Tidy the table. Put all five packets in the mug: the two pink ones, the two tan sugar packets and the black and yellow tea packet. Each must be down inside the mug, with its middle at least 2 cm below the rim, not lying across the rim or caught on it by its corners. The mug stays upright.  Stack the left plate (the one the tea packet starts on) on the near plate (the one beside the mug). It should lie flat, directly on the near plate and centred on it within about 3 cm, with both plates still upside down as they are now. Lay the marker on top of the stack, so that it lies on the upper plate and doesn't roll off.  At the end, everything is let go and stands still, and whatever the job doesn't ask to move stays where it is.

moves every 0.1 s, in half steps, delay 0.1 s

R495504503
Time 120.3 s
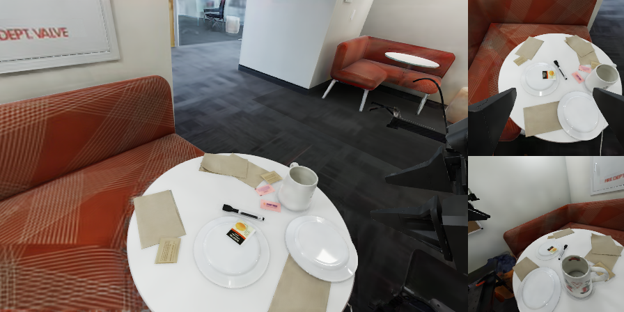C537 R556549305441565548563500578087

R484512516498500498500
R464526529
R448542543497500495500
R434560555495500493500
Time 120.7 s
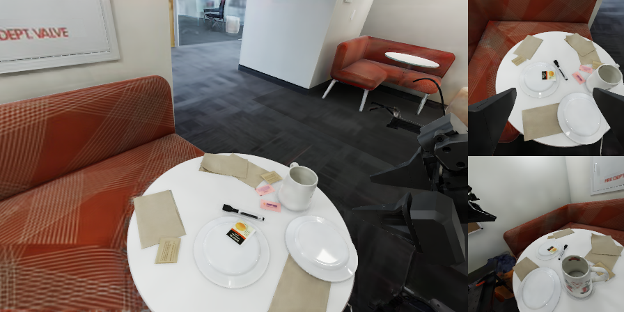C537 R550554311443567547563500578087

R427578563493500491500
R422594566493498491500
R422608566493498491500
R427622563493500491500
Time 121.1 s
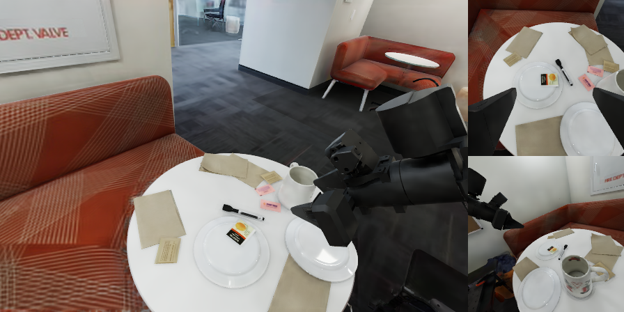C537 R535574323447573543562499578087

R434632555493500491500
R445636549493500491500
R456632540493498493500
R465620532495500495500
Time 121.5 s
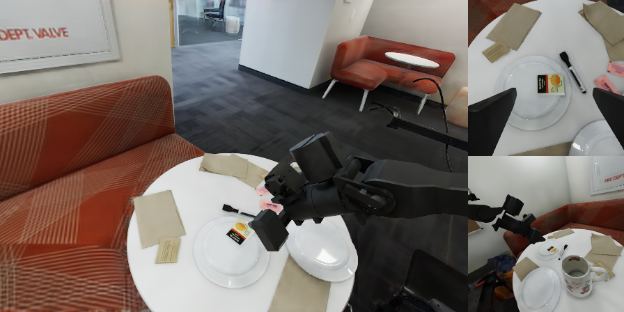C537 R524601333452579539562499578087

R475604523495500495500
R484578516497500495500
R491546509
R495516503
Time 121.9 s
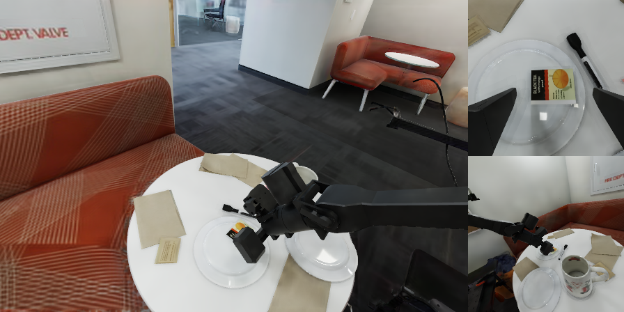C537 R521619336455582536562500578087

hold
hold
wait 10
R500506500500500500491
R500510500500500500491
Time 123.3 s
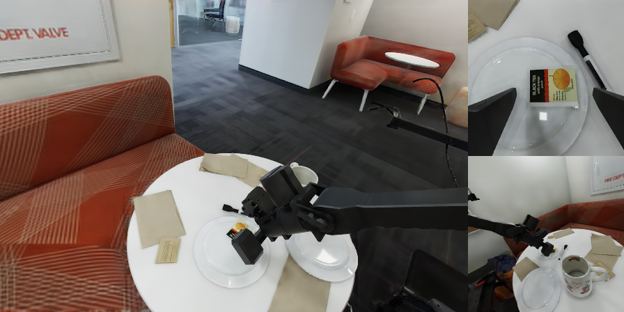C537 R520619336454581536562500578078

R500512498
R500512498
R500512498498498498500
R500512498
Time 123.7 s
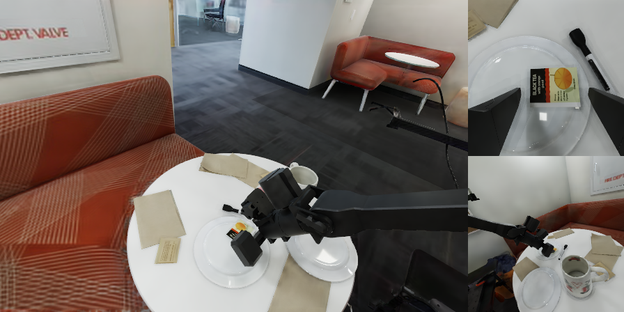C537 R520621336454581536562500579077

R500508498
R500508498
R500510500
R500512500
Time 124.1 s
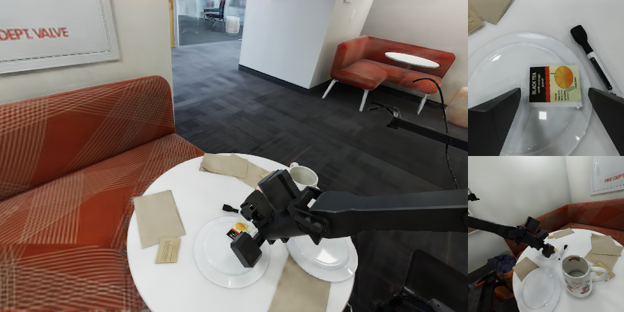C537 R520622336455582536562499579077

R500512498
R500510498
R500512498
R502510500
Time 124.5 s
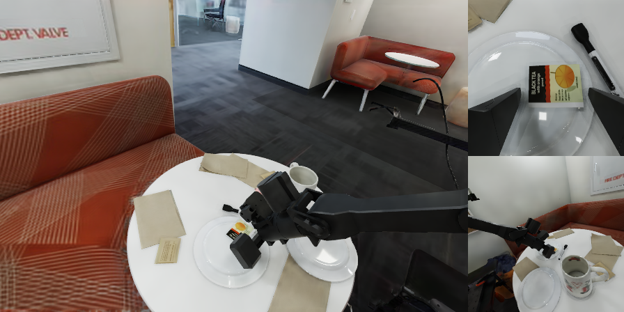C537 R520623336454581536562500579077

R502510498
R503508496
R504508499
R504508499
R503508496
R502506498
R502506498
R500504498
R500504498
hold
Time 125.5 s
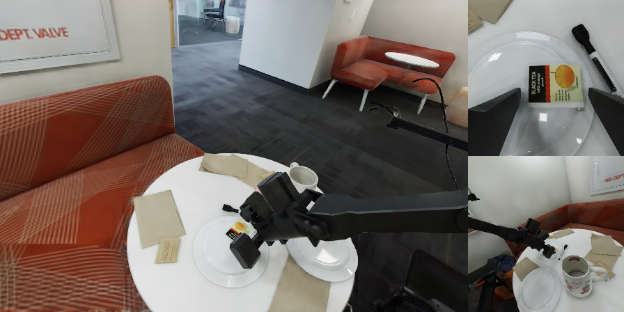C537 R519623336454581536561500579077

R502502500500500500495
R502504500500500500495
R502504500500500500493
R504502503500502498493
R502502500500500498493
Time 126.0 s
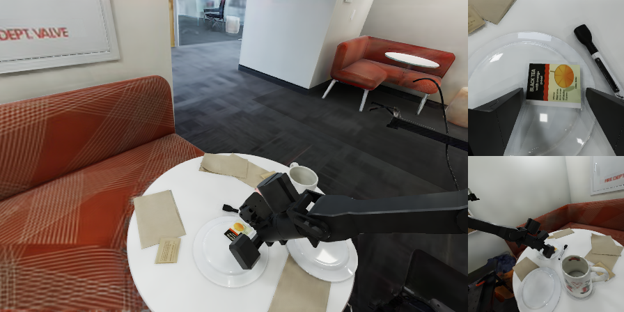C537 R519623335453581536561500580062

R504502501500500498493
R504502503500502500495
R504504503500502500495
R504506503500500498493
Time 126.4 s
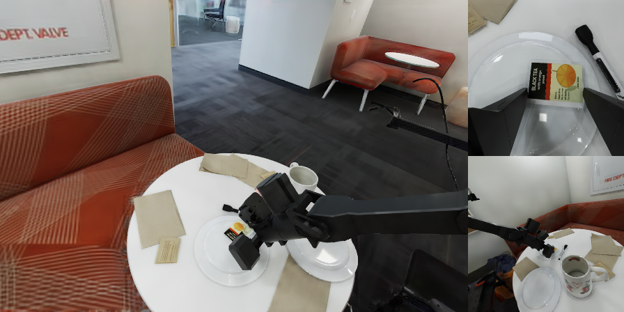C537 R519623335453581536561500580061

R504506503500500498495
R501506490500502500495
R497506479500502500506
R494506473
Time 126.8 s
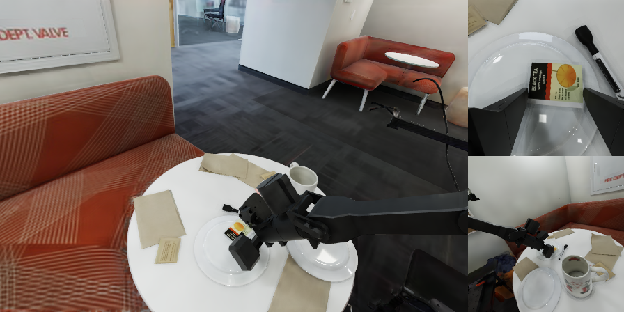C537 R519623335453580538562499578061

R492506469
R493506465
R493506467
R497506479
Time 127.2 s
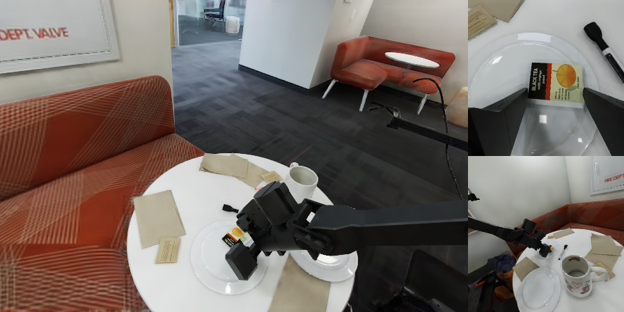C537 R517623329453580538562499578061

R495504479
R496506473
R493506467
R490504468
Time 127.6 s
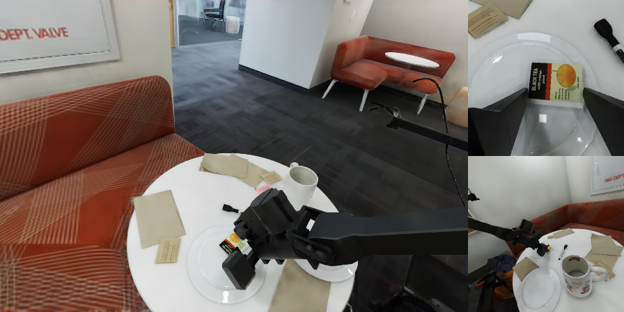C537 R516623325453580538562499578061

R492504469
R493504467
R497506479
R497506479
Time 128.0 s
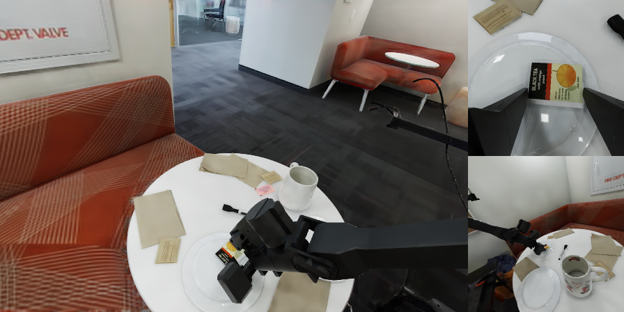C537 R514623320453580538562499578061

R494506471
R493504467
R493504467
R492504469496498499500
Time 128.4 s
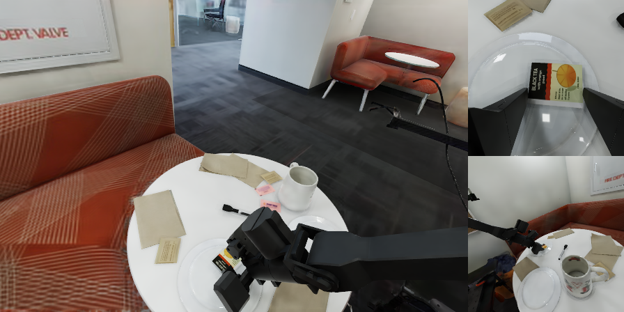C537 R513623315453580538562499578061

R493506467
R497506479
R497506477
R496506473
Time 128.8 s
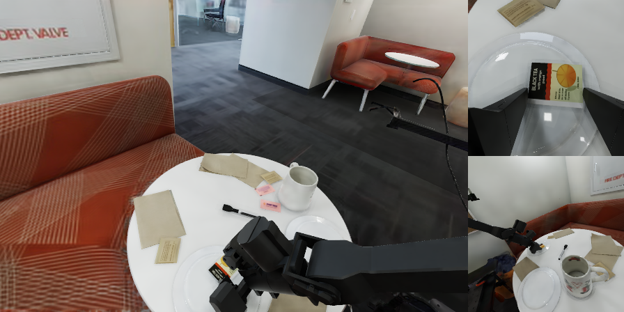C537 R511623311453580537562500579061

R493506467
R491504466
R492504469
R492504469
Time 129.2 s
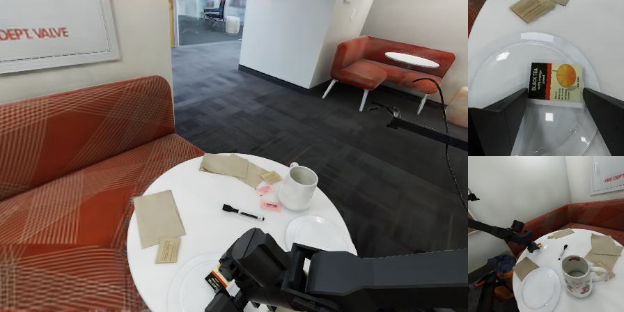C537 R509623305453580537562500579061

R497504477
R499504490
R503504496
R503492496
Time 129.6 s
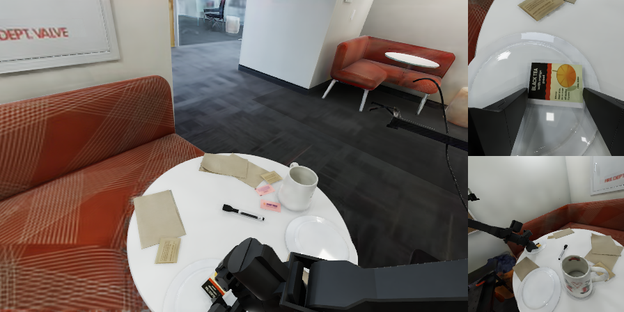C537 R509623303453580537562500579061

R503482496
R500474498
R500468500
R496462501
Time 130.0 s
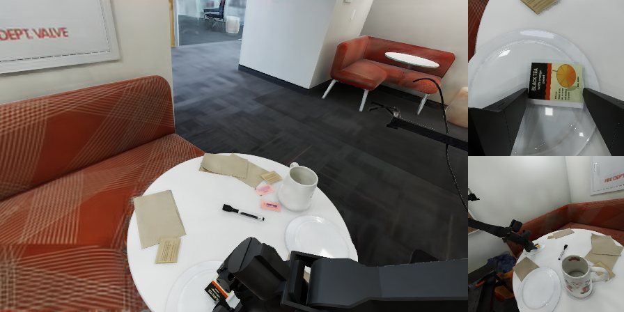C537 R510621301455582535561499579061

R494458501
R496460501
R496460501
R495460503
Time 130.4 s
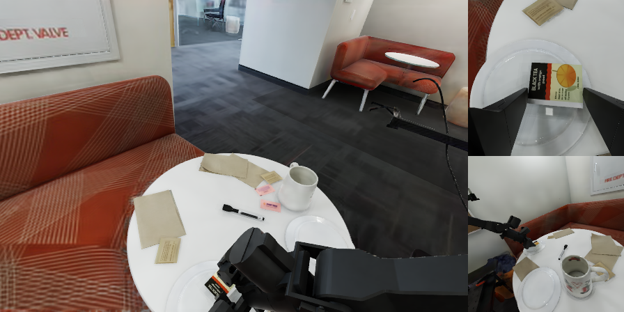C537 R510615301455582535561499579061

R496460501
R496470501
R496470501
R496464501
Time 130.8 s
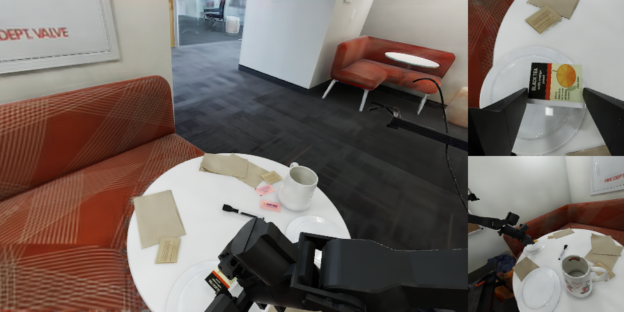C537 R510610301455582535561499579061

R496458501
R496460501
R496462501
R496460501
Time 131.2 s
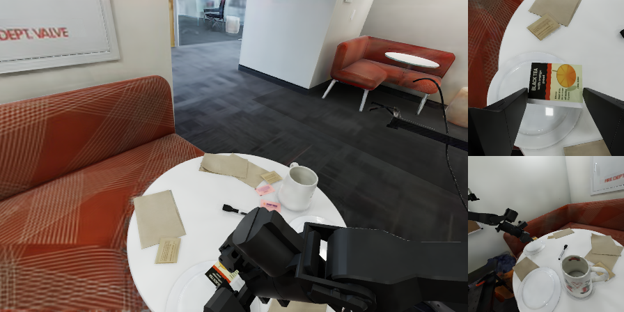C537 R510604301455582535561499579061

R498468502
R498482502524464485500
R496488501547428470500
R496490501556408461500
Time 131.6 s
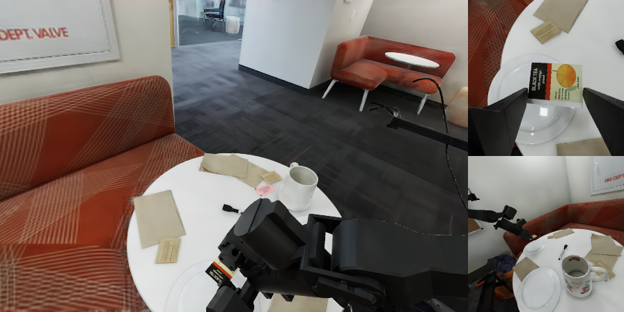C537 R510601301455582536539482590061

R496490501556408459500
R498490502554408461500
R496490501554408461500
R496492501556408461500
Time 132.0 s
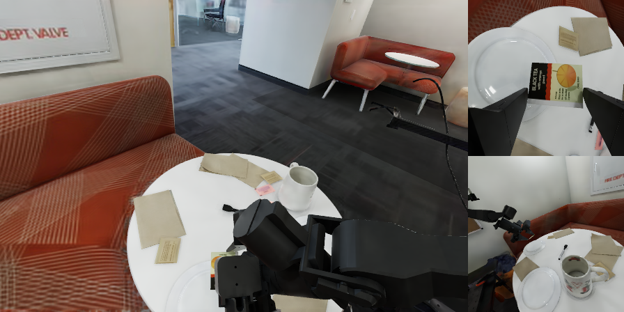C537 R510601302455582536469448580061

R498490502556408461500
R498494500556408459500
R496490501556410461500
R496490501556410461500
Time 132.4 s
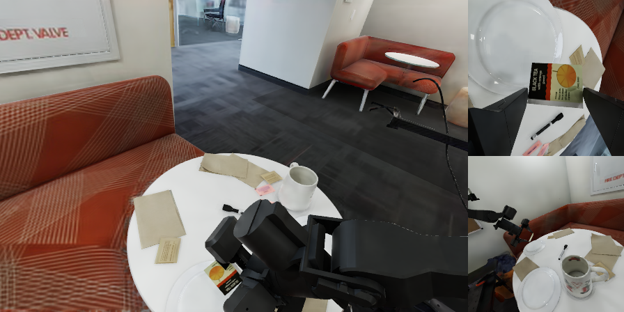C537 R510601302455582536418446520061

R498492502554408461500
R496490501533444478500
R498490502511482495500
R498492502
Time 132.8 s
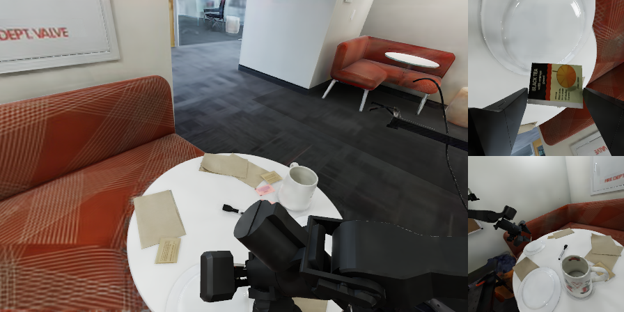C537 R510601302455582535411462473061

R496490501
R498492502
R496490501
R498494502
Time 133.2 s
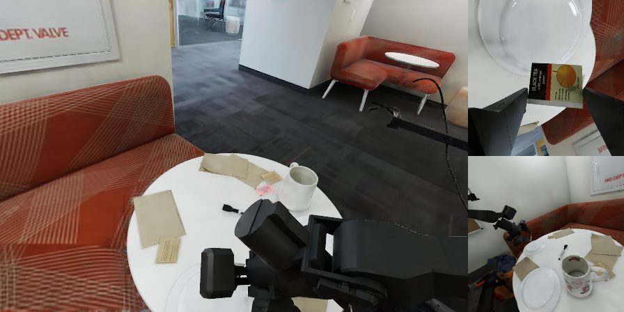C537 R510601302454581536411462474061

R498496502
hold
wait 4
R507496521504502499500
R529486585517508496500
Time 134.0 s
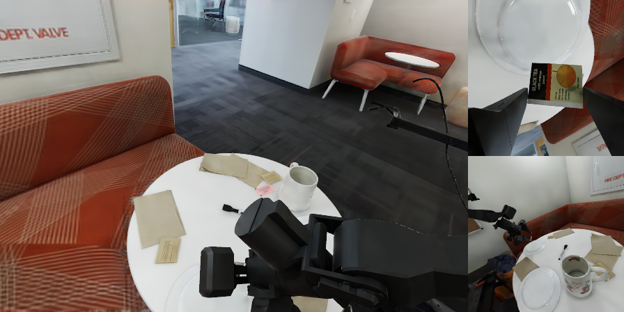C537 R510600303454581536412461474061

R561472660530516490500
R603462718539524481500
R642456740542528474500
R674456728541530469500
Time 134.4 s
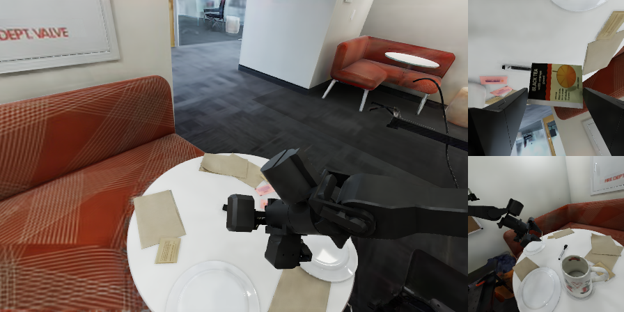C537 R528593342470574560405478479061

R685456695533530466500
R663466646524524469500
R606478583513514480500
R542492532505506493500
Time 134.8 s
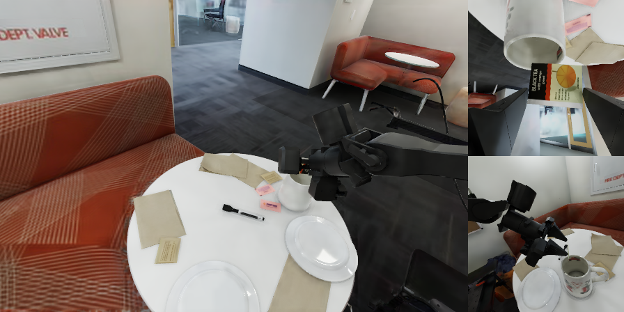C537 R560586373495565576400500493061

R505500505
hold
hold
hold
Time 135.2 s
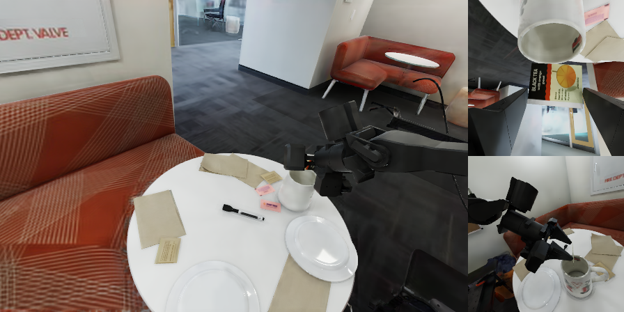C537 R560586374495565576400500493061

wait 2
R497524504
R501576506
R504592503
R504554501
R500510500
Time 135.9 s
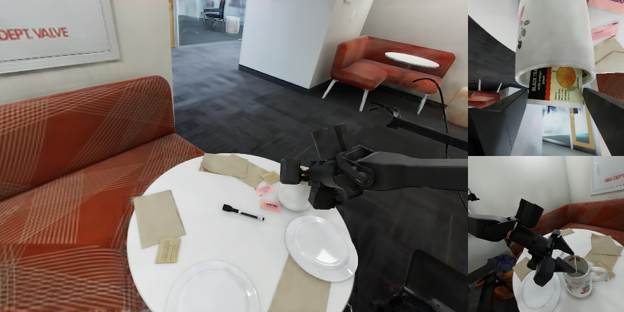C537 R561599374495565576400500494061

R498496502
hold
hold
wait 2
R498500500500500500514
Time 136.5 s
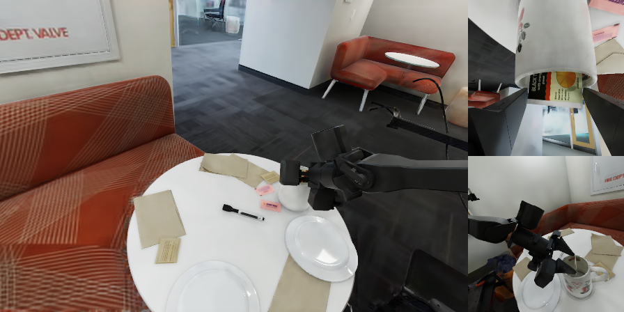C537 R561599374495565576400500494061

R498498500500500500509
hold
R500500500500500500495
R500500500500500500506
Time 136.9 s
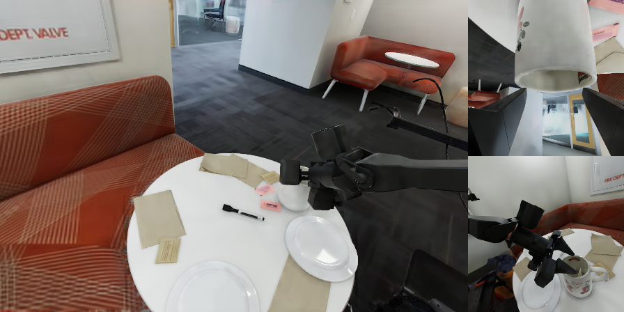C537 R561598374495565576400500494071

hold
hold
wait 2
R500490498
R500478500
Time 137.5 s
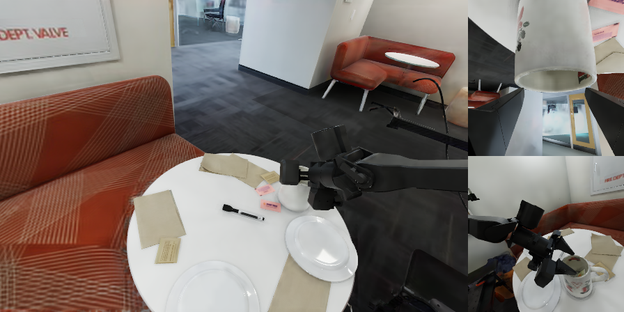C537 R561598374495565576400500494069

R500472500
R500466500
R500474500
R500484500
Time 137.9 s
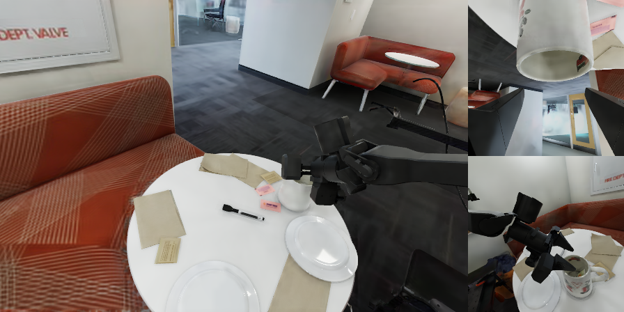C537 R561593374495565576400500494069

R500496500
hold
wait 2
R494500497502500502500
R476506487501500508500
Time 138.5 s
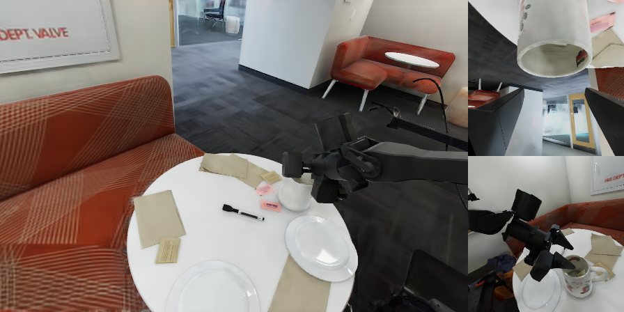C537 R561592374495565576400500493069

R452508471502498516500
R430514452503496523500
R412520433502496531500
R399524415499494536500
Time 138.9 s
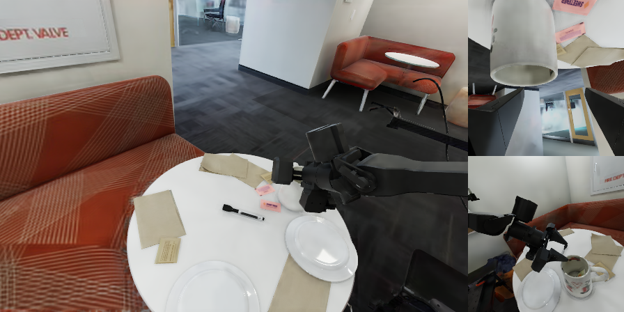C537 R548595365484562577401486492069

R391524398496494544500
R389524382493492548500
R393524366491490549500
R402524351487488551500
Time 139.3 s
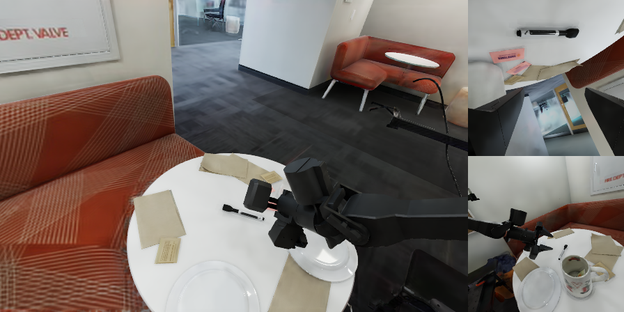C537 R526600342462556573411455488069

R415524341481488552500
R430522337475488551500
R444518335473486549500
R460514339470484544500
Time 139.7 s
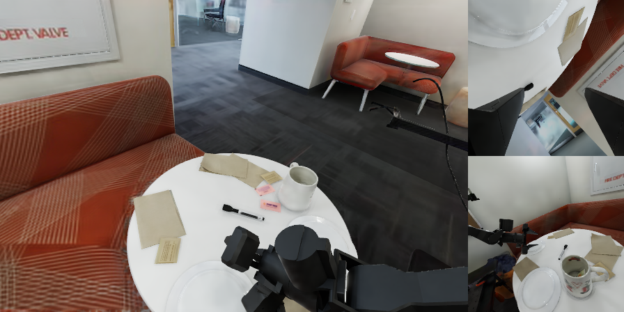C537 R511605309438549561433426491069

R475510347468486540500
R488508357469486536500
R500506373470486530500
R505502394472488526500
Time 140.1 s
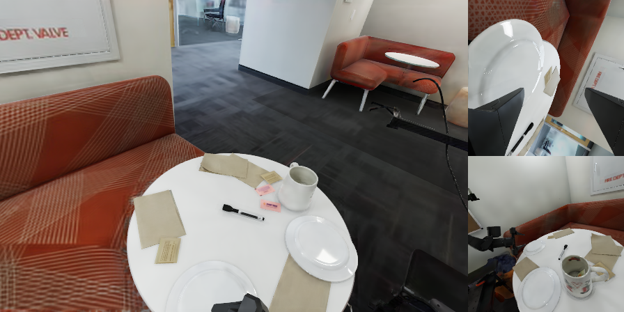C537 R508606280421542545455411503069

R508502414477490521500
R509500439484492514500
R507500465489496507500
R502498488
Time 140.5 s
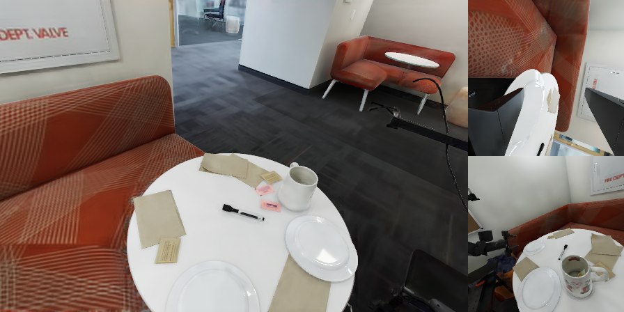C537 R510607267415538535464408512069

hold
hold
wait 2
R498510500
R497542504
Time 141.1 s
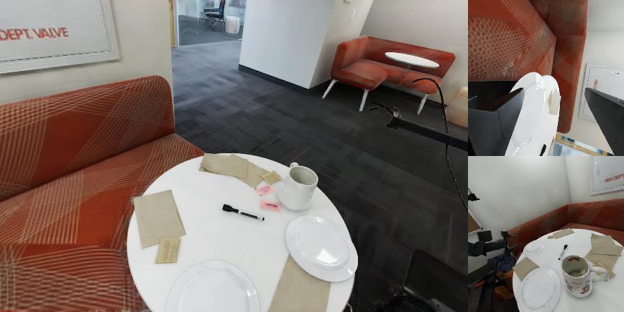C537 R510607266415538535464408513069

R499574506500504500500
R505590507
R511586506500504500500
R511558506
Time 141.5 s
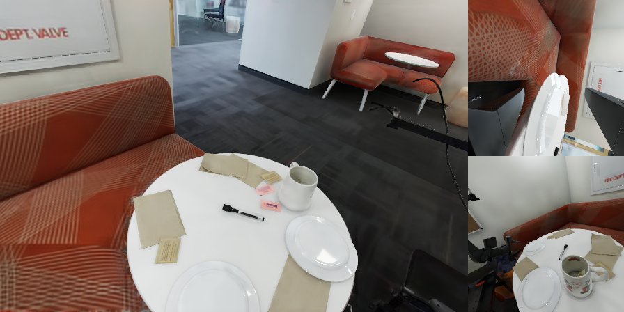C537 R511623267415538537464408514069

R506526503
R500506500
hold
hold
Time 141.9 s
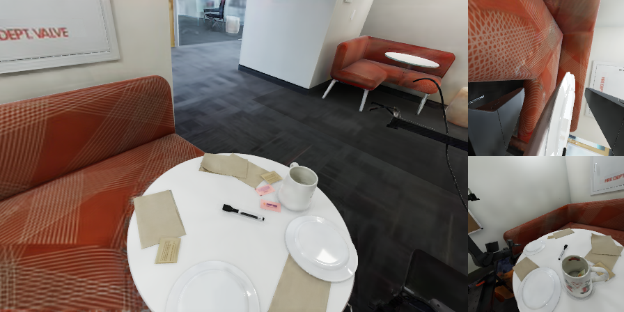C537 R511626268415538537465408514069

hold
R495500505500502500475
R490500511500504500475
R490500515500504500488
R492502515500504500509
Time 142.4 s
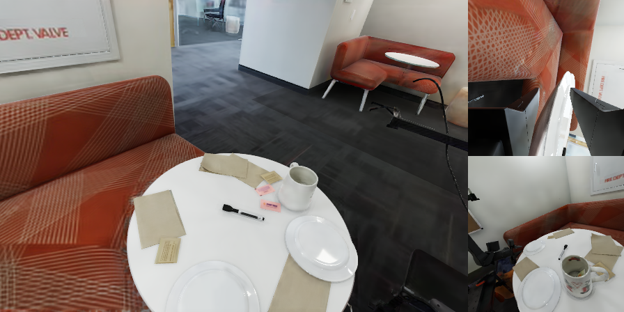C537 R510626269416538539465408515047

R492500513
R493500509
R493500507500502500500
R495502507
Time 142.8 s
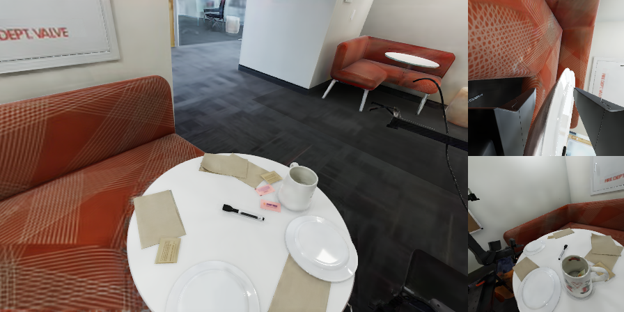C537 R508626272417538540465407515043

R495500507
R495500507500502500500
R493500509
R495500507500504500500
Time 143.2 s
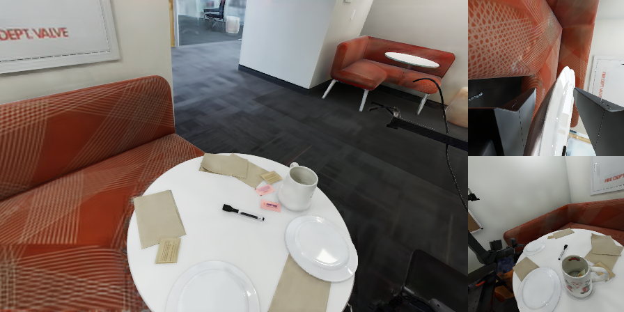C537 R507626273417538541466407516043

R495500505
R495502507
R495502507
R495500509500502500500
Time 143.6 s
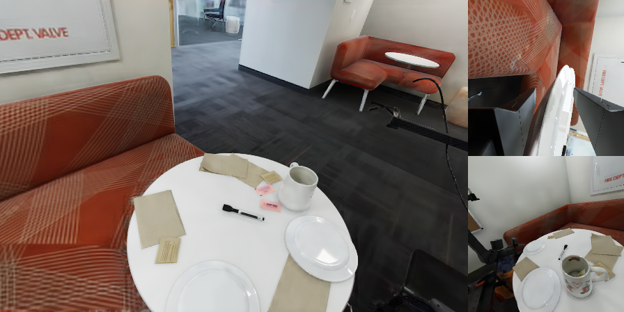C537 R506626275418538543466407516043

R495500507
R497502506
hold
hold
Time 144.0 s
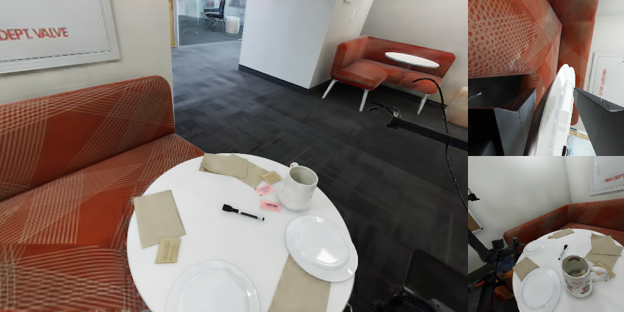C537 R506626276418538543466407517043

hold
hold
R500490500500502500460
R500480500500502500460
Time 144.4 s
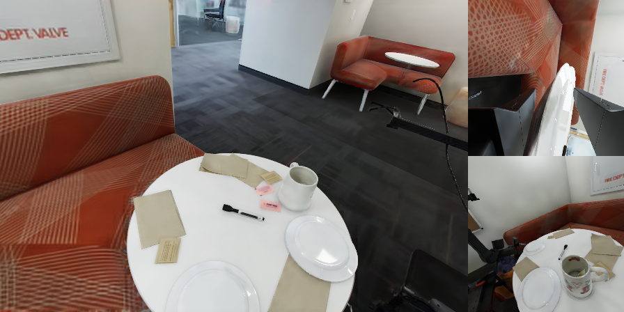C537 R506626276418538543466407517028

R500474498500500500472
R502474500500500500491
R504482501500500498494
R502480500500500498494
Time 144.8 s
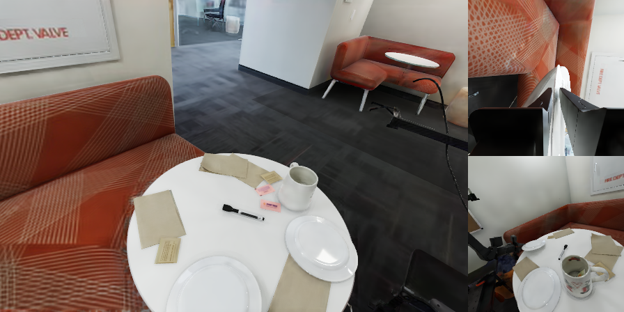C537 R505620275418537543467407516006

R502476500500500498495
R502472500
R502472500
R502472500
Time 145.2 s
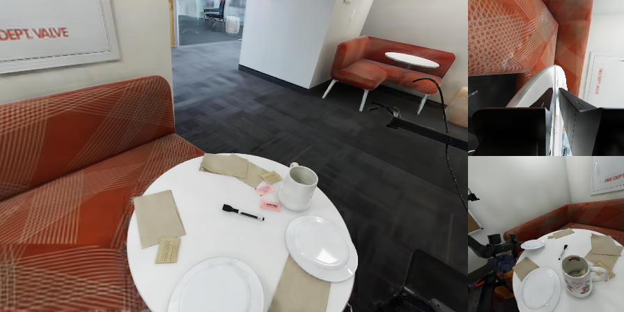C537 R505615275418538543466407516004

R502472500
R502472498
R500472498
R500470500
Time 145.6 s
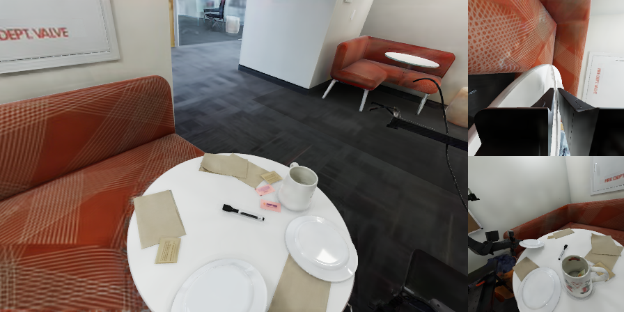C537 R505609275418538543466407516002

R500468500
R502470502
R500482500
R500492498
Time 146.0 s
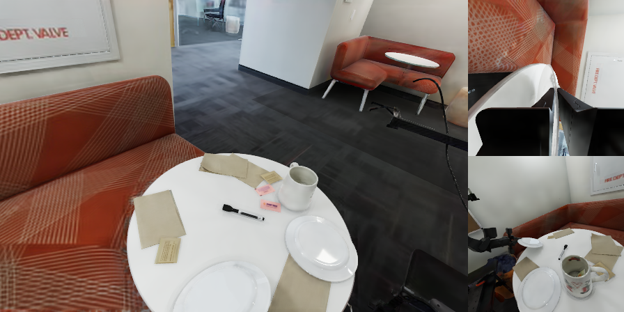C537 R505604275418538543465408516002

R500498498
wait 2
R508498513
R526496544500506502499
R555494584497514504499
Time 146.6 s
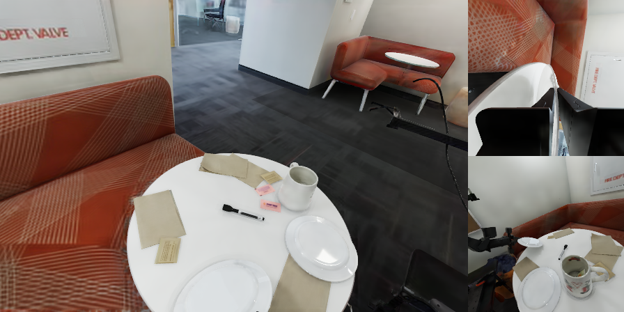C537 R508604279419538544466408517002

R583492613495518503499
R610488626495520505499
R632488623497522506499
R646490611499524508499
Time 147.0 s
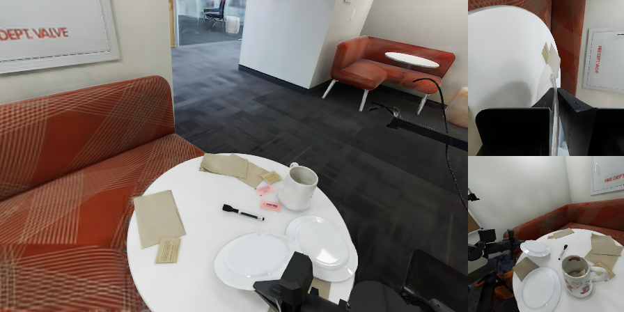C537 R528601303425537555473407525002

R649492589499524508499
R640494566499522506499
R623496543501518504499
R593496527501514504499
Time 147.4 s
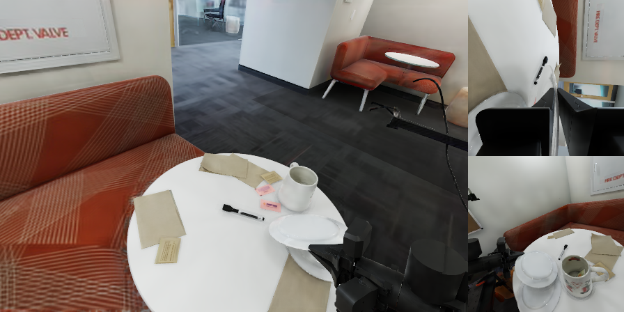C537 R557600318433534566482406529002

R555496512501508504499
R520498503
R504500499
hold
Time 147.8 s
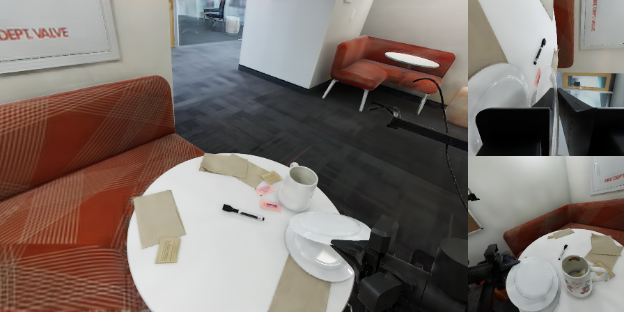C537 R563599320435532569484406529002

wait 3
R500506500
R500510502
R500512500
R502512500
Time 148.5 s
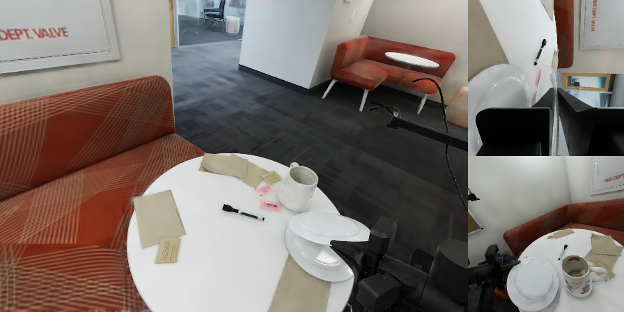C537 R563601320435531569484405529002

R500510500
R500510500
R500510500
R502512498
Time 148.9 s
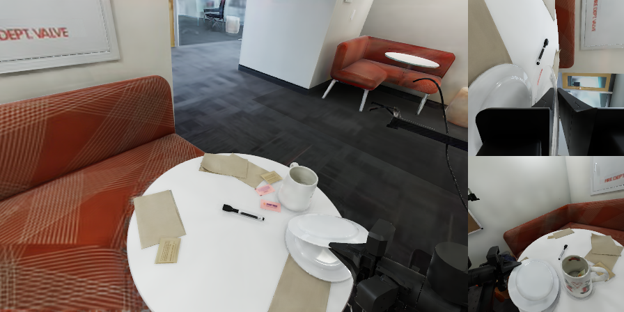C537 R563602320435532569484405529002

R500510500
R500512500
R500510500
R500510500
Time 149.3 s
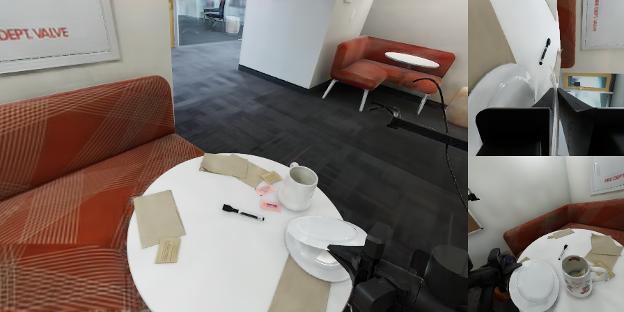C537 R563604320435531569485405528002

R500510500
R500508498
R500504500
hold
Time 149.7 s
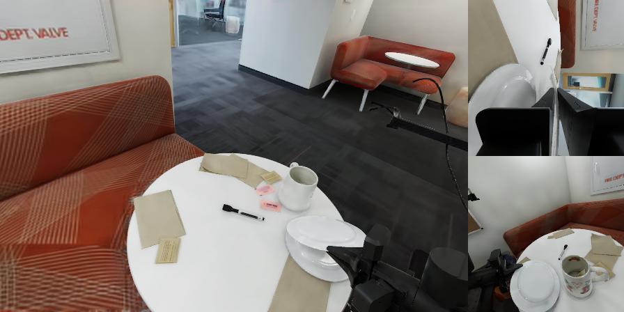C537 R563605320434531569485405528002

hold
hold
R498514498499502496540
R499526496497502492540
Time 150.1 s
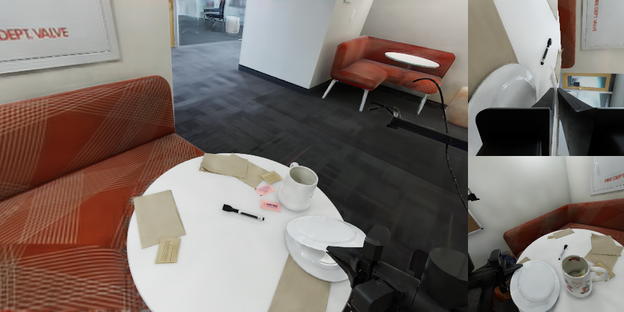C537 R563606319435532569484406529010

R499532494497502490540
R501526496497502490519
R497524495497502492500
R499528496497502492500
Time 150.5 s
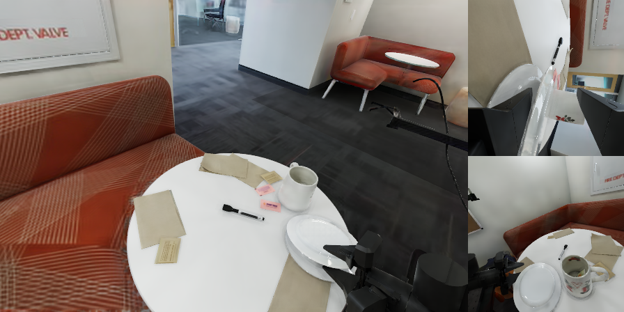C537 R563612318438538569478408531051

R499530496497502490500
R499526494497502490500
R500514486
R503506480
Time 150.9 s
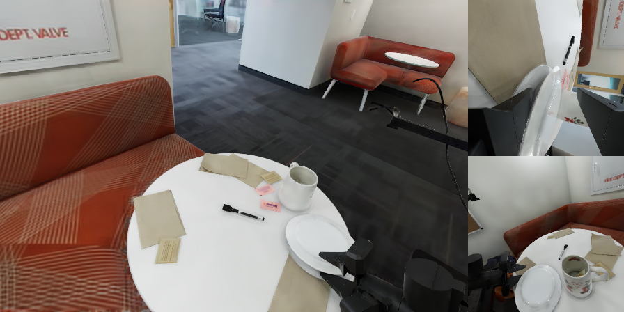C537 R563617316441543569472410533051

R503502478
R503500480
R501502480
R500500488
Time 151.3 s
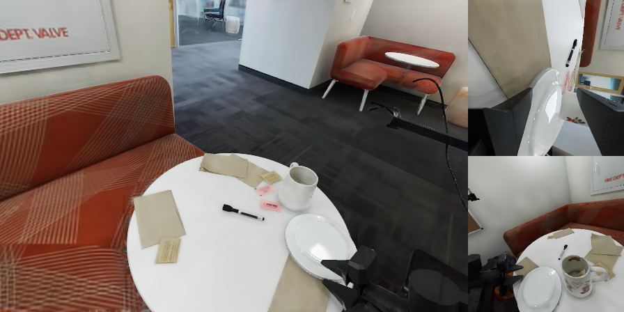C537 R563617312441543569472410533051

R501486494
R502474500
R500472500
R502472500
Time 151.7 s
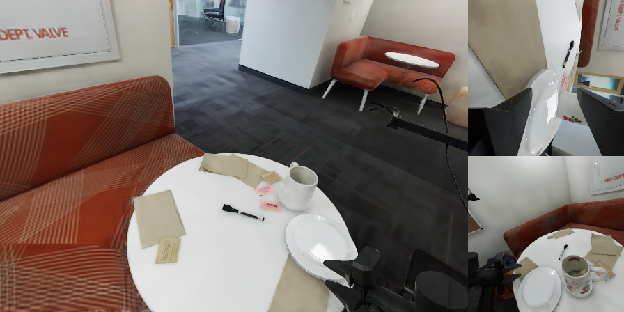C537 R563614312441543569472410533051

R500470500
R500484500
R500494500
hold
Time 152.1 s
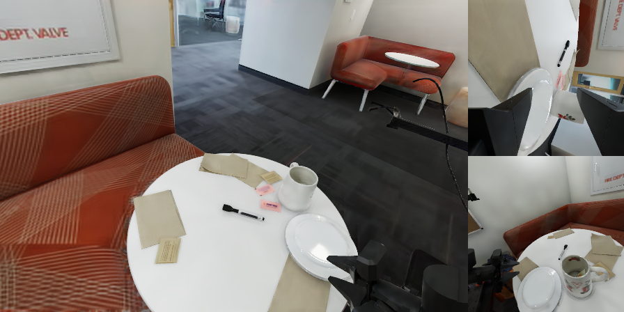C537 R563610312442543569472410533051

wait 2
R498500502
R489500505497500504500
R474500511493500505500
R463502517489498507500
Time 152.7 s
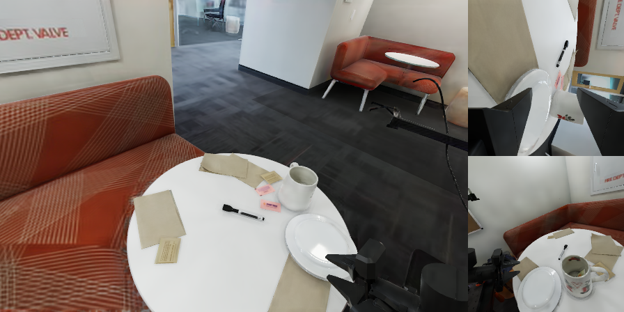C537 R561610313441543568474410534051

R451504521487498508500
R440504524484498510500
R432504527480498511500
R423504530476498511500
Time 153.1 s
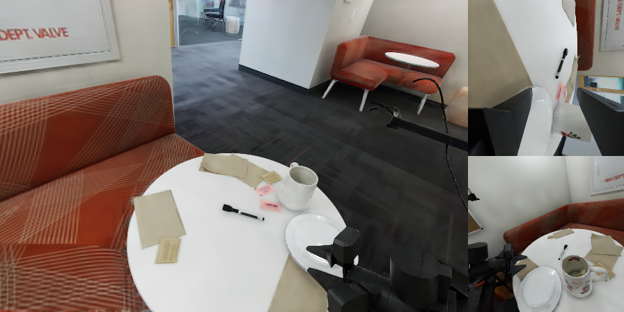C537 R550611317437546562479413544051

R417506529474498511500
R411506528472498512500
R407508528470500514500
R405508527468500514500
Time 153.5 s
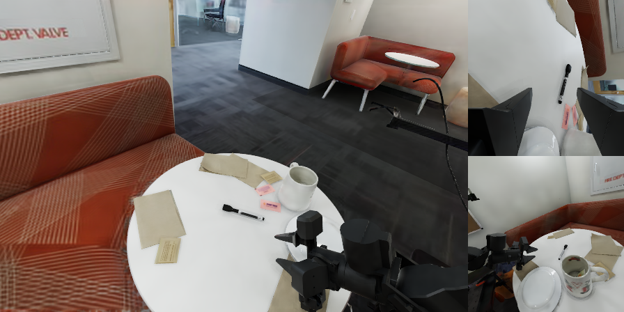C537 R532613323433552553486421560051

R406508525468500512500
R406508521466500511500
R407508517464502511500
R409508514464502509500
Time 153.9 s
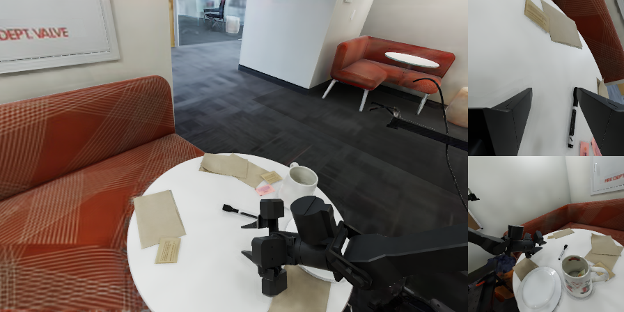C537 R513615328429558541493437577051

R414508510464502509500
R418506507465502507500
R423506501463504507500
R430508498463504505500
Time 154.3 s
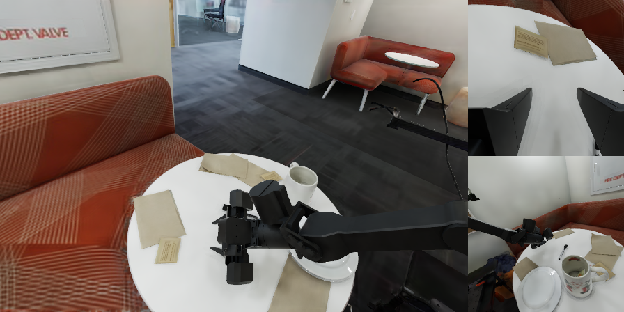C537 R497617329427563528498457590051

R436510493465504503500
R443506492467504504500
R451506491469504502500
R457506488471504502500
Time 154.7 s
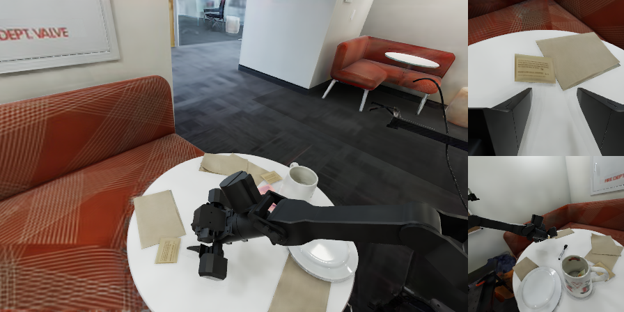C537 R485619328426566515502479598051

R463506487476504501500
R469504488478504501500
R477504491482504500500
R483504492484502500500
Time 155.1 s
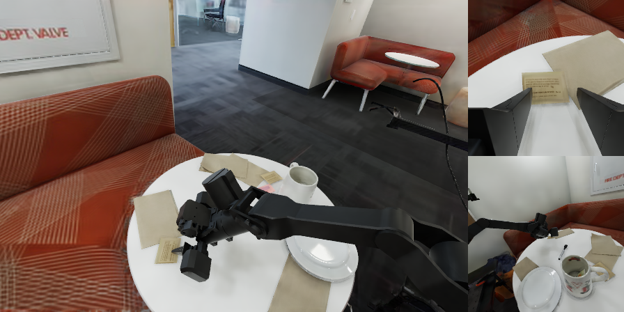C537 R479620325426567507505495600051

R487504492488502500500
R493502495494502499500
hold
hold
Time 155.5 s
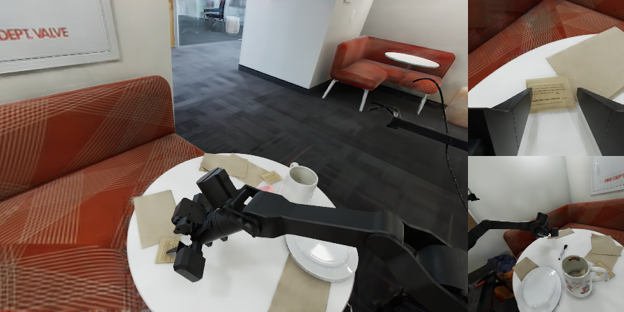C537 R477620324427568505507500600051

hold
hold
hold
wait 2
R502504500500500500532
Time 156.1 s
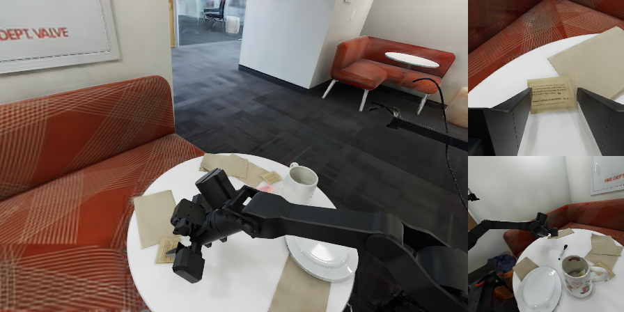C537 R477620324427568505506500600051

R502508498500500502532
R504514499498500500519
R502510498
R502508498
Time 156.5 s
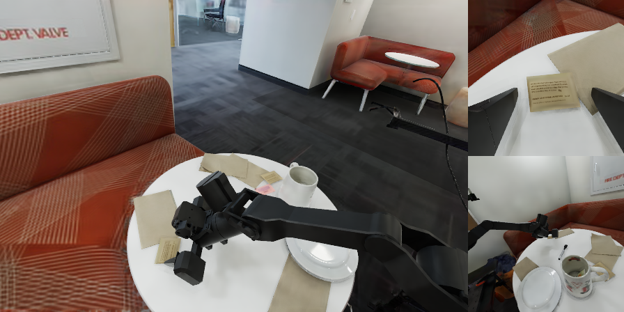C537 R477622324427568504506500600083

R502508498
R502510498
R502508498
R502510498
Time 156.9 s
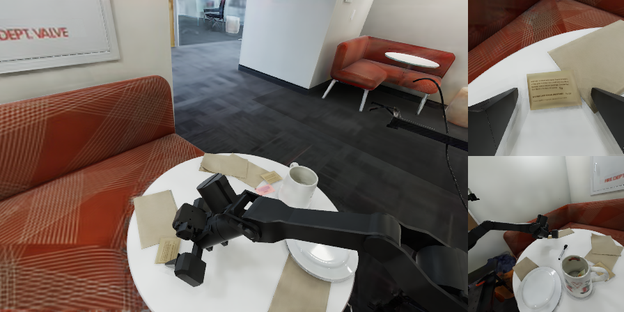C537 R478623323427568504506500600083

R502508498
R500510498
R500512498
R500510500
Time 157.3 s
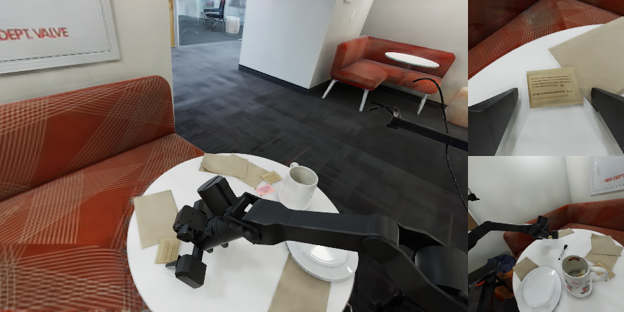C537 R478625323427568504506500600083

R502512500
R500508498
R500508498
R502504500
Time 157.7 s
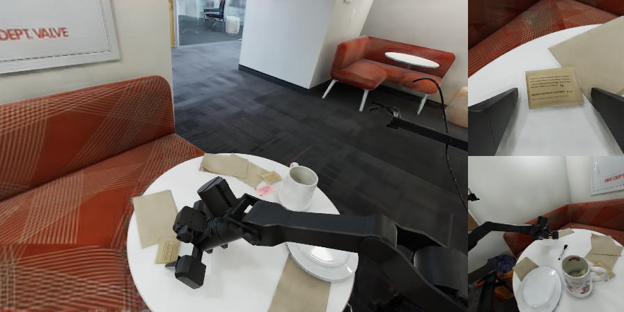C537 R478625323426567505506500600083

R502506500
R502506500
R500504498
R502506500
R502504500
R502504498
R502504498
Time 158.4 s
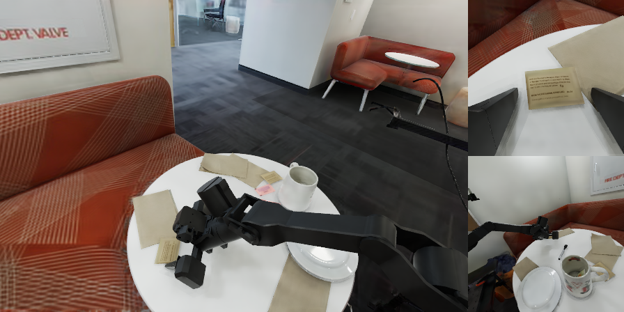C537 R477625323426567505506500600083

hold
hold
R500500500500500500495
R500502500500500500495
R500500500500500500493
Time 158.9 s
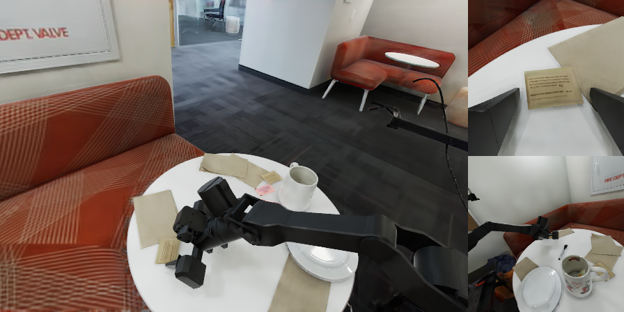C537 R478625324426567505507500600075

R500500500500500500493
R500500500500500500495
R498502498500500500493
R500502500500500500493
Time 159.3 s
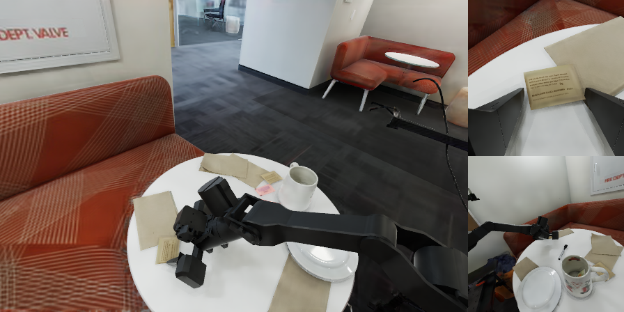C537 R478625324426567505507500600064

R500500502500500500493
R500500500500500500493
R500500500500500500495
R500502498500500500493
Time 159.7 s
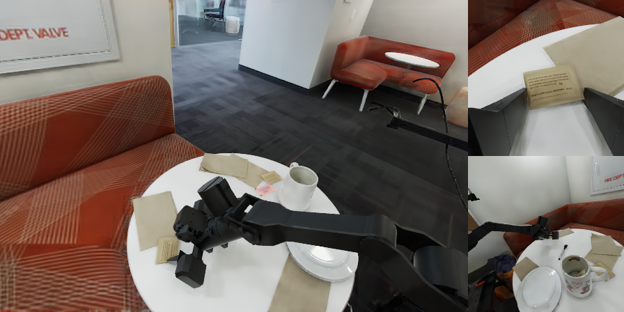C537 R478625324426567505507500600062

R500502498500500500495
R500500500500500500495
R502488500500500500506
R500474500
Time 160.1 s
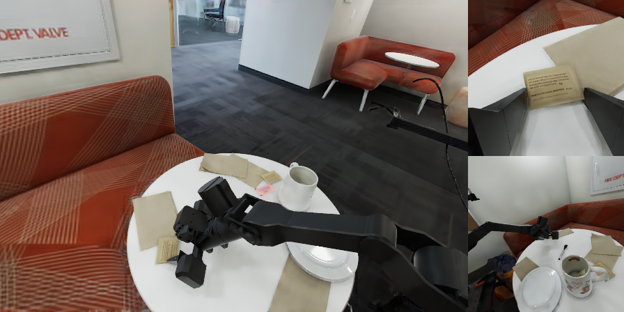C537 R478625324426567505507500600062

R500470500
R497466504
R497462504
R497456504
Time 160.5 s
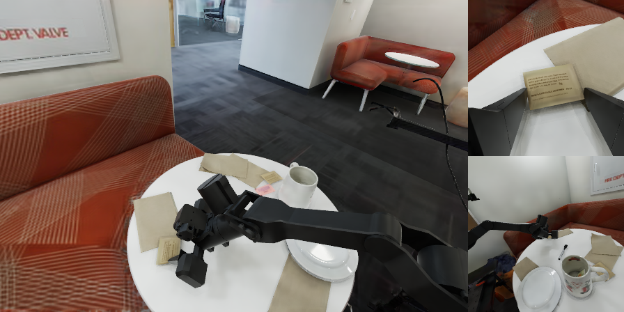C537 R478622323427569504506501600062

R498458502
R497456504
R499456504
R499468506532476500500
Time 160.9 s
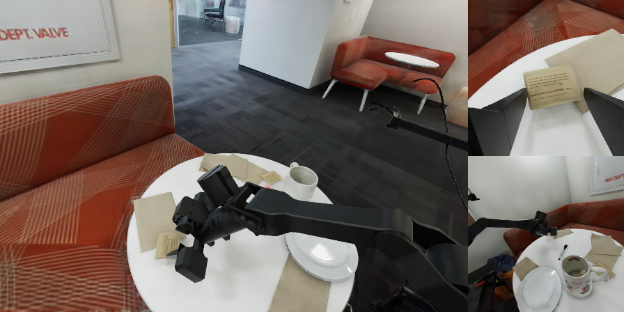C537 R478616323427569504506501600062

R497482504561450498500
R497486506577436499500
R497488504575436498500
R497490504575436496500
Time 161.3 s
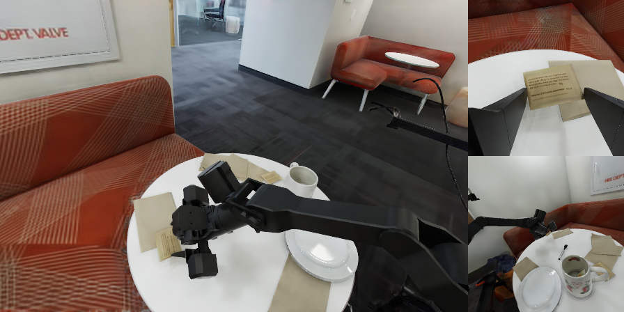C537 R478615323427568504467460586062

R498486502577436499500
R499490504575436498500
R497490504575436498500
R495486503546462500500
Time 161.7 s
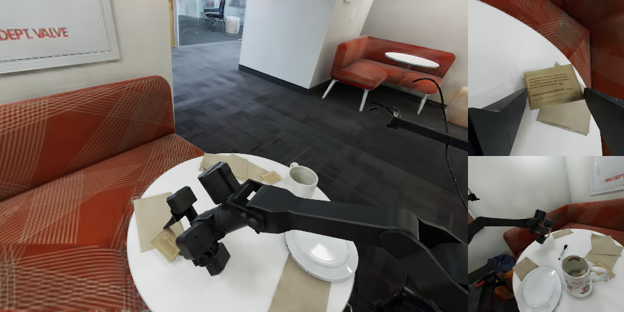C537 R478615323427568503436430533062

R497486504518488500500
R497488504
R497488504
R497488504
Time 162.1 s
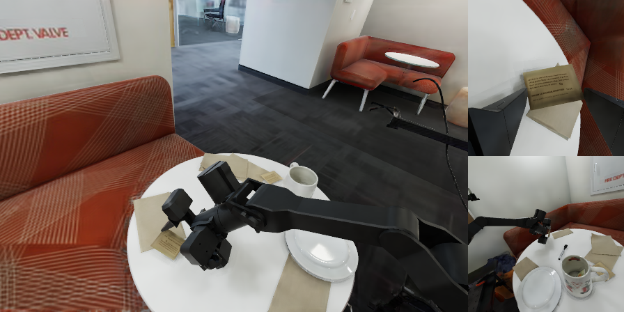C537 R478615323427568504434429525062

R498490502
R497490504
R498492502
R500496502
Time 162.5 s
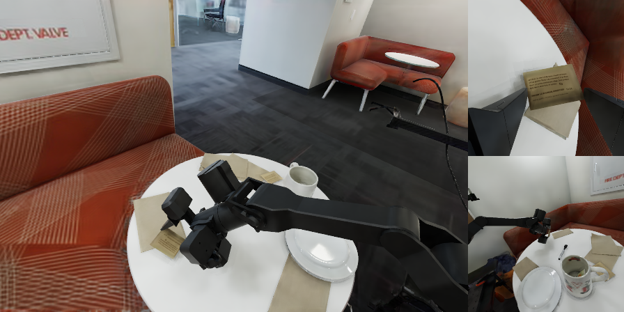C537 R478614324427568504435428524062

hold
hold
R515488522505504497500
R554460576522512487500
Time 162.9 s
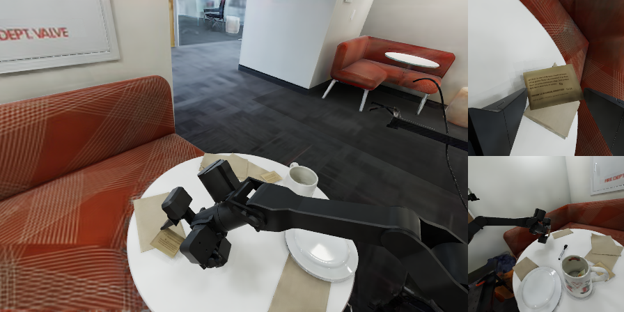C537 R478613324427568505435428524062

R610426636540522473500
R665400666550528460500
R691392654547526452500
R678404616537520455500
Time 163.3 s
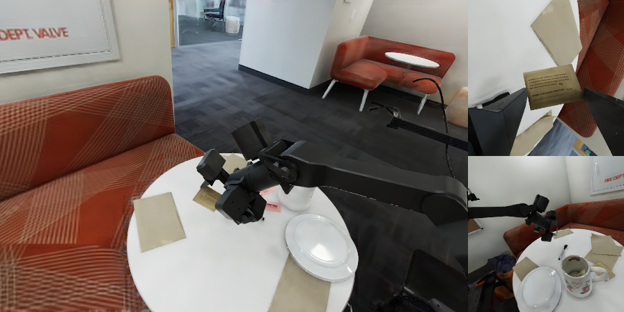C537 R507595354449577538421440515062

R622436567523514467500
R551476523508506485500
R510498503
hold
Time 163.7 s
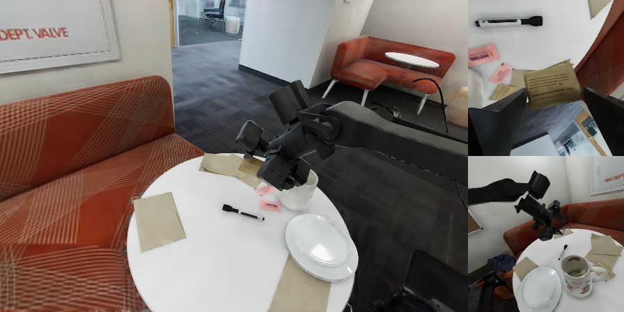C537 R523586363462579548414451513062

hold
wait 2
R546504520504504484500
R650506557509512451500
R736502573509516422500
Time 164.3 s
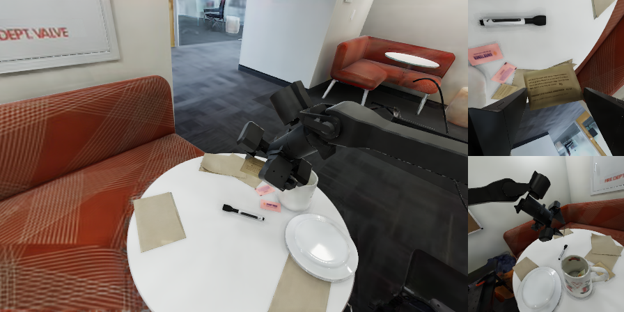C537 R533587367474582550409462514062

R713494554503514432500
R600494518501506466500
R518498500501500492500
R494500497
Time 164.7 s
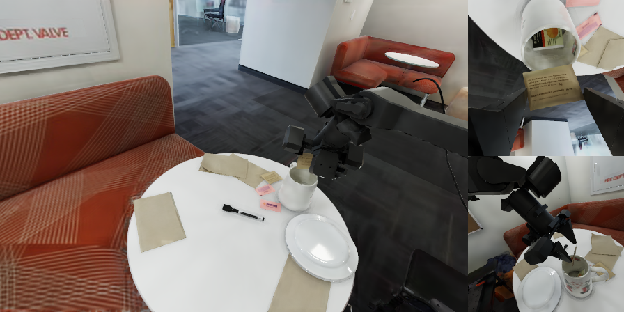C537 R560586374502585553402491519062

hold
hold
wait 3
R500512502
R500544502
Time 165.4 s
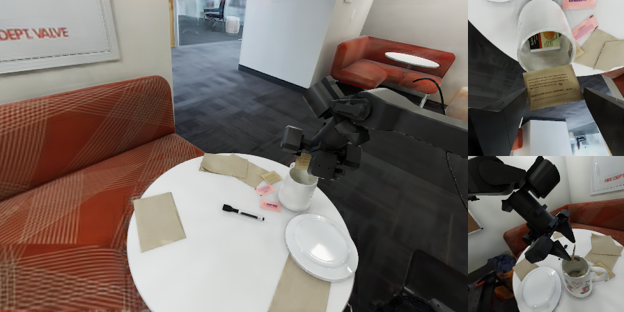C537 R560586374502585553402491519062

R502568500
R502562498
R500528498
R500504500
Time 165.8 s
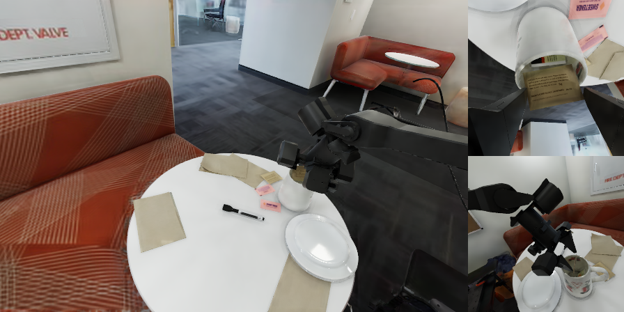C537 R561597374502585553402491519062

hold
hold
hold
hold
R500502500500500500514
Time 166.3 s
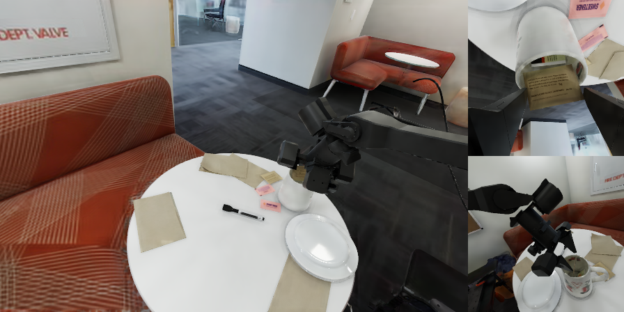C537 R561597374502585553402491519062

R500500500500500500509
hold
R500498500500500502495
R500500500500500500505
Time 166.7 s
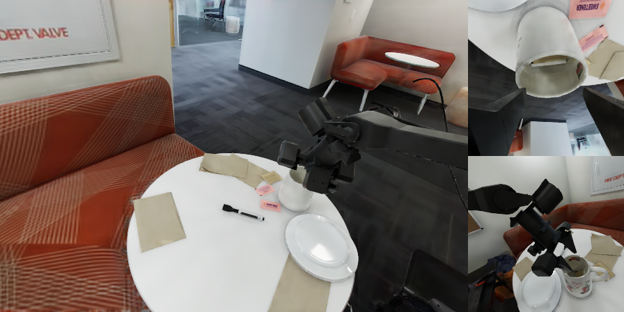C537 R561597374502585553402491519072

hold
hold
hold
hold
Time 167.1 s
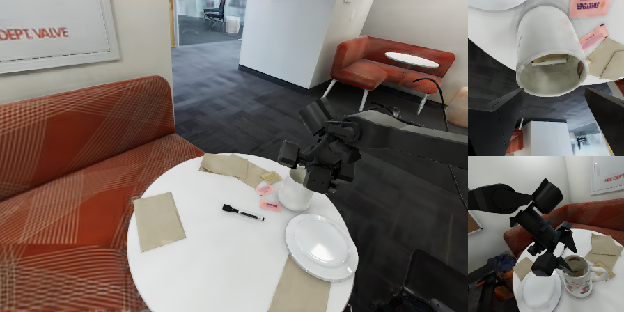C537 R561597374502585553402491519069

R500496500
R500488498
R500490500
hold
hold
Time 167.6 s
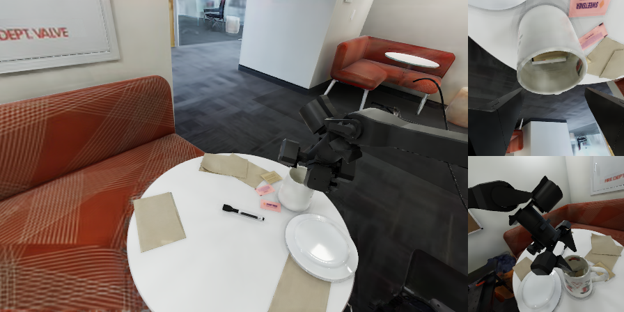C537 R561595374502585553402491519069

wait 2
R495500491499504504500
R485502466499510508500
R474502438498518512500
R468502423500522514500
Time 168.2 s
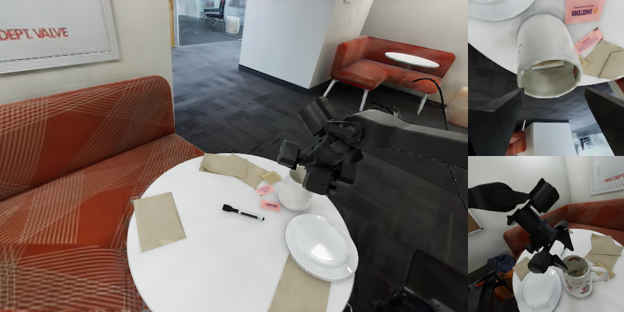C537 R558596368502585552404487525069

R476502426500522514500
R487502450501516510500
R497500479501508504500
hold
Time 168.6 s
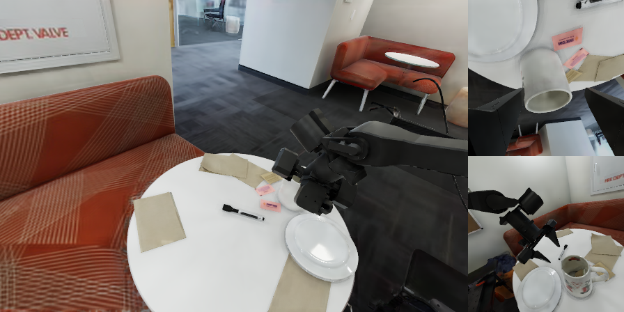C537 R555596357502585553409480536069

hold
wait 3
R491510507499502508500
R465532521494512529500
R436556540490522555500
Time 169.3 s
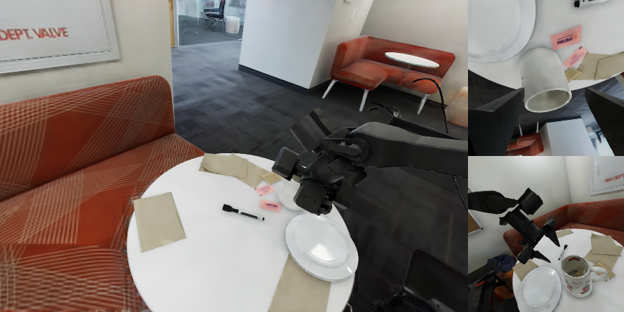C537 R553598359498585553411474538069

R418572549484528572500
R420568551482526574500
R436554542481522562500
R458536524486514540500
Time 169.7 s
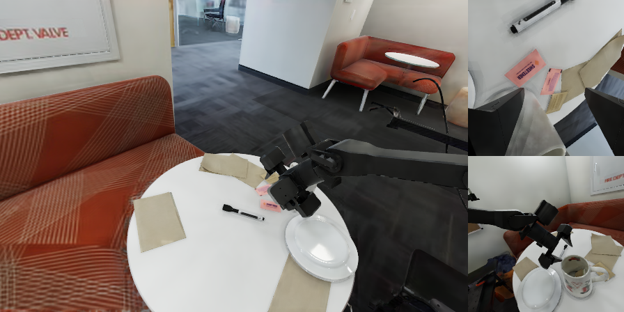C537 R538612368466582546441444558069

R483514510494506517500
R496504501
hold
hold
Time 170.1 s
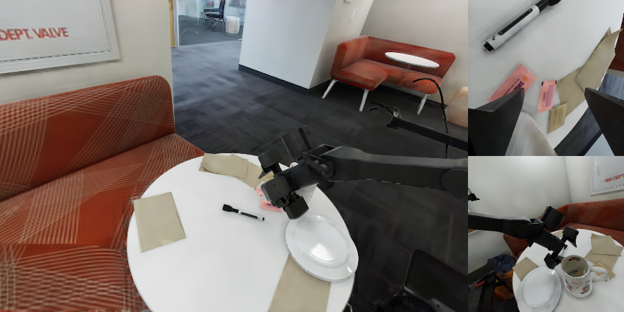C537 R536614369462581545448441562069

hold
R500512500500500500516
R500524500500500500516
R500526500500500498506
R500528502
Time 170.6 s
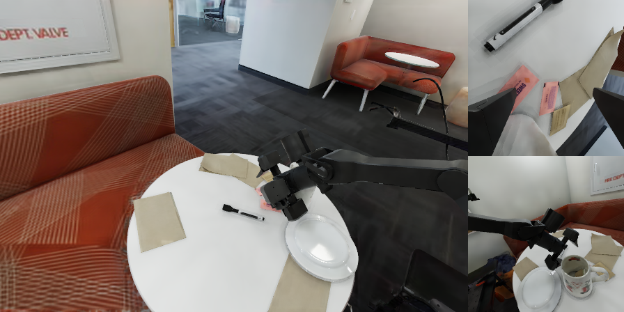C537 R536617369462581544447441562083

R498528500
R500522500
R500510500
R500508498
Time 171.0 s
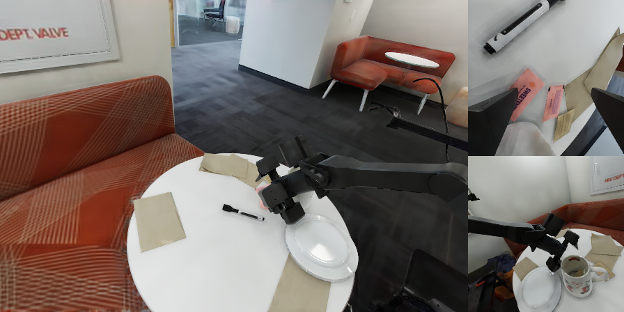C537 R535619369462580545448441561083

R503508496498508500500
R505508497498516500500
R507508495498520500500
R505508493498522500500
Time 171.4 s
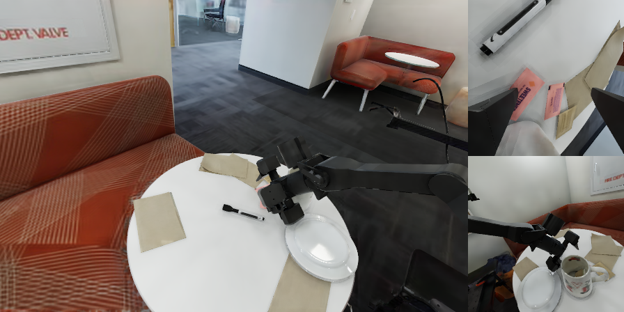C537 R536619370466580549453440565083

R505508493498522500500
R507508493498520500500
R505508491498520500500
R505508491498520500500
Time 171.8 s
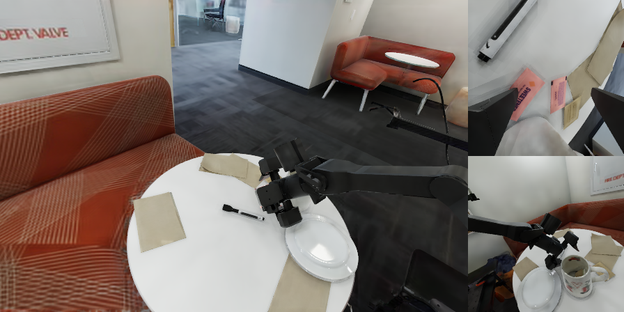C537 R537619369473580554463440571083

R507508491498520500500
R505510491496520499500
R505510491496522499500
R505506493498522500500
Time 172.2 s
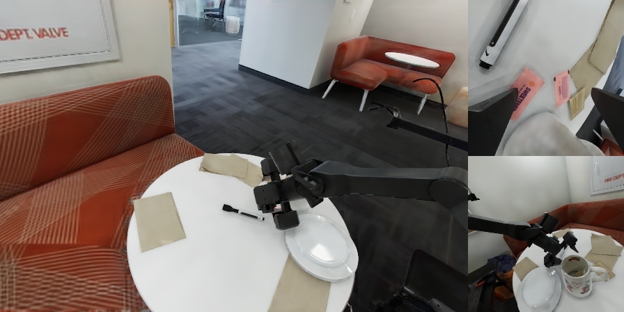C537 R538619368481580557474440576083

R507508491498520500500
R505510491498520500500
R507510491498522500500
R506508489498520500500
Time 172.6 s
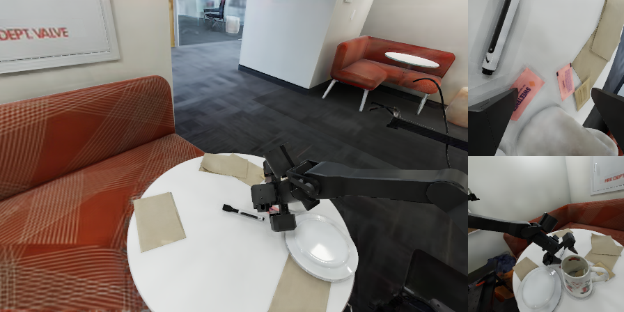C537 R539619367490580560486440578083

R506508489498520500500
R507510491496520499500
R505508491498522500500
R506508489498520500500
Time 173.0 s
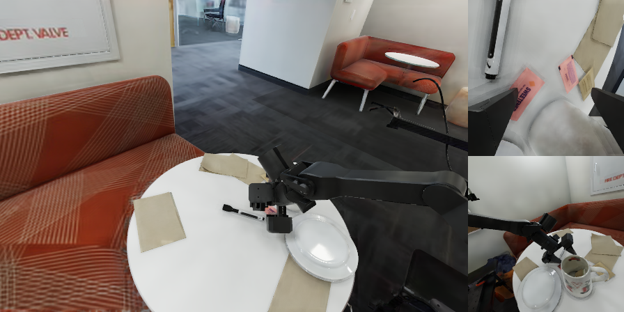C537 R540619366498580560498440580083

R503508490498512500500
R501508494
R501496496
R501484496
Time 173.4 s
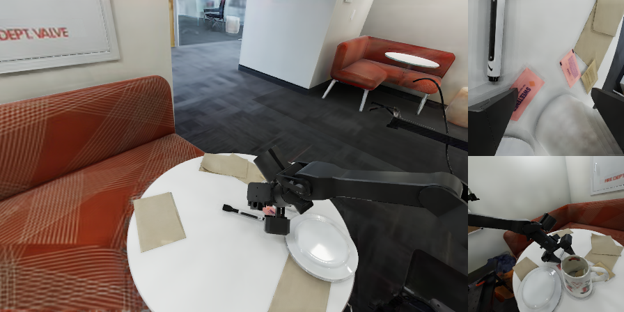C537 R541619365501580560503440580083

R501476496
R498472498
R500474502
R498474500
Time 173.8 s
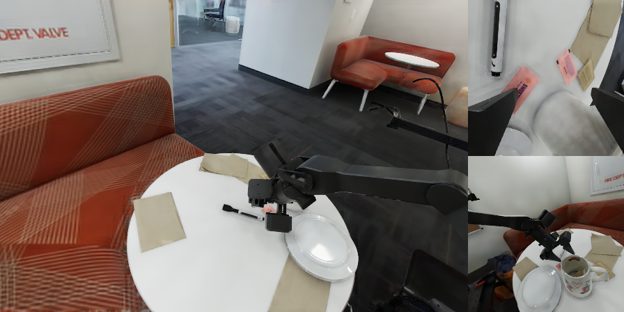C537 R541615364501581559502441581083

R498470500
R498474500
R500486500500524518500
R500496500499550536500
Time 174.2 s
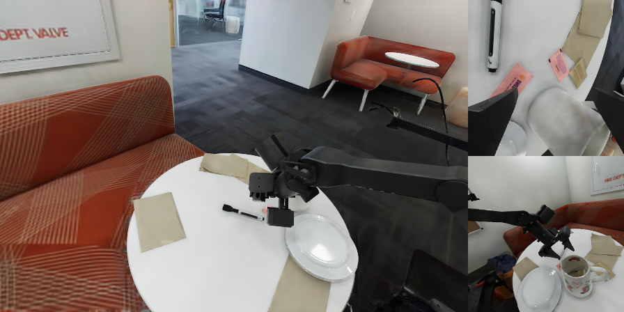C537 R541611364501581559507441581083

R502500502500538528500
R500500500501512510500
hold
hold
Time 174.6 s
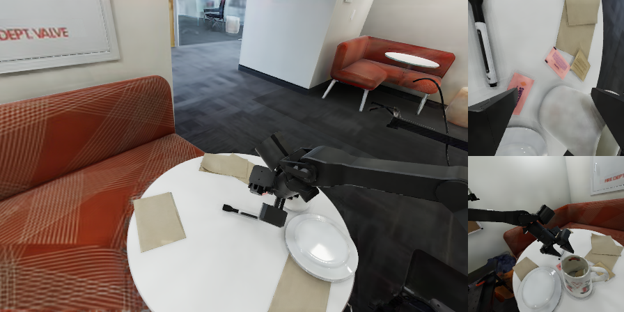C537 R541611364502581559528443578083

hold
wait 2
R497504495499504506500
R492512485498512518500
R486520472495520534500
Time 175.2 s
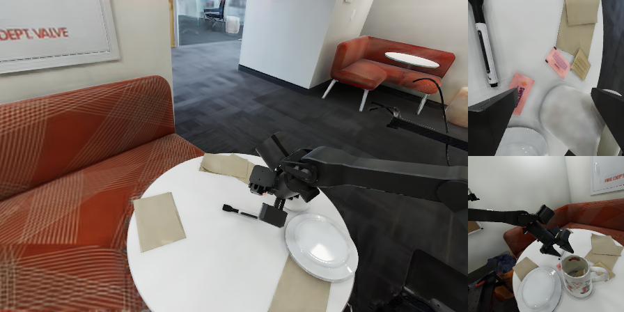C537 R540612363500581558534445577083

R481526459492526543500
R482528455490528545500
R485522460491524539500
R492514473492516525500
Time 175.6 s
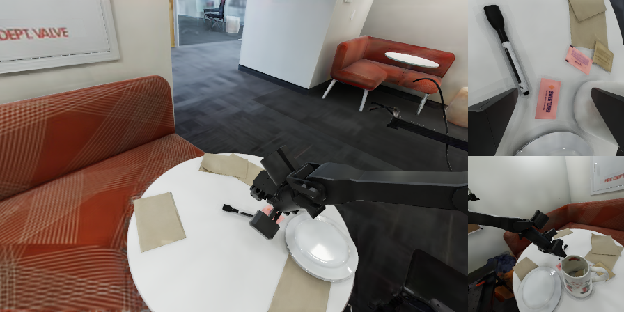C537 R537617354487582555561463570083

R497504490497506510500
R498498498
hold
hold
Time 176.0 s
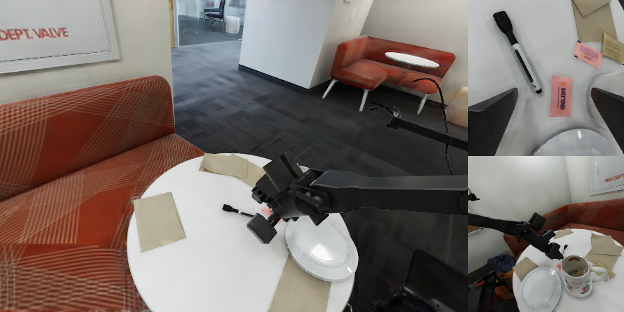C537 R537617353485583554564467569083

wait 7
R504502501499506508500
R516508504495518522500
R533514507489534537500
R543516508483542546500
R538512503484540544500
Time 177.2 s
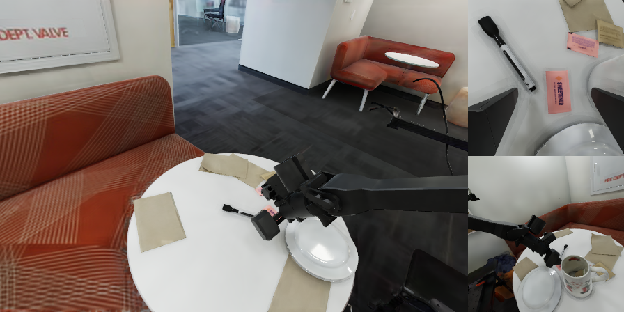C537 R542620354478582553582486555083

R526508502488526529500
R510502499496510514500
hold
hold
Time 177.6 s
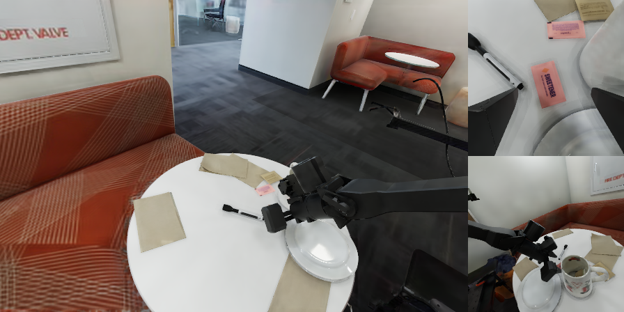C537 R546620354473581552589500545083

hold
hold
R500506500500500500473
R500510500500500500473
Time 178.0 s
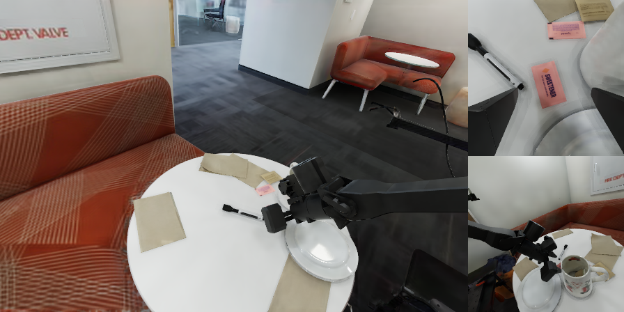C537 R546620354473581552589500545071

R498514500498500498485
R498512498498500500507
R498512498
R500512500
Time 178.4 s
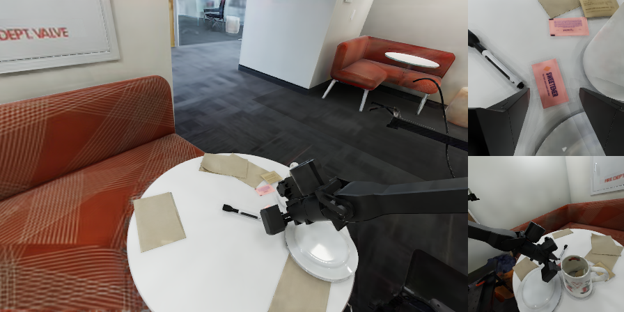C537 R545622354473581552589500546055

R500510500
R500508498
R500508500
R500510500
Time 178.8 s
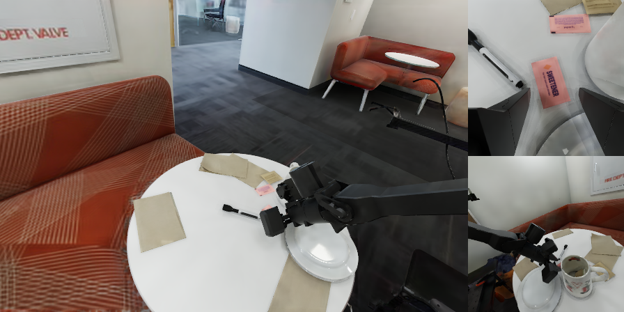C537 R545624354473581552589500546055

R500512500
R500512500
R502512500
R502512498
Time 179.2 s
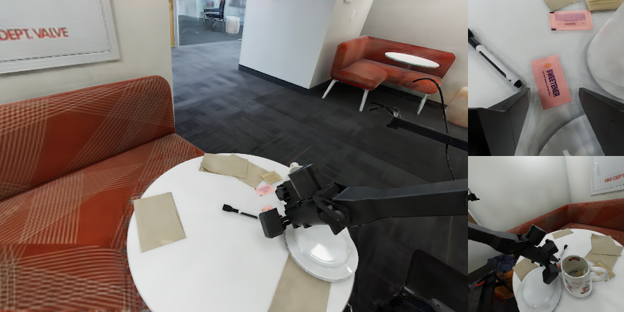C537 R545626354473581552589500546055

R500508498
R500506500
R500506500
R500506498
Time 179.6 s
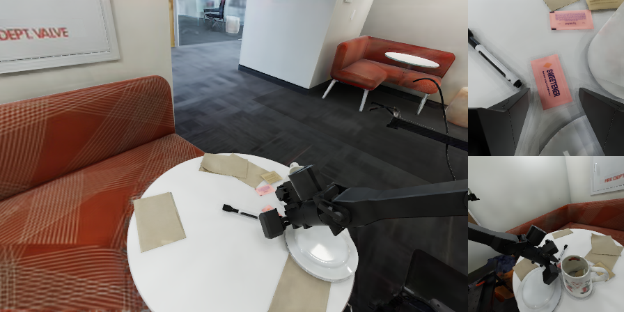C537 R545626354473581552589500546055

R500506498
R502506500
R502506498
R500506498
R500506498
R500504500
R500504500
R502504498
R502504498
R500504498
R500504498500500498495
R500504498500500500495
R502506498500500500493
R500504498500500500493
R502504498500500498495
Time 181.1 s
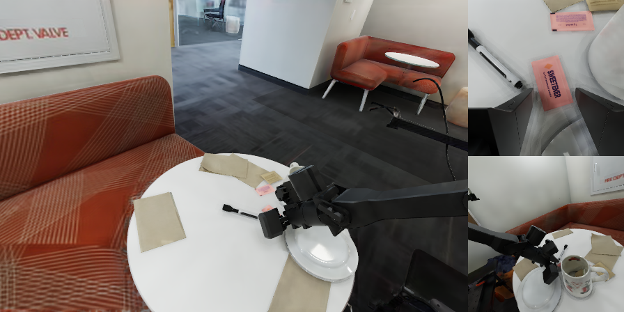C537 R545626354473580553589500546043

R502504498498500498493
R504494503500500500493
R500498498498500500493
R502502498498500500493
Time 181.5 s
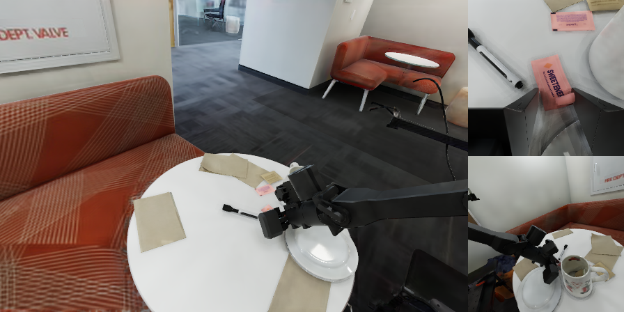C537 R545626354473581552589500546035

R502500498500500500495
R500500498500500500495
R500488500500500500507
R500476500
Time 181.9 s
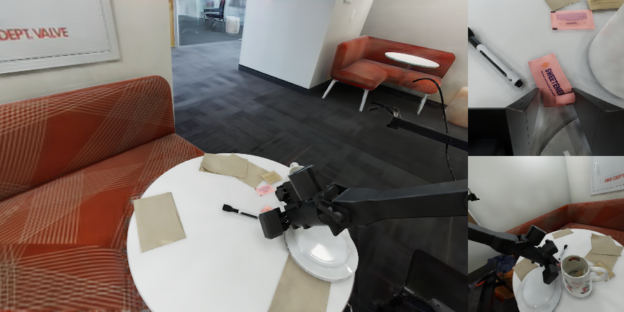C537 R545626353473581552589500546034

R500470500
R500466502502500500507
R500464502
R498468502
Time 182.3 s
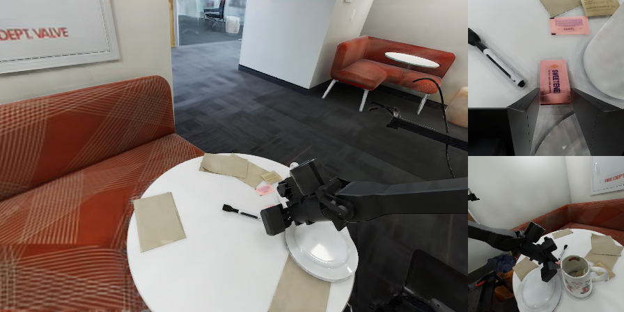C537 R545621353474582551589500546033

R498468502
R498466502
R500462502
R500462502
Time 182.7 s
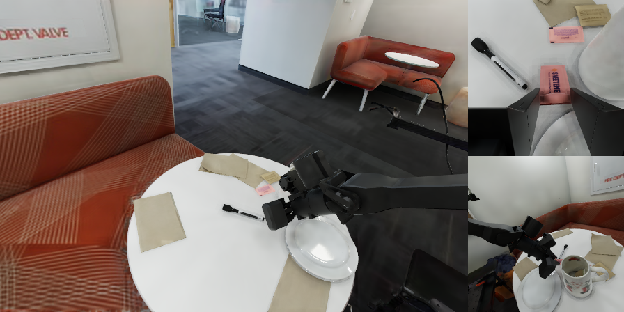C537 R545615353474582551589500546033

R500464502
R498476502513468480500
R498488502524434457500
R500496502532416444500
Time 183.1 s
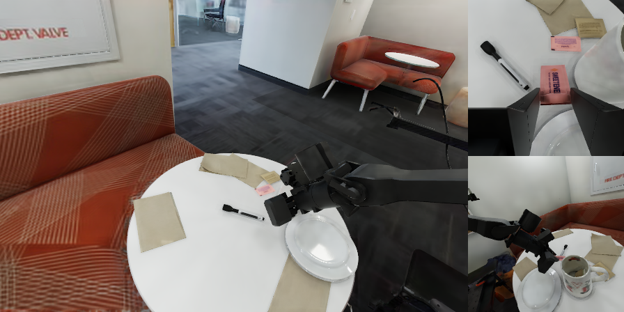C537 R545611353474582551576485563033

R500496502532416444500
R500496500530418446500
R500496502530420446500
R498494502532418446500
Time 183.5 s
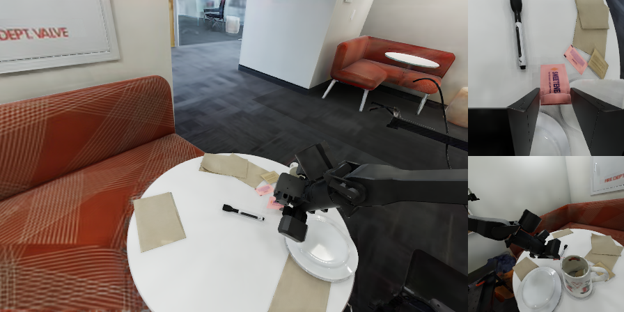C537 R546611353474582551517451586033

R498494502532416446500
R500494502530416446500
R498496502530418446500
R498494502521452469500
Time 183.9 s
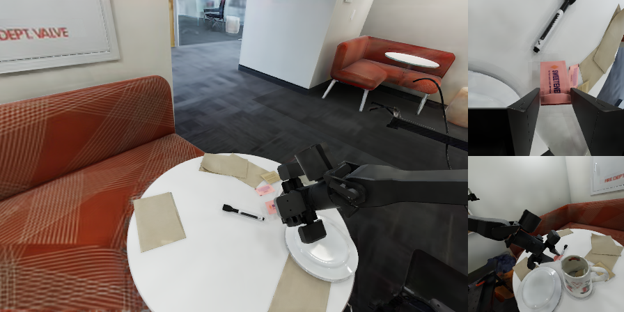C537 R546611354474582551449443565033

R498496500508484489500
R500496502
R498492502
R498494502
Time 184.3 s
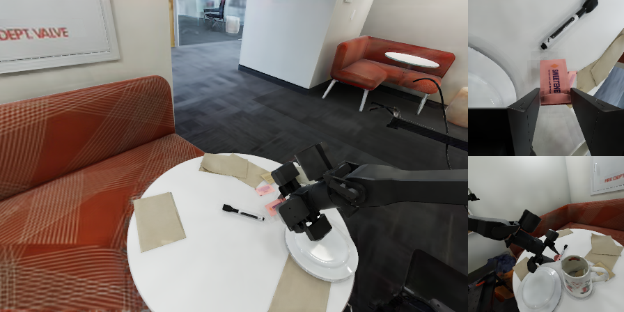C537 R546611354474581552442444559033

R498494502
R500494502
hold
hold
hold
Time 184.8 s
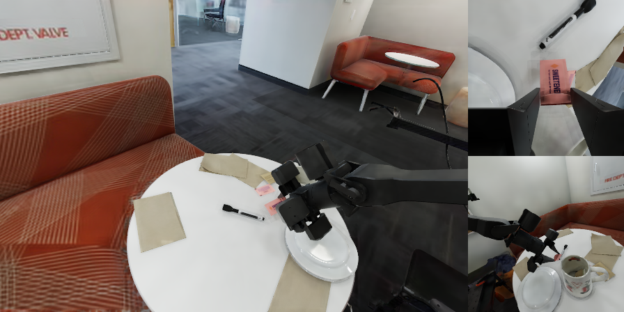C537 R545610354473581552442443559033

hold
R499494504502498498500
R498474512505490491500
R497444520508480483500
R498422526509474477500
R503408525512470471500
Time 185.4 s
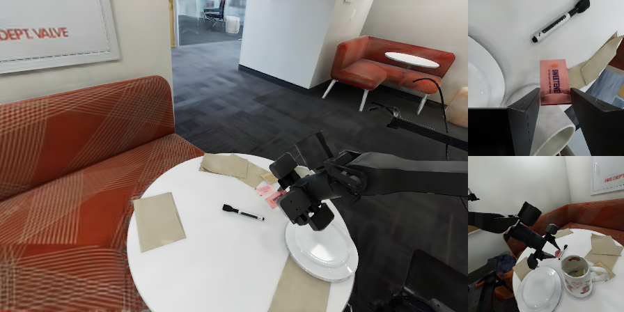C537 R545601357475581553430447549033

R507404519512470471500
R512412512510472473500
R513426508509478479500
R510454503506486487500
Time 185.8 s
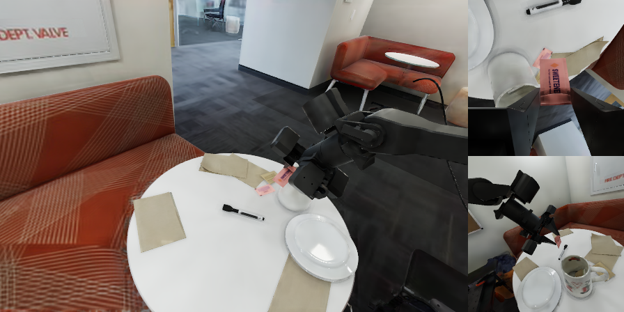C537 R546583361479582554414458530033

R504484501503494494500
hold
hold
hold
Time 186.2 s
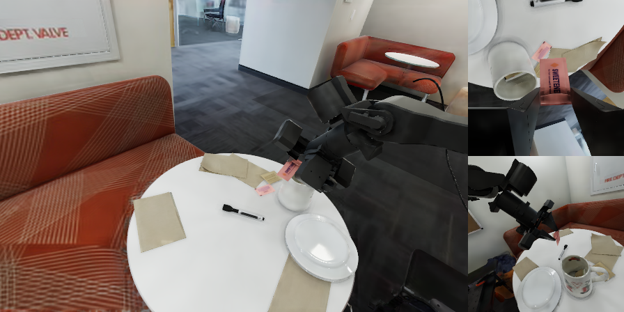C537 R547581361479581554412460527033

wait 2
R506502513501498492500
R527506540506496475500
R551510568508490455500
R572516579508486443500
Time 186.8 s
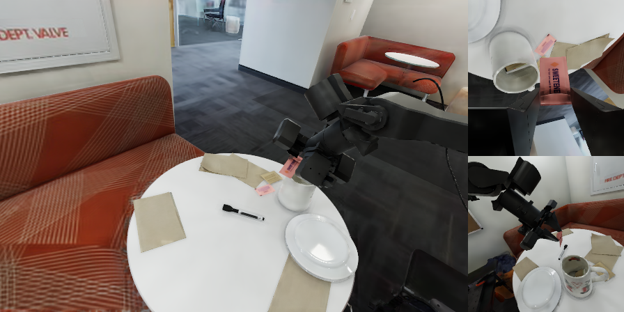C537 R551582368490582557406473522033

R571516568506486444500
R550512545503490462500
R520504519500496484500
R503502505
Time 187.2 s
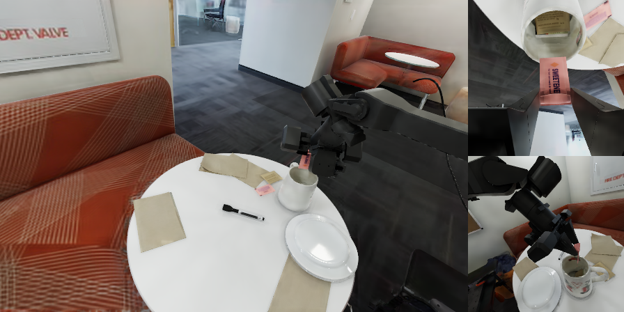C537 R562584378508581558401500514033

hold
hold
hold
hold
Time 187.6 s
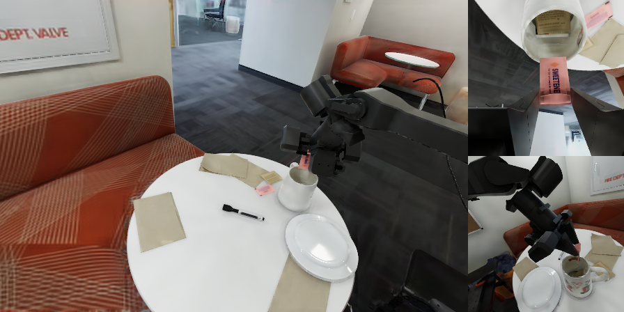C537 R562585378508581558401500514033

R498512502
R497542504
R495574505
R499594504
R502586498
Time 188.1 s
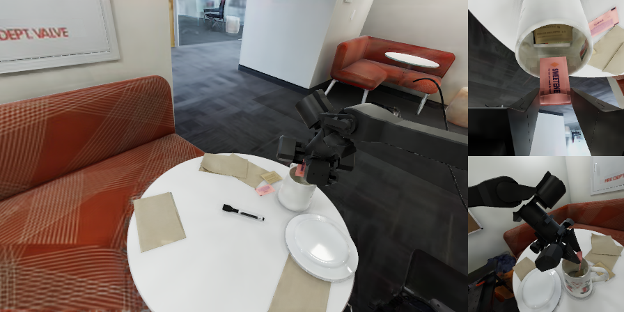C537 R561597378508581558401500515033

R503560496
R502526498
hold
hold
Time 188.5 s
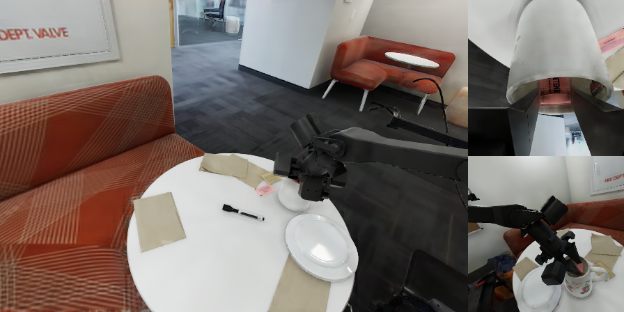C537 R562605378508581558401500515033

hold
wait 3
R498498500500500500514
R500498500500500500509
hold
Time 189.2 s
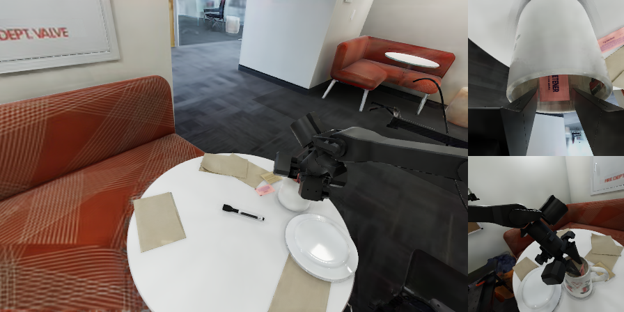C537 R562605378508581558401500515047

R500500500500500500495
R500500500500500500505
hold
hold
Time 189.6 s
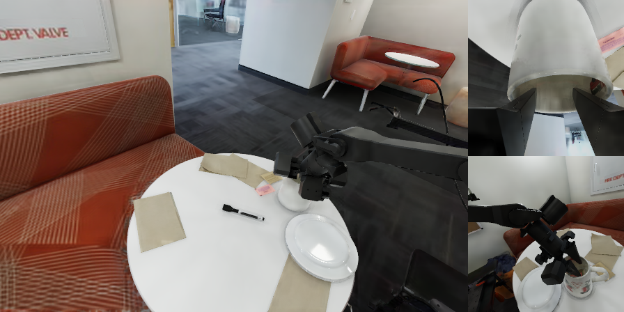C537 R562605378508581558401500515041

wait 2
R500488500
R500476500
R500470500
R500468500
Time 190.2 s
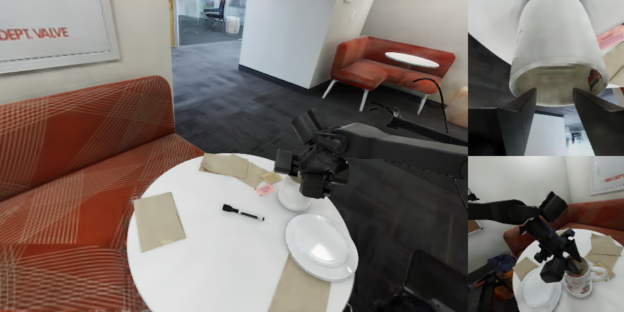C537 R562601378508581558401500515041

R500472500
R500476500
R500474498
R500472500
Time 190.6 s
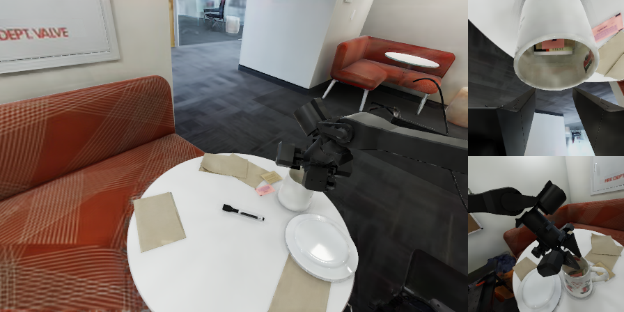C537 R562596378508581558401500515041

R500476500
R500488500503524519500
R500498500505550537500
R500500500506564547500
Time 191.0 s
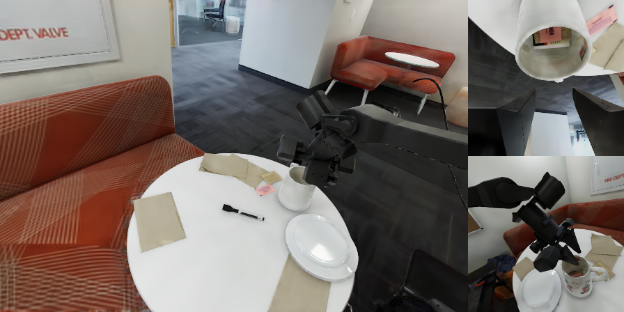C537 R562592378508581558406488530041

R500502500506562547500
R500502500506562547500
R500502500506562547500
R500500500502538529500
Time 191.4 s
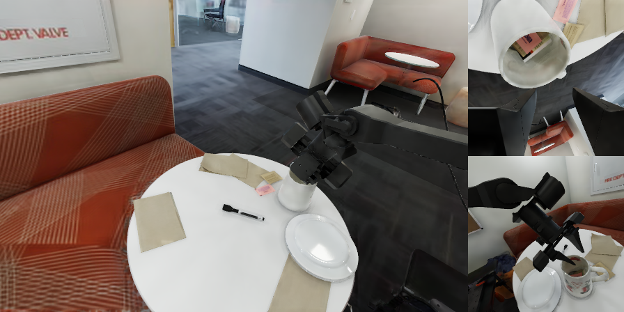C537 R562593378508581558436459565041

R500500500501512508500
hold
hold
hold
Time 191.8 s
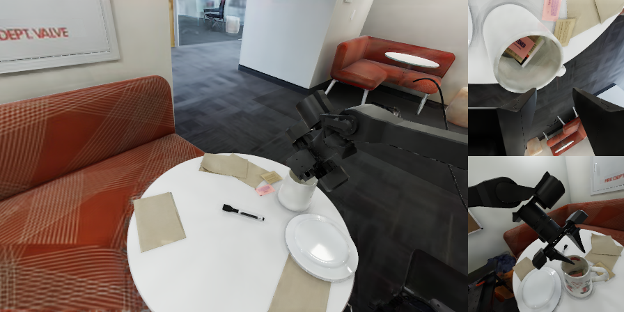C537 R562592378508581558441457568041

hold
R487502504503502506500
R459504523511508522500
R422508538519514541500
R397504544524518558500
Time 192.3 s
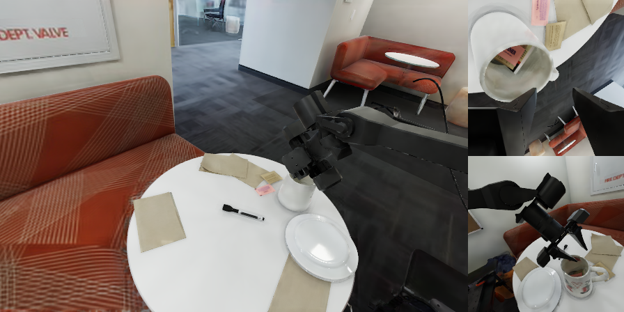C537 R554594382501577564452444568041

R393500542524516562500
R408496534519512555500
R439498520511508536500
R475498507504504517500
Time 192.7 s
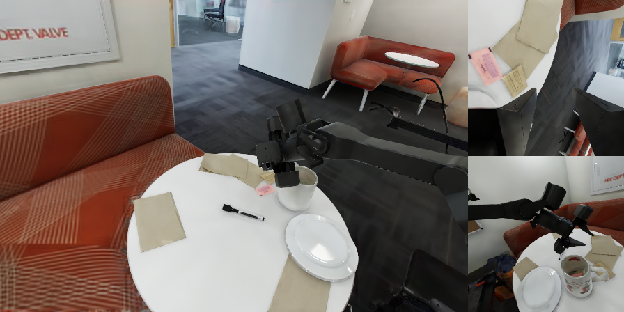C537 R536594388481565574483424562041

R496500501
hold
hold
hold
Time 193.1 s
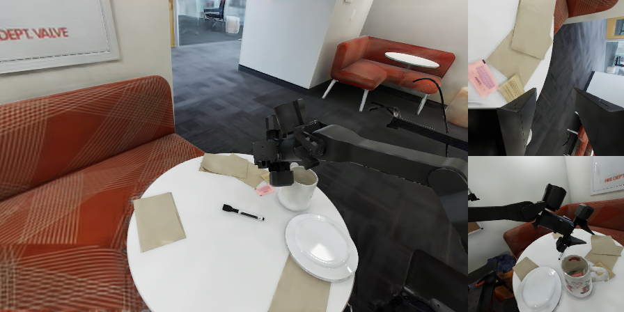C537 R536594388481564574485423562041

hold
R496540499496506499500
R490616497486518498500
R491640495484522496500
R497584495492512497500
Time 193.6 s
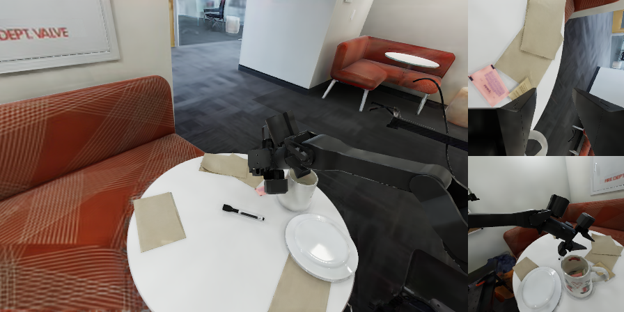C537 R534612387489570571490428569041

R500518500
R501492504
hold
hold
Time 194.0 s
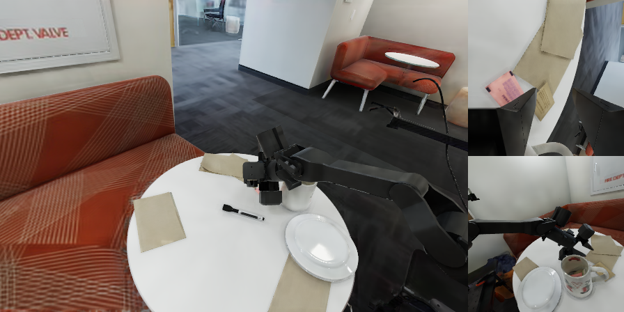C537 R535614387490569571490428569041

hold
hold
R500510500496500499540
R500522500492500499540
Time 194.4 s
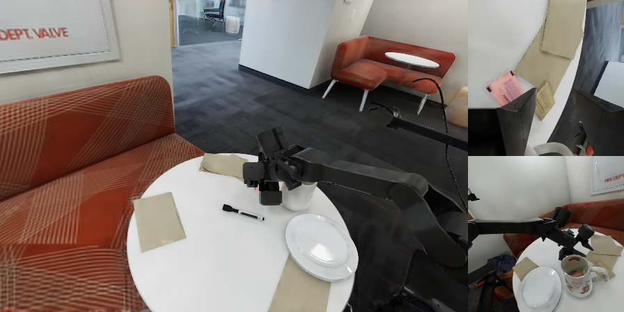C537 R535614387490570571490428569055

R498526500494500499529
R500528500498500500507
R502522500
R500510502
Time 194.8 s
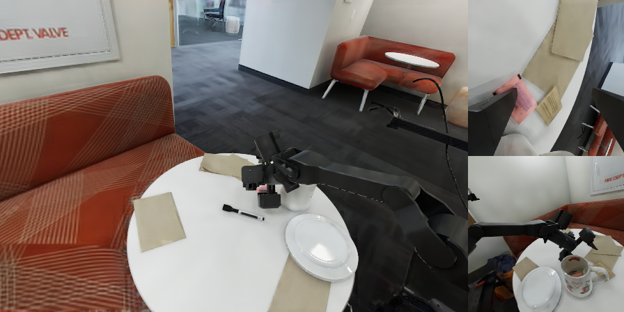C537 R534618387490571570490430570083

R502506500
R499508492498492500500
R498508484498484500500
R497510479498478498500
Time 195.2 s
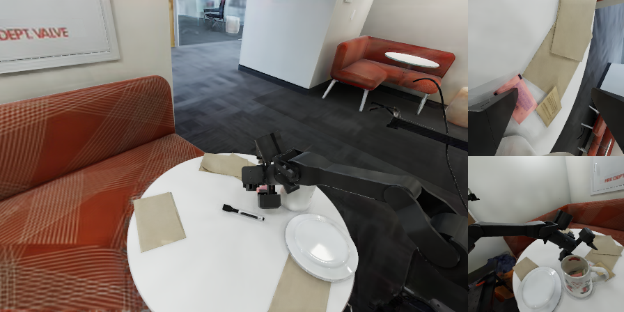C537 R534618387486571569487429570083

R495508479498476498500
R493508479500478498500
R493508479498478498500
R495508479498478498500
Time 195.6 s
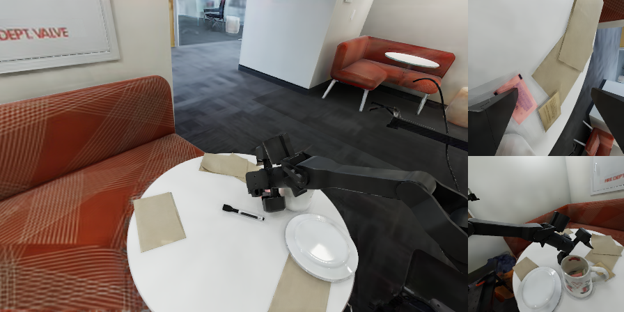C537 R533618383476571567476429567083

R493508477498478500500
R495508477500478500500
R495508477500478498500
R495508477498476498500
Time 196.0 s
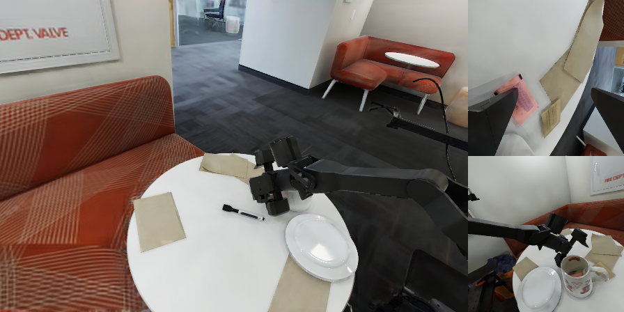C537 R532618380466570562467429562083

R495508479498478498500
R495510477498478498500
R497510475498478498500
R495510475498478498500
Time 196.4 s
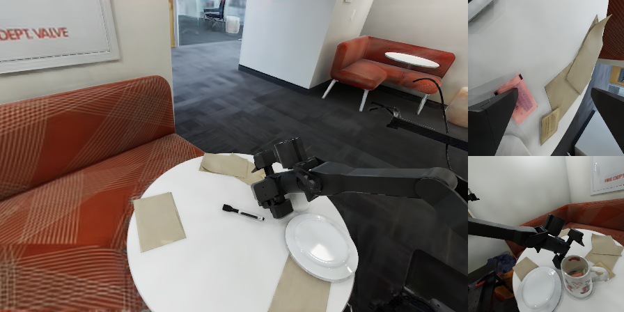C537 R531618376457571556457429556083

R495508475498478498500
R495506477500478500500
R495508475498478500500
R497510475498478498500
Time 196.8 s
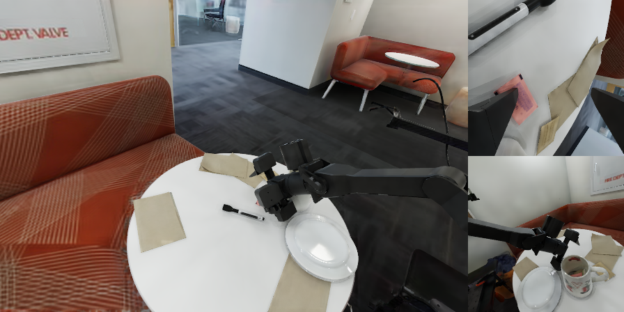C537 R530618372449571550449429549083

R495508475498478498500
R498508473498478498500
R499510476498478498500
R497508475500478498500
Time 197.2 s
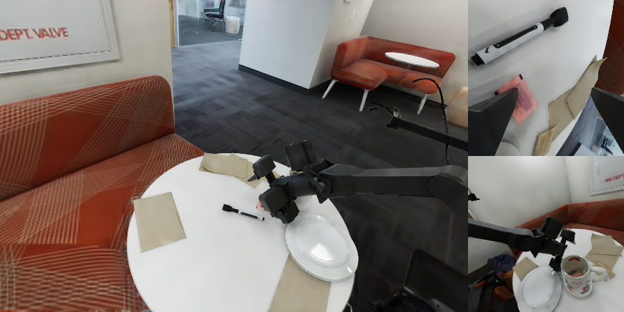C537 R529618368443571541442430541083

R497508475500478498500
R500510482498486498500
R501510490498494498500
R503496496
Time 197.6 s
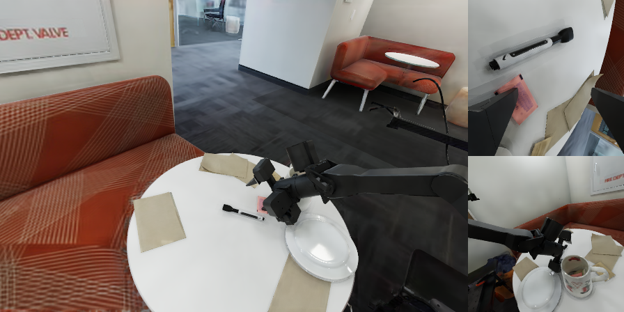C537 R528618365439571536438429534083

R503486496
R500476498
R500470500
R500470500
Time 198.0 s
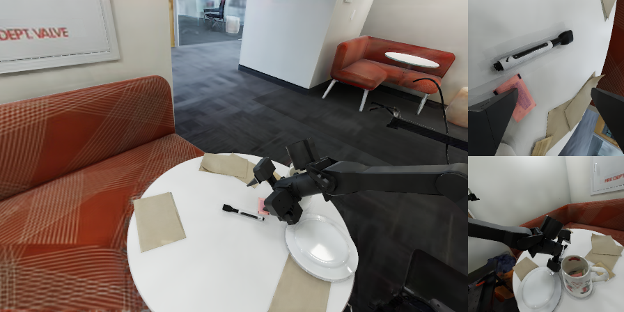C537 R528615364440572534437431535083

R502472500
R500472500
R500474502
R500486500478526513500
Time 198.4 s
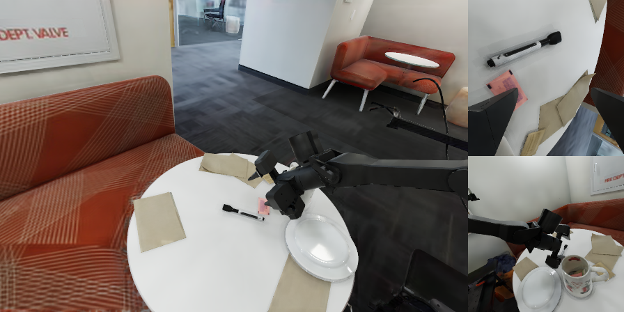C537 R528610364440572534437431535083

R500494500456550526500
R498498500445562533500
R500498502445562531500
R500498500445562531500
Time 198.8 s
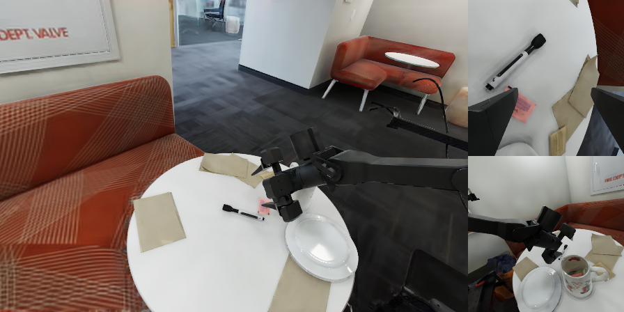C537 R528609364440572534471440575083

R500498500445562533500
R500500500445562533500
R500498502445562531500
R502500502467538518500
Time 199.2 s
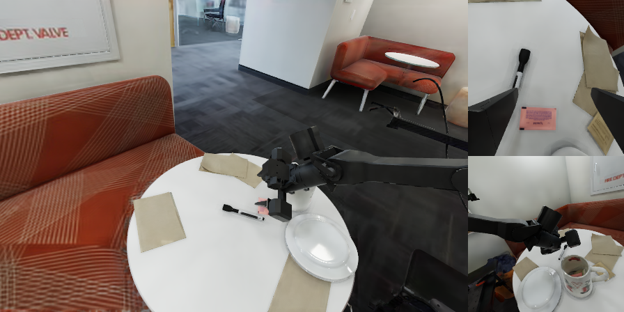C537 R528609364440572534520472594083

R500500502489512507500
hold
hold
hold
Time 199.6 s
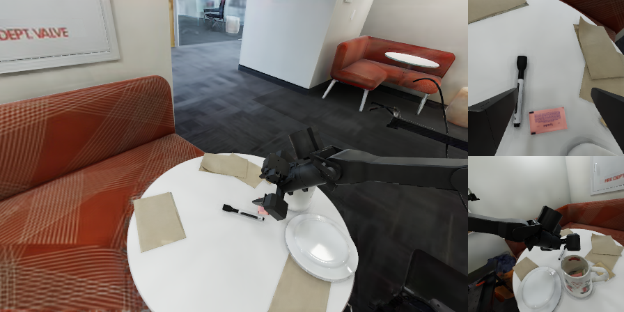C537 R528610363440573534525478594083

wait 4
R502500500498504500500
R500498500490514499500
R500494502482526498500
R500488502476536497500
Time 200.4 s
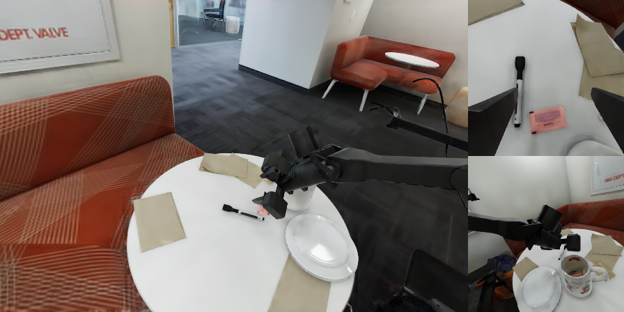C537 R528609364443575535534483593083

R502488500474544496500
R504486499474546496500
R506484499478546497500
R506484497482542498500
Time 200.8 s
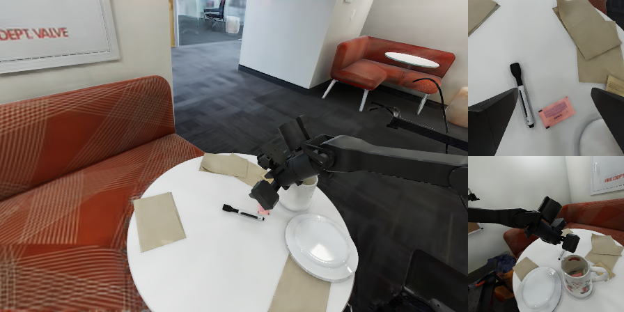C537 R529606364457582537560496580083

R505486497486534498500
R505492497490522499500
R502496498496510499500
hold
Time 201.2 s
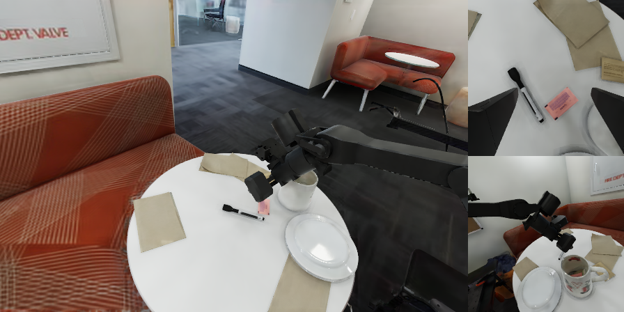C537 R529604363465585538573500568083

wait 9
R500502500
R502506500498508500500
R504514499494520499500
R506524499490530499500
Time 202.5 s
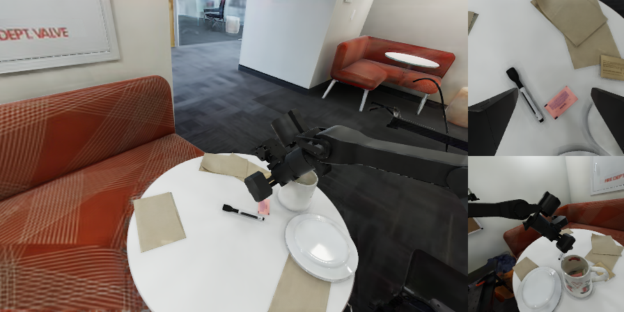C537 R530606363468586539577500564083

R506528497488538498500
R507530495488544498500
R509534493490548499500
R511534493492550497500
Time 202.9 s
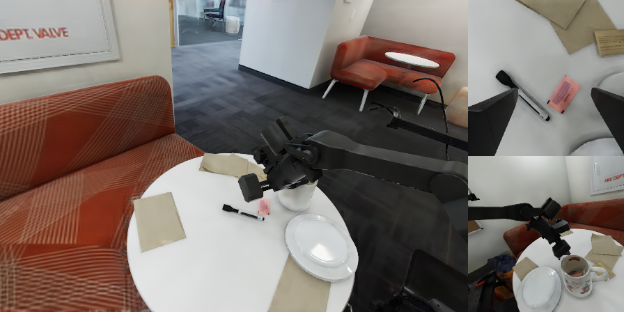C537 R531611362481589541592502538083

R511532493494550497500
R513528494498550498500
R511524493500548498500
R511524493502544498500
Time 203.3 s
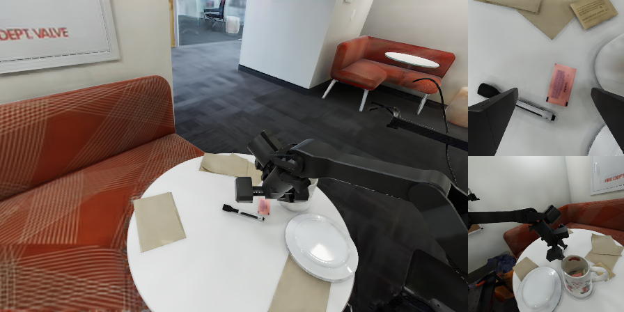C537 R534617361498590543600500504083

R511520493504538501500
R509516495504532501500
R505510495504524501500
R504506499502514498500
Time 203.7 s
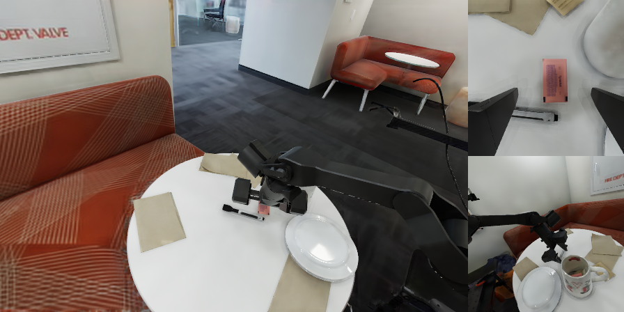C537 R536620359508589545598500482083

R502504498
hold
hold
hold
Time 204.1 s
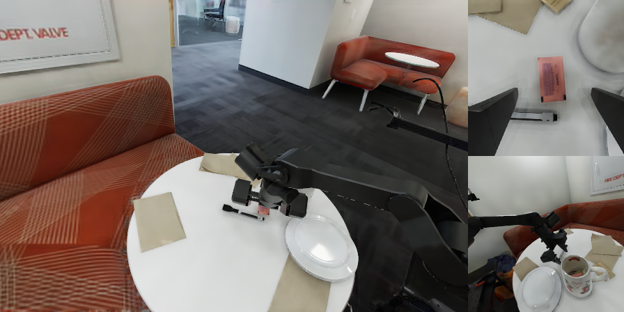C537 R536621359510589545598499480083

hold
hold
R500504500500500500469
R500508500500500500469
R502510502500502500482
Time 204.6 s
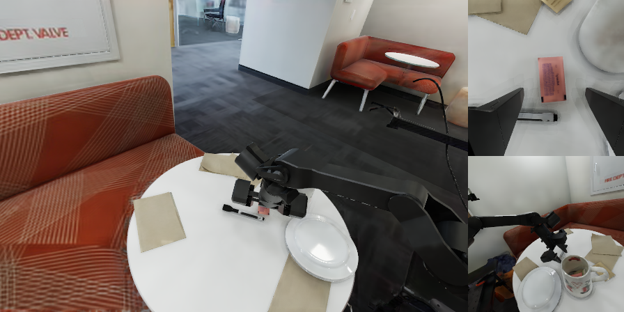C537 R536622359510588546598499480048

R500510500
R500512500
R500512500
R502512500
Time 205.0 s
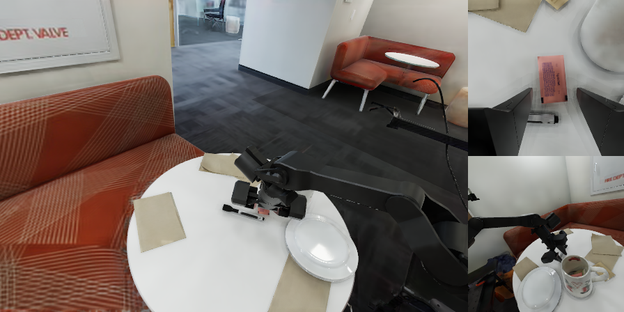C537 R536623359510588546598499479050

R502508500
R500506500
R500508500
R500510500
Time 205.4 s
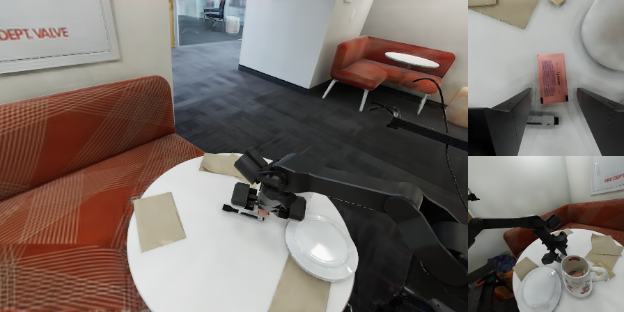C537 R536625359510588546598499479050

R500512500
R500512500
R500510500
R500508500
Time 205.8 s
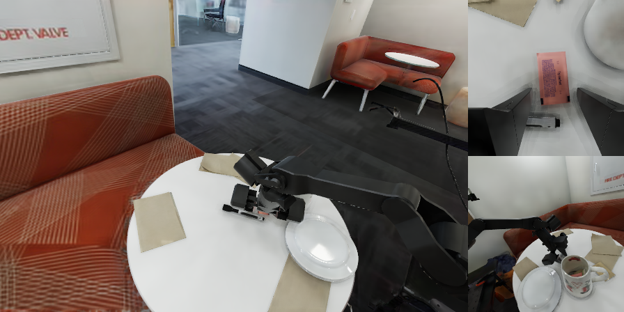C537 R536626359510588546598499479050

R500504500
R500504500
R500504498
R500504498
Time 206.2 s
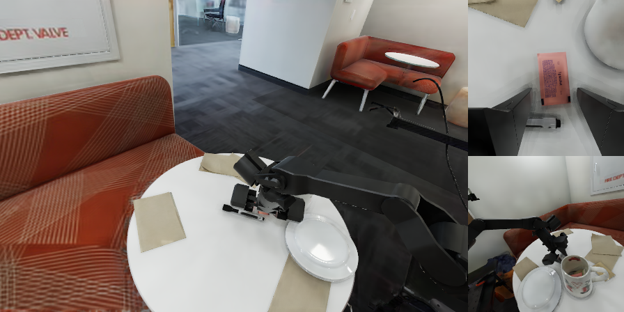C537 R536626359510588546598500479050

R502506500
hold
hold
R502504498
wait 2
R500504498
hold
R500504500500500500495
R502502500500500500495
R500504498500500500493
R502502500500500500493
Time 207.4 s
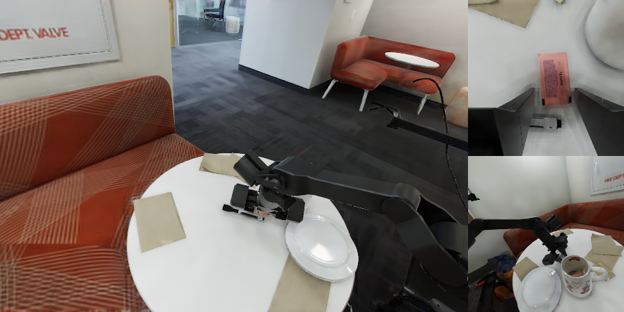C537 R535626360510588546598500479044

R502500500500500500495
R502502500500500500493
R500500500500500500493
R500500500500500500495
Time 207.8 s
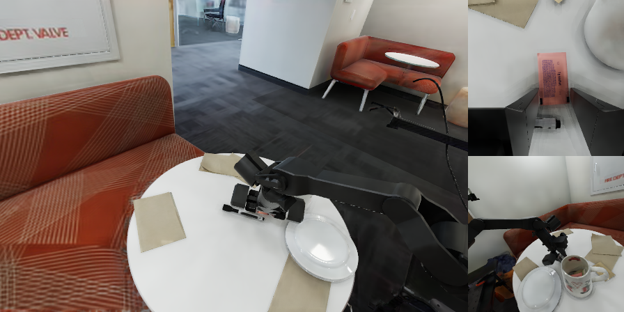C537 R536626360510588547598500479032

R500500500500500500493
R500500500500500500495
R500500500500500500495
R500488500500498500507
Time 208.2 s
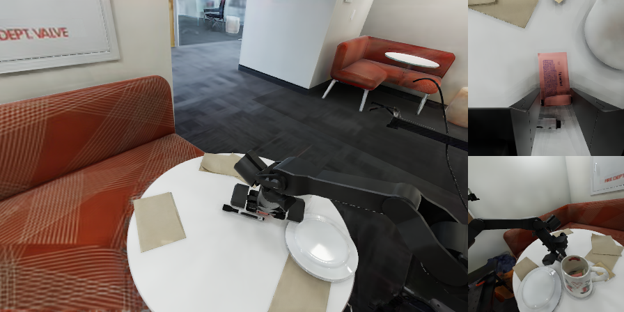C537 R536626360510588547598500479031

R500476500500496500500
R500470500500494500500
R498462502502494502500
R498458502502494502500
R498464500
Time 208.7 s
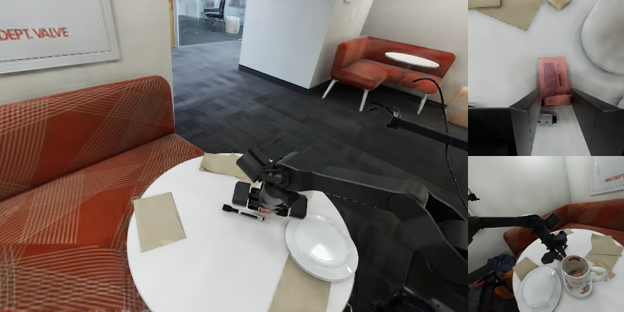C537 R536621359508589546599500483031

R498466502504498501500
R498464502508498499500
R498466502508498499500
R498478500507538523500
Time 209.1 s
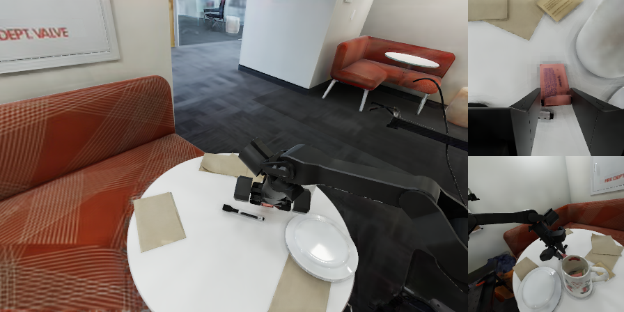C537 R536616359508587548599499484031

R496488501508578547500
R498492502508598558500
R497488504510596558500
R498492500505554533500
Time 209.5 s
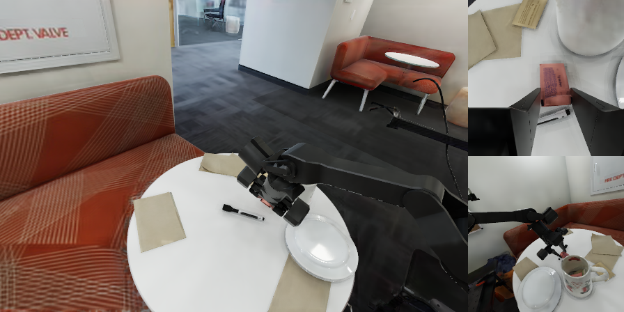C537 R536616360508587548568530434031

R498492500502518512500
R498490502
R498490502
R496490501
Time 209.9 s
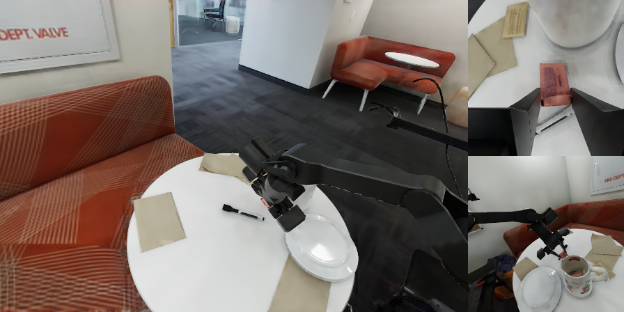C537 R536616359508587548561534428031

R496490501
R500494502
hold
hold
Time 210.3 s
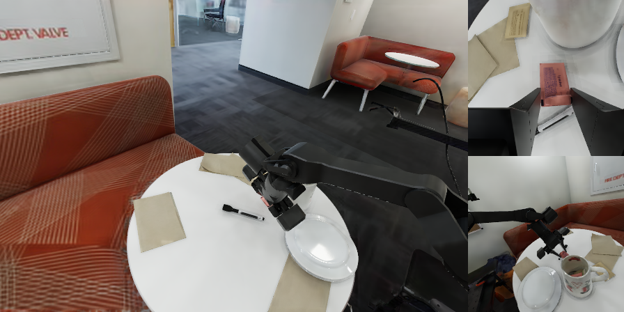C537 R536615360508587549561535429031

hold
R499486506499506510500
R501454518495520534500
R504410531489536563500
R509374536487544581500
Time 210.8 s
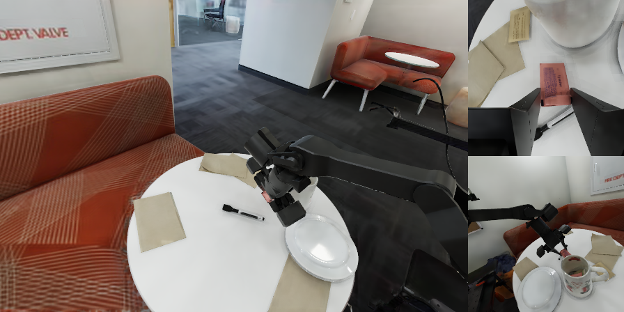C537 R536607363495589546543543420031

R514360532484542585500
R515372522484534572500
R511414510487522549500
R504464503493508519500
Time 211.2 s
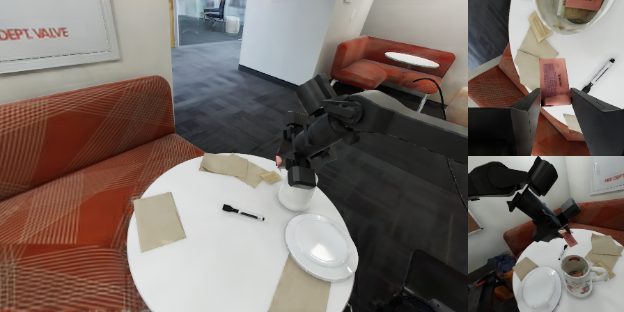C537 R539582369463583542496544410031

R500494498
hold
hold
hold
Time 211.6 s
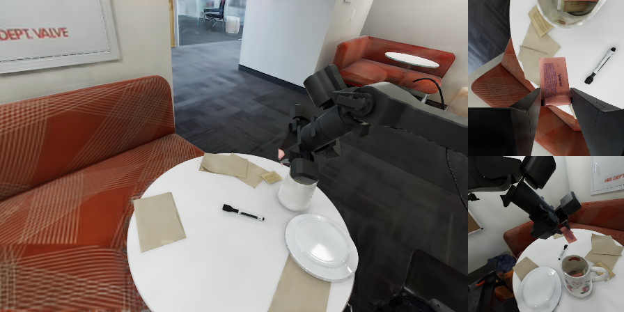C537 R539581368463583542496543410031

hold
R511506506493506505500
R538514517477520519500
R567520529459536535500
R584522534448546543500
R579514527452544542500
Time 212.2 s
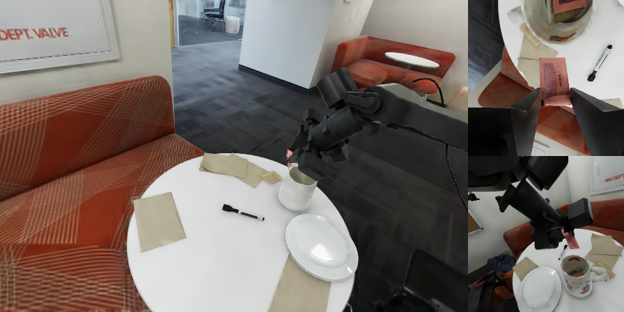C537 R550584373454583531469518407031

R552506517466530530500
R520502505484512514500
hold
hold
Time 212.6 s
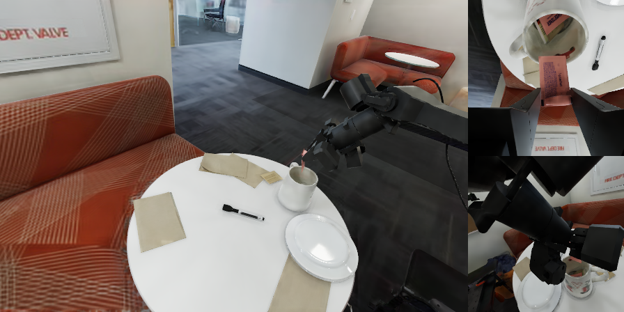C537 R557585376448581526455499411031

hold
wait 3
R500512502
R497542508500506500500
R496574512500512500500
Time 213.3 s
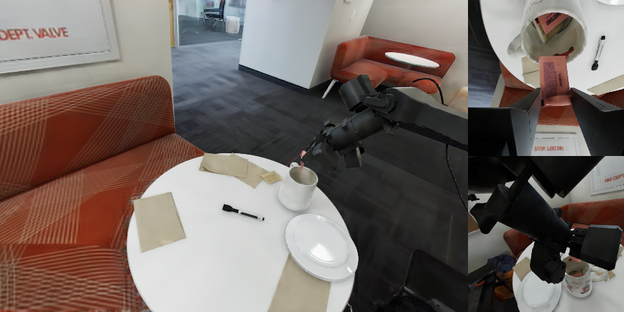C537 R557588376448581526455500411031

R497594506498514500500
R498588500498512500500
R500556498500510502500
R500522498
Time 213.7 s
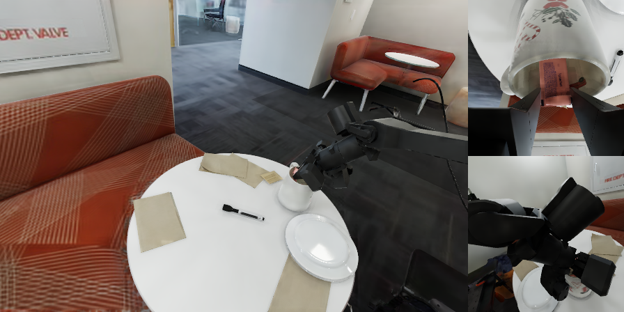C537 R556605376450582530447499415031

hold
R500496500
hold
hold
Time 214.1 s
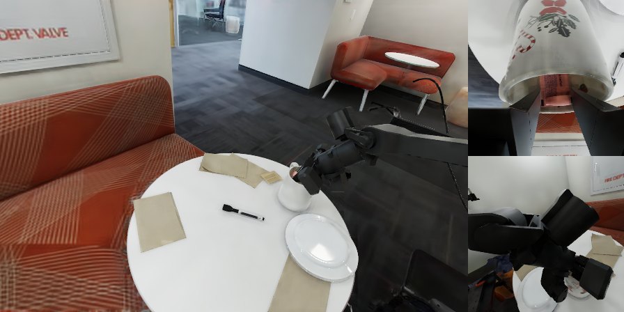C537 R556605376450581531446499416031

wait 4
R500500500500500500514
R500500500500498500509
hold
R502500500500500500495
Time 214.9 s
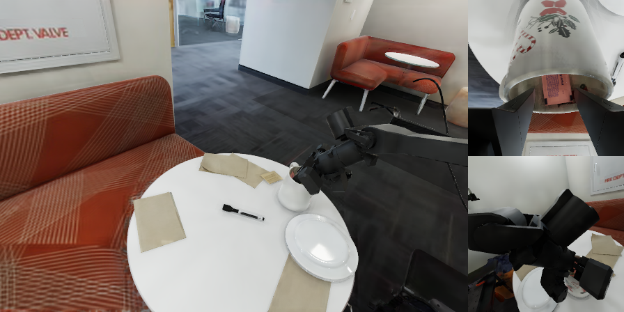C537 R556605376450581531446499416034

R500500500500500500505
hold
hold
hold
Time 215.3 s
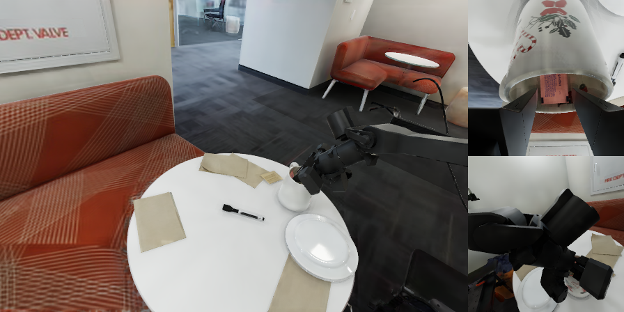C537 R556605376450581531446499416039

hold
R500488500
R500476500
R500470500
R500470500
R500470500
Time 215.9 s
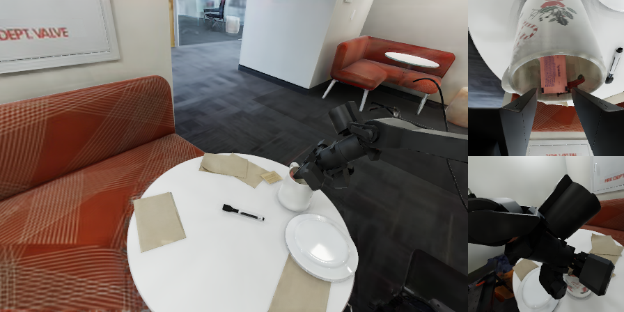C537 R556600376450581530446499416039

R500472500
R500484500
R500494500
hold
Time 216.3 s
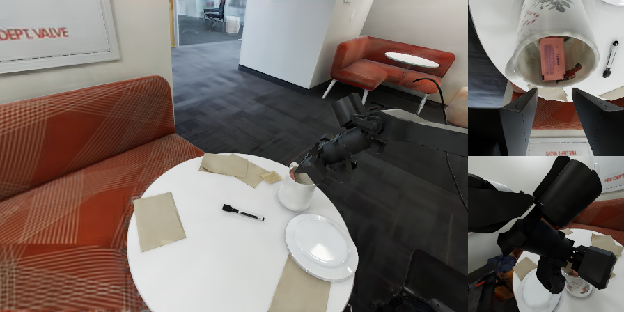C537 R556596376450581530446499416039

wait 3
R480500485500500498500
R432496448503496494500
R384494403506490489500
R362488374508488489500
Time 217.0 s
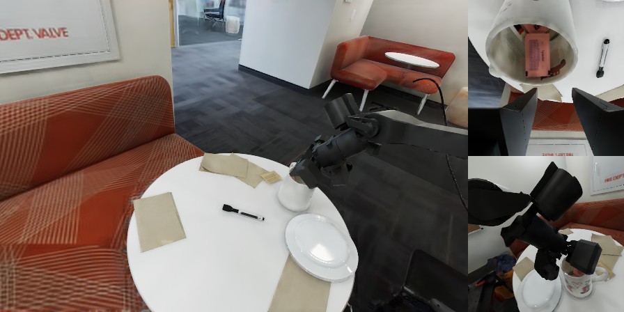C537 R545596367453583531449503414039

R382488375507490491500
R426494411507496495500
R472498466
R497500495
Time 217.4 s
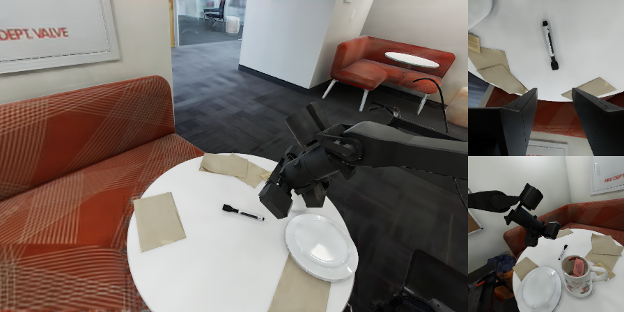C537 R527594348455583532454509412039

R503498505
hold
hold
hold
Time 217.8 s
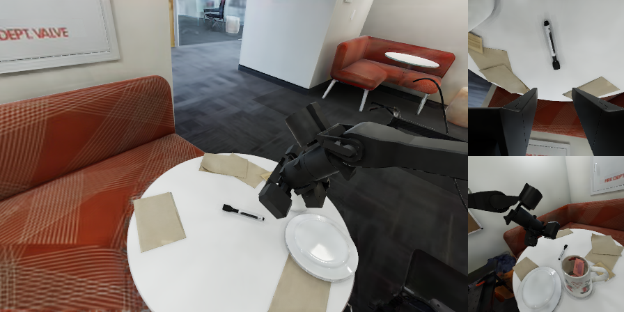C537 R528594349455583533453509412039

hold
R498518500498500502500
R495552503495504503500
R497596504491510505500
R500618500489512507500
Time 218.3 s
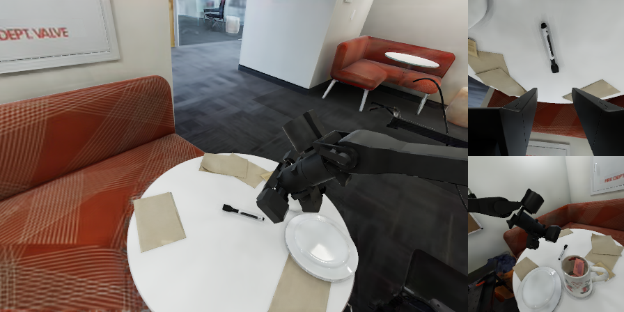C537 R527603349454583532451506413039

R503610494489510507500
R503572494493508505500
R504530499
R502506500
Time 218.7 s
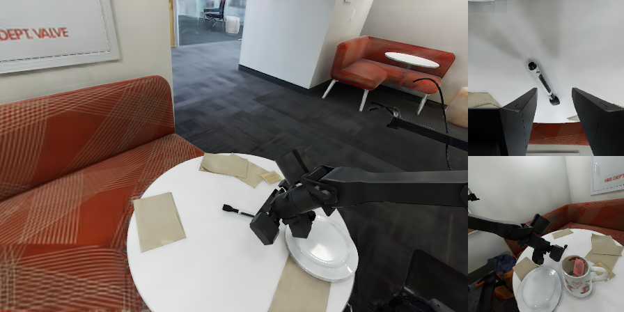C537 R528619348453583530446500416039

hold
hold
hold
R500500502500500502540
R500500502500500500540
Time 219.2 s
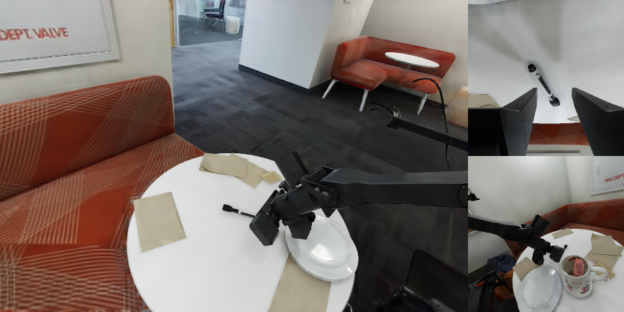C537 R528619348453583530446500416053

R502500500500500500532
R502500500500500500511
hold
hold
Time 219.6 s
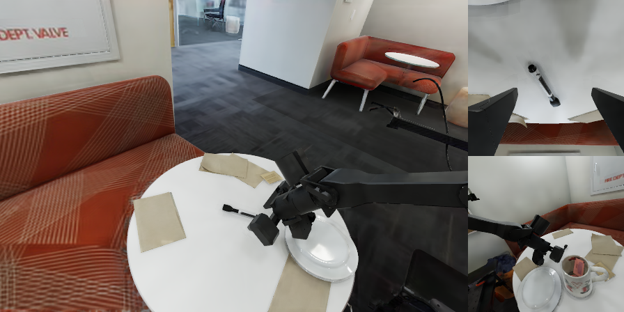C537 R528619348453583530446500416085

hold
R498504500
R500510498500498500500
R498512498
R500514498498496500500
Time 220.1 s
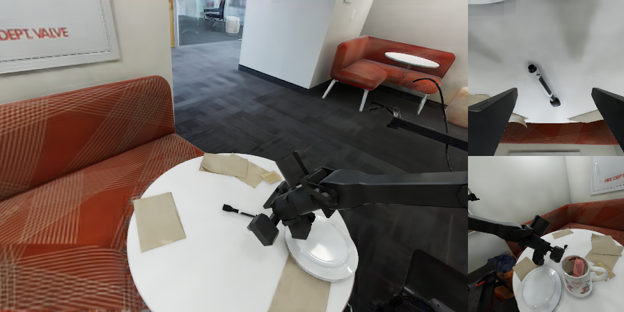C537 R528620348453583530446500416085

R500512498
R500510498
R498510498500498500500
R500508498
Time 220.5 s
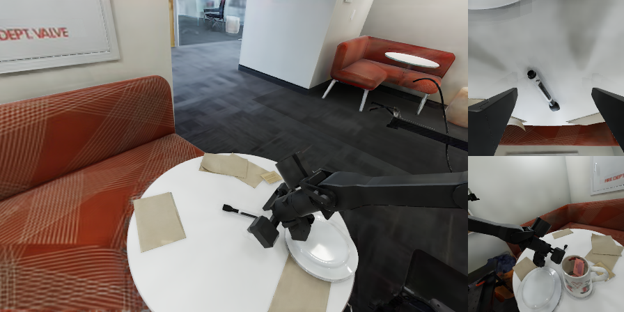C537 R528622348452583529447499415085

R500508498
R500510498
R500510500
R500510500
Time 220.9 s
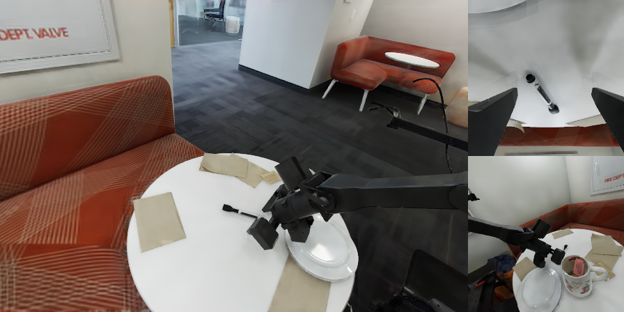C537 R528623347452583528448499415085

R500510500
R500510500
R500510500
R498506498
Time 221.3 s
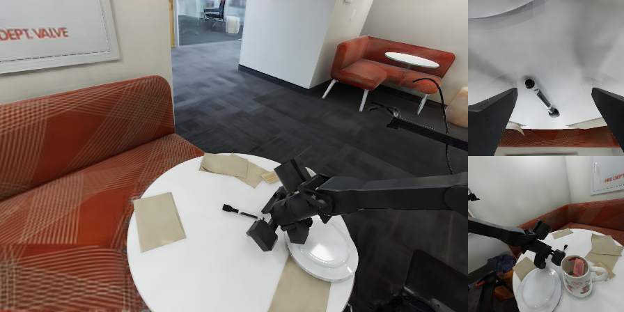C537 R528625347452583528448499415085

R500504498
hold
hold
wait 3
R500500498500498500460
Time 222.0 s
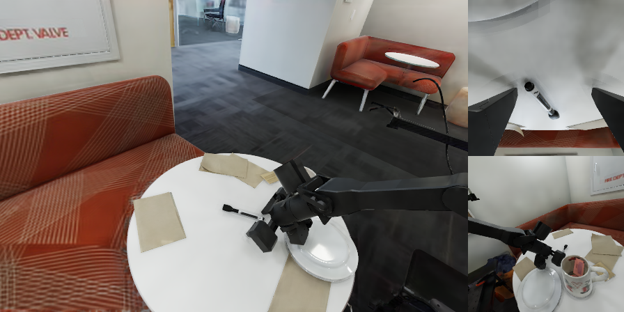C537 R528625347452583528448499415085

R500500498500498500460
R500498500500500500460
R500500500500502500460
R500500500500500500473
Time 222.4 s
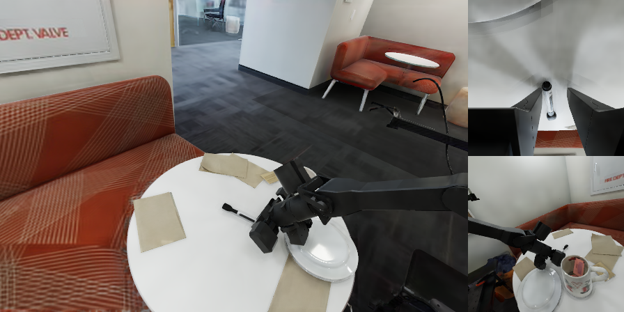C537 R528625347452583528448499414013

R500500500500500500488
R498500500500500500493
R500500500500500500493
R500498502502500500493
R500488500
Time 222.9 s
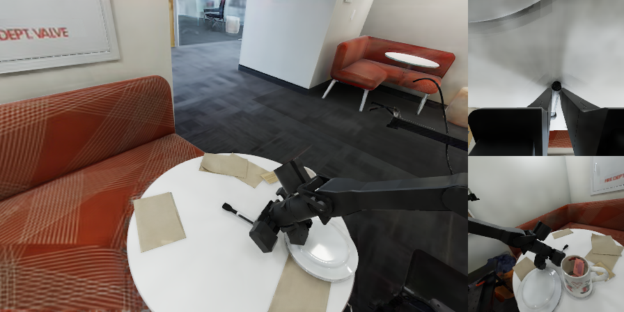C537 R528625347452583528448499414008

R500476500
R500468500
R500468500
R500470500
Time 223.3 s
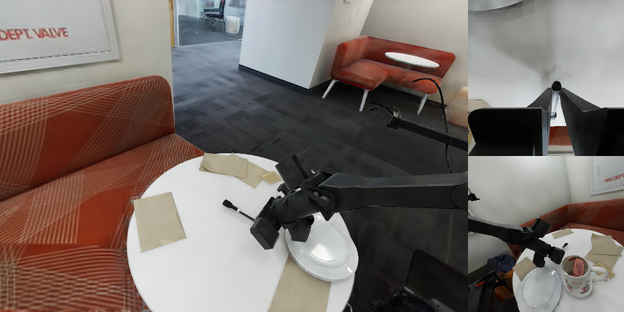C537 R528620347452583528448499414008

R500480500
R500482500
R500476500
R498468500
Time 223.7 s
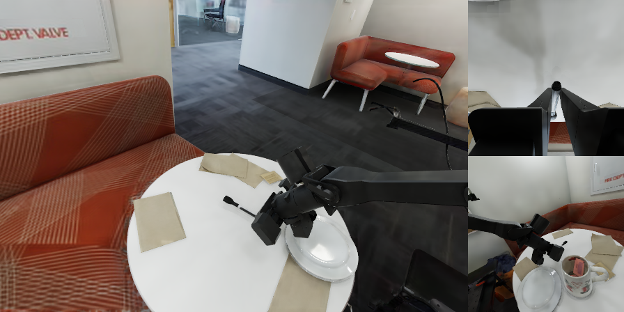C537 R528616347452583528448499414008

R500468500
R500470500
R500468500
R500478500
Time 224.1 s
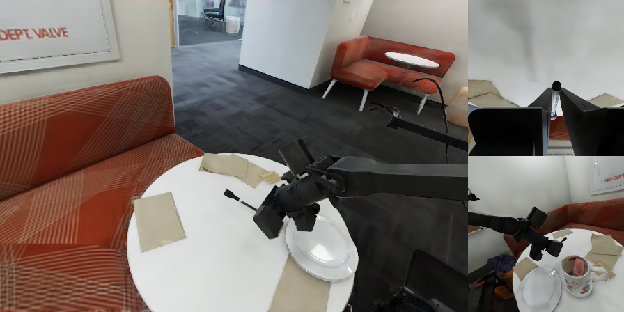C537 R528610347452583528448499414007

R500478500
R500472500
R500468500
R500468500
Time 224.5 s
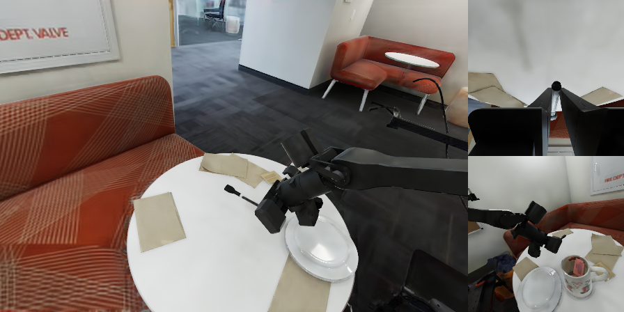C537 R528605347452583528448499414007

R500470500
R498470500
R500478500
R500490500520466489494
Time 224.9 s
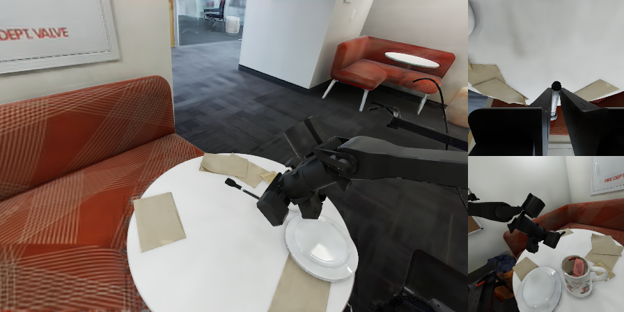C537 R528600347452583528448499414007

R500496500540434475493
R498500500551416469494
R498500500551416469493
R500500502551418471493
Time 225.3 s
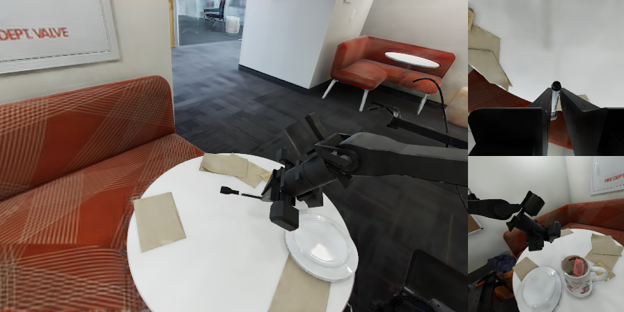C537 R528599347452583528499531405007

R500500500551416471494
R500500500551418469494
R500500500551418469494
R500498500551418471494
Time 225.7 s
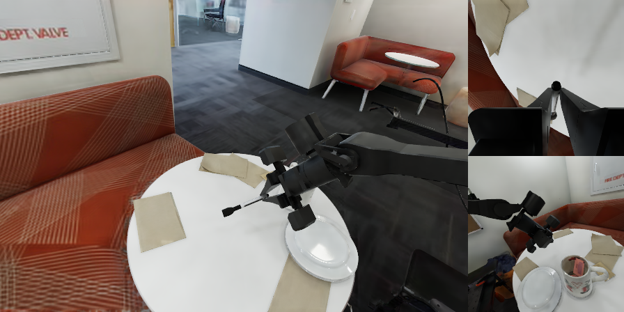C537 R528599347453584528557553437007

R500500500551418471494
R500502500551416469494
R500500500551416469494
R500498502551418471494
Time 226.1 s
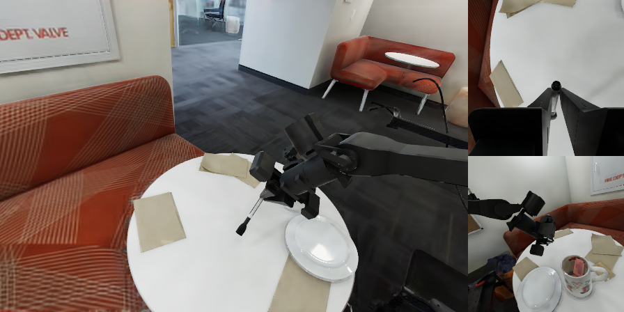C537 R528599347453584528587549501007

R500500500551418471494
R500502500531450482494
R498500498509484493494
R498498500
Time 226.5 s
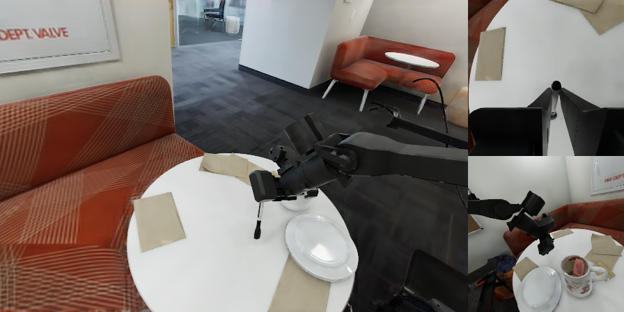C537 R528599347453583528584534542007

hold
hold
R501500518506498499494
R507498568523498497494
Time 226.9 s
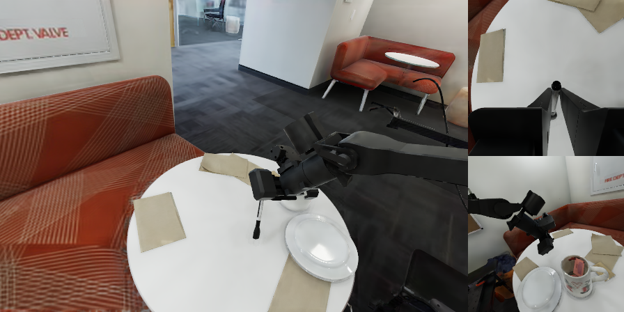C537 R528599347453583529584533542007

R517492627542500492494
R534486676557502486494
R554482693564504479494
R571478690562508472494
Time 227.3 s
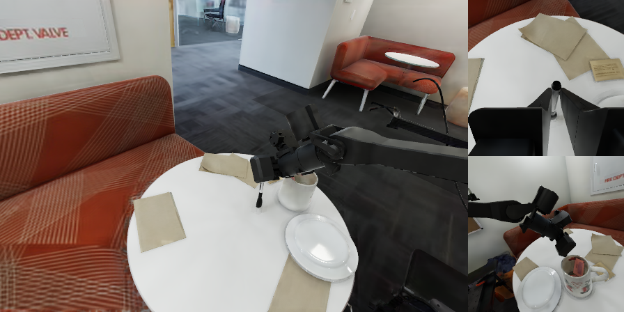C537 R534598379460572556586509550007

R580480667556510472494
R573482627544510476494
R550490578527508483494
R518496529509504493494
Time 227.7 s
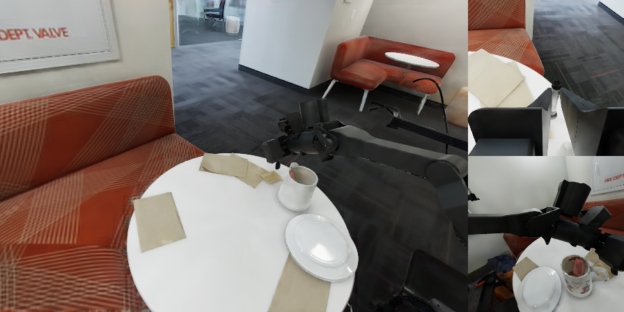C537 R548596406475557578588480543007

R501498504
R496500499
hold
hold
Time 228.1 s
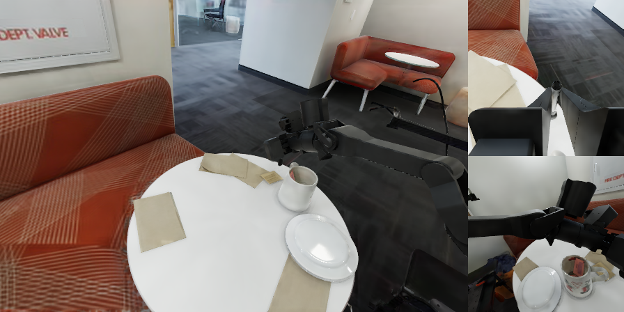C537 R548595406476557579588479543007

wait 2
R500512500
R498522500
R500530500
R500530500
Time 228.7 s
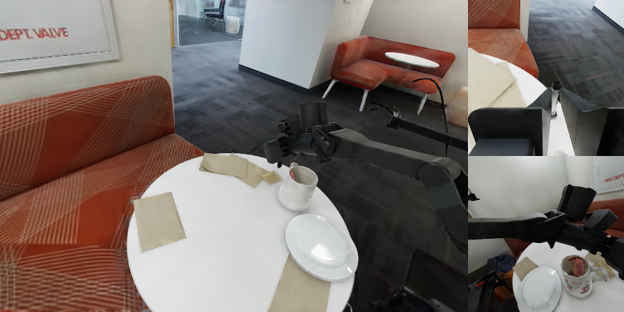C537 R548599406476557578588479543007

R500516500
R495506491
R489500480
R483500473
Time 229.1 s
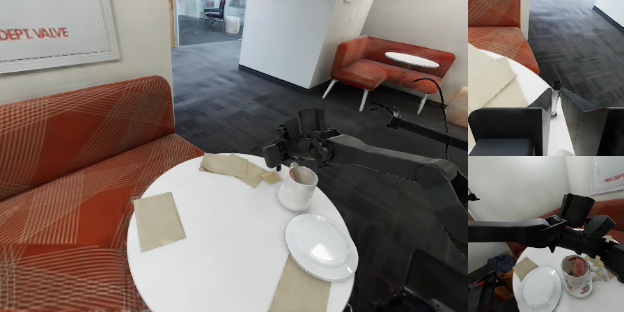C537 R547601405475557578588479543007

R483502473
R483502475
R483502475
R483500475
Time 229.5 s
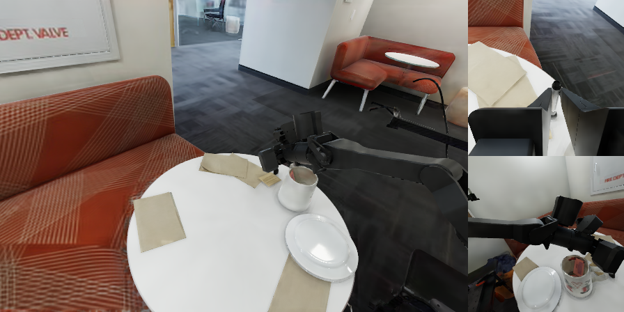C537 R544601400475557579588479543007

R485502476
R483502473
R483502473
R483500475
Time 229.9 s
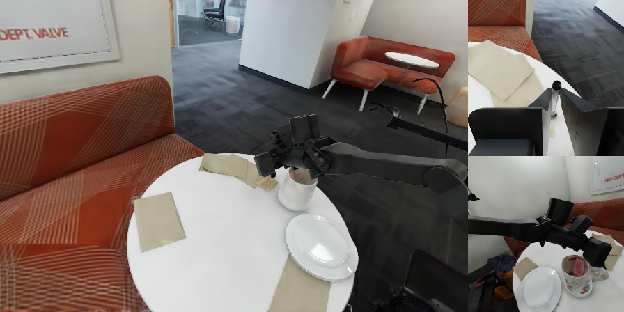C537 R541601394475557579588479543007

R485502476
R485502476
R483500475
R483500473
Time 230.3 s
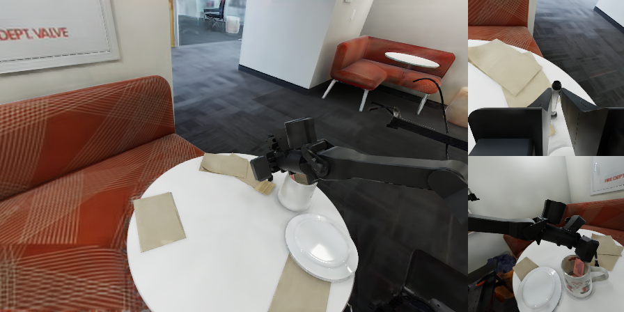C537 R538601390475557579588479543007

R485502474
R483500475
R485502478
R485500476
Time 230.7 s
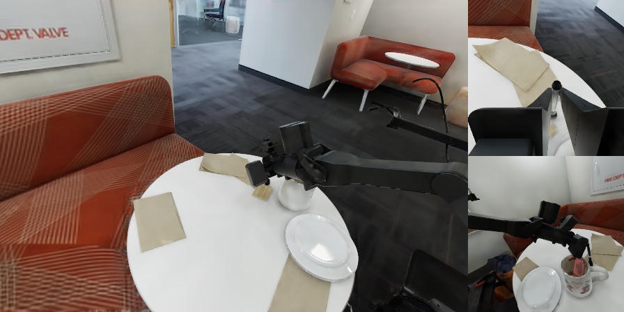C537 R535601385475557579588478543007

R487502476
R485502478
R487502480
R488500482
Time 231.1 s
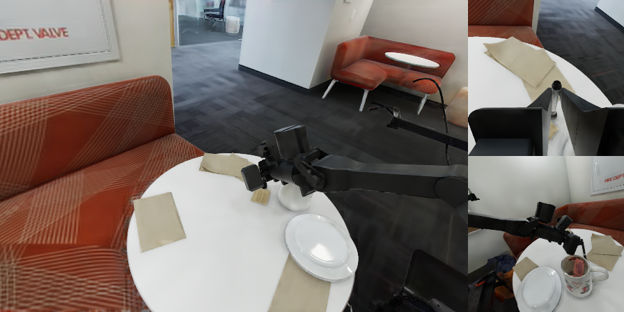C537 R532601380475556579588478543007

R490502484
R492502485
R492500487
R493500489
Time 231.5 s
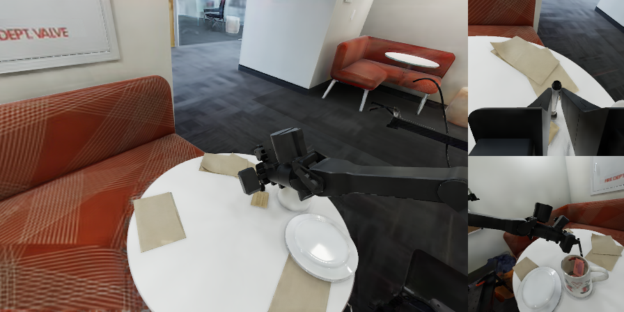C537 R530601377475556579588478543007

R497500495
hold
R500488500
R500476500
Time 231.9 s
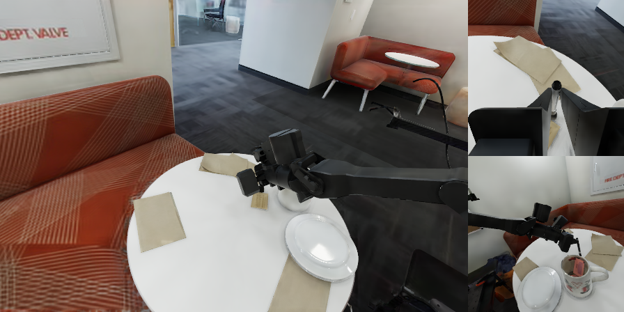C537 R530601377475557579588478543007

R500468500
R500466500
R500480500
R500492500
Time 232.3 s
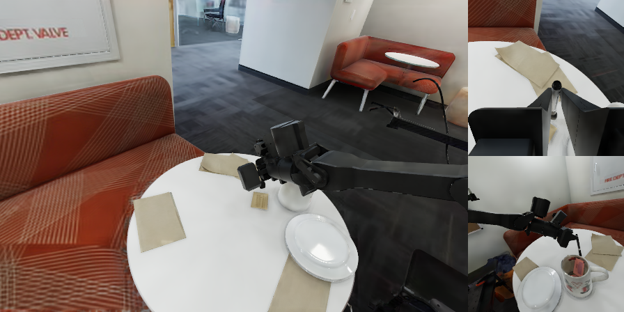C537 R530596377475557579588478543007

hold
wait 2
R500500500511476465494
R500500500522454430494
R500500500528442413494
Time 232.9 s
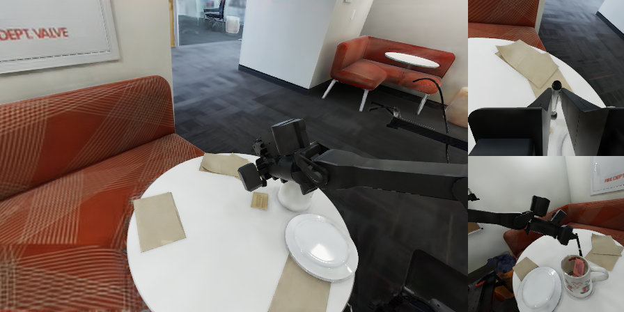C537 R530595377475557579573457554007

R498500500528440413494
R500500500528442415494
R498502500528442413494
R502502500528442413494
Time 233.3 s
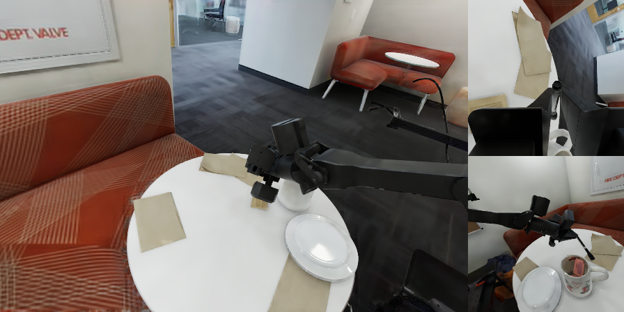C537 R530595377475557579509421560007

R500500500528440413494
R500502500528442413494
R498498500528442415494
R500500500517466450494
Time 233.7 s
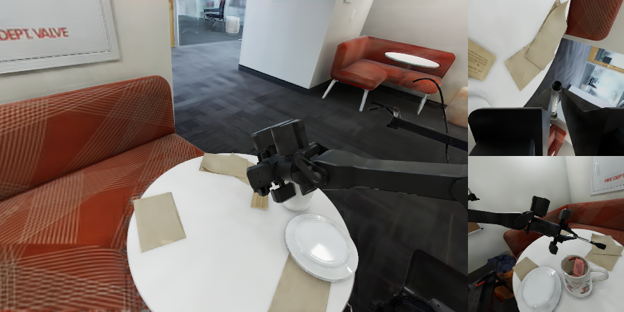C537 R530595377475557579441427534007

R500500500506488483494
hold
hold
hold
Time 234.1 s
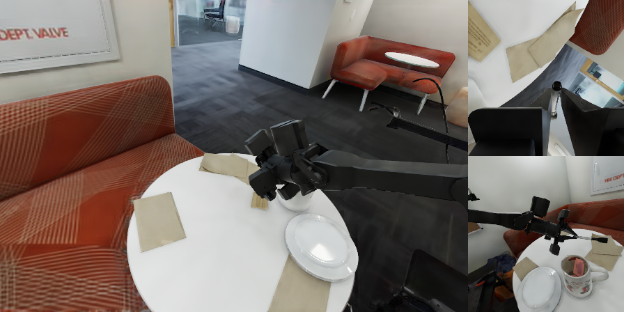C537 R530595377475556579434431529007

R503498494500498498494
R509502479500492488494
R516506460501482478494
R526510441500474468494
R535514424502468460494
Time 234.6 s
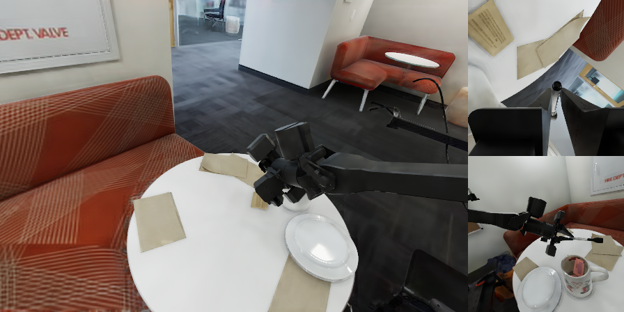C537 R533596370475560576422440521007

R546518414502464456494
R553524406500460454494
R558526403500458454494
R560528403502458456494
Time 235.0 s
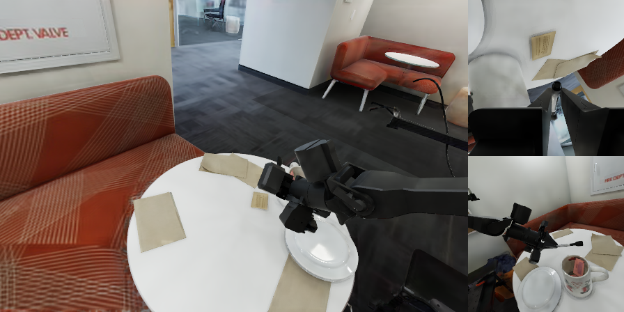C537 R544599351474568569406467496007

R557532409502462460494
R551528422500466468494
R542522441501474476494
R525514463500484484494
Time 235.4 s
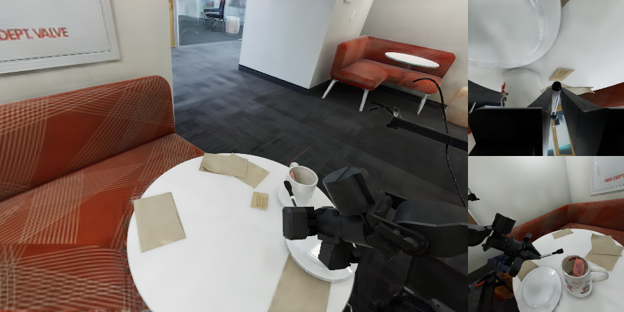C537 R554604335474573563404490473007

R508506485501494494494
hold
hold
hold
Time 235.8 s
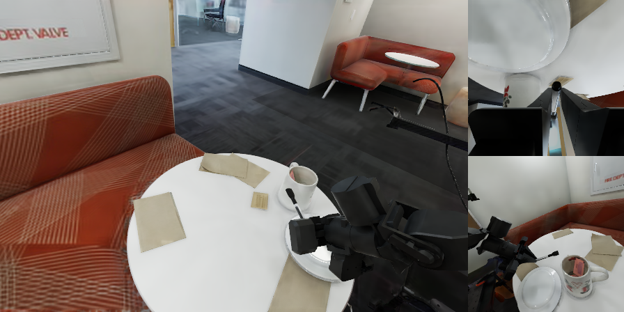C537 R555605334474574563405492470007

hold
R514506498498496498494
R547522492493490491494
R581542481488482484494
R595552469486476482494
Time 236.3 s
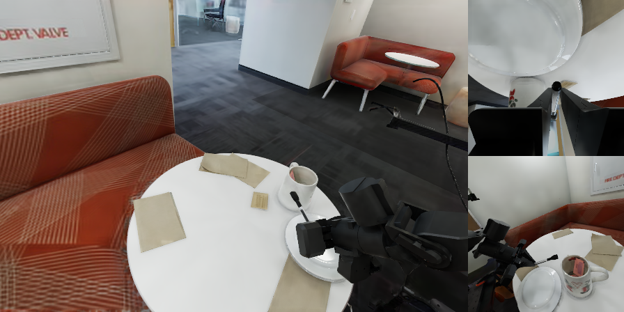C537 R564609332475578558406496465007

R588548464486478484494
R558532472491484491494
R522512487496492497494
R505502497
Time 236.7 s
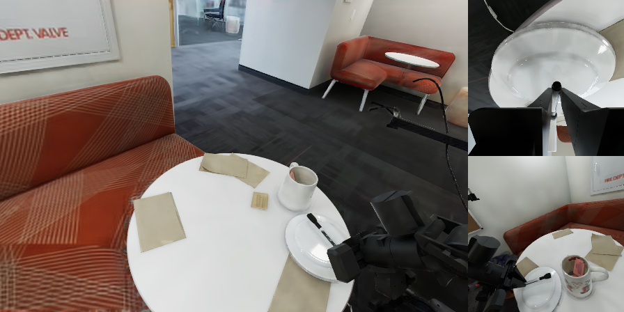C537 R577616327475583549411500454007

hold
hold
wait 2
R500506500
R500508500
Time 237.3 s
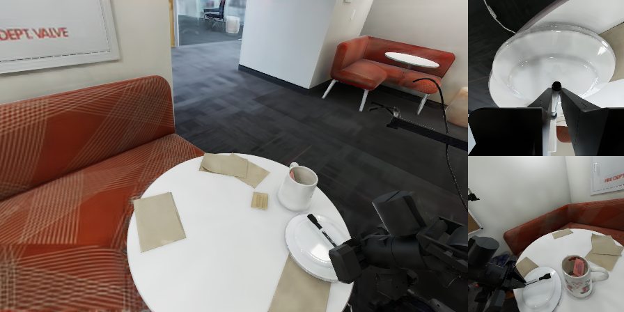C537 R576615327474583550411500454007

R500510500
R500512500
R500510500
R500510500
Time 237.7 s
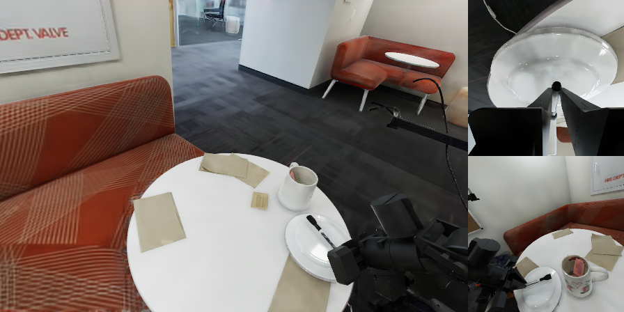C537 R576617327474583550411500454007

R500510500
R500510500
R500510498
R500510498
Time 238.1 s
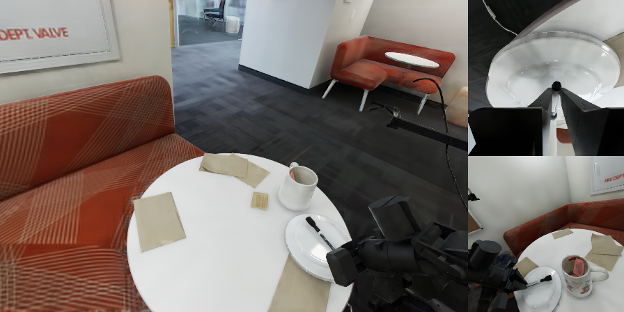C537 R576619327474583550411500454007

R500510500
R500508500
R500506500
hold
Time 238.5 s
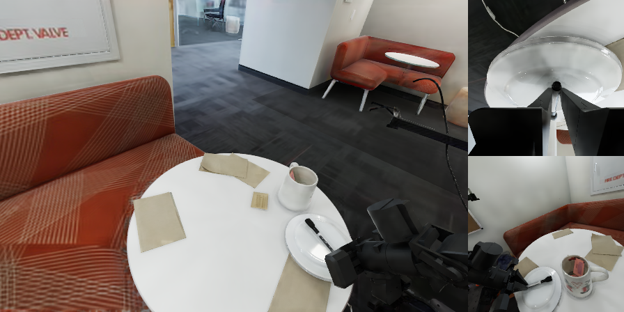C537 R576621327474583550411500454007

hold
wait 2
R500500500500500500540
R498500500500500500540
R500500500500500500540
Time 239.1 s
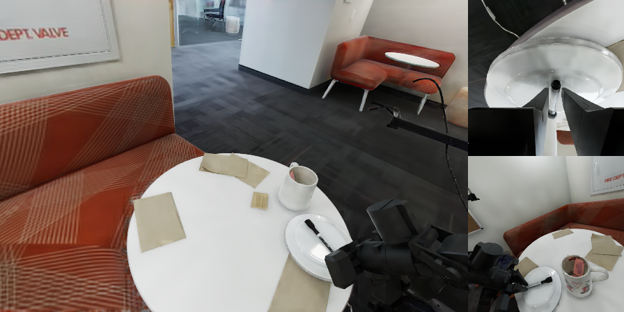C537 R576621327474583550411500454035

R500500500500500500521
hold
hold
hold
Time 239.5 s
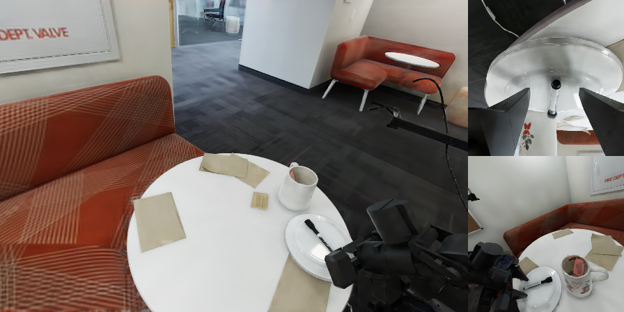C537 R576621327474583550411500454055

hold
R500488498
R500476498
R500470502
R500470502
R502470500
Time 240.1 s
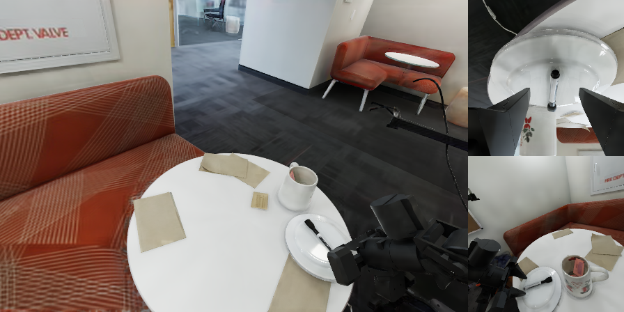C537 R576616327474583550411499454055

R500480500
R500480500
R500474500
R500468502
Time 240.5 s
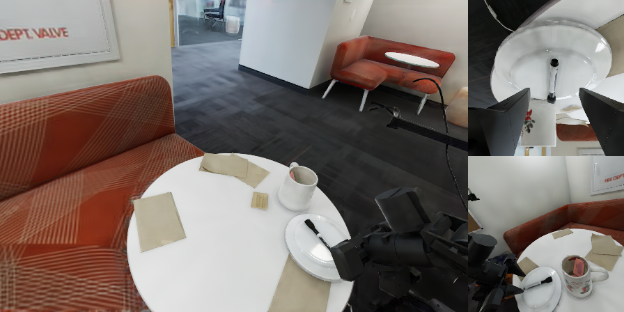C537 R576611327474583549411500454055

R500468500
R502470500
R500468500
R500478500
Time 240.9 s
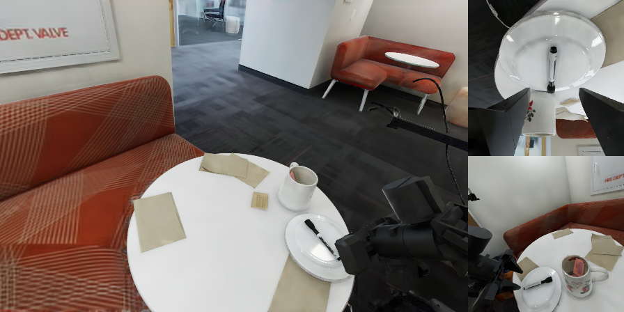C537 R576605327474583549411500454055

R500478500
R500474500
R500468500
R500470500
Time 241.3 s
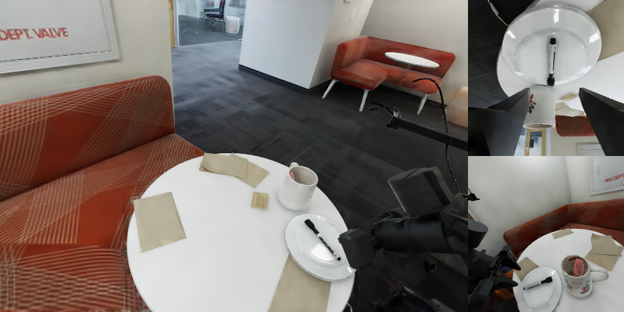C537 R576600327474583549411500454055

R500468500
R500470500
R500478500
R500490500489538523500
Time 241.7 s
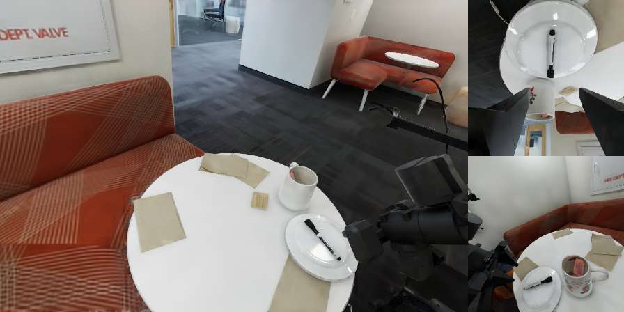C537 R576595327474583550411499454055

R500498500475574547500
R500496500470594558500
R500498500470594558500
R500498502470594558500
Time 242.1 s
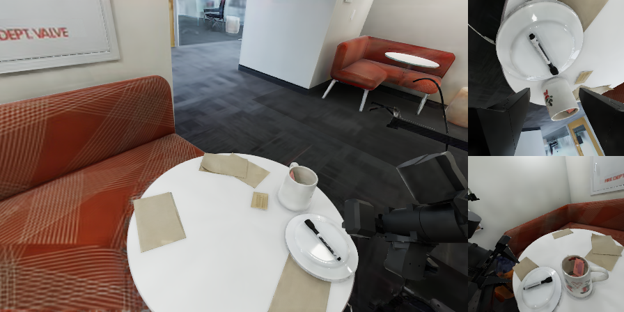C537 R576595327474583550408464513055

R500498500470594558500
R500500500470592558500
R500500500470592558500
R500500500470592558500
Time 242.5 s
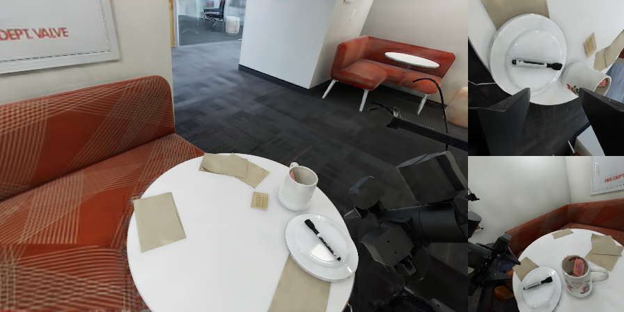C537 R576595327474583550456444570055

R500500500468594558500
R500498500468594558500
R500500500470594558500
R500500500481556534500
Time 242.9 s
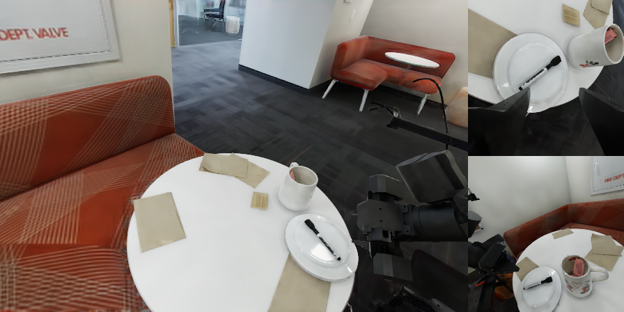C537 R576595326475583550532459585055

R500498500494518511500
hold
hold
hold
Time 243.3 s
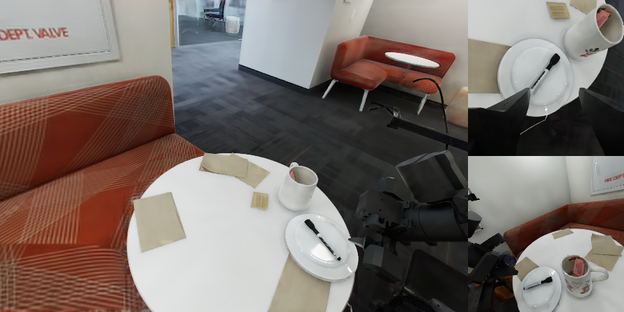C537 R576595326475583550540462583055

hold
R499500504
R492498511498506502500
R483494524495514503500
R473492537493522507500
R463492547493528509500
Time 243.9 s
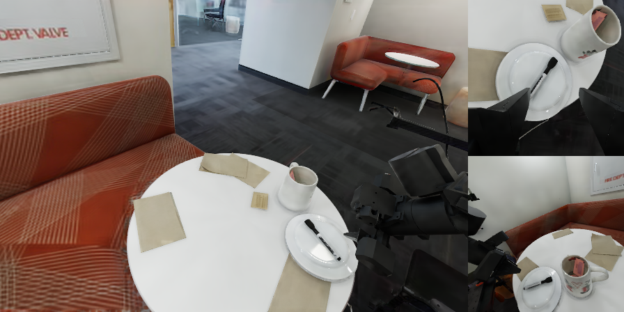C537 R573594331477584549548466581055

R456496554492532511500
R449500560490538511500
R443506565490542513500
R438514566492544513500
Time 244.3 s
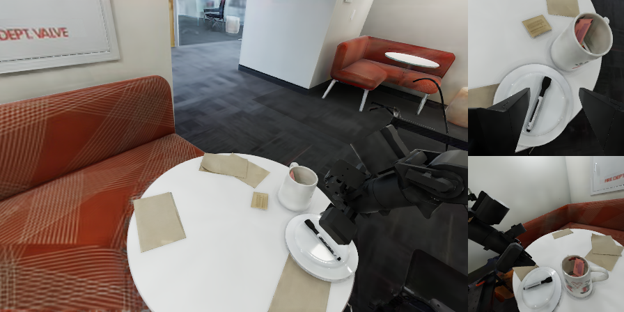C537 R563594342483585550570475567055

R437524564492546515500
R435530562494546515500
R435536558496546516500
R438544552496546514500
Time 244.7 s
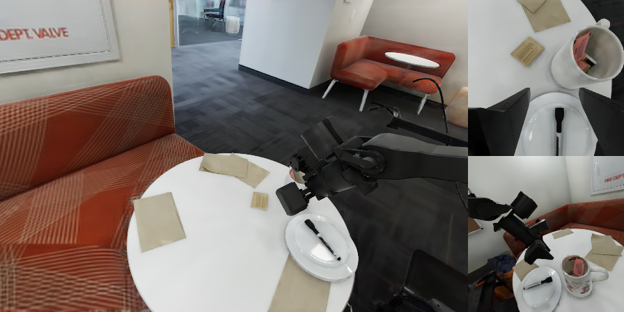C537 R549601355491586551589485542055

R441550544496546514500
R448552537498544514500
R453554530500538514500
R459552523500534512500
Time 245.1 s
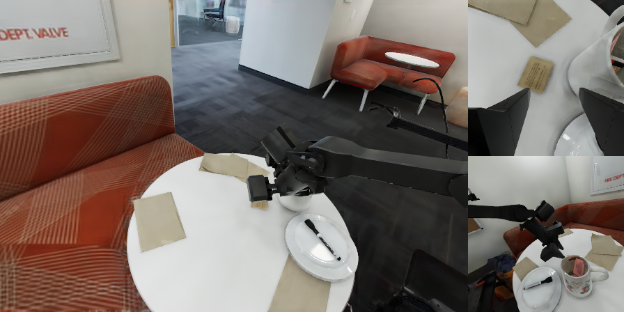C537 R539611362498586551599494514055

R467546518501530510500
R476538511501524508500
R483528508503518506500
R489516505501512504500
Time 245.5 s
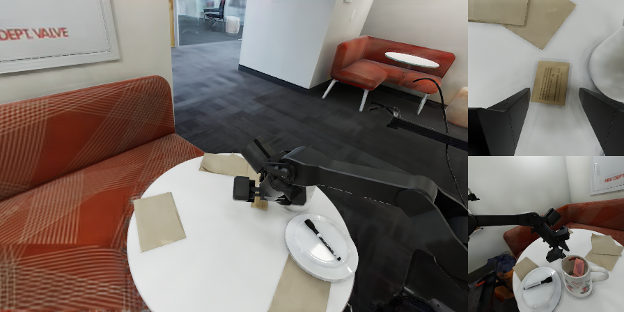C537 R533620365503585552600499496055

R498508502
hold
hold
hold
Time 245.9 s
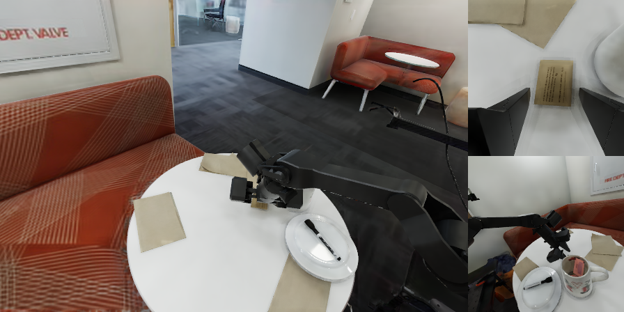C537 R533621365503585552600500493055

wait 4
R500504500500500500510
R500510502500502500510
R500512502500502500505
R500510502
R500510500
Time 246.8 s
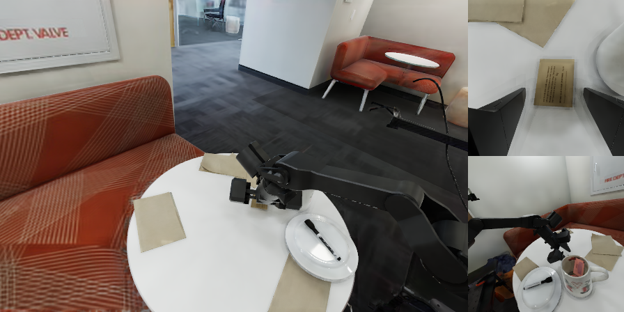C537 R533622365504585552600500493066

R502510500500504500500
R502510500
R502506502
R500508500
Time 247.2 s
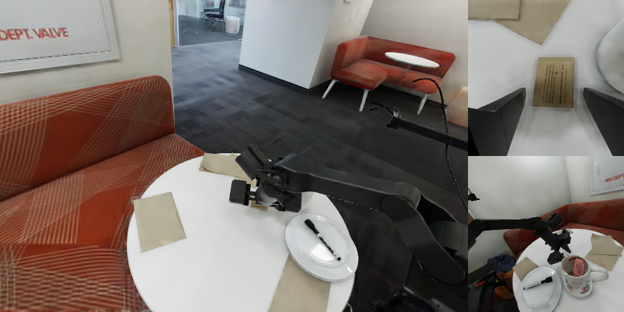C537 R533624365505585552600500491066

R498508500
R500512500
R502512500
R500512500
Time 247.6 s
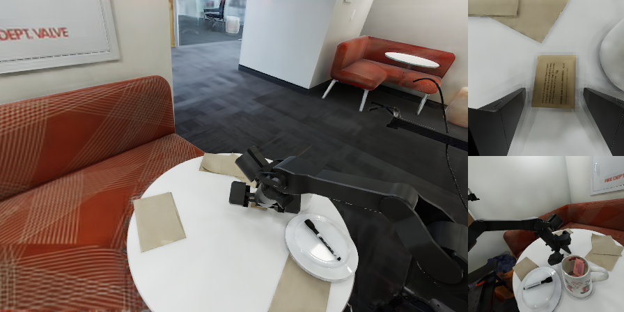C537 R533626365505585552600500491066

R498508500
R500506500
R502506500
R502504500
R502504500
hold
R502504500
hold
R502502500500500500495
R502502500500500500495
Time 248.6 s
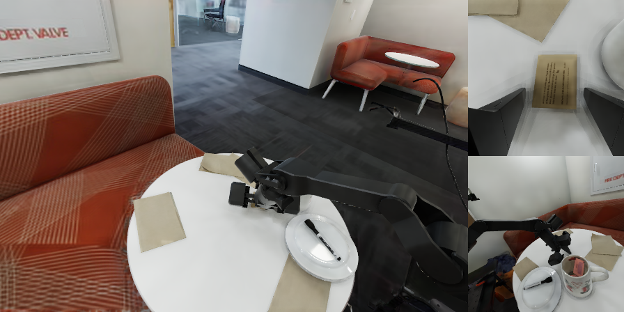C537 R533626365505585552600500491064

R500502500500500500493
R500502498500500498493
R500502500500500500493
R500502500500500500493
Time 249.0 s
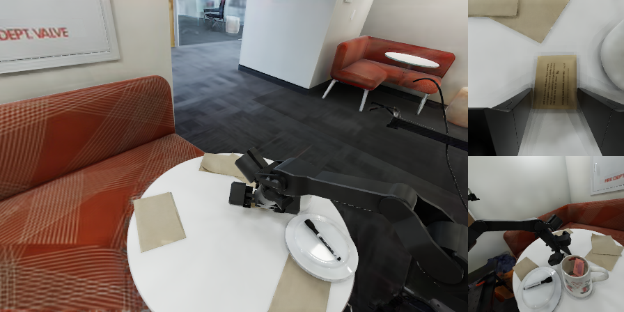C537 R533626365505585553600500491049

R500502498498500500495
R500502498500500500493
R500500500500500500493
R500502500500500500495
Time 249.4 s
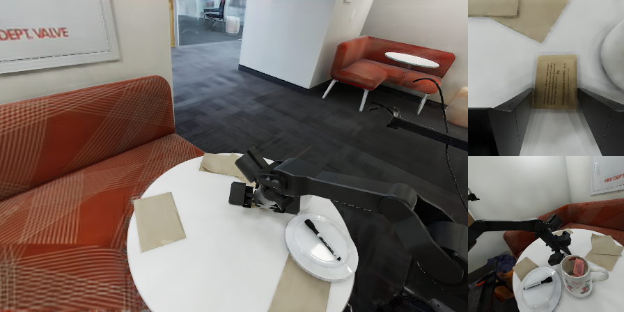C537 R533626365505585553600500491047

R500502500500500500495
R500490498500498500506
R500476500500494500500
R500470500500492500500
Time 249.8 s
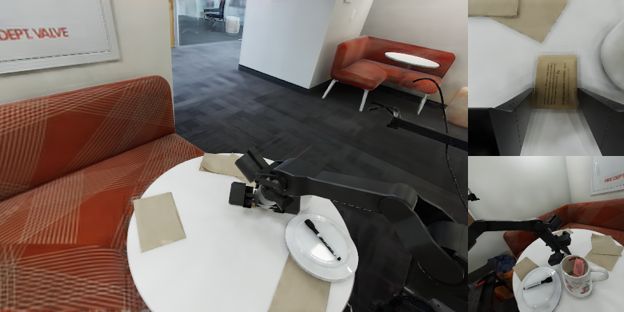C537 R533626365504585552600500492047

R500468502500492500500
R500464502
R498462502
R498466502
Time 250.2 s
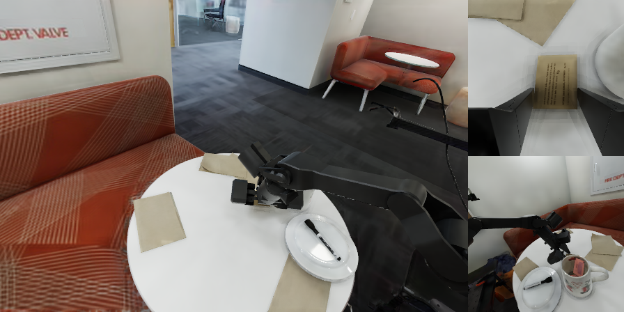C537 R534621365503586551600499496047

R496476501503534523500
R498486502502568545500
R499490504502586557500
R498490502502584555500
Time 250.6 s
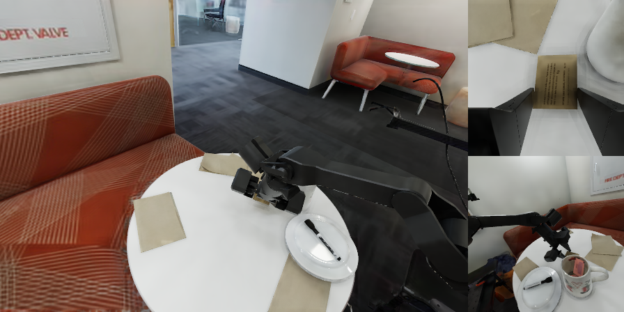C537 R533619365503586551589521459047

R498490502502584555500
R497490504502584555500
R498490502504550533500
R498492502502516512500
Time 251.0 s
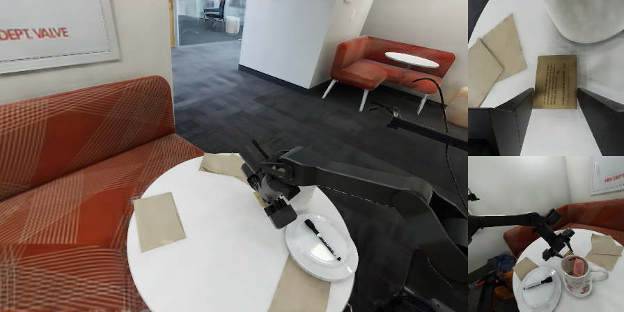C537 R533619365503586551545545423047

R499492504
R498490502
R496488501
R498490502
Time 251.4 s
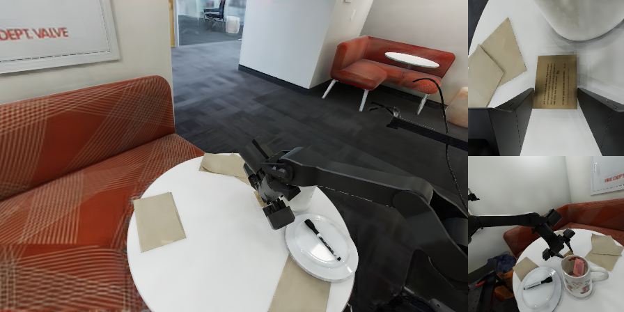C537 R533618365502586552547545424047

R498494502
hold
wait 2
R501478504501504508500
R504422515502516529500
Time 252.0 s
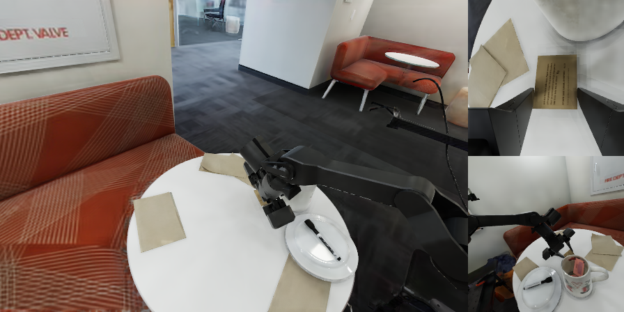C537 R533617365501585552546546424047

R511360522501526551500
R521322521501532563500
R525330510500528559500
R520386501500518540500
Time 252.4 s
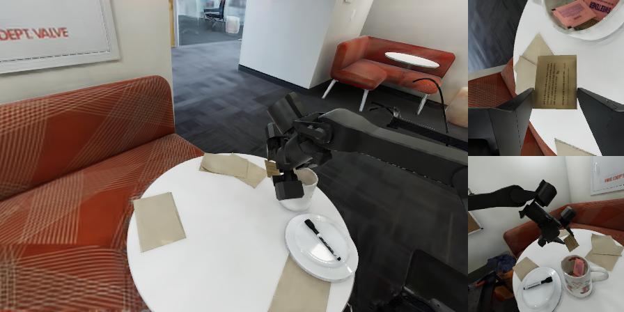C537 R536585370480581555508558419047

R508452497500508518500
R502494498
R500504500
hold
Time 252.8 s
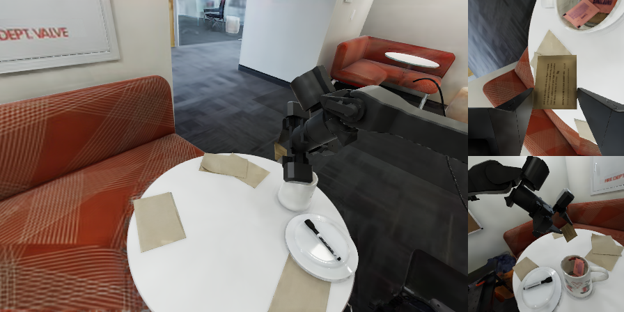C537 R537580370476579556501558418047

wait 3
R506502503497502504500
R518510513490510517500
R539518522481520536500
R557518526475526551500
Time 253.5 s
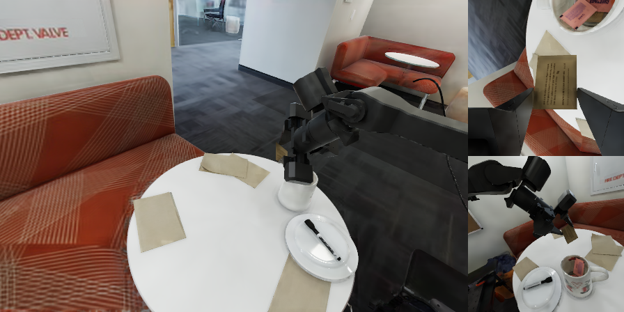C537 R541582371471580552489552415047

R567520524470530556500
R570516516470528558500
R567510509472526555500
R554506503478520543500
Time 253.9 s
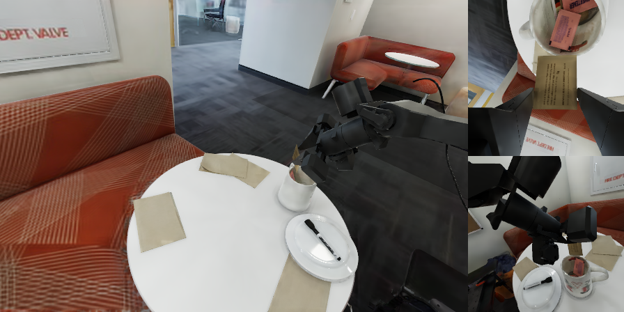C537 R555585376451574545455523414047

R533502498484512526500
R512498498494504511500
hold
hold
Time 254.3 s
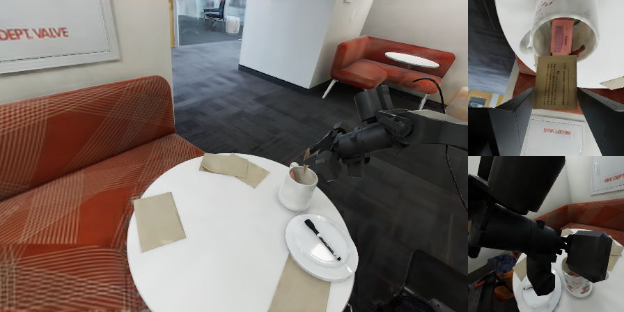C537 R559585376445571544448512415047

hold
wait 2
R498520500
R499564504
R500596502
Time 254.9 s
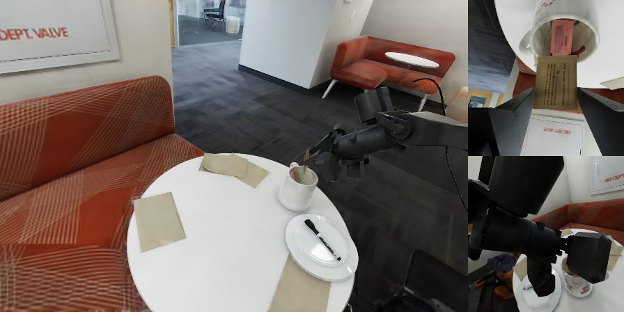C537 R559589376444571544448512415047

R502586500
R502540498
R500506500
hold
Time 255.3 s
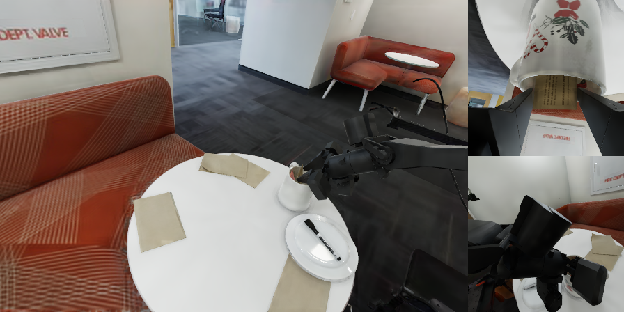C537 R559601375445571544448512415047

hold
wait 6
R500498500500500500514
R500502500498500500509
R500502500
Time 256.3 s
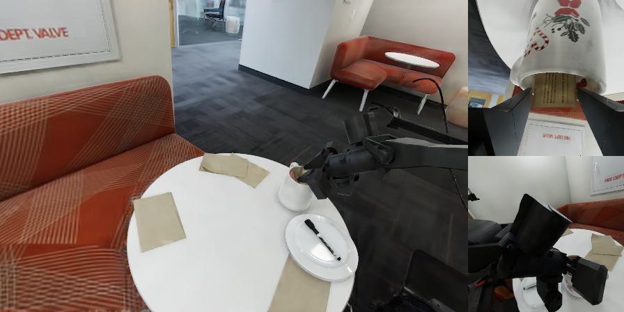C537 R559600375445571543448512415060

hold
hold
hold
hold
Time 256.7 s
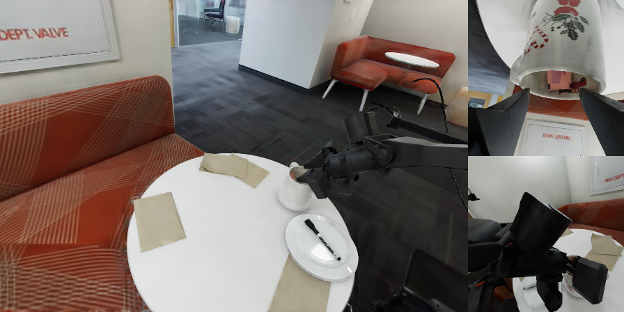C537 R559600375445571543448512415055

hold
R498486498
R500474500
R500468500
R500472500
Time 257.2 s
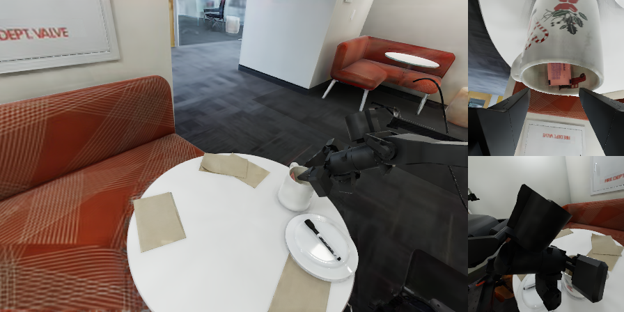C537 R559597375445571543448511415055

R500474500
R500472500
R500470500
R500470500
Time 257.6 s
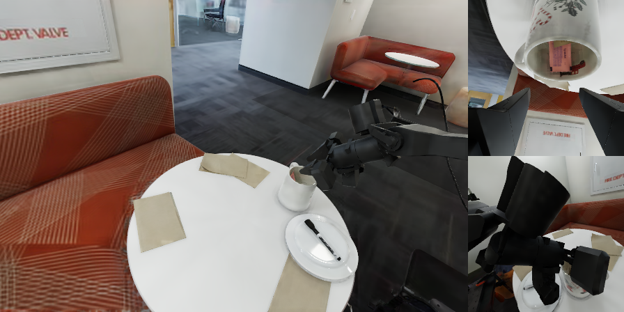C537 R559591376445571543448511415055

R500470498
R500468498
R500478500
R500488500
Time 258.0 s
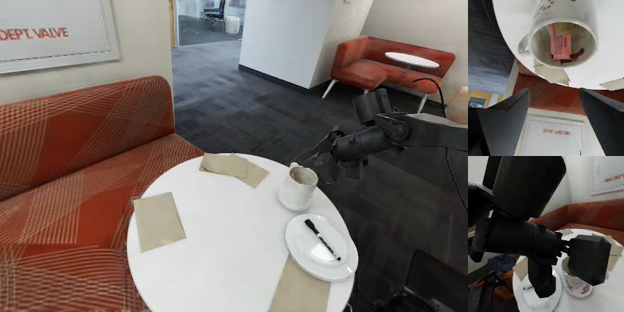C537 R559586375445571543448511415055

hold
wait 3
R463498479500492500500
R383500429500472500500
R321498380500456500500
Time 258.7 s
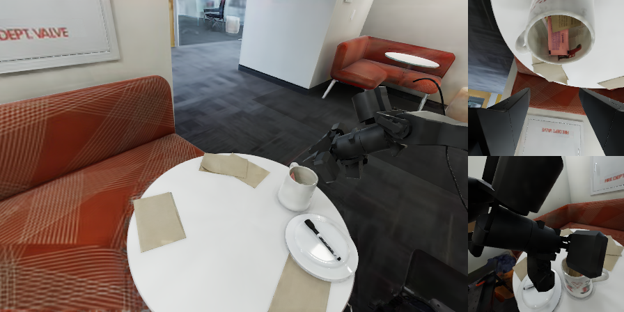C537 R551586370442571539454511412055

R350498388500462500500
R433500444500484500500
R491502493
R503500505
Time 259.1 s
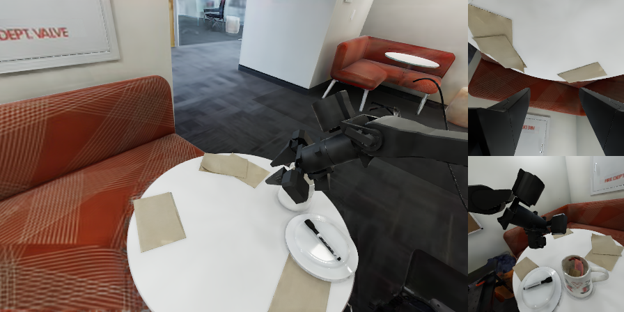C537 R531586356436571529470511405055

hold
hold
hold
hold
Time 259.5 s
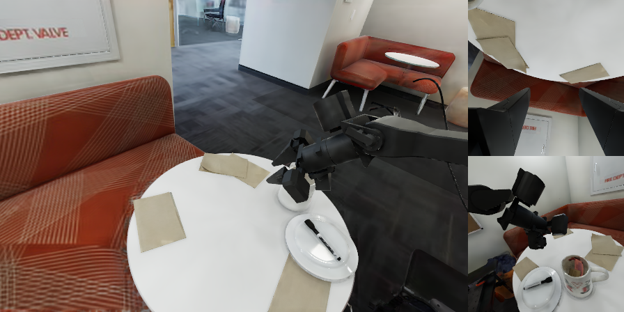C537 R531586356436571529470511405055

hold
hold
hold
hold
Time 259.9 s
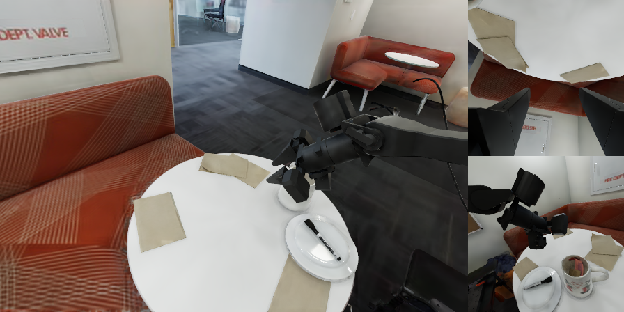C537 R531585356436571529470511405055

hold
hold
hold
hold
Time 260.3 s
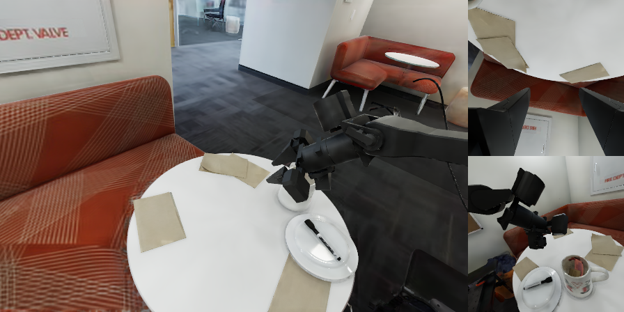C537 R531585356436571529470511405055

hold
hold
hold
hold
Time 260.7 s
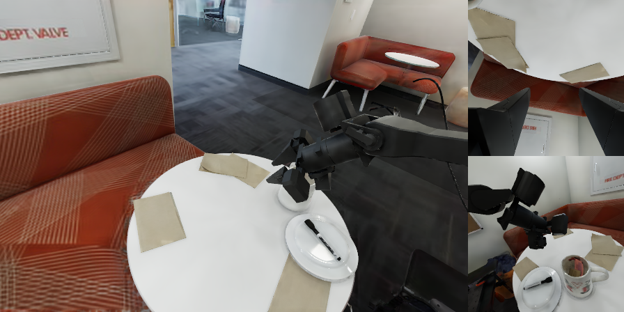C537 R531585356436571529470511405055

done
